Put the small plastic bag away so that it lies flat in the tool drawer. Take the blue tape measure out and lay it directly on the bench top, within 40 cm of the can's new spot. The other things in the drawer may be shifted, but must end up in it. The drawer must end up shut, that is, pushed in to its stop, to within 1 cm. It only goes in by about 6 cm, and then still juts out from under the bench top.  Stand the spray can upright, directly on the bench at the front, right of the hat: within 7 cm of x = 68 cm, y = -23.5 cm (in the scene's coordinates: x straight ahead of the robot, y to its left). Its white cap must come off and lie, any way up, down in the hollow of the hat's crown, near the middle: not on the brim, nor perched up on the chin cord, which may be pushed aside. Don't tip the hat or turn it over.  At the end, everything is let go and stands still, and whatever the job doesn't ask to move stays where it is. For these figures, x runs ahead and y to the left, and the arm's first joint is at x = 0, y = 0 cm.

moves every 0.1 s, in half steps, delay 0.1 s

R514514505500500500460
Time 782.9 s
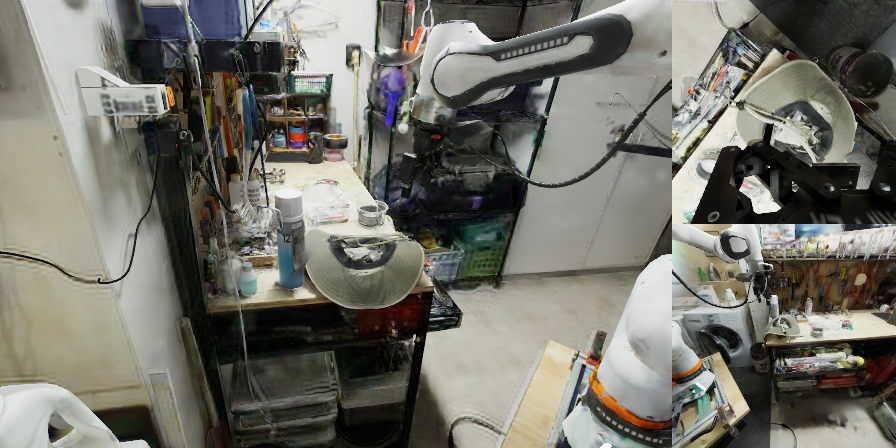C526 R546572436491599507436500424084e634500343

R527528511502500500460
R545546518502498498460
R560556526504496498460
R570562528506496499461
R574562529508494501470
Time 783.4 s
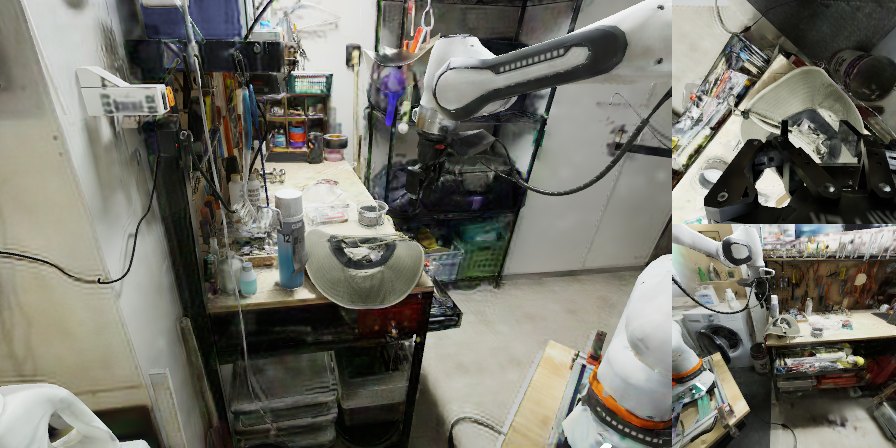C526 R552580439493600507435501424046e635500343

R574562527508494501479
R574560523508494501488
R572560523508494499500
R570562522508494499500
R566564524508494499500
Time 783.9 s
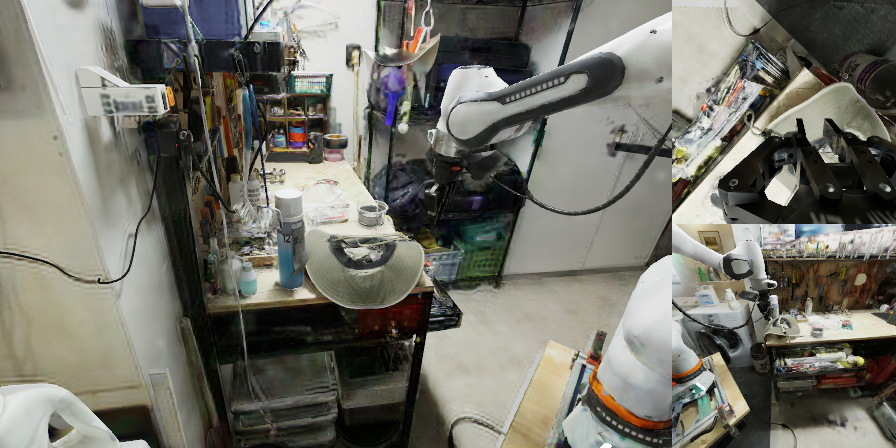C526 R565594444494599509436503423024e636500342

R562566524508492499500
R560570526508492499500
R556572527508494499500
R552578529508494499500
R547582532506494499500
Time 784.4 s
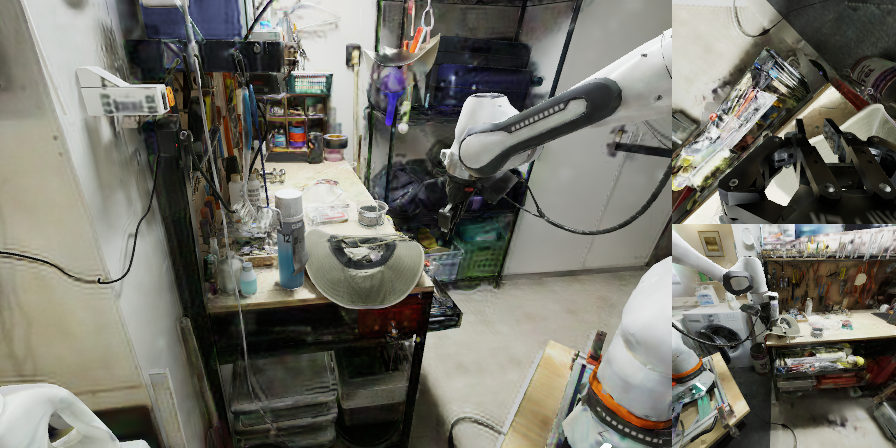C526 R574606447494599512437506423024e636500344

R541584532506494499500
R539586534506494497500
R535588535506494497500
R531590535506492497500
R529592535506492497500
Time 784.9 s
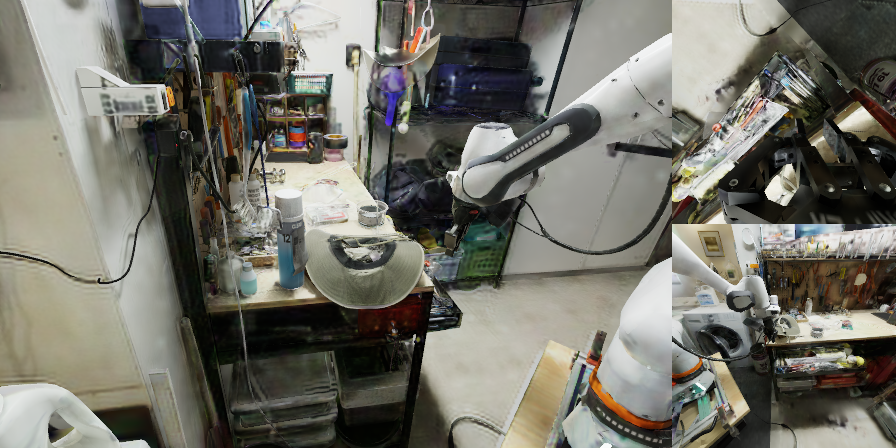C526 R580622452494599515438508422024e631500351

R529592537506494497500
R527594537504494496500
R525594536504494496500
R523594536504496498500
R523594536504496498500
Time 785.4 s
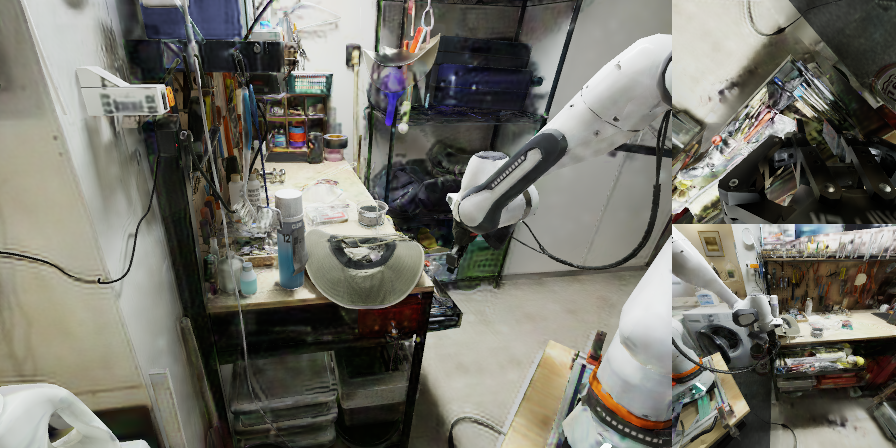C526 R585638456495598517440511421024e622502363

R521596534504496498500
R521596534504494496500
R517598534504494496500
R513598535504496496500
R507600535504496498500
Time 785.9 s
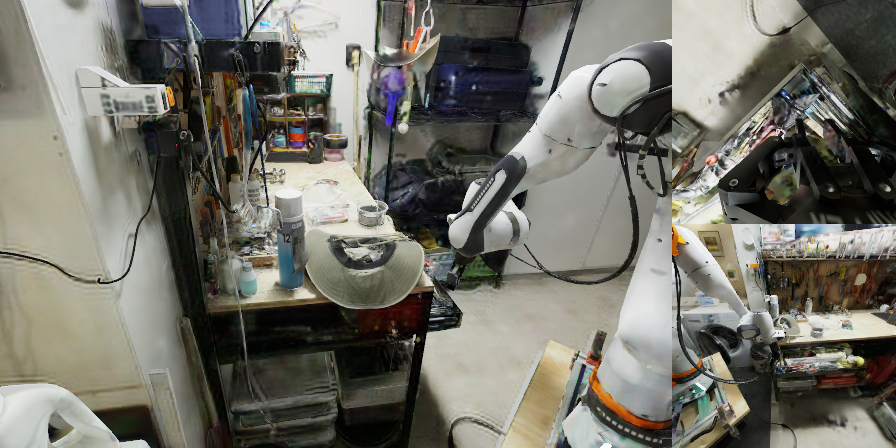C526 R588655459496598519441513420024e612507376

R505600535
R503596532
R501592530
R500580526
R498570524
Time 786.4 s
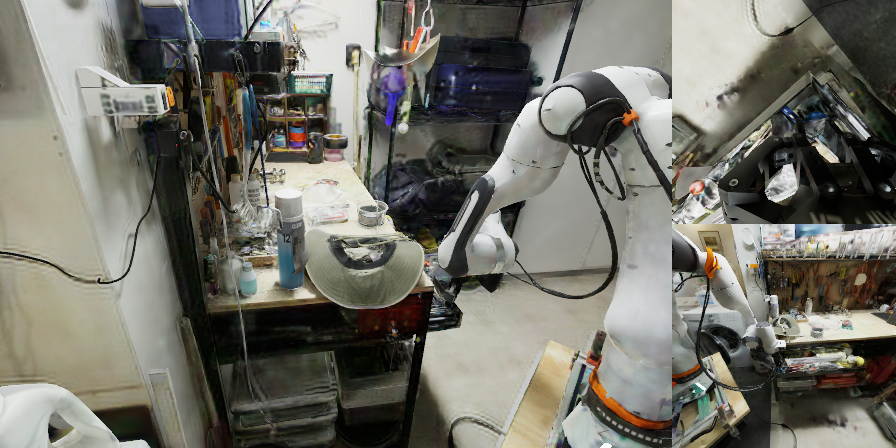C526 R589672461497598519442514420024e606515391

R508548523
R518528524
R532512523
R540504522
R550500523
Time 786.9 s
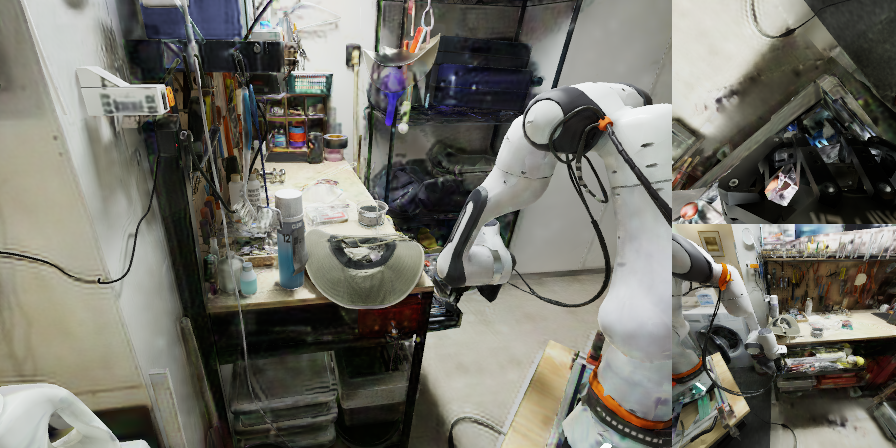C526 R592678462496598519442513420024e607520398

R568498524
R584498528500508498500
R594498527496518498500
R606498528492528497500
R610498526486536499500
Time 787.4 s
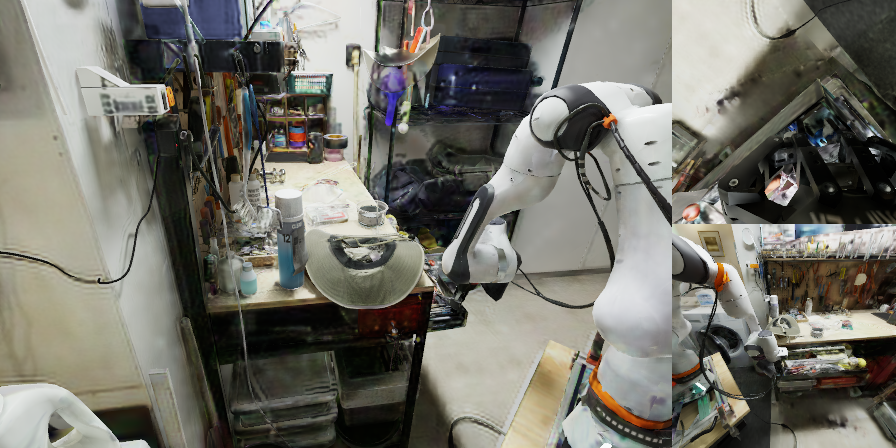C526 R598678464496598518438512422024e611520399

R612498524484544499500
R610500524482548500500
R607500520482550500524
R603502517480550500524
R599502515482548500522
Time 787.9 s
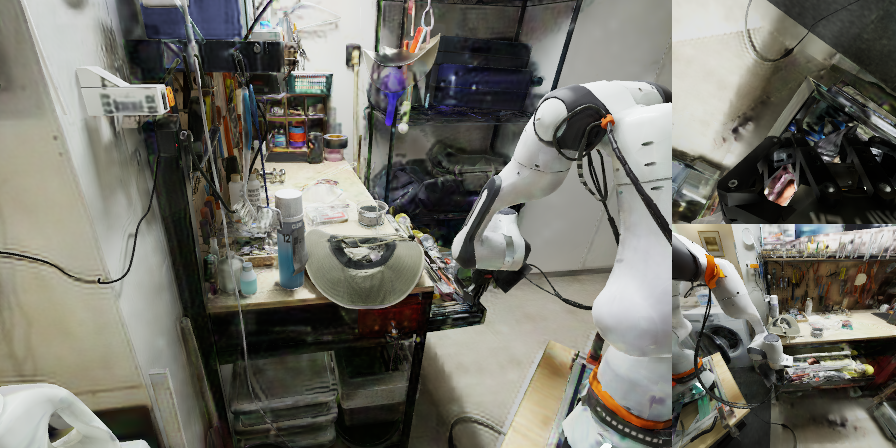C526 R613678467499600508421504439035e614520400

R597502517484546501513
R577502515488534499505
R567504512492524499500
R557506509494516499500
R547508508494512499500
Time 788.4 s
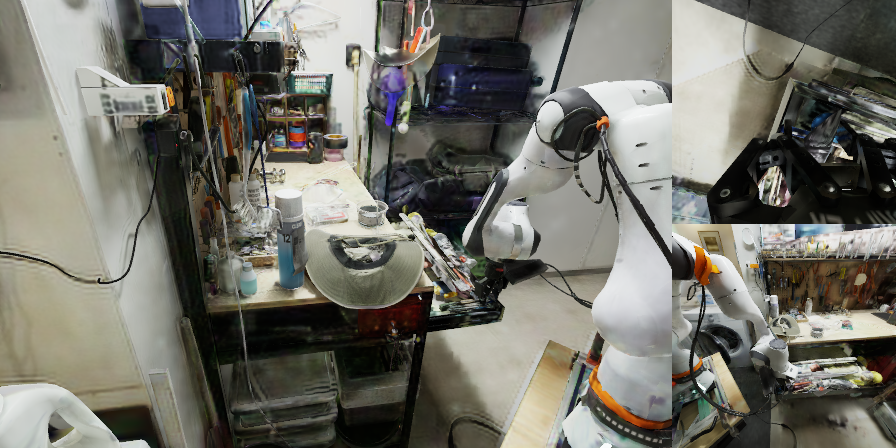C526 R624677469500600502411501454048e616520400

R536508505496510500500
R528506505496508500500
R518506502498506500500
R512506501498506500500
R506504501498506500500
R500504500498506500500
R494504499498506500500
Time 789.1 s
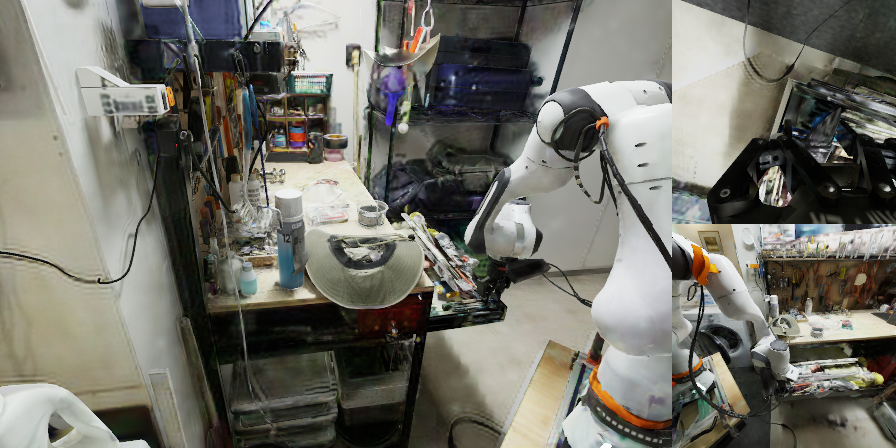C526 R625676470500600501410500456048e616520401

R492502499
R492502499
R494500501
hold
hold
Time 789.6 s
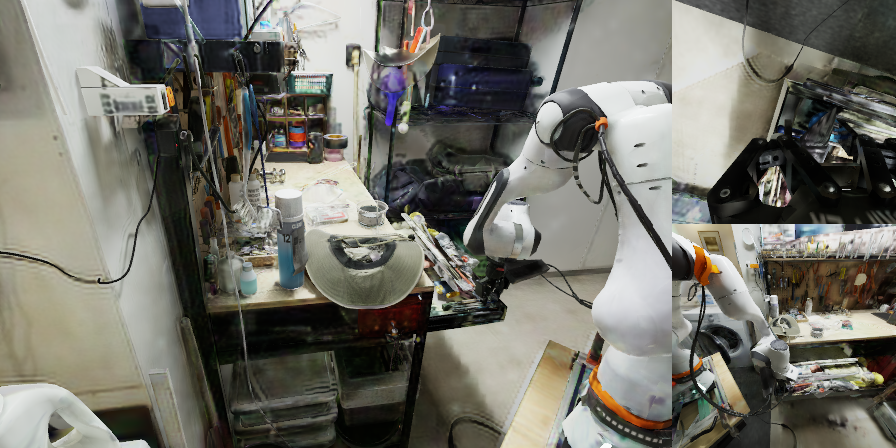C526 R624677469500600501410500456048e616520401

hold
R492500499
R484502499
R476504498
R472504495
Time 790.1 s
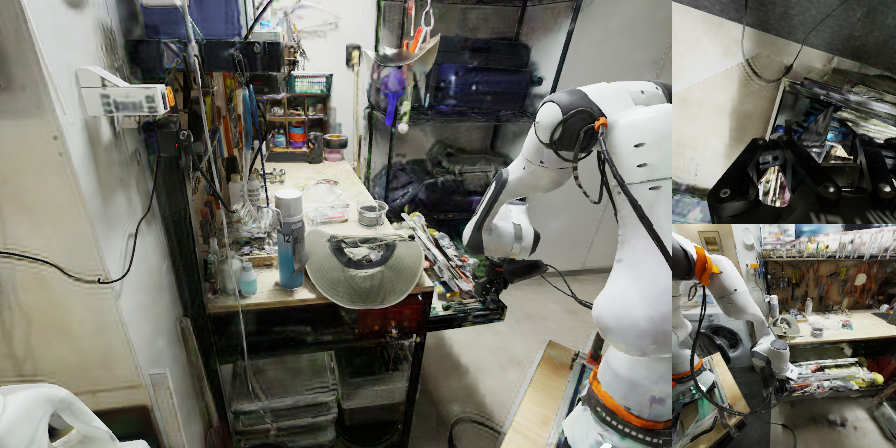C526 R622677469500600501410500457048e615520401

R478504496
R488502499
R496512500
R500522500
R502532502
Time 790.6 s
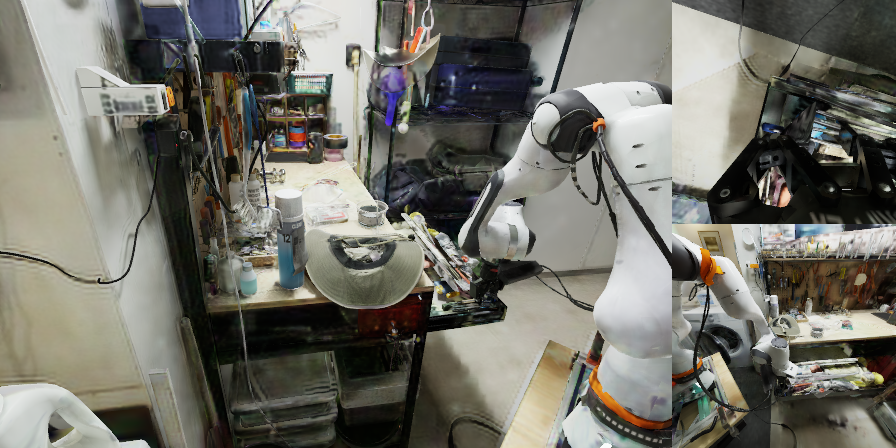C526 R620678468500600500410500457048e614521401

R499538506
R497530510
R497520512
R499510514
R499504514
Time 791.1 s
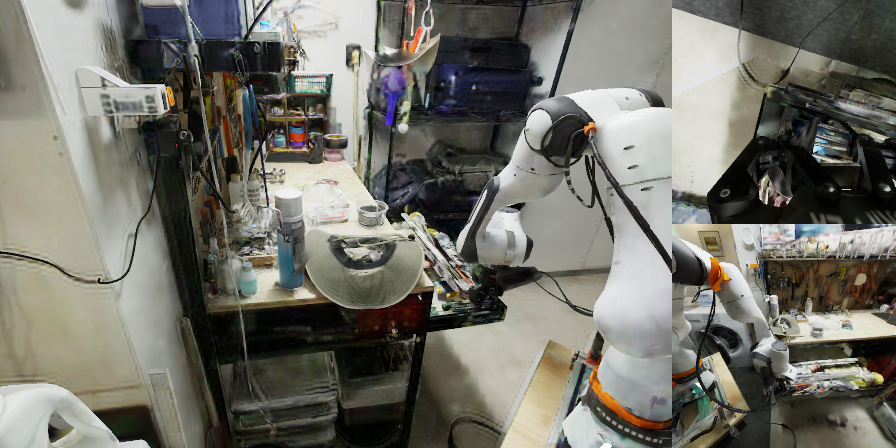C526 R620683467501600499409500458048e613524404

R499502514
R501502510
R501502506502498502460
R502500502500498500460
R500500500500498500460
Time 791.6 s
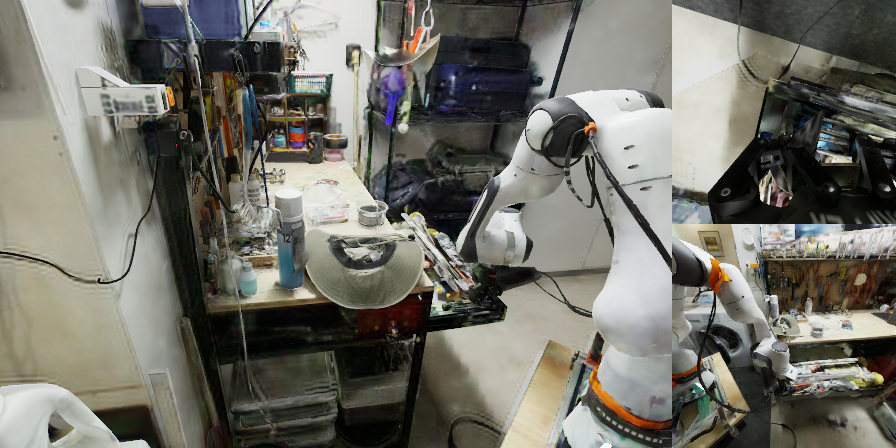C526 R620682469500600501409500459037e614524404

R496502496498498500463
R493484493498498500467
R490468495498498500467
R484434499498498500467
R480402500
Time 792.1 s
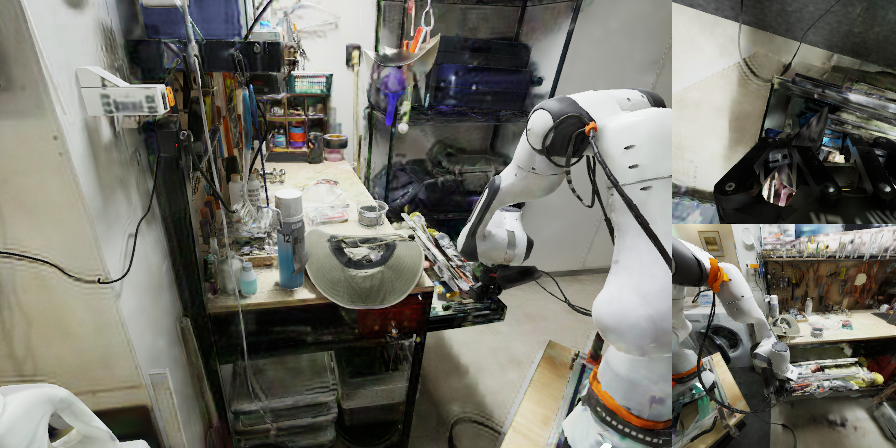C526 R620681470500600501409500458034e614523403

R482394498
R483398492
R489428485
R496456476494502497490
R501478472494502497490
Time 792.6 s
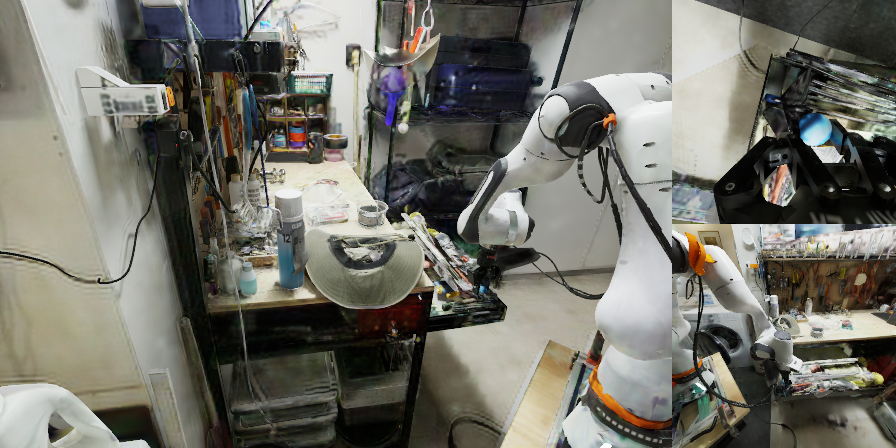C526 R617668474499600502410500457034e614517396

R503488470494502497490
R503488472494502497490
R502486474494502497490
R500486480
R499486486
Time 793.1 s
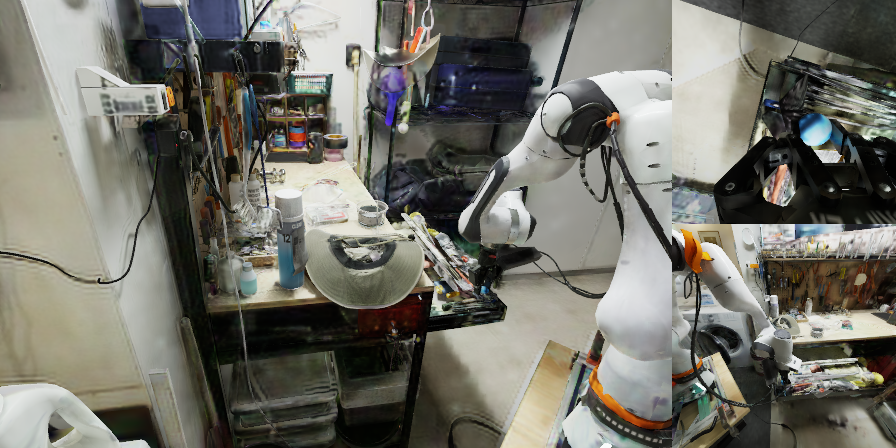C526 R618667471500600500410500457034e614516395

R499490492
R500494496
hold
hold
R500504502
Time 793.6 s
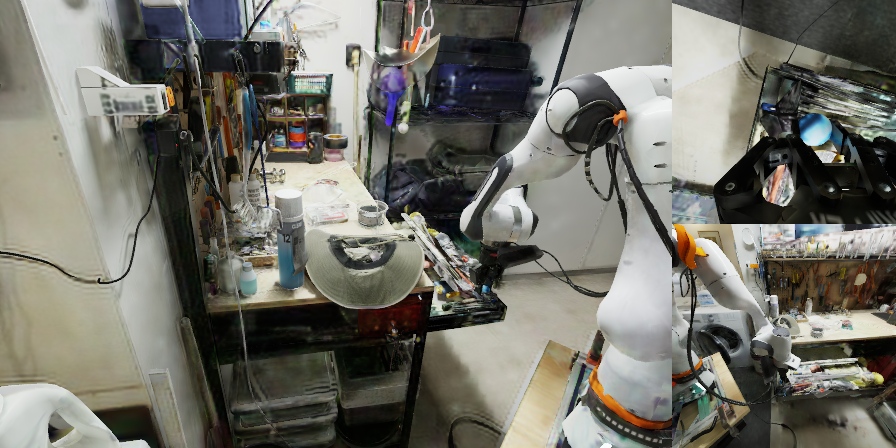C526 R617665470500600499410499457034e614514392

R500504502
R500504502
R500504502
R500504504
R500504504
R500504504
R489490513502502500490
R476474524
R452442546502504500490
R430412564502506502490
R417390577502508502490
R412378582504508502490
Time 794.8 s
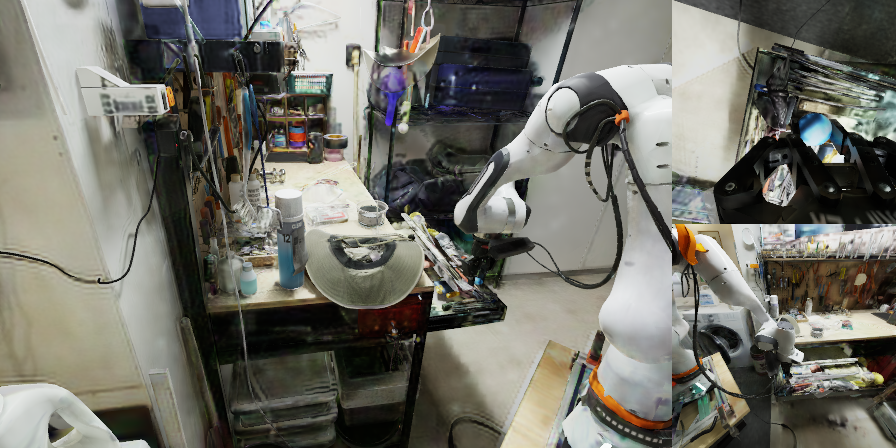C526 R607655479499600501408500460034e613513390

R414378583502508502490
R416380581502508502490
R414390579502508502490
R415400577502508502490
R418420567502508500490
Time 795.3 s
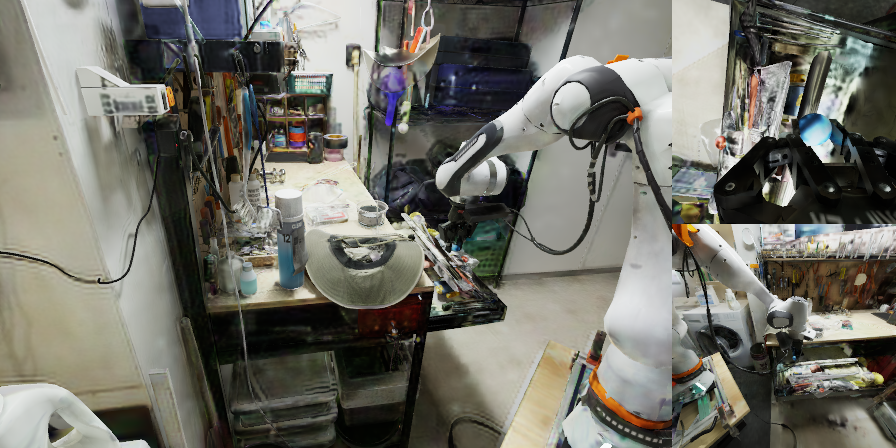C526 R592635491498600503407499464034e611512387

R420438557500508500490
R421458551500506500490
R419470549
R413480546500504500490
R410484544500506500490
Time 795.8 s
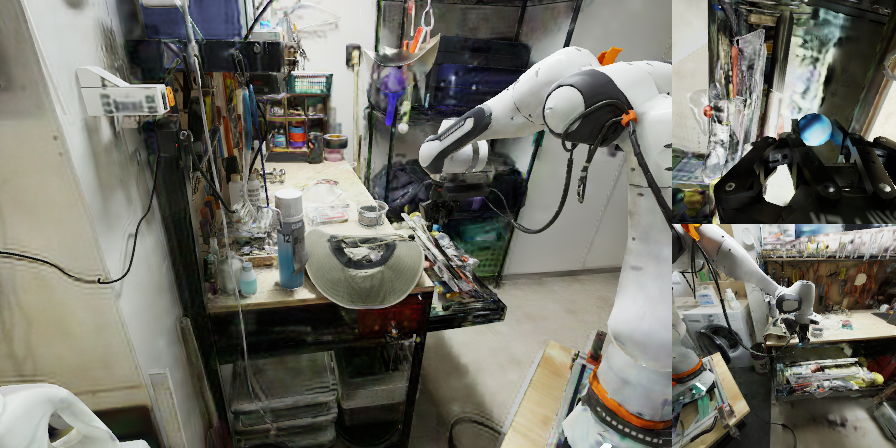C526 R578624498497600504406498467034e607514388

R404488541
R402492537500506500490
R400496535
R400498535500504500490
R400500535500504502490
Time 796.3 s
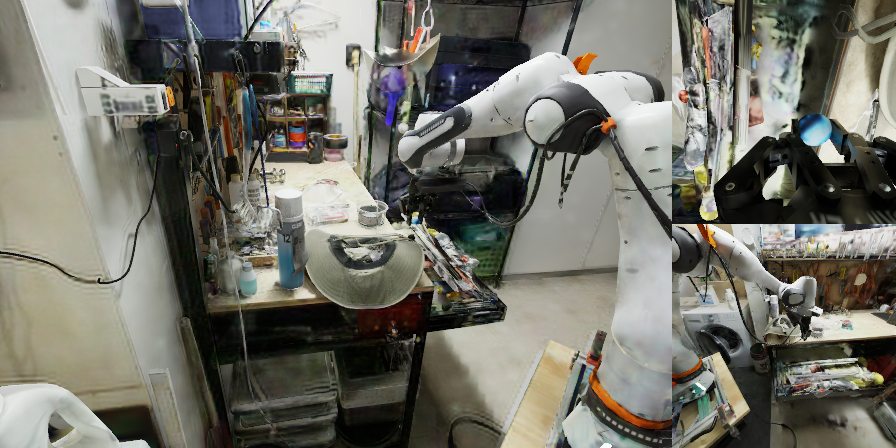C526 R559622503497600505404498470034e601519392

R400498535
R401500533500504502490
R399498533500506502490
R395502531
R393504528500504502490
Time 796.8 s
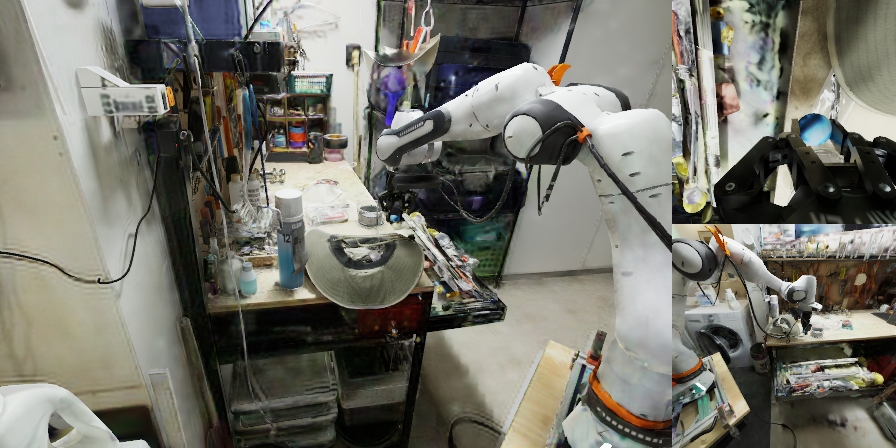C526 R543620506496600506404498473034e594525396

R393510526502504502490
R393514524
R394518520500504502490
R394520516500506502490
R402534515
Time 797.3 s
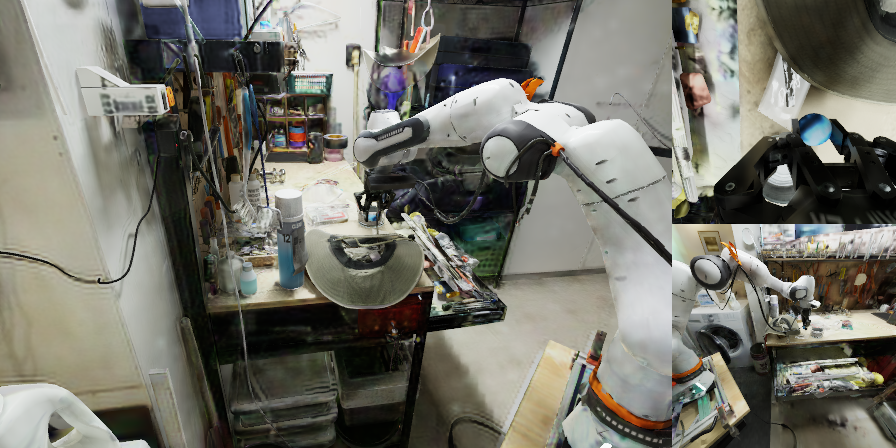C526 R527622507496600506403498476034e588533400

R408548514
R430560514
R451568514
R469560513
R479550514
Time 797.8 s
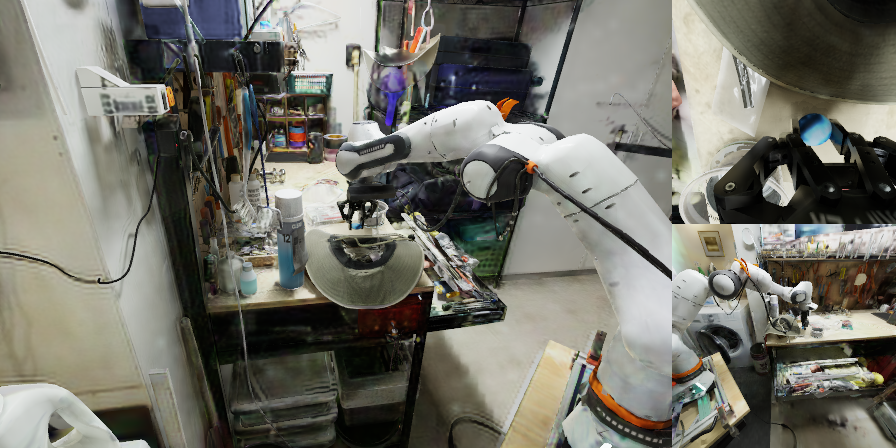C526 R517633507498600506403499477034e582542403

R481530514501500506490
R481514514503500506490
R481506512503502506490
R483504512501500506490
R483504510501500506515
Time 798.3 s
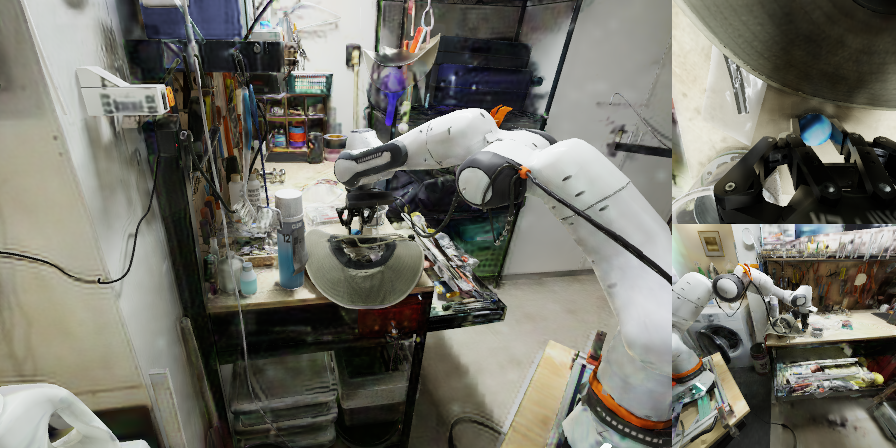C526 R516635508498600506403499477034e581545404

R483502510501500506515
R485488509501500506515
R489472505499500506510
R501448506498506504517
R514428503496512502516
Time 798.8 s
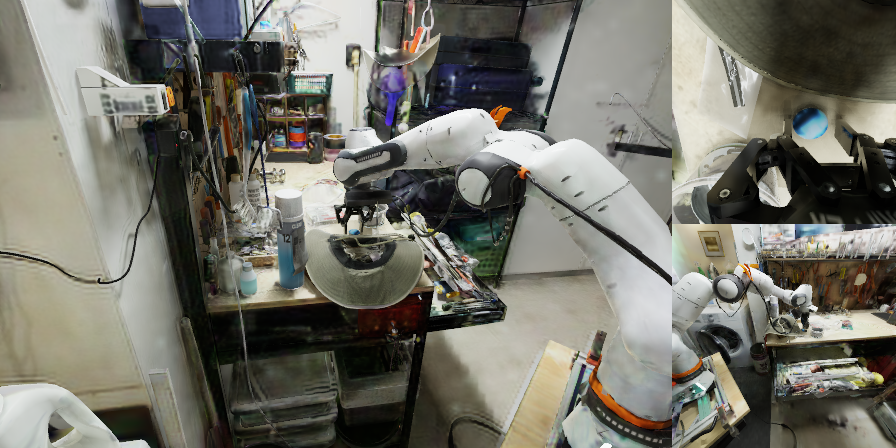C526 R515631510496600509402498478055e582544404

R539430495492522499514
R559436489488528499505
R574462481488530497500
R579482473488528499500
R561498467488520499500
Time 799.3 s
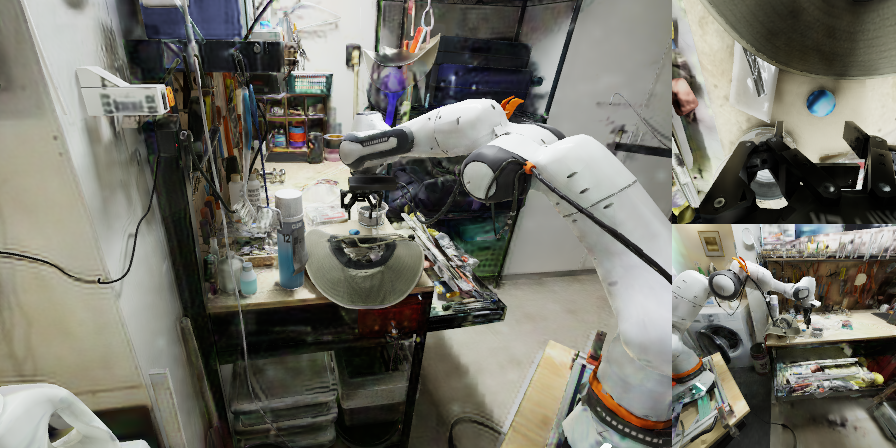C526 R524623511499600506400499494065e585541404

R556504461488518499500
R550502460490516501500
R548500462490516501500
R543498466492514501500
R533496471494510501500
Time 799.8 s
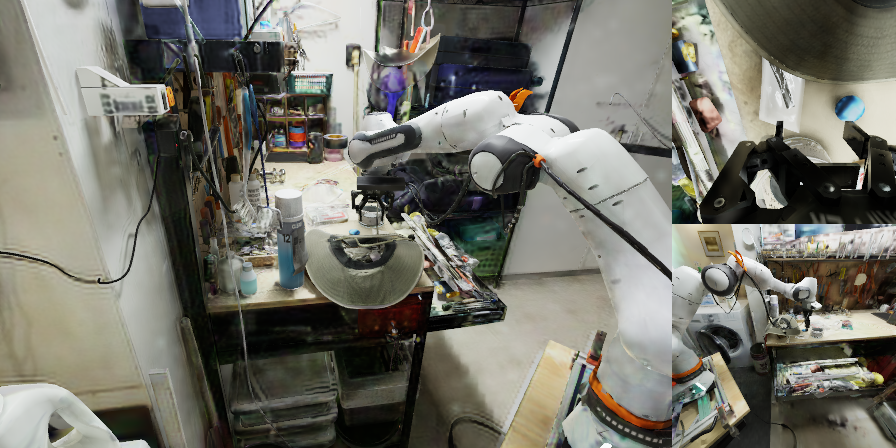C526 R531624509501600503400501502065e587537402

R527496472494508503500
R524498474496508504500
R524498474496508504500
R526498476496508504500
R524498476496510504500
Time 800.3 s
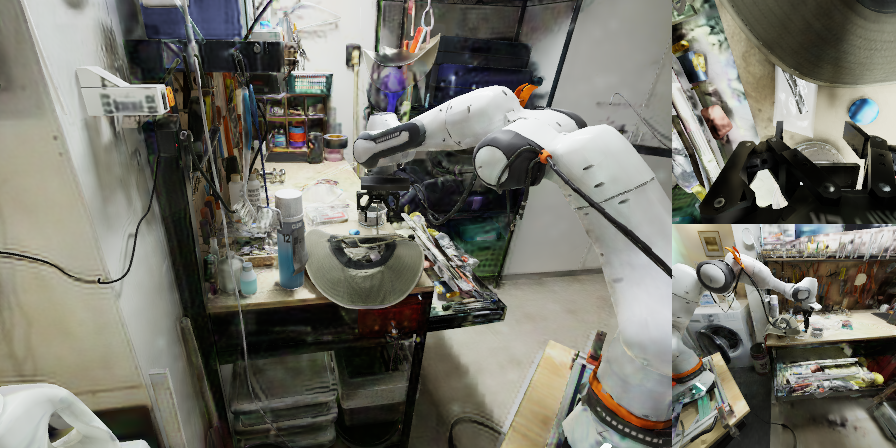C526 R535624507502600501400502506065e588535401

R520498478496508504500
R514498479498506504500
R510496481
R508496483
R506496482
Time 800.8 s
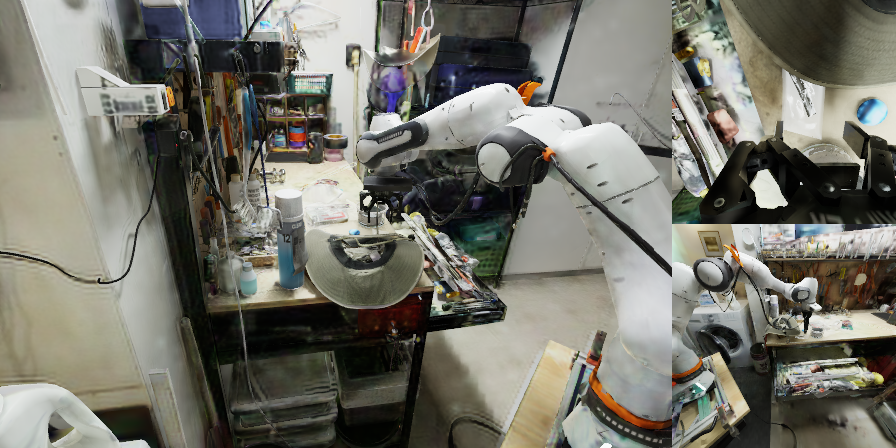C526 R537624507502600501400502509065e589533400

R506496482
R505496484
R503498488
R501498492
hold
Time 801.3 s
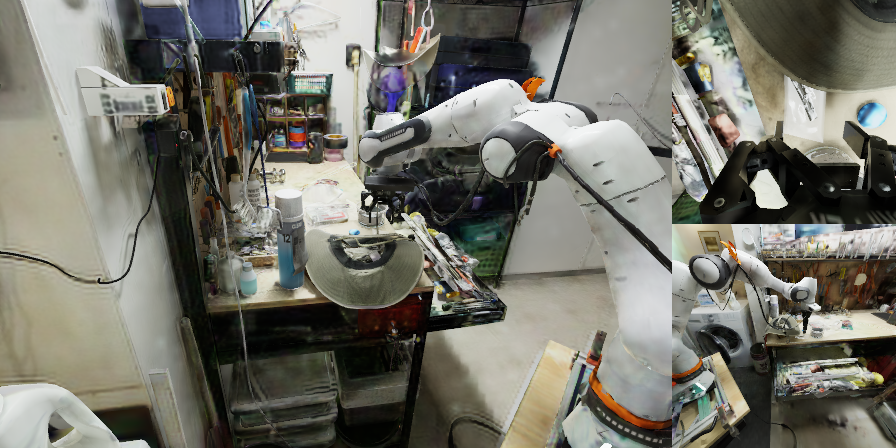C526 R538624505500600500401500510065e589531399

hold
R500502504
R500502504
R500502504
R500502504
R500502504
R500502504
R500502504
R498502504
R498520504
R498538504
R498558504500496500500
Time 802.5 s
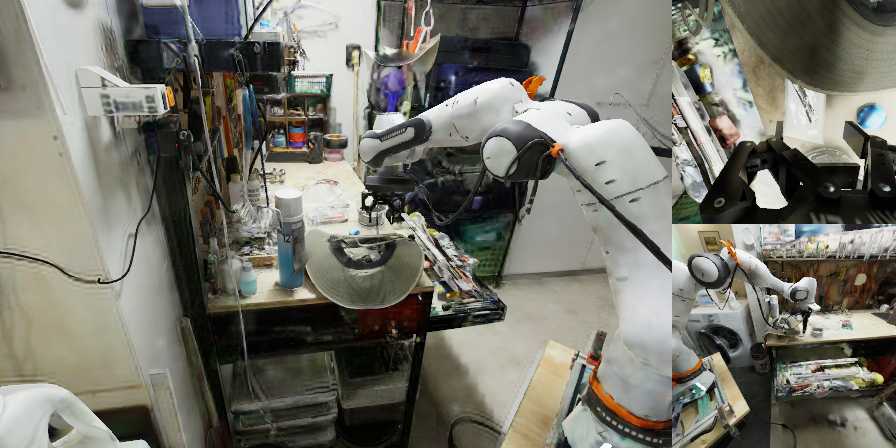C526 R538625504500600500401500510065e589531399

R496572502
R496568502
R494558499
R494536499
R492518497
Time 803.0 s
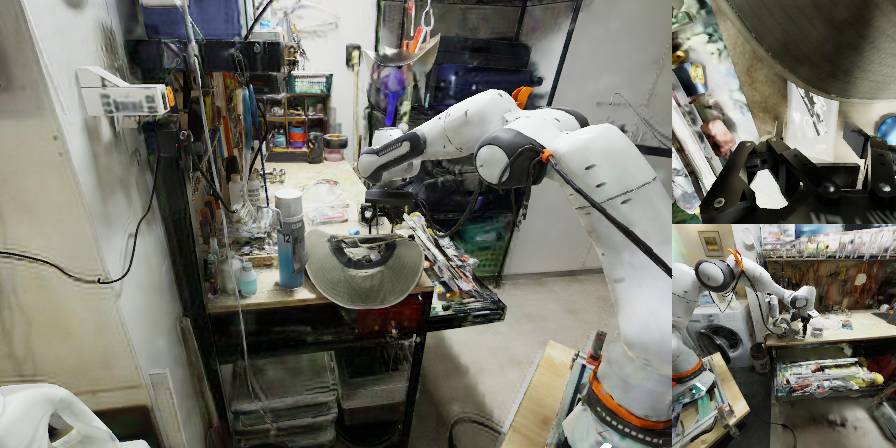C526 R538636505501600500400501509065e588534401

R492506497
R492500497
R494500497
R494500497
R494500497498498502460
R496500498498500502460
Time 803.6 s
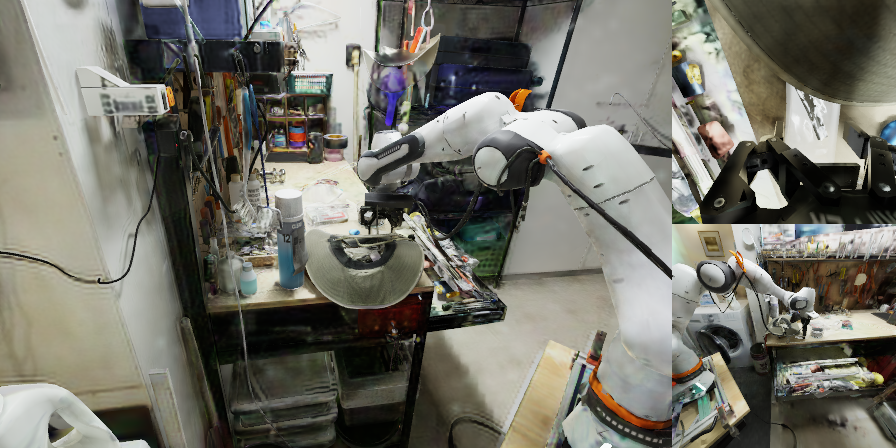C526 R537637505501600500400501509063e587535401

R500498500498500502460
R506502499498500500460
R506502497498500498460
R506502497498500498460
R512494497498500498460
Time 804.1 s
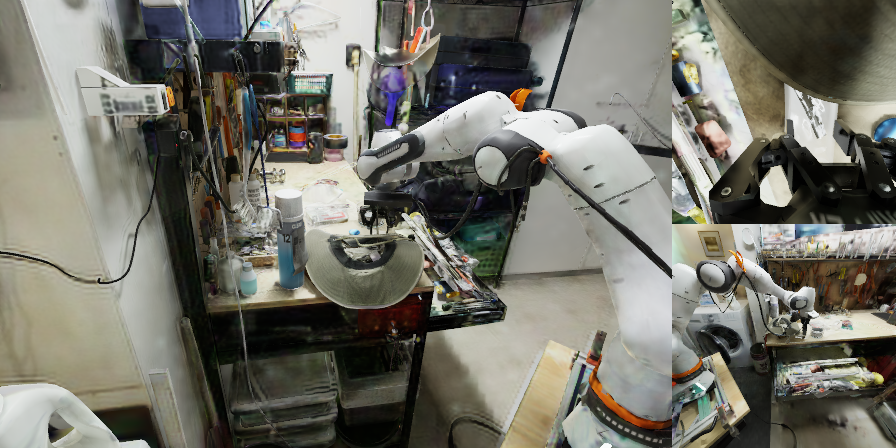C526 R537636505500600501400500509045e588535401

R520486500
R544486504
R562484506
R558484501
R558484499
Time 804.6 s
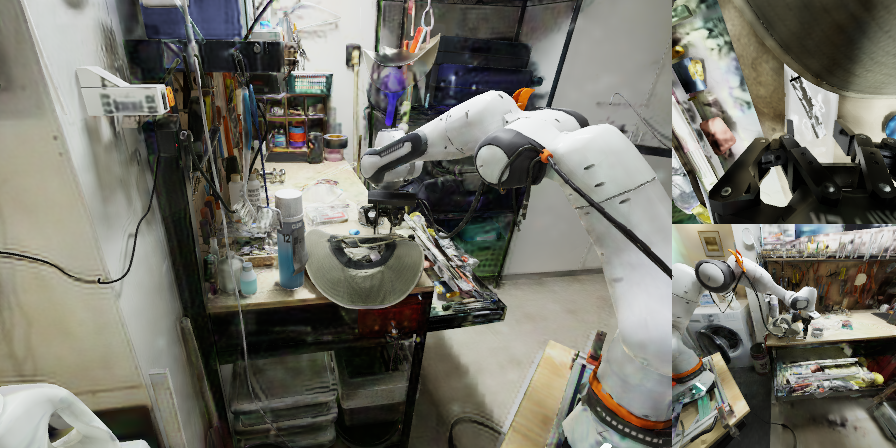C526 R543635507500600500400500509045e589534402

R553484497
R549484494
R543486494
R533486493
R533478493
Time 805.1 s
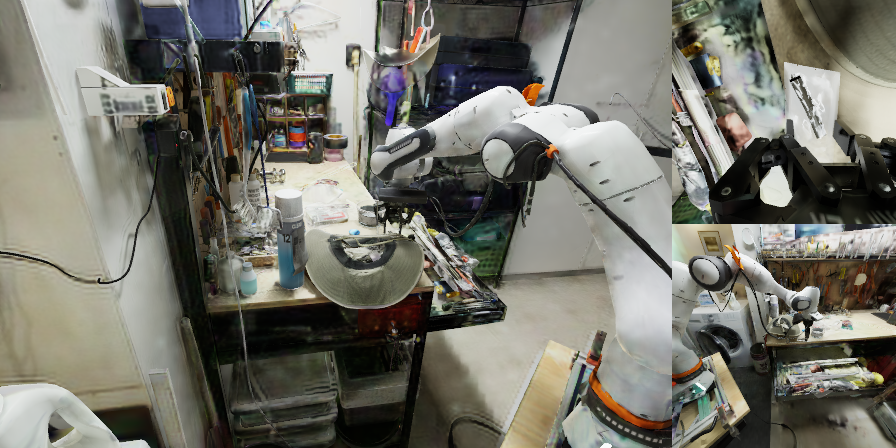C526 R549634508500600500400500509045e592532402

R537468495
R533472495
R527476492
R519484490
R513490487
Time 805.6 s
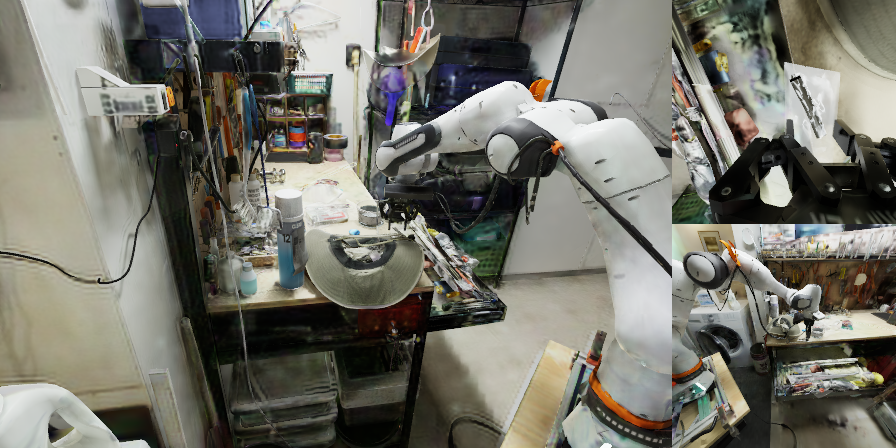C526 R552631509499600500400499509045e593530401

R511492487
R511492489
R511492491
R509492493
R507496495
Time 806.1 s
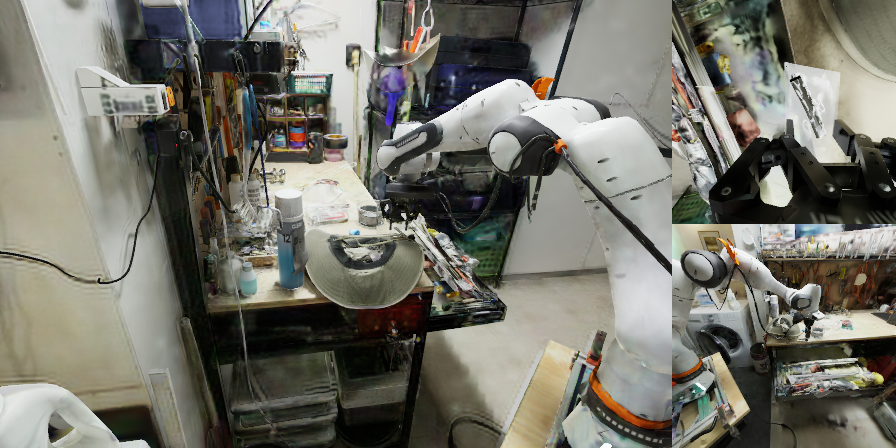C526 R553630508499600500400499509044e594529400

R505498494
hold
hold
hold
hold
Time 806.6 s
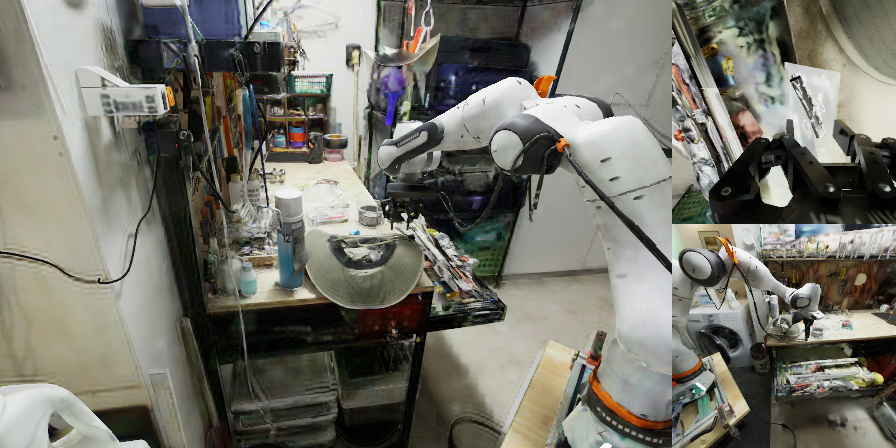C526 R554630507501600500400501508044e595528400

hold
R518504502500498504490
R536508501499494510490
R558514501499490516490
R572516503500488522490
R576522501502486526490
R574526499501484528490
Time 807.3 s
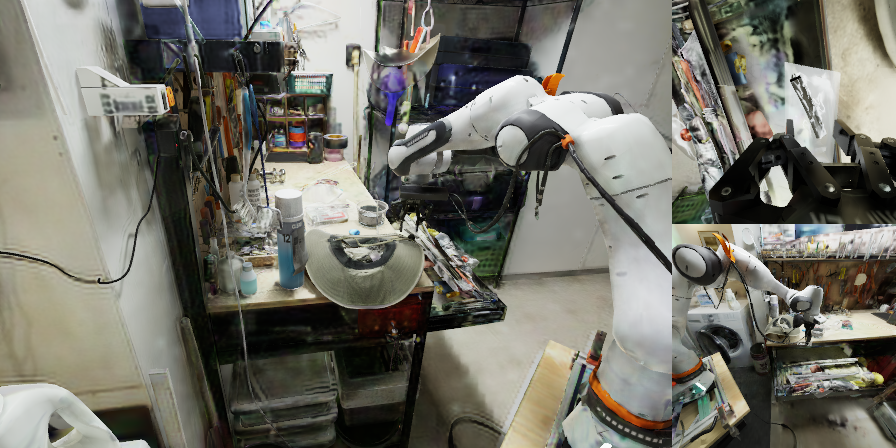C526 R567633508495600498400495502044e599526401

R555542497501482530490
R538558497501480532490
R516574501503482530490
R501584506503482528490
R491592511504484524490
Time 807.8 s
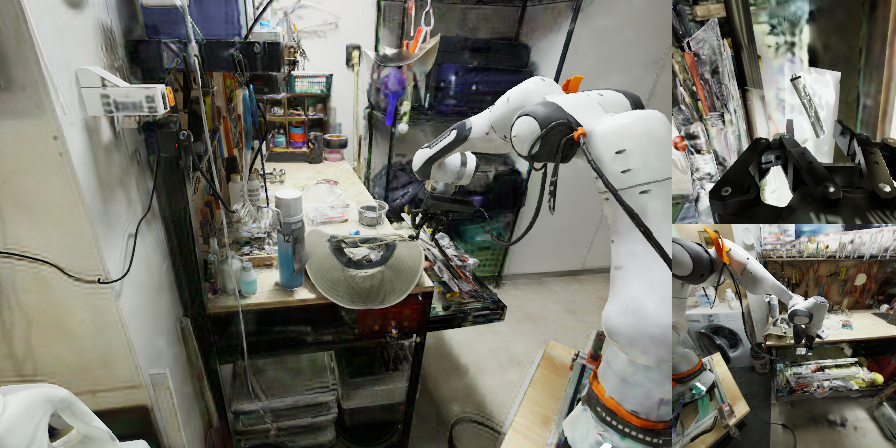C526 R576642505481598494402480491044e605526403

R484598517504486522490
R478600520504490520490
R474600522505494516490
R468598523505498512490
R462594525505500509490
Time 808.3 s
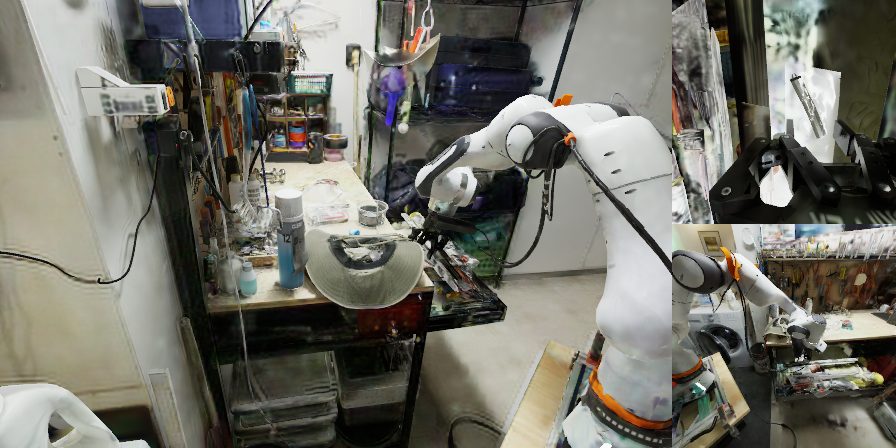C526 R574659503473596491405472484044e606532409

R457594526505502509490
R457594528507502507490
R461588529507504507490
R463584529505504507490
R469570529505504507490
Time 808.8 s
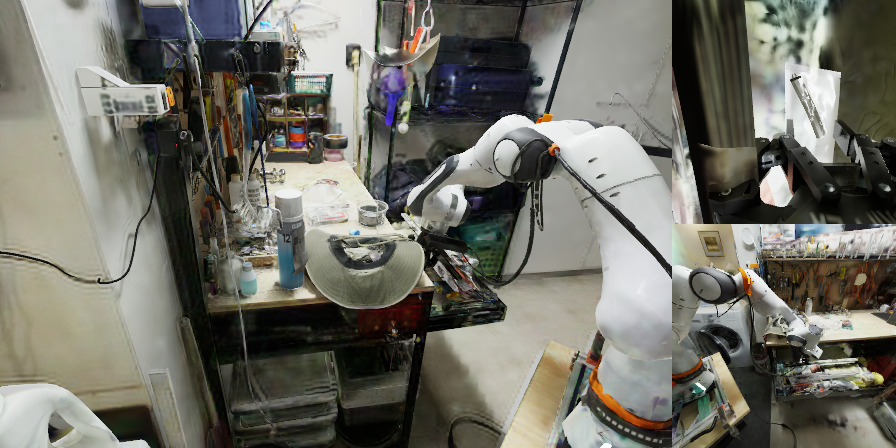C526 R568674502472596492406471483044e604540414

R471560529505504507490
R477540530505504507490
R483526531505504507490
R485516531505504507490
R487512529505504507490
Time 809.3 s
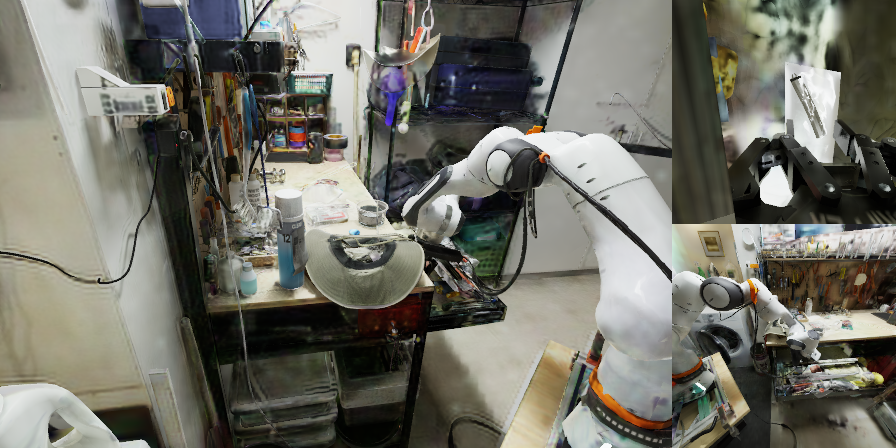C526 R566681502472596491406471483044e603545416

R487510527506504505516
R490510525506504505516
R498492522506502505516
R507472517504502504511
R521434512
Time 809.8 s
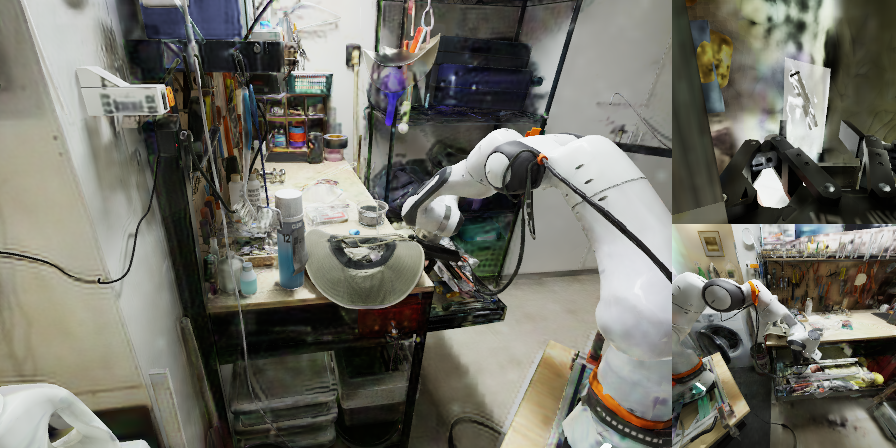C526 R566680506470595495406470483060e604544416

R531400509
R544364502
R553342493
R552356481494498497500
R549380472494498497500
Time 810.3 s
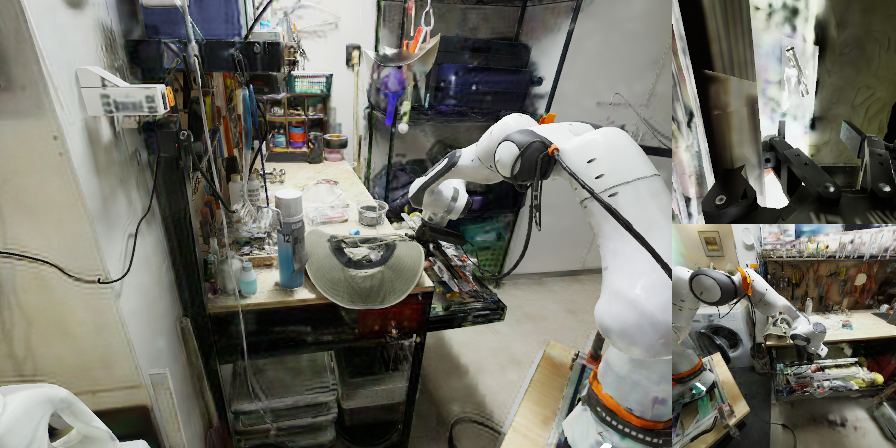C526 R571658512468595497407468483060e607537413

R535426465492498495500
R526464462492500495500
R519488464493500493500
R517496467493500493500
R517496469495500493500
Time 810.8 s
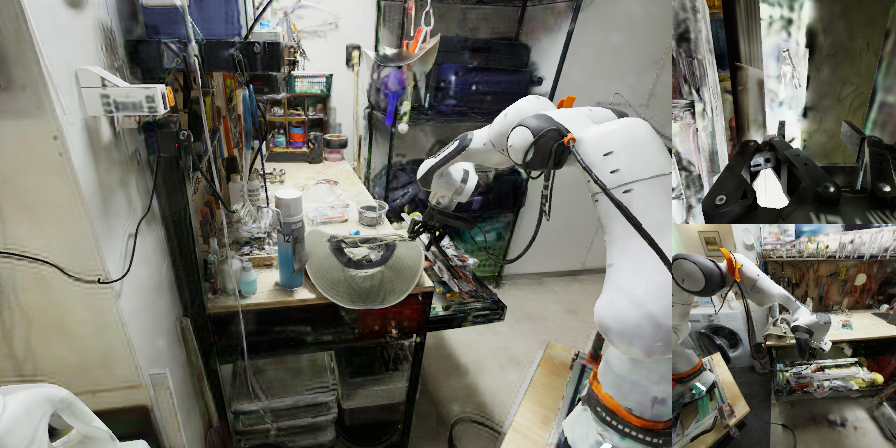C526 R573653511468595496407468482060e609532410

R515492473494502495500
R512490477494502495500
R510488483
R505490490
R502496496
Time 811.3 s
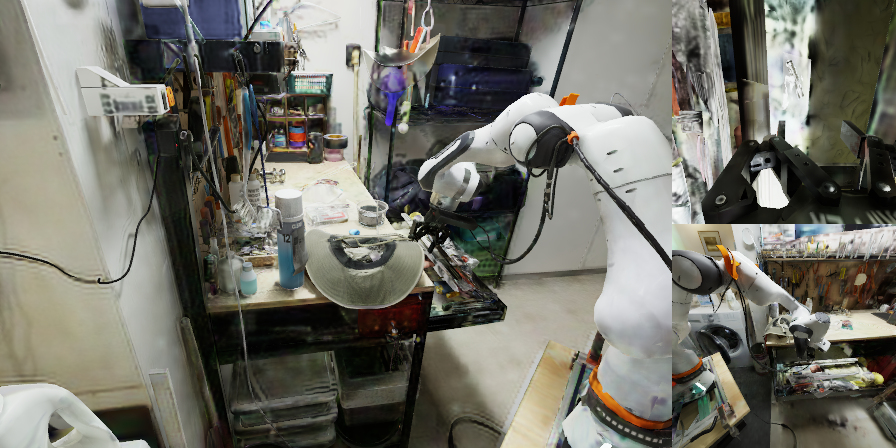C526 R575651508470595494406469483060e609530409

hold
R500504502
R498504502
R498504504
R498504504
R500504504
R499504506
R499504506
R500504504
R517504510504494500460
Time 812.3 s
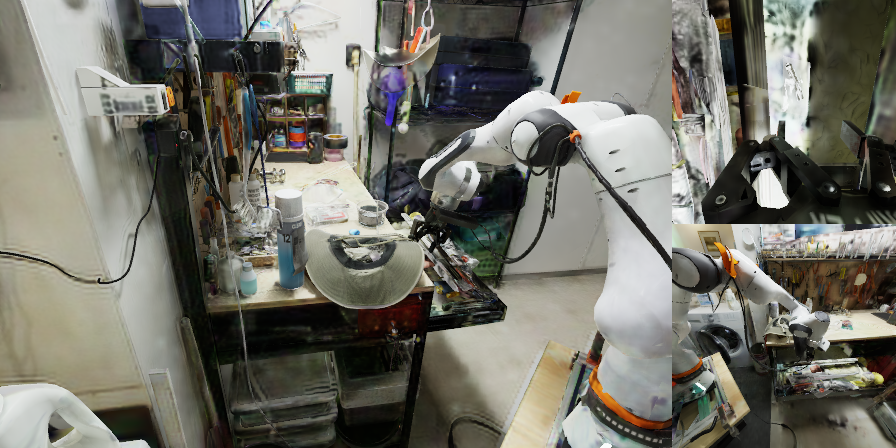C526 R575651507470595494406469484060e610530408

R535504515506486501460
R560504522510476503460
R578502527512468503460
R590502530512462505460
R592502530512460505469
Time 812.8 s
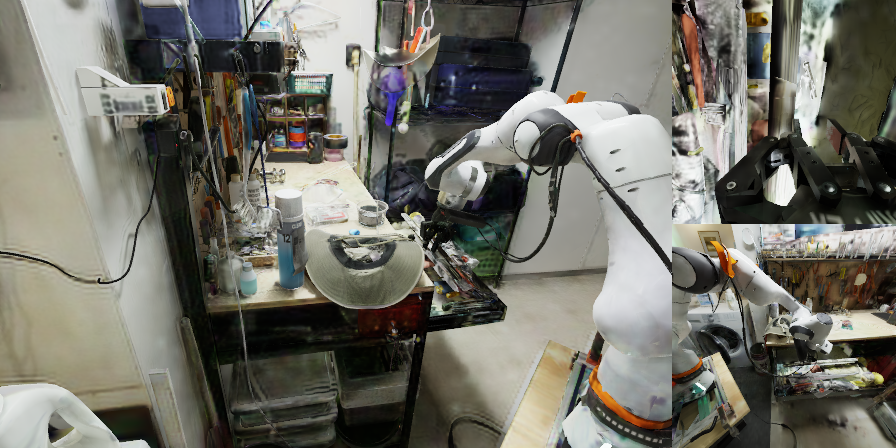C526 R585651509471596495408471472022e612530409

R588504528511458507479
R584506528511458507487
R582510522511456507500
R581512517513456507500
R579516509513456507500
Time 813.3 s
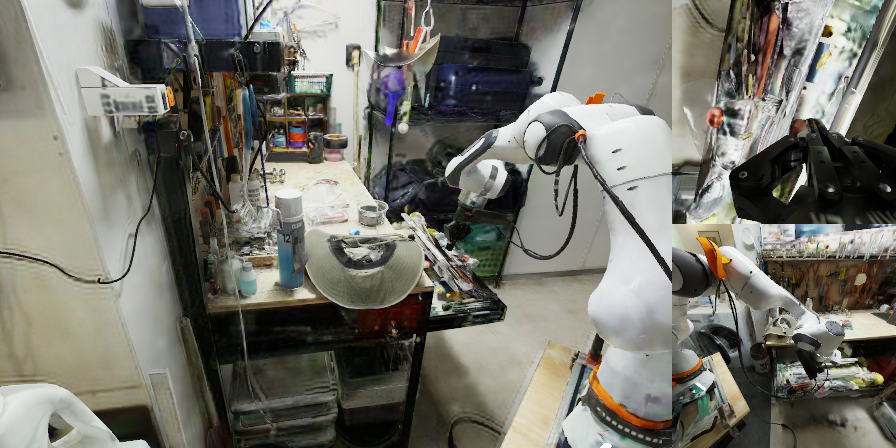C526 R603652512471596494418472450000e620531411

R580520503513456507500
R579522497511458507500
R579524491511458507500
R578524487513458507500
R578524485513458507500
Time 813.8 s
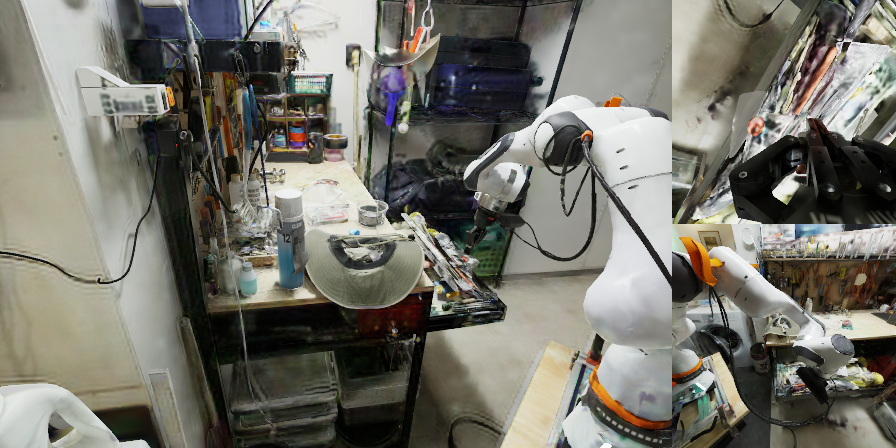C526 R620657511471596494432475431000e627532413

R576528483513458507500
R576534483513458507500
R564550486514462505500
R551564489514466505500
R529580495512474505500
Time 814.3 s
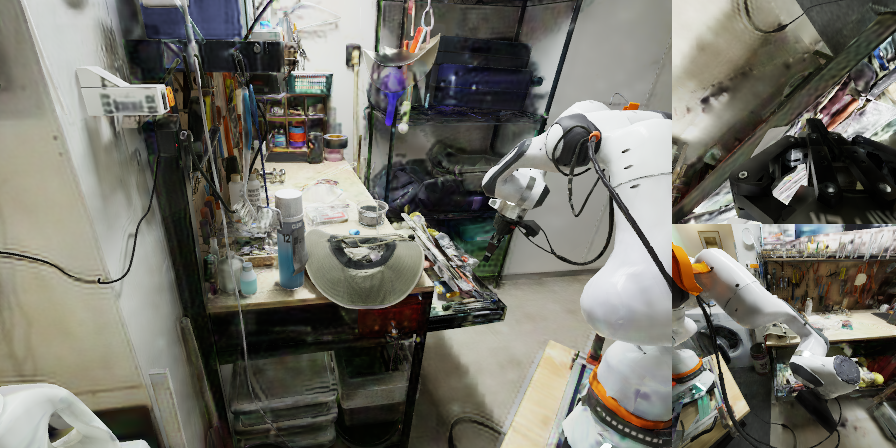C526 R635663507471595492449478417000e633535415

R510590501510482505500
R489586505508488503500
R477580510508492503500
R465552513508494505500
R457528512508494505500
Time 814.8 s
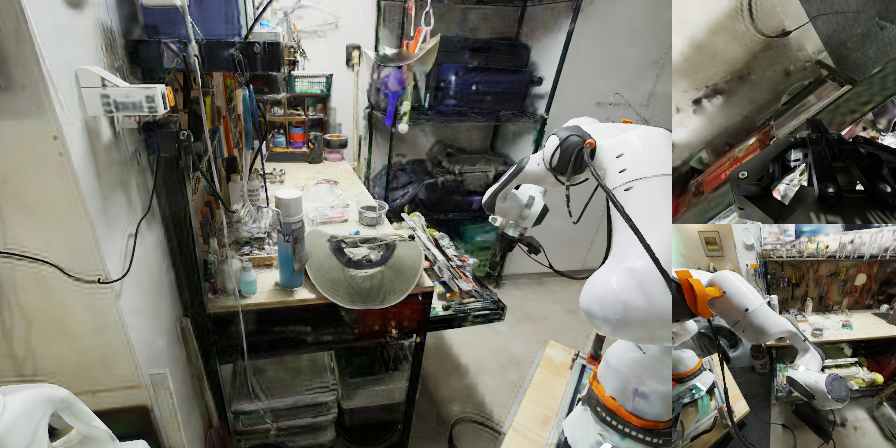C526 R635678504471595491454478414000e635540418

R451510514508496505500
R445500511510496503500
R433500506508498503500
R418500499506500505500
R402498493506500505500
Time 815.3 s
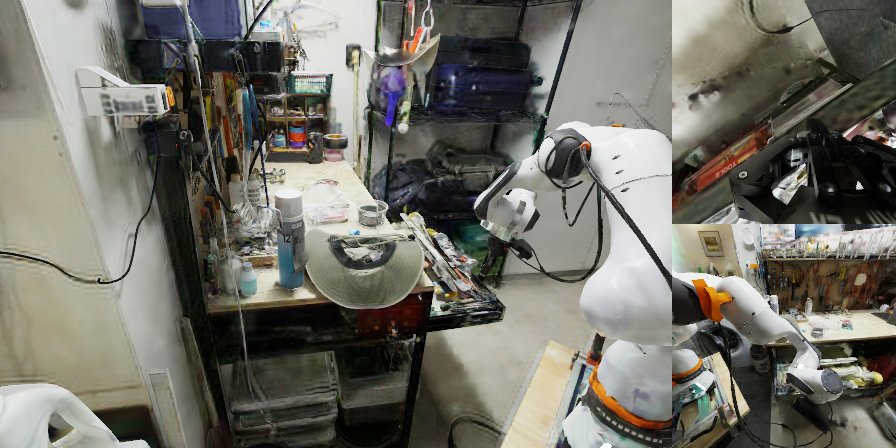C526 R628680505472596492456480412000e632542419

R393496488505502507500
R389494486503502506500
R391492484503504506500
R395490484504504504500
R401488485504504504500
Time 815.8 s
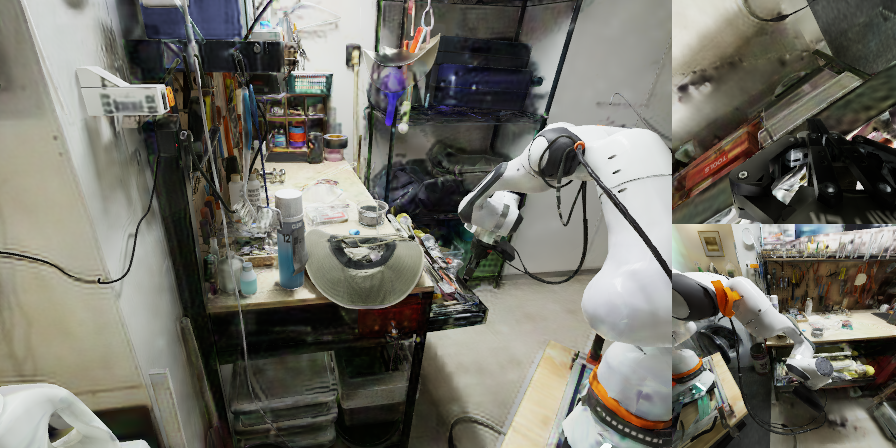C526 R610682503472596492457480412000e626541419

R407488483504504504500
R409488484504504504500
R411488484504504504500
R411488484504504504500
R411488486504504504500
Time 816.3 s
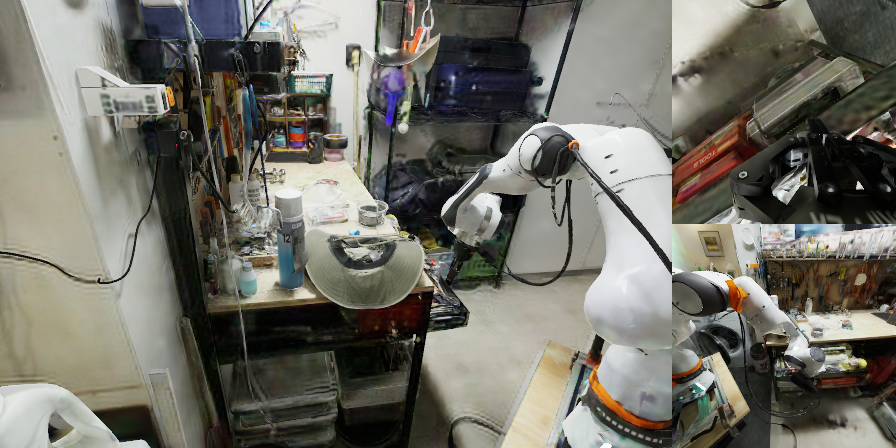C526 R596682500472596492457480412000e620541418

R415488486504504504500
R431488488506504505500
R441486491506504505500
R451486491504504504500
R461486492504504504500
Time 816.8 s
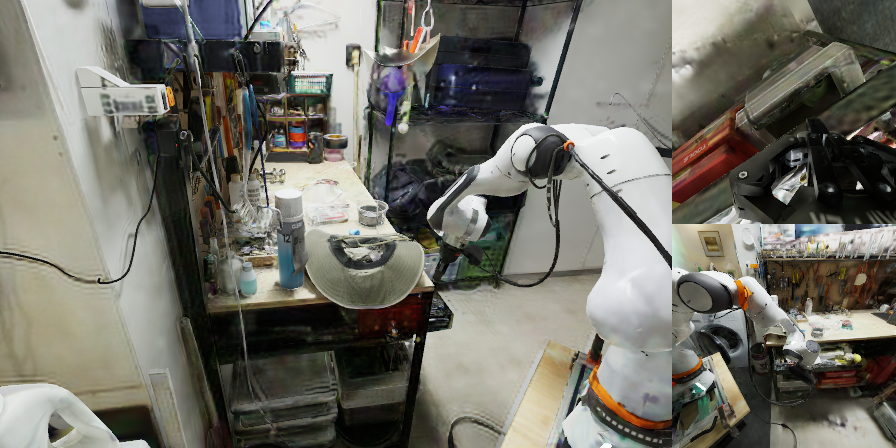C526 R585683498472596492457480412000e616541418

R466486495504504504500
R474486496504504504500
R474486496504504504500
R472486495504504504500
R468486495504504504500
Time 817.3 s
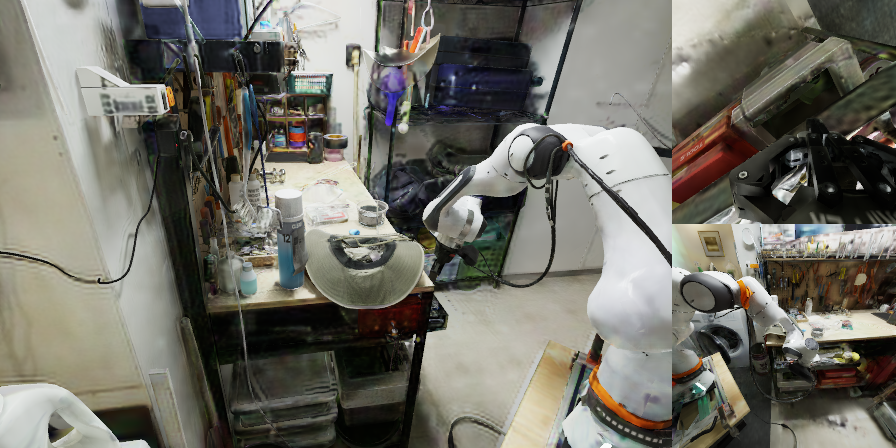C526 R582683498472596492457480412000e614541417

R464486495504504504500
R466486495504504504500
R470486495504502504500
R476486496504502504500
R482486498504502504500
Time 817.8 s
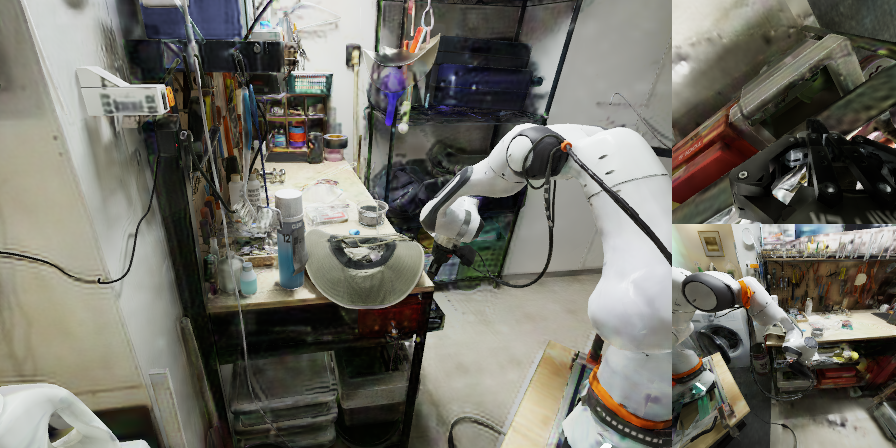C526 R580683497472596492457480412000e613540417

R484486499504504504500
R486486499504504504500
R488486499504504504500
R488488497
R488490497
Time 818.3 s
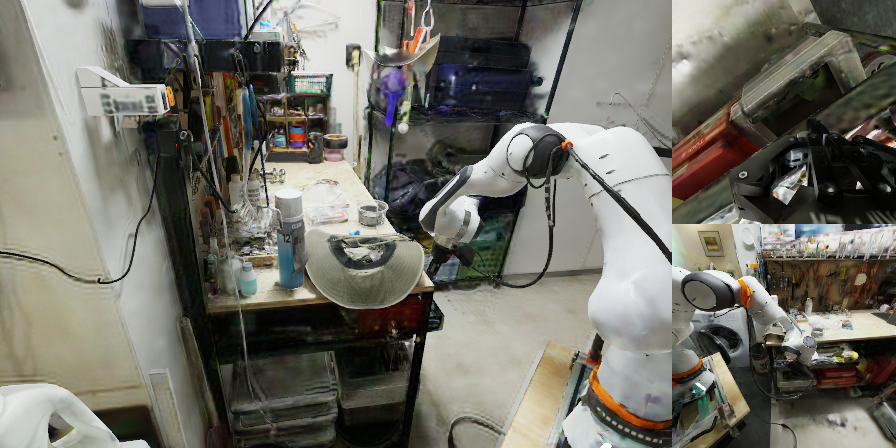C526 R579682498471596495455481413000e613540417

R488492497
R488496497
R488498497
R488498497
R488500497
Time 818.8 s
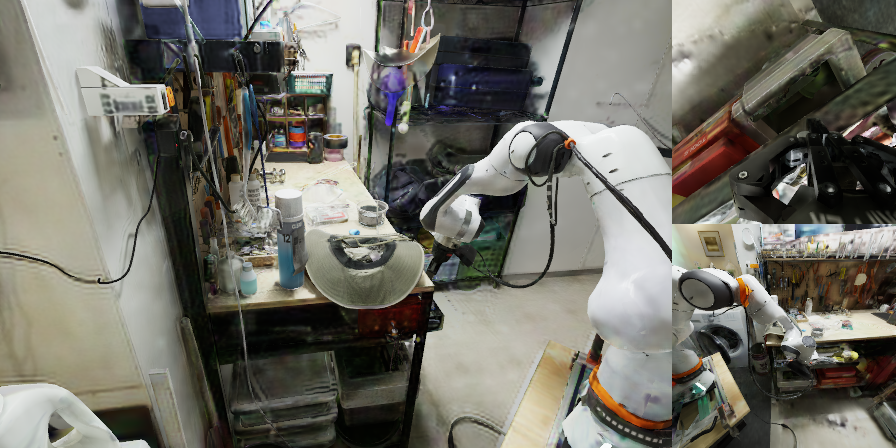C526 R579681498470595495455481413000e614538416

R488500497
R488500497
R488500497
R488500497
R488500497
R488500497
R508492501
R526486504
R539462508
R553440511
R551406511
R545378508496494498500
R536378503498492498500
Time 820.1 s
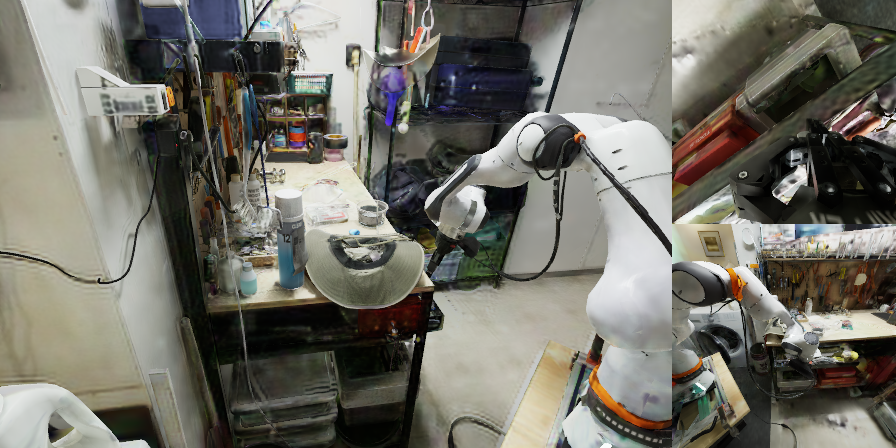C526 R581666501467594496455481413000e617532411

R530390499498492496500
R525390492500490498500
R519384490500488500500
R509372485502484504500
R498362480503482506500
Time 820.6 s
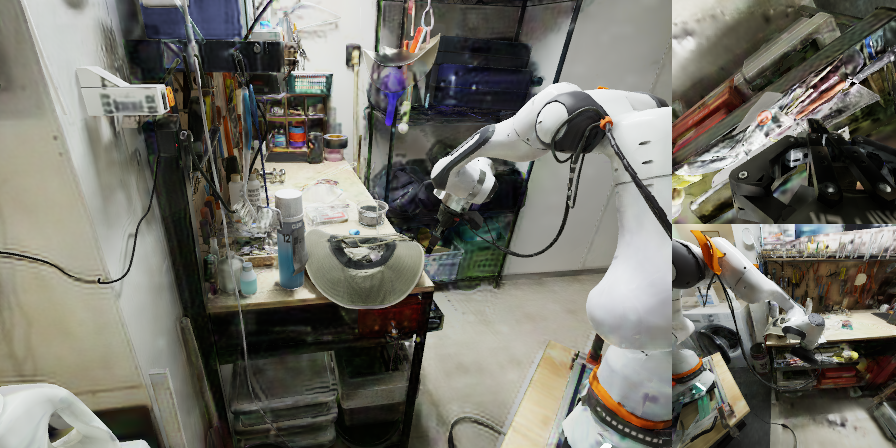C526 R578644501463593496460481410000e618522402

R481364468505478509540
R468370459505478511540
R451382447505478511540
R441394440507480513540
R432404434507480511540
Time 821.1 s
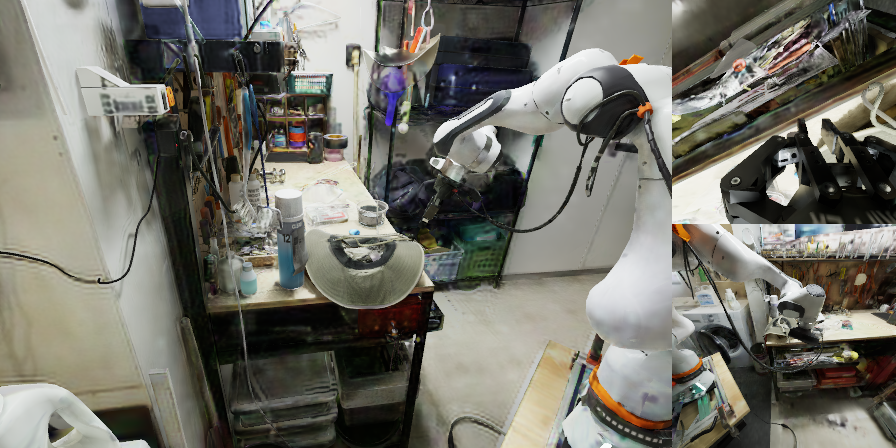C526 R565617494456590495473482405028e619512390

R428412431507480511540
R424414429507480511540
R422416431507480511539
R422414433507480513530
R422414435507482513522
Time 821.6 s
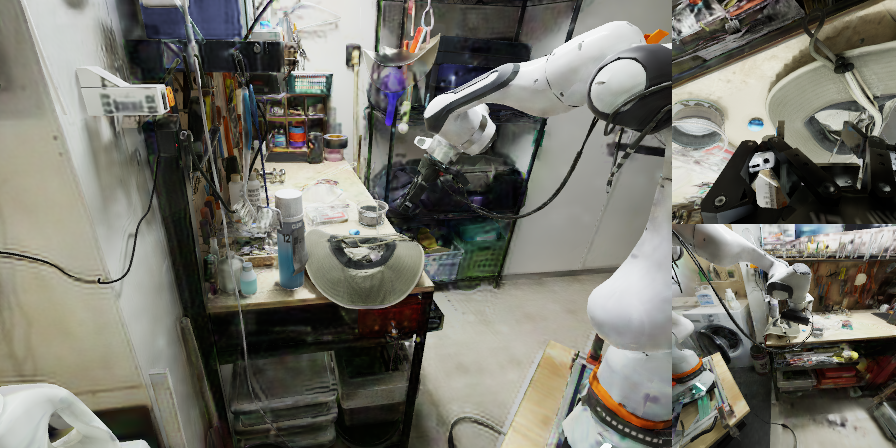C526 R545599480449586494486485402071e617506377

R421414437507482513513
R421414439507482513505
R421414439507482513500
R421412443507482513500
R424418449507482511500
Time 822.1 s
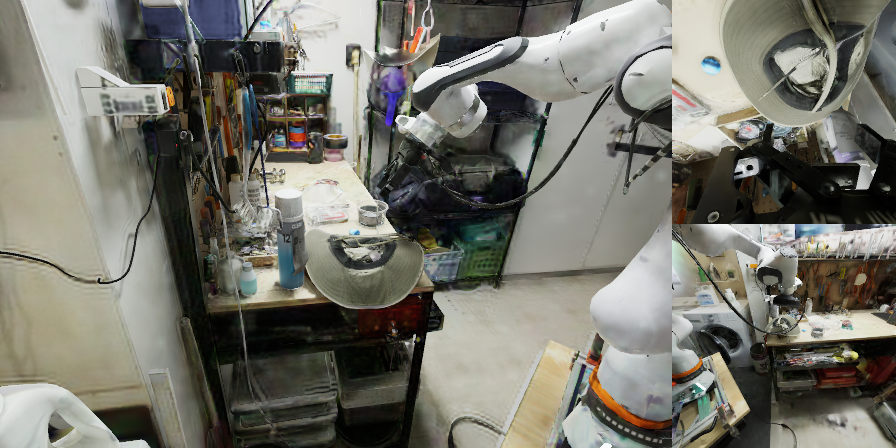C526 R525581465442581492498489401084e616503366

R430422455507484511500
R437434468505486511500
R442444477503488508500
R444456481503488508500
R439462482503490508500
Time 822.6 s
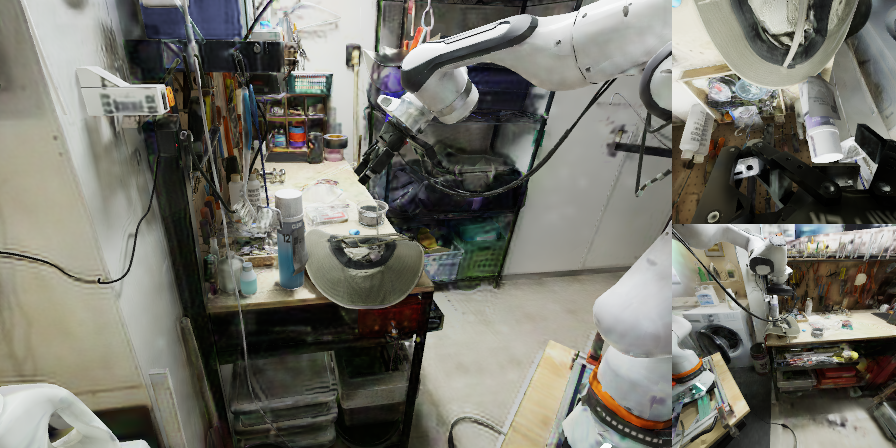C526 R510569453437577490508493401084e616502360

R435468484503490508500
R433472486503490508500
R429480489505492509500
R428486493505492509500
R447494507503496508500
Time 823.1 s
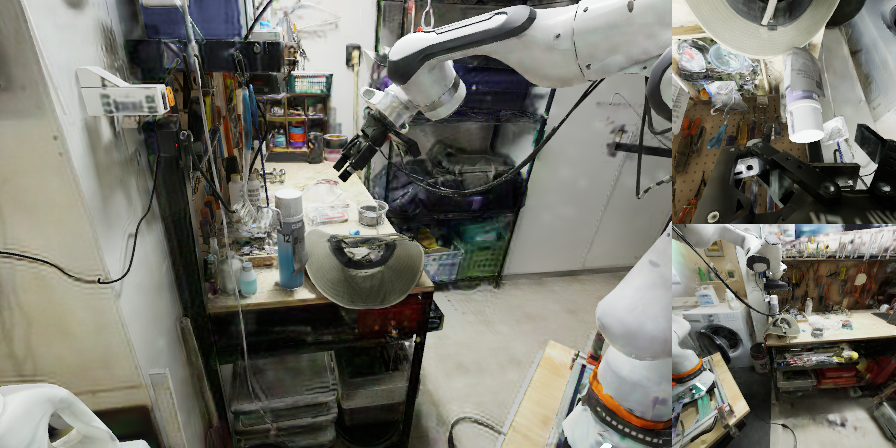C526 R496564443435575487516496401084e614502359

R451498514503496506500
R456500520503496506500
R456502522503496506500
R458502524503496506500
R463502527501498506500
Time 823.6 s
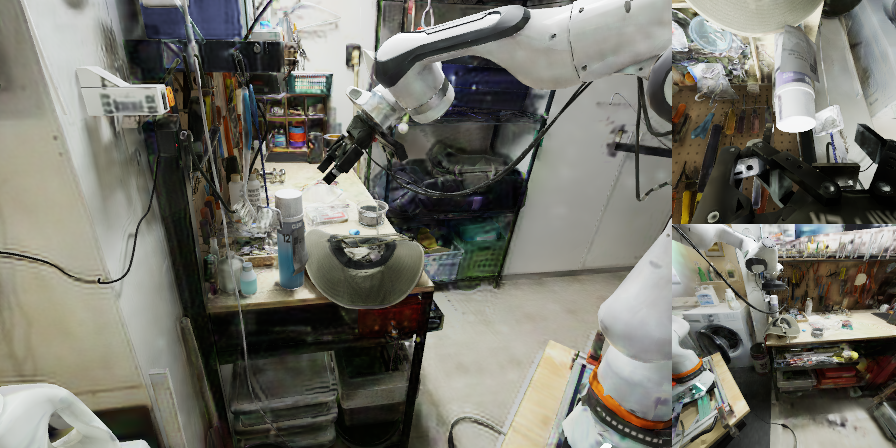C526 R489563437433573485519498402084e613502359

R469500531501498506500
R473500532501498506500
R475500534504498504500
R475500534504498504500
R473502532504498504500
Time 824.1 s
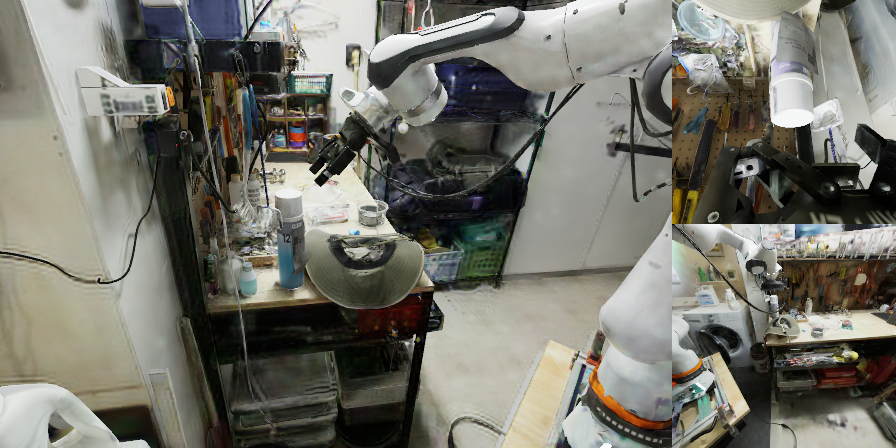C526 R484563435432572485520498402084e612502360

R477502534
R483502537
R488502541
R492502543
R492502543
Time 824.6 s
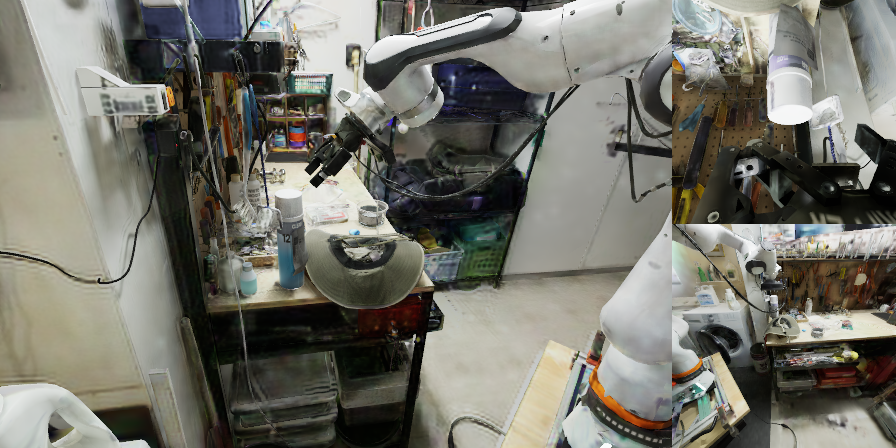C526 R483563434432572485521498402084e611503361

R492502543
R495502538
R497504528
R499502516
hold
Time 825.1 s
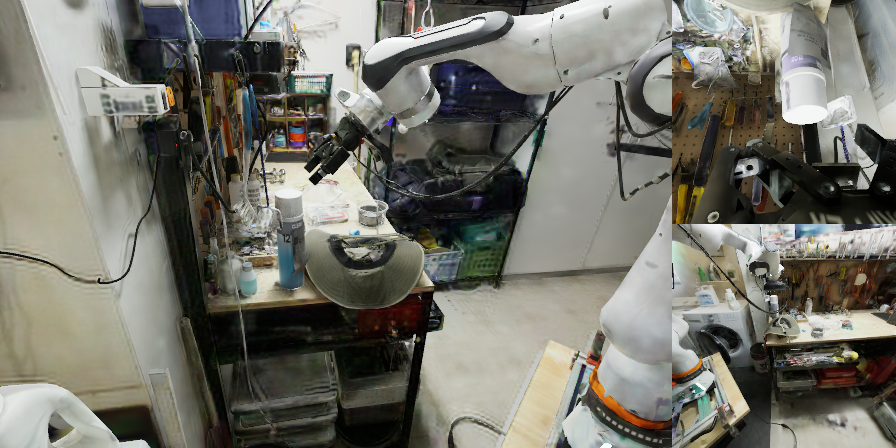C526 R482564440430570485520499402084e610504364

R501498494
R503498492
R505500492
R508500497
R508500497
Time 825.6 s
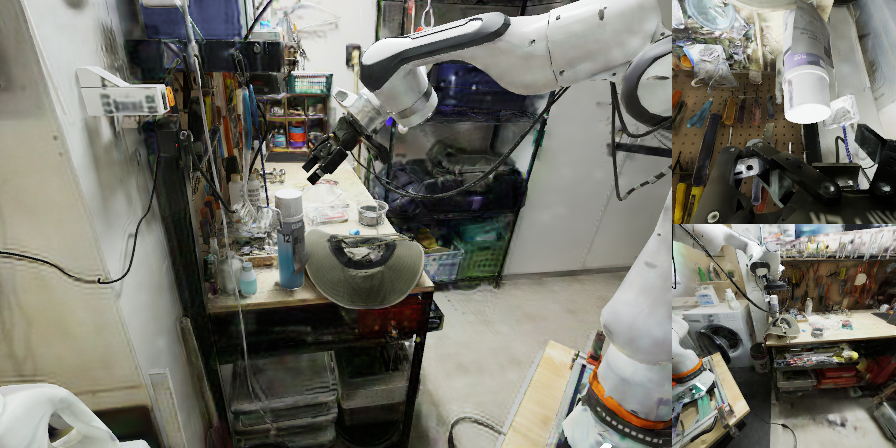C526 R481564440431571485521500402084e609504365

R508500497
R506498497
R507500495
R507500495
R507502495
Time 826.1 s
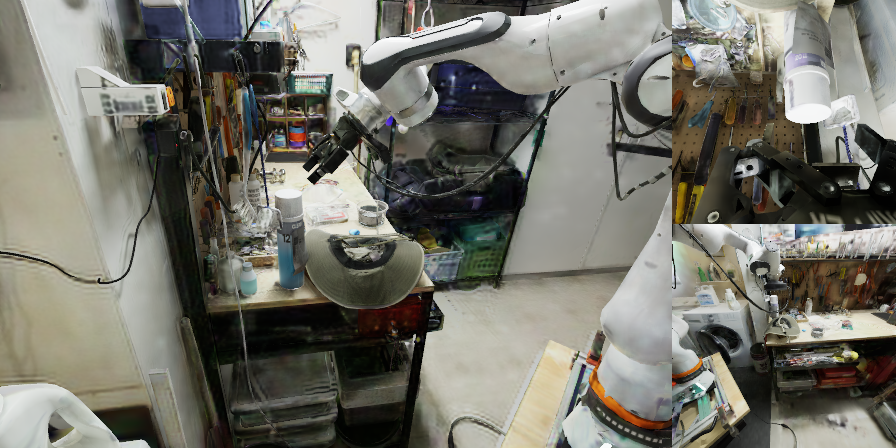C526 R481563440431571485521500402084e610504365

R507502495
R504502496
R502502498
hold
hold
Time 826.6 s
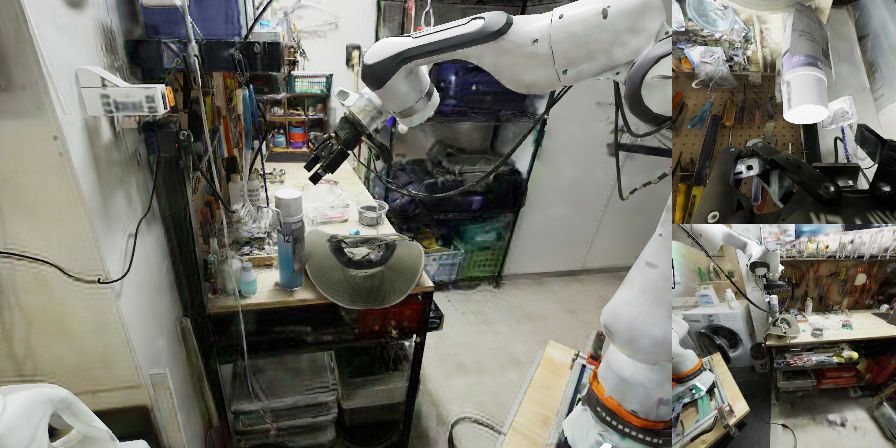C526 R482564439431571485521500402084e610504365

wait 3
R492514499
R482526496
R468546495
R454560494
R442568497
R436570498
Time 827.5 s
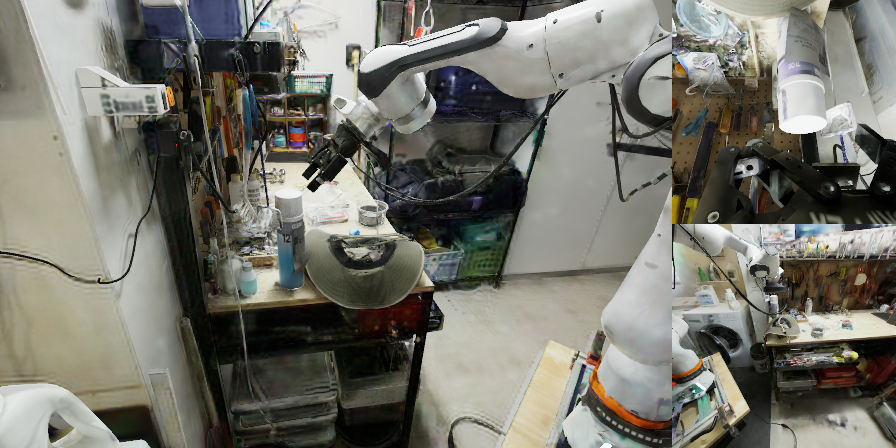C526 R479570437432572484521498402084e608504366

R436564500
R438558502
R443546505504498504500
R447536507504498504500
R457520512506498505500
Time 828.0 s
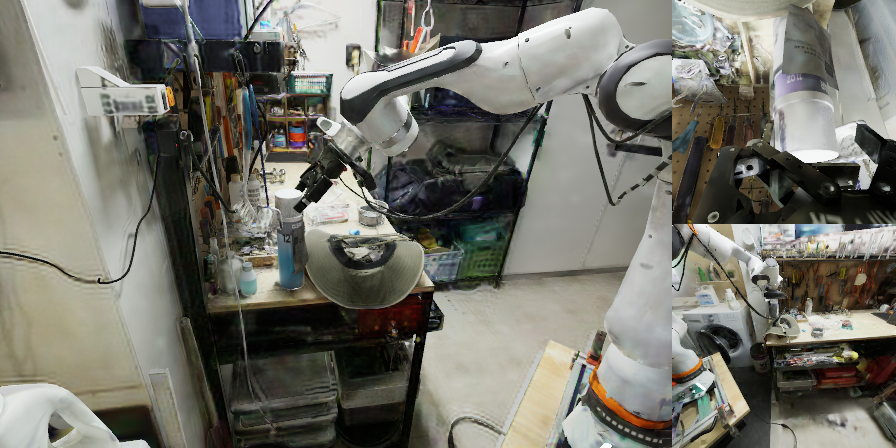C526 R472581435433572484520497402084e604507370

R463510513505498507500
R469502513503500506500
R473500512503500506500
R475498512503500506500
R475498512503500506500
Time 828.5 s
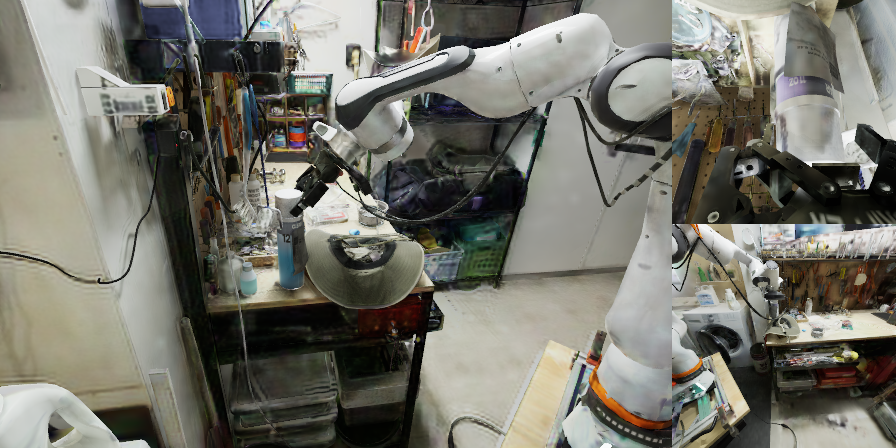C526 R471582435432572484520498402084e603508372

R477500510504498504460
R483500507502498504460
R489500505502498502460
R496498502502498502460
R500484500500500500460
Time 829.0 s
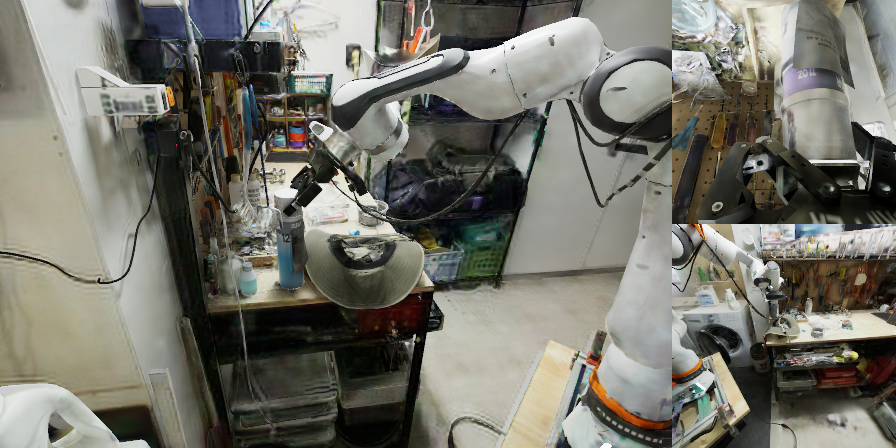C526 R468582437431571485521499402071e602508373

R500470498500500500460
R502450500500500500460
R504436496
R509426495
R513422493
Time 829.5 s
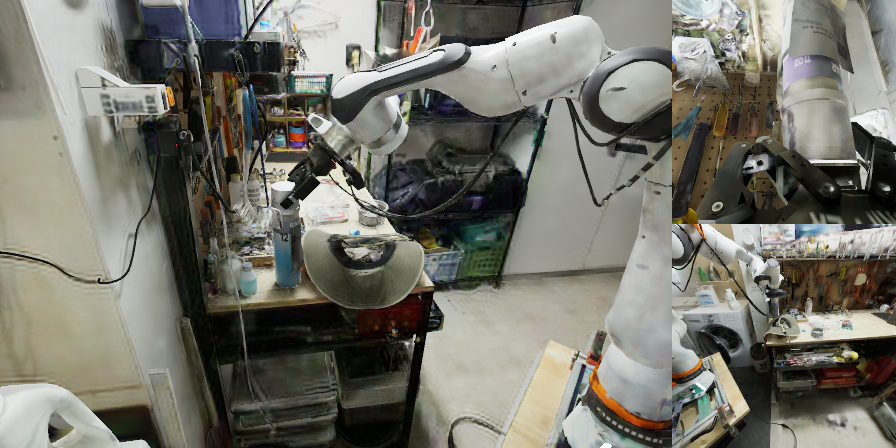C526 R465575438429569486522502402071e602508373

R517426491497502494490
R521434490497502494490
R523456490495502493490
R525476490495502491490
R525490490495502491490
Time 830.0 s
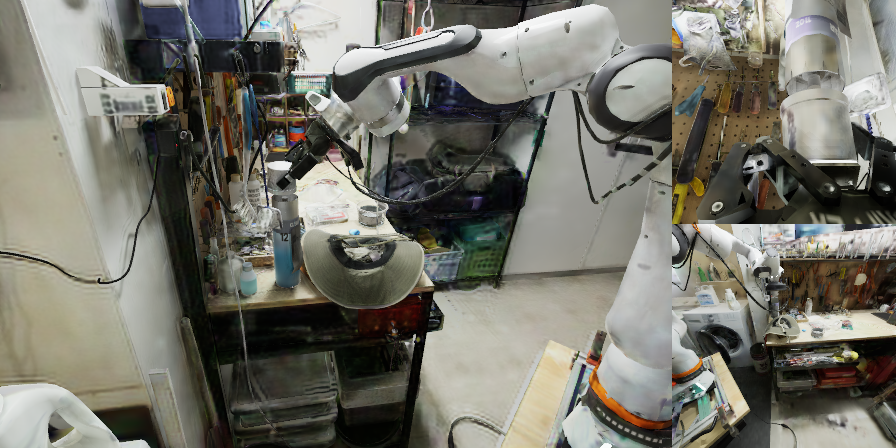C526 R465564438429569486522503403071e603508372

R523496492495502491490
R523496490495504491490
R523496490495504491490
R521494492497502494490
R515496493
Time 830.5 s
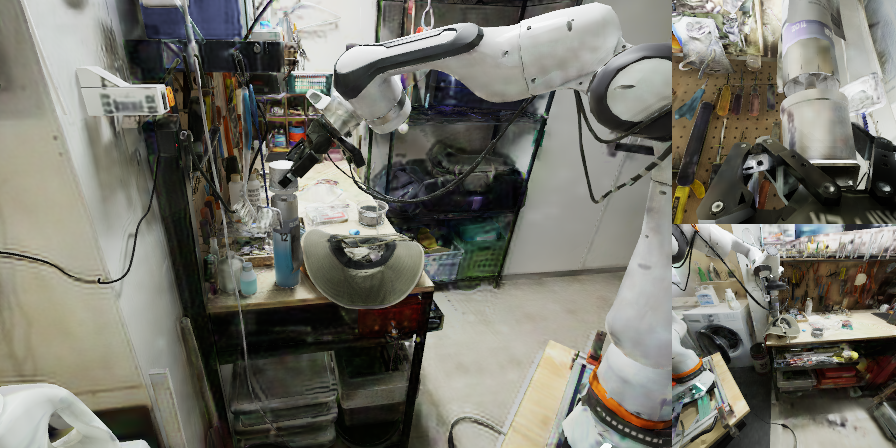C526 R467564437431570485521500402071e603507371

R511498495
R506504497
R502506496
R502508498
R500506498
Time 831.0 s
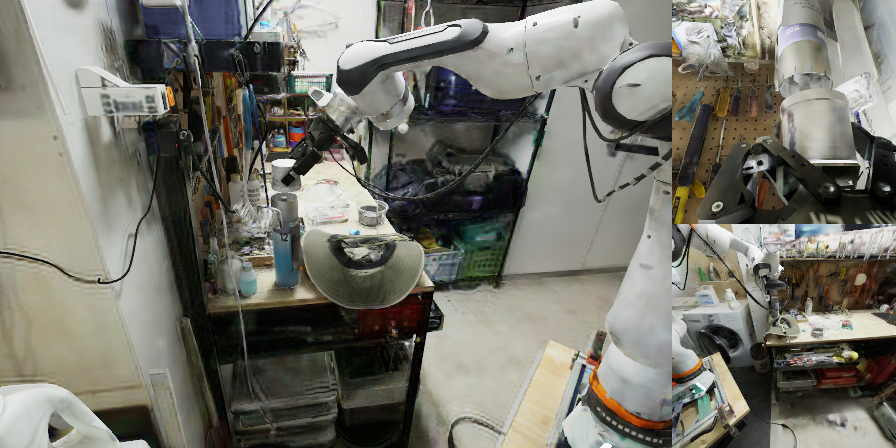C526 R468564437431571485521499402071e604507371

hold
hold
hold
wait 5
R518498506
R535498509
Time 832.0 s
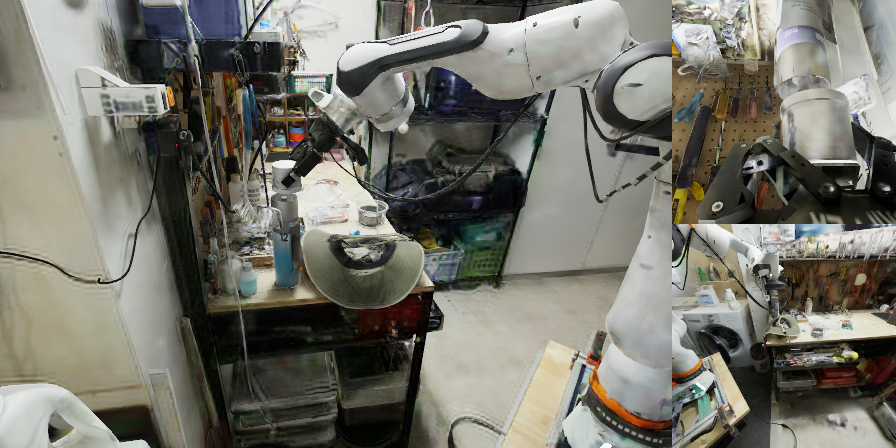C526 R468564437431571485521500402071e605506370

R561496512
R579492511
R591496512
R595502513498496498490
R589518516499496494490
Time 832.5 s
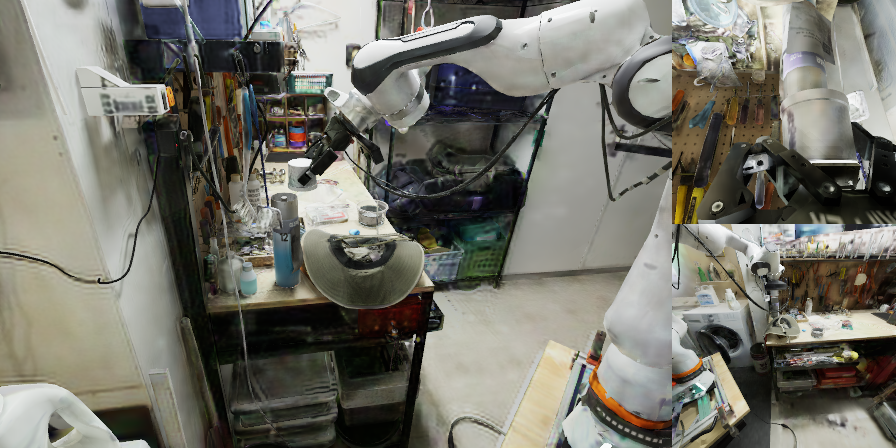C526 R480564441432572487519501402071e608504366

R580530521499496492490
R568542526499496488490
R559552532501496486490
R555558537501496484490
R551560539502496482490
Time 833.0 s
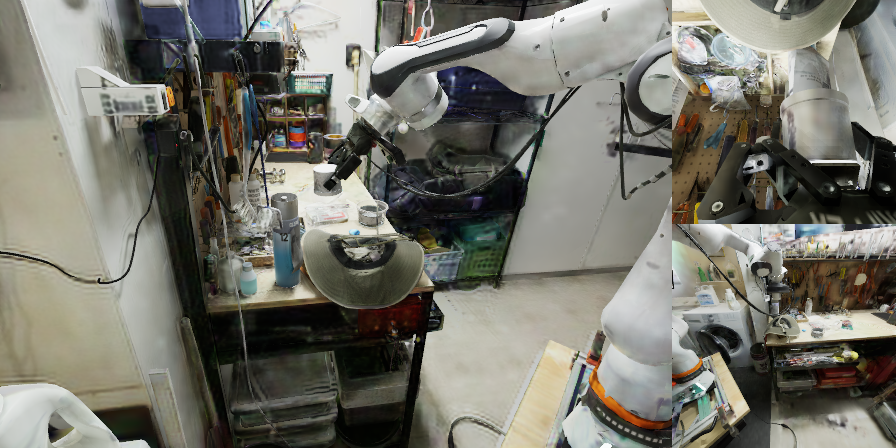C526 R493571448437577490517501401071e611503365

R548562543502496482490
R546562546500496482490
R546562548500496482490
R544564550498498482490
R542564550498498482490
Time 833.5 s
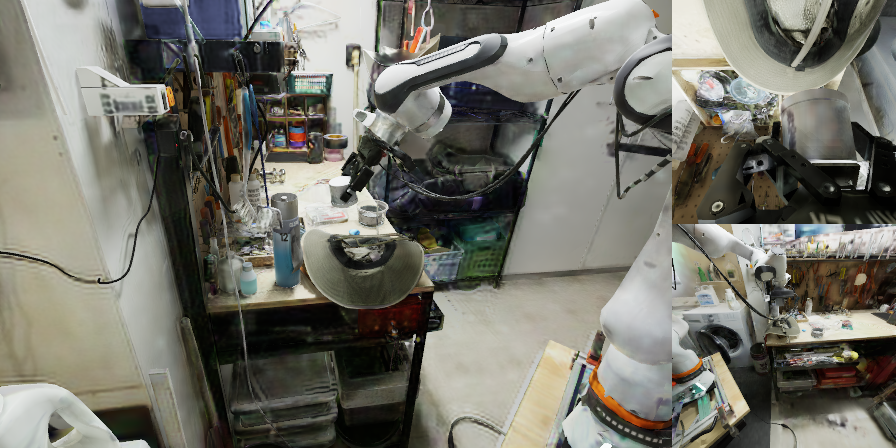C526 R505584457448585493517502402071e611505369

R540564550498498482490
R532568545497500484490
R526570543497500486490
R515578537497500488490
R507584535497502492490
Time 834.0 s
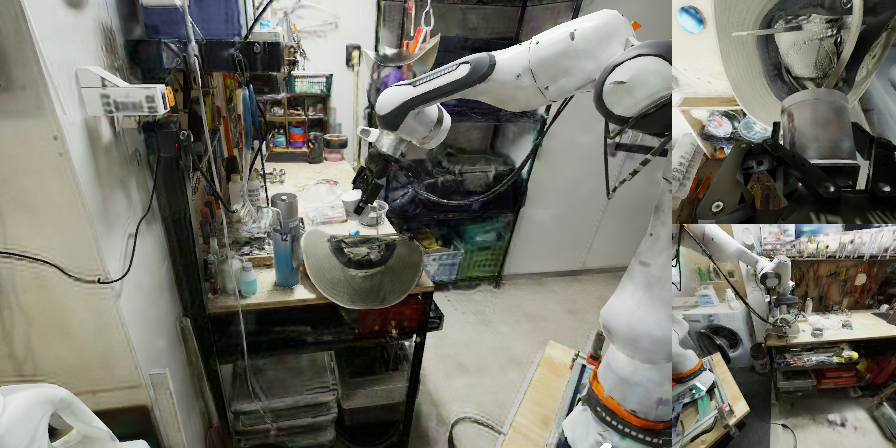C526 R512595463456590493518501402071e609506374

R498590526
R492594517
R492592503
R489590493
R488582481
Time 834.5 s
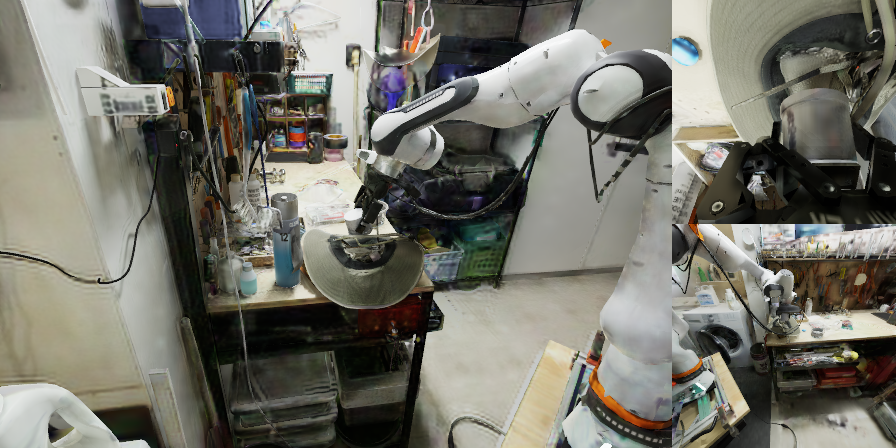C526 R513613464459591493516499401071e606509380

R486576473
R488562477
R487554485
R489536493
R488524497
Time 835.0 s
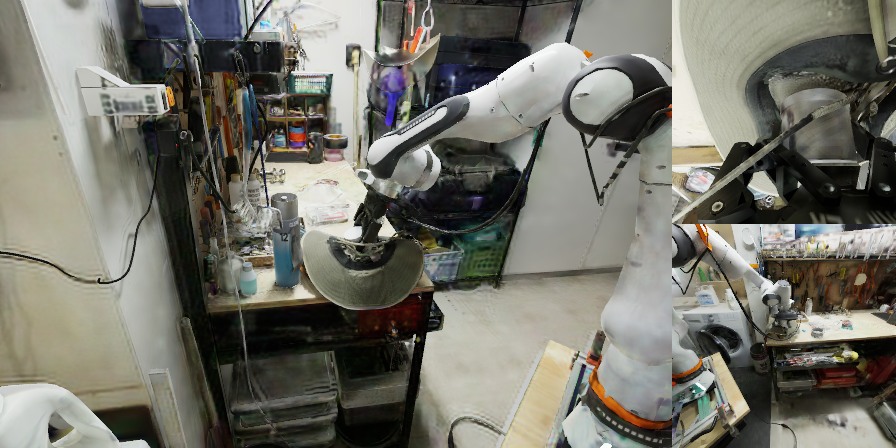C526 R514622461460591493516500401071e605511381

R486514497
R484508499
R486506499500498504514
R490504501500498502514
R501484506500498500514
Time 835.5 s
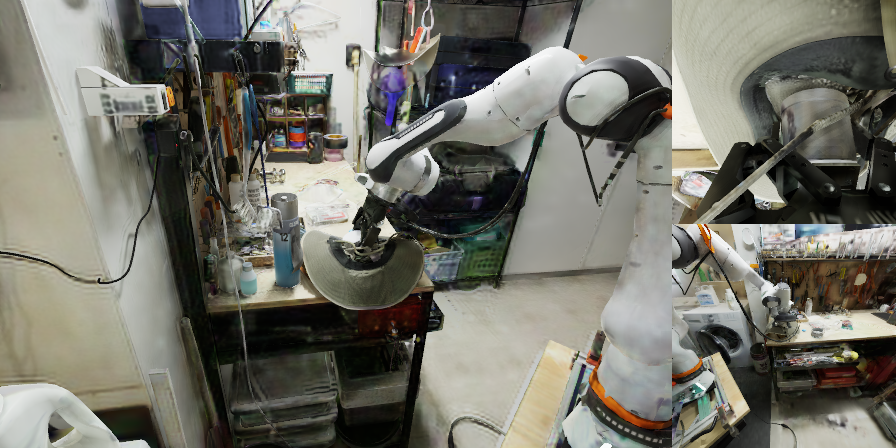C526 R512624461459591493517500401080e605511382

R511468509500500500508
R521448514
R529434513
R527416509496498504500
R524404504495496506500
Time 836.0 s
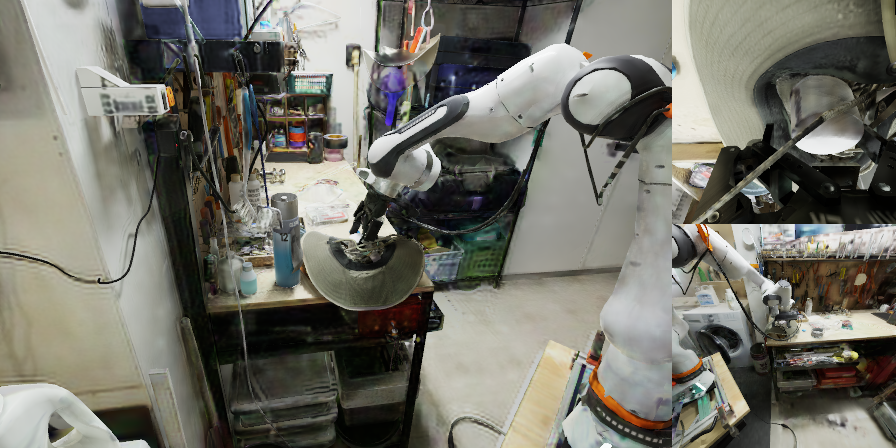C526 R513618464457590494517501401084e606510381

R516378503495496514500
R512358501494496520500
R491350485492496525500
R473350467491496527500
R458380452494496524500
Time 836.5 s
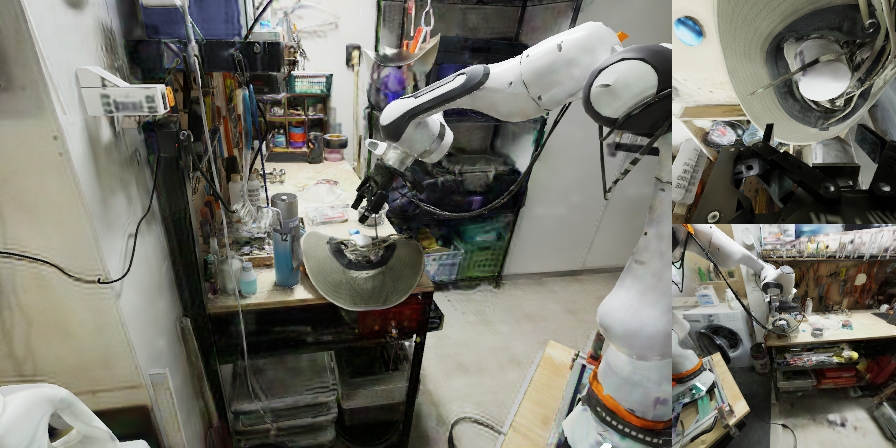C526 R511593464444582490518501402084e610506375

R449408443494496520500
R447432439495496516500
R447446439495496514500
R449450439495496514500
R449450441495496514500
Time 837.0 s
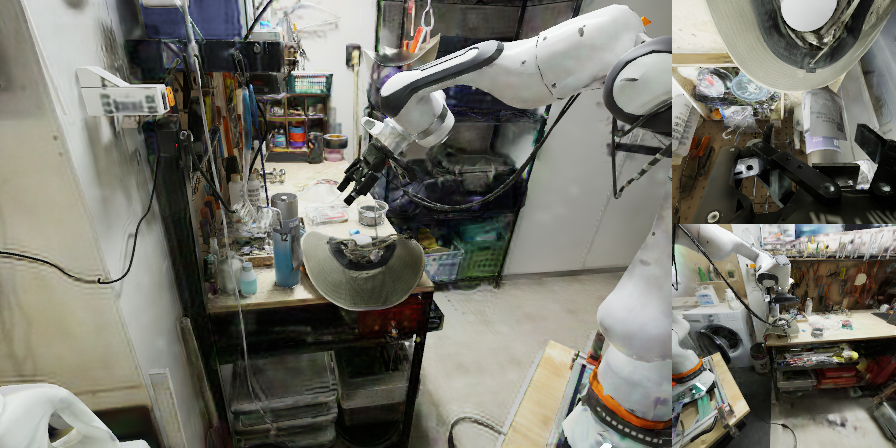C526 R500582455435575487519500402084e611505370

R451448443497498514500
R453450447497498512500
R467460463499500508500
R473464467499500508500
R474466472499500508500
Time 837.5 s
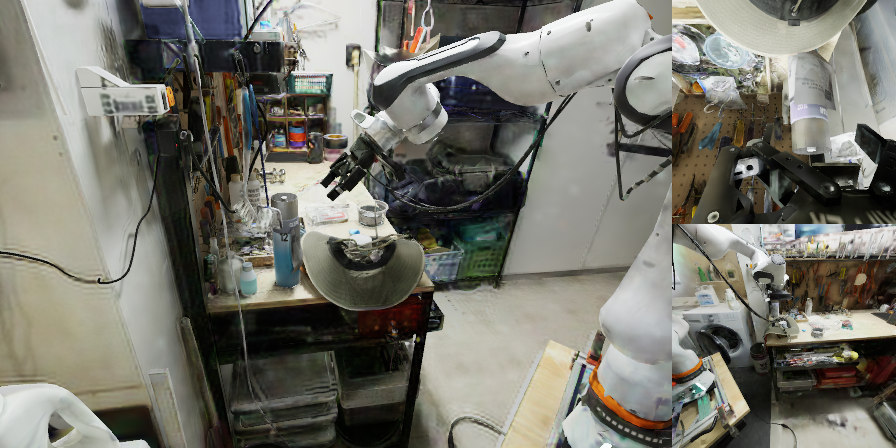C526 R490575446429569484521499402084e610504367

R476468474499500508500
R478470476501500506500
R488476483
R489478485
R491478487500500502500
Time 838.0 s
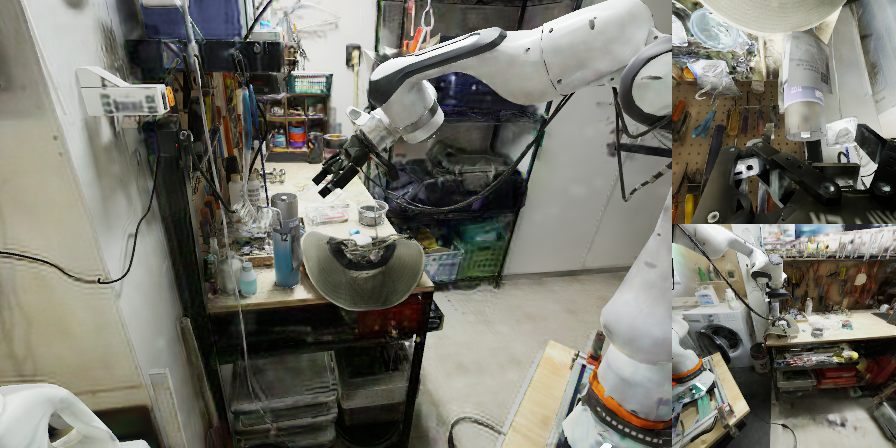C526 R486573443427567484521499402084e610504366

R491478487500500504500
R489476487
R489476485
R489476485502500504500
R493480487
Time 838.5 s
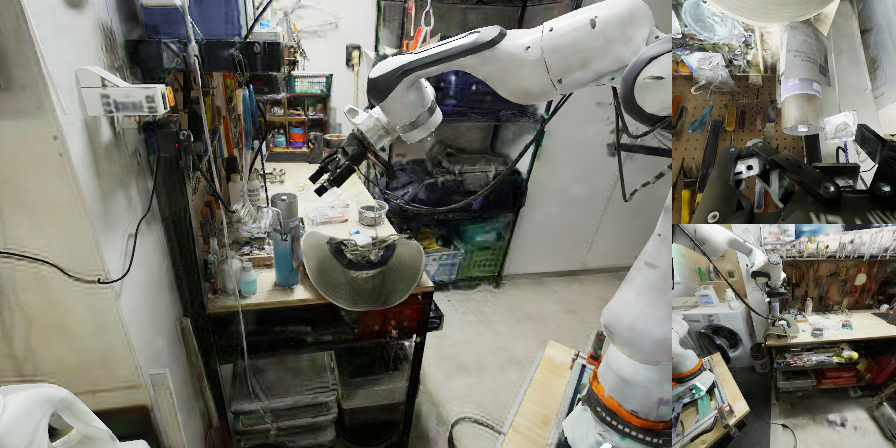C526 R483571441426565483522499402084e610504366

R499482492
R503486494
R504488496
R504488496
R505488494
R505490494
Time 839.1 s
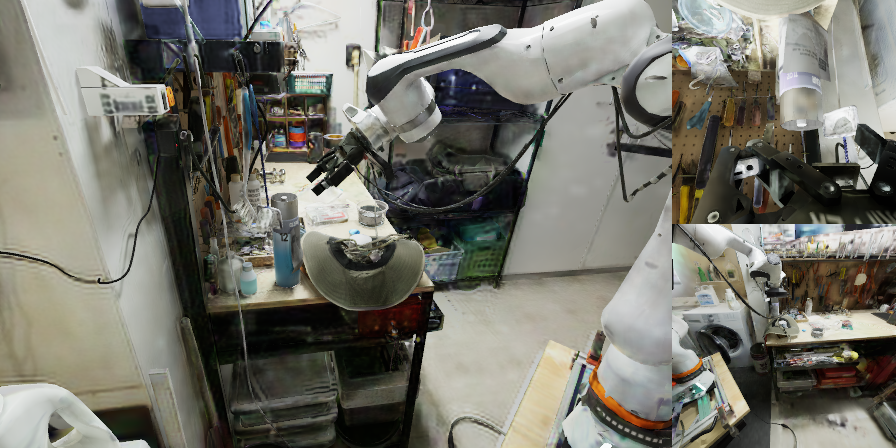C526 R483570441425564483522500402084e610504365

R504492496
R504498496
R506502499
R506506499
R504506498
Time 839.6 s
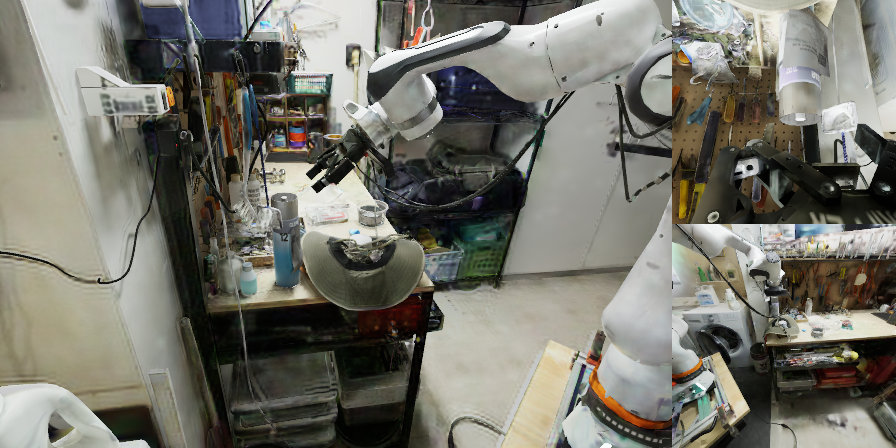C526 R483568440425564484522501402084e610503364

R502504498
hold
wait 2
R488510499
R474520500
R456536500
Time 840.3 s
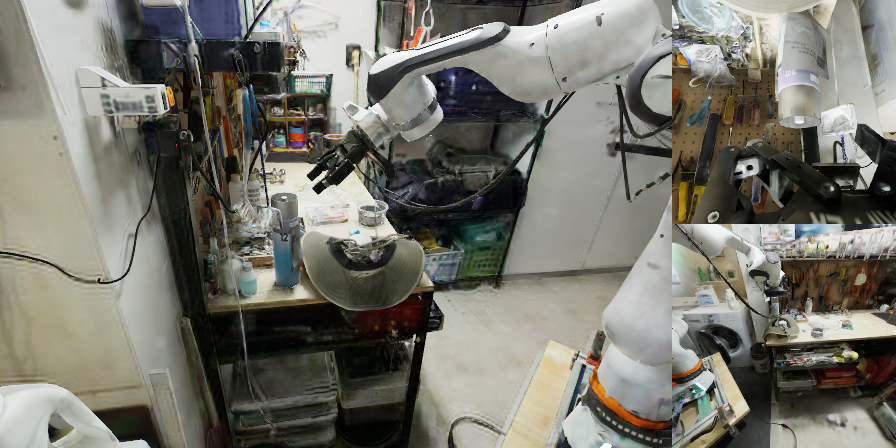C526 R482570439425564484522501402084e609504365

R438550502
R427558503
R421560505
R421554507
R425548509
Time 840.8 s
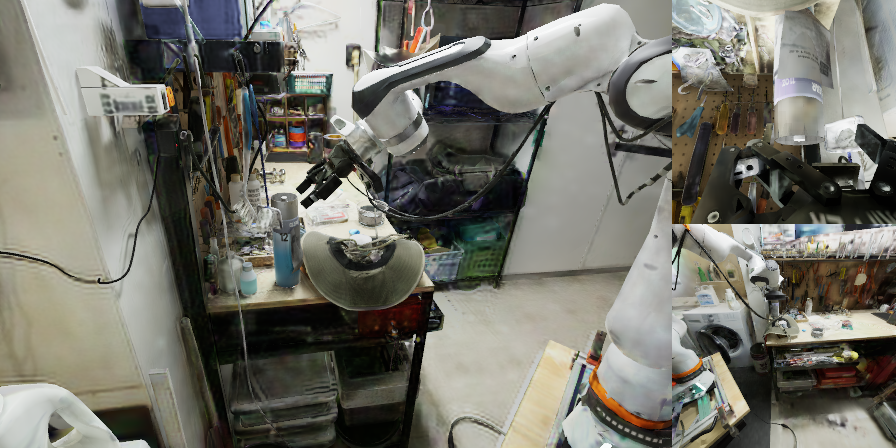C526 R474579437426565484521500402084e606506368

R433538510
R441532511
R455518514
R466508515
R474502516
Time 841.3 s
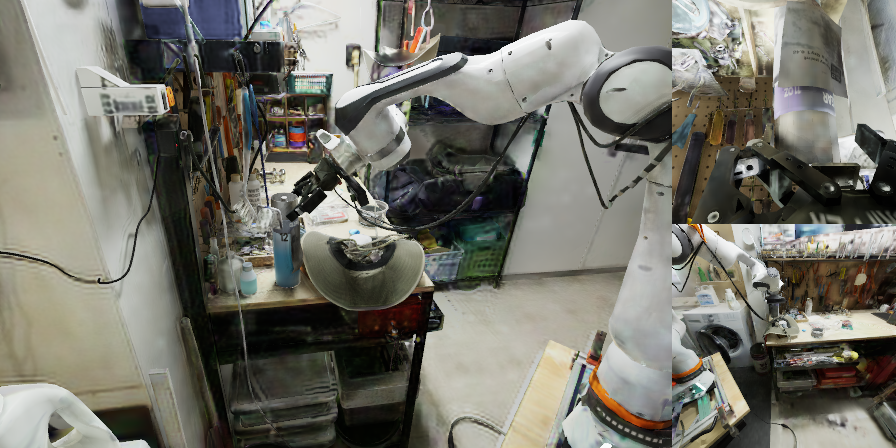C526 R468585436426565484521500402084e601508373

R479500514
R479500514
R481502514
R483502512500500500460
R489502509500500500460
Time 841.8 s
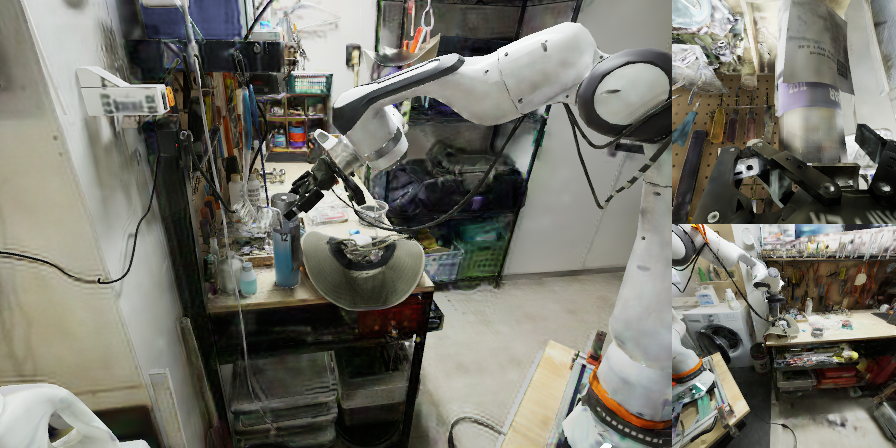C526 R465584437425564484521500402078e600509374

R493500505498500500460
R500498504498502500460
R502482500498502500460
R504466500500500498460
R504426498500500500460
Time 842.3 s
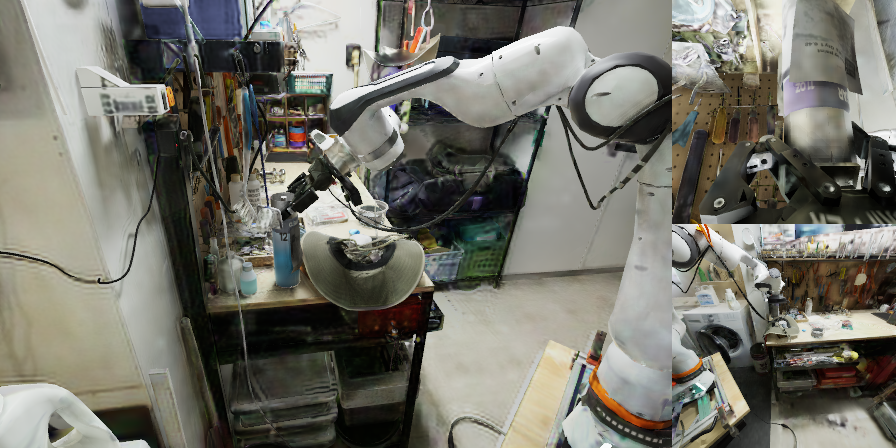C526 R464585438425565484521500402065e600510375

R504386498
R505348492
R511326489
R517342488
R519368486
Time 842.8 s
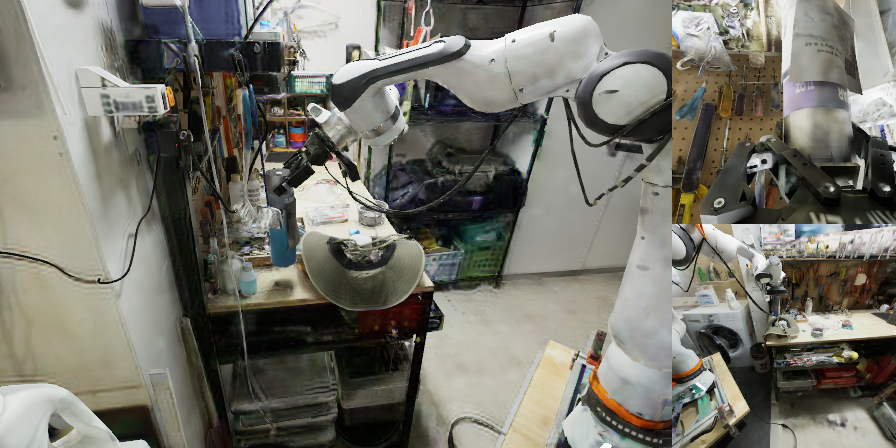C526 R462564440425564485521501402065e601509374

R519416486
R517452488
R517474488
R517482490
R515480489
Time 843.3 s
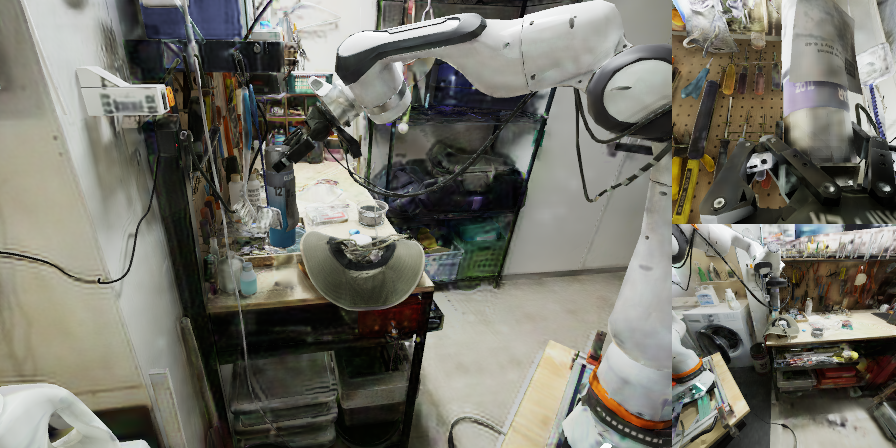C526 R463556439425564485520501402065e603508372

R515480489
R513480489
R511482491
R507488493
R503496494
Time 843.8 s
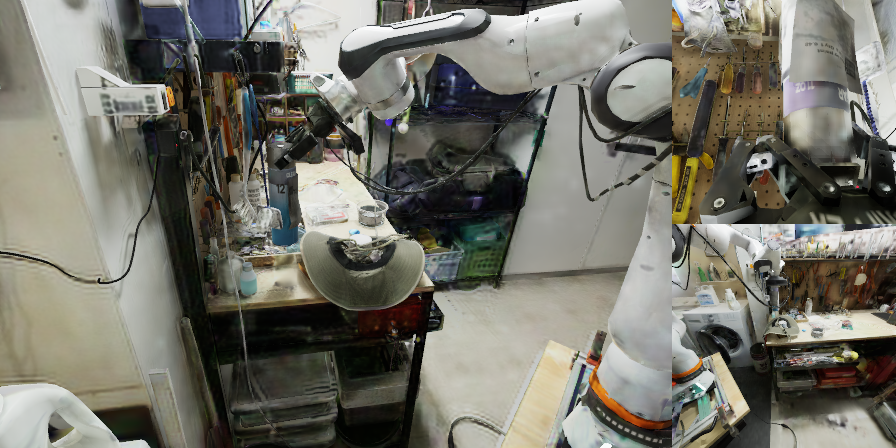C526 R465553439425564484521500402065e603507371

R500502496
R500508498
R500508498
R500506500
hold
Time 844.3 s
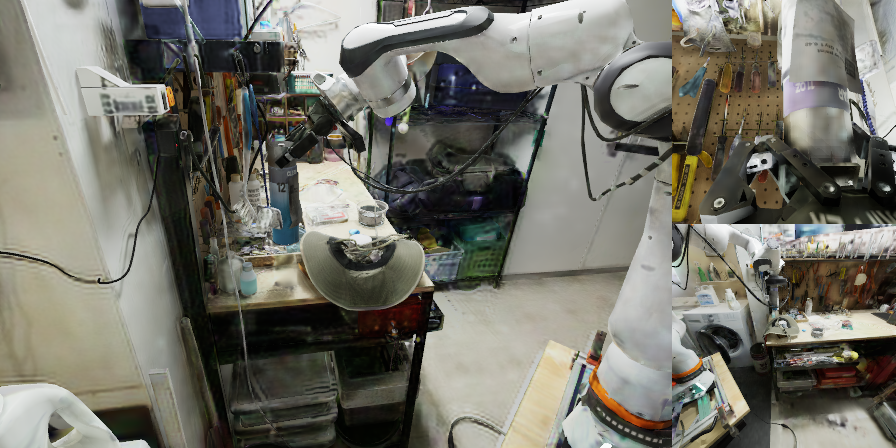C526 R465553438425564483521500402065e604507370

hold
R513500515
R525500530
R544500548
R557500559
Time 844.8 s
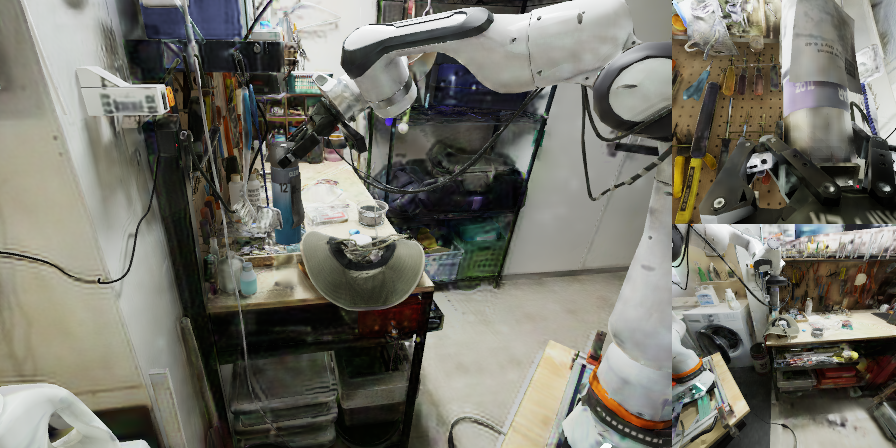C526 R467554441425565485520499402065e604507371

R566498564
R568496566
R566494564
R562492564502494502490
R560492564502494504490
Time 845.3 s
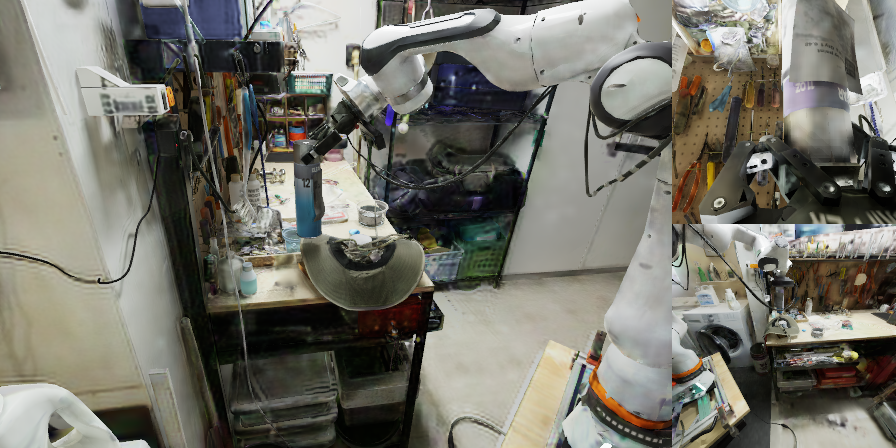C526 R482555455426566485518499402065e607507373

R558490566502494504490
R556490567502494504490
R554492571502494504490
R552494573501494506490
R551498575501494506490
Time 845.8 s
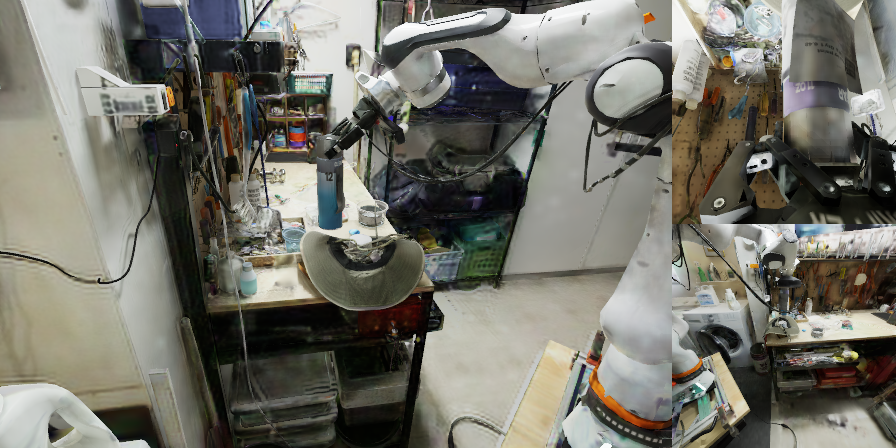C526 R494555466426566486518499402065e609507376

R549502577501492506490
R549502579501492506490
R549504579501492506490
R551506579501492506490
R551508579501494506490
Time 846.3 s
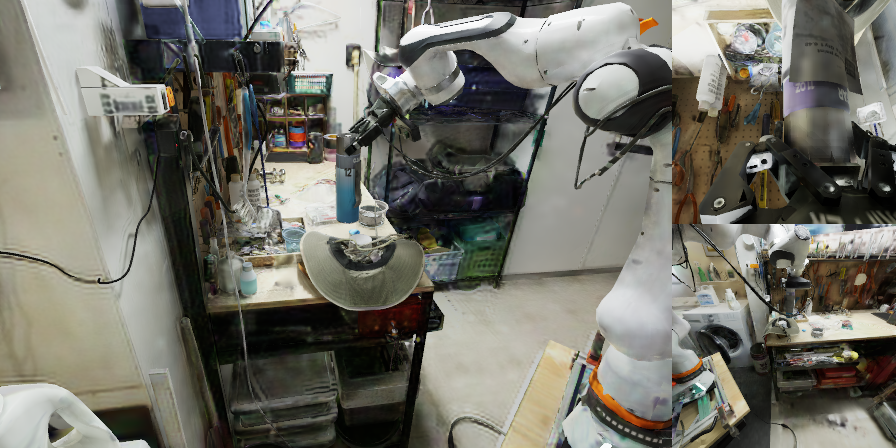C526 R506556478426566486518499402065e611509381

R551510579501494506490
R551512577501494506490
R553514577501492506490
R553516575501492506490
R555518577501492506490
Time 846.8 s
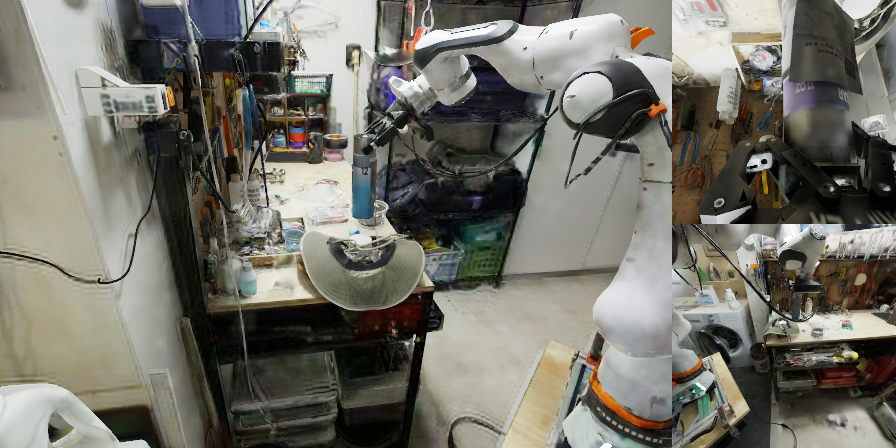C526 R518559490426566486518499402065e612512388

R555522577501494506490
R555524577502494504490
R554530573502494504490
R554536571502492504490
R546552562502492504490
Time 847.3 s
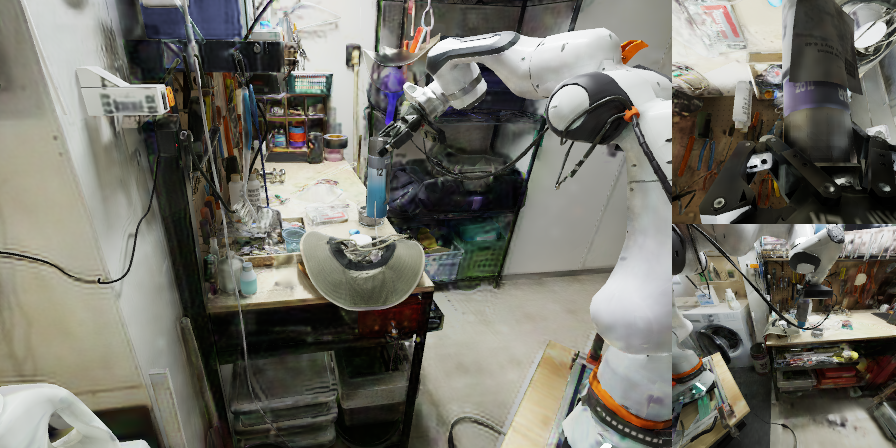C526 R530564501426566486518498402065e614517396

R539566558502492504490
R524580542502492504490
R513586531502492504490
R504574520504494504490
R498560518504496504490
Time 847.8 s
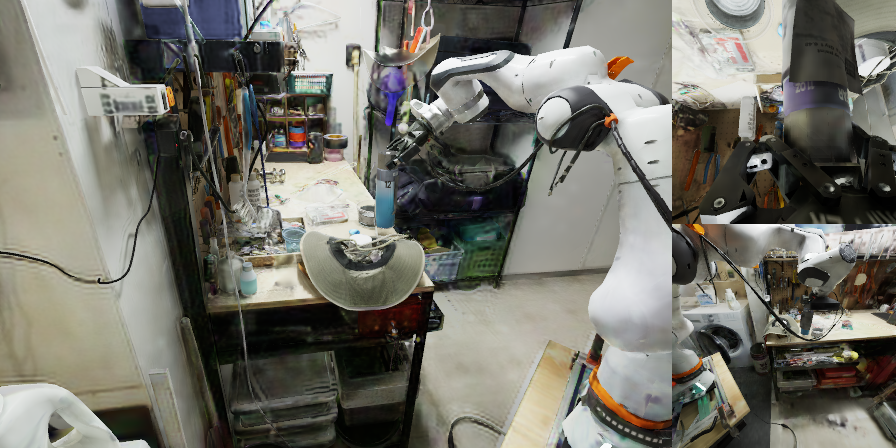C526 R536578507426566483520497402065e615522402

R497548514506498505490
R497540512506498505490
R495528510506498505490
R493516507503498506490
R493510507503498506490
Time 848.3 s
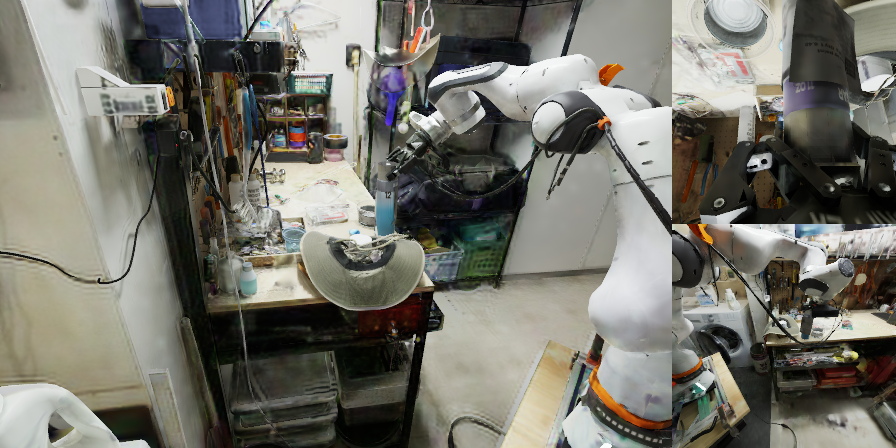C526 R537585508427566483520497402065e615524404

R493506509503498506490
R493506509503498506490
R493504509503498506490
R493504509504500504519
R495502508504500504519
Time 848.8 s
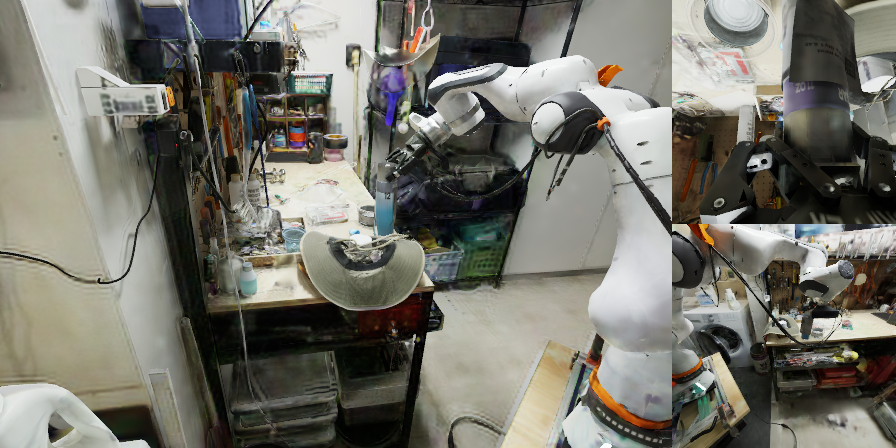C526 R536585508426565483521499402065e615524404

R511490509502500502519
R529478509500500500513
R549466511500500498505
R560454507
R566442504
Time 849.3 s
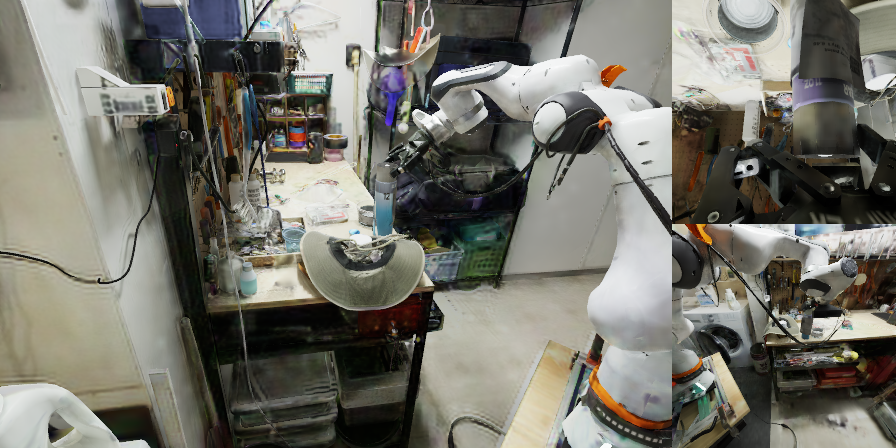C526 R540581511424564486520501402084e617524405

R568432502
R564434500496498496500
R560440497495498493500
R541464494493498493500
R525486490491500491500
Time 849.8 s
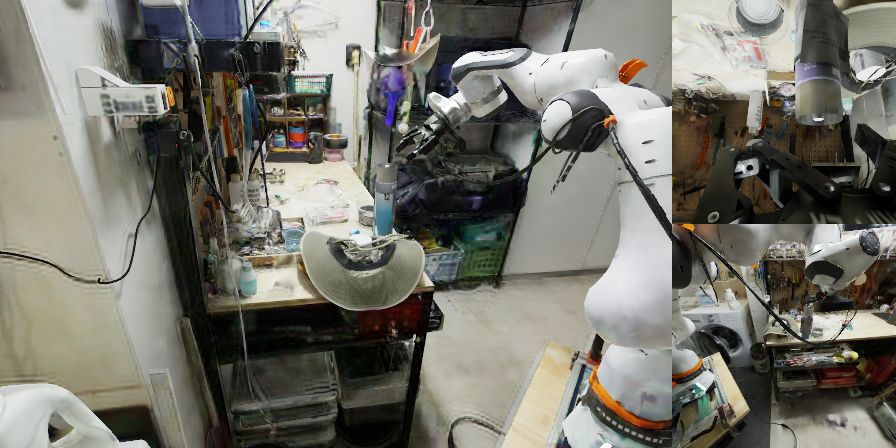C526 R550568514423562486521504402084e620523405

R513502489491500491500
R509510489491500491500
R509512489491500491500
R509512491491500491500
R509512493493500491500
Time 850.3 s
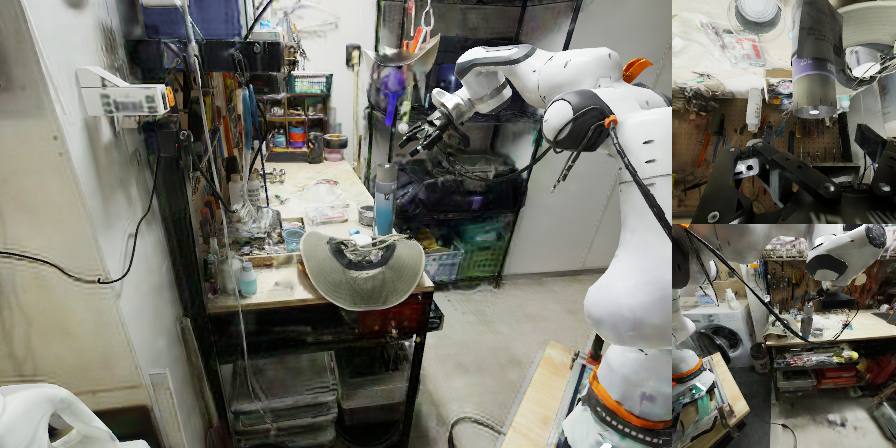C526 R551567513423562485521502402084e621523405

R504508498497500494500
R500506500
R498504502
hold
hold
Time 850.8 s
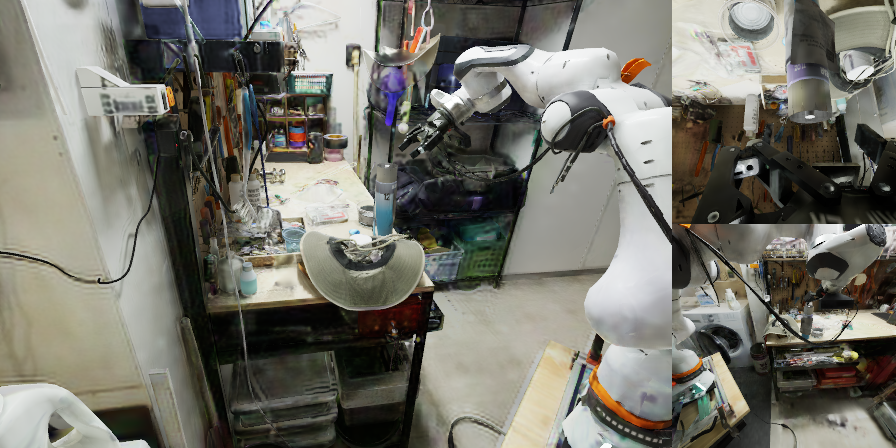C526 R551568512425564484521499402084e621524405

hold
hold
hold
hold
hold
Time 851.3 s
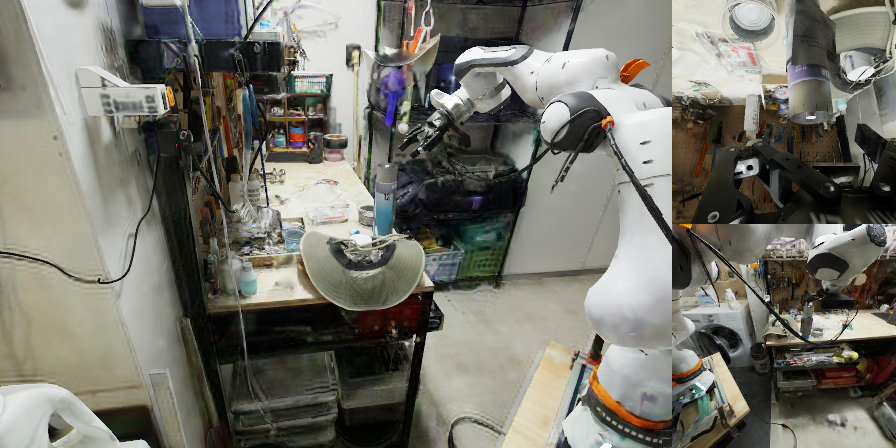C526 R551568512425564484521499402084e621524405

hold
hold
hold
hold
hold
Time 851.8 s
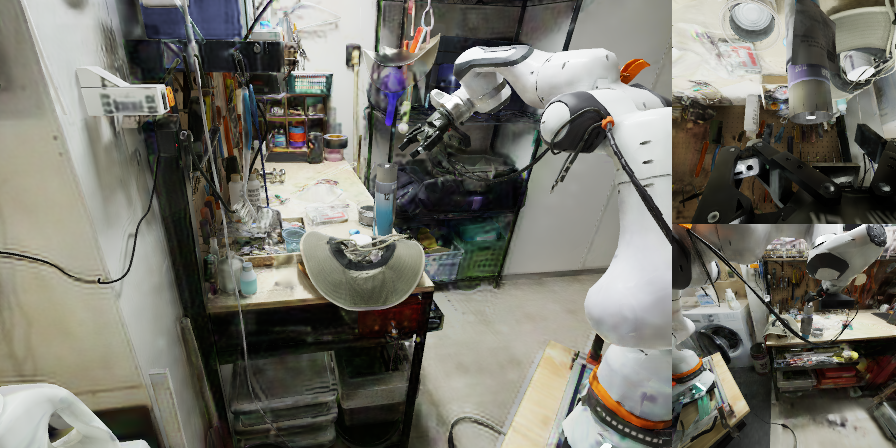C526 R551568512425564484521499402084e621524405

hold
hold
hold
hold
hold
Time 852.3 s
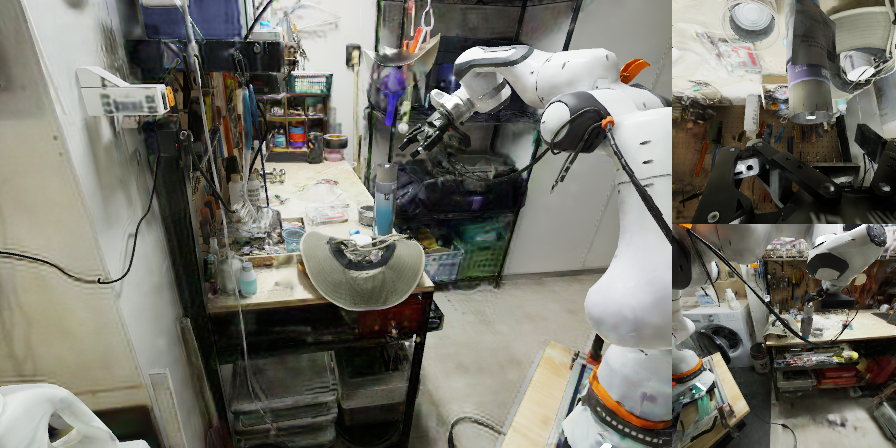C526 R551568512425564484521499402084e621524405

done
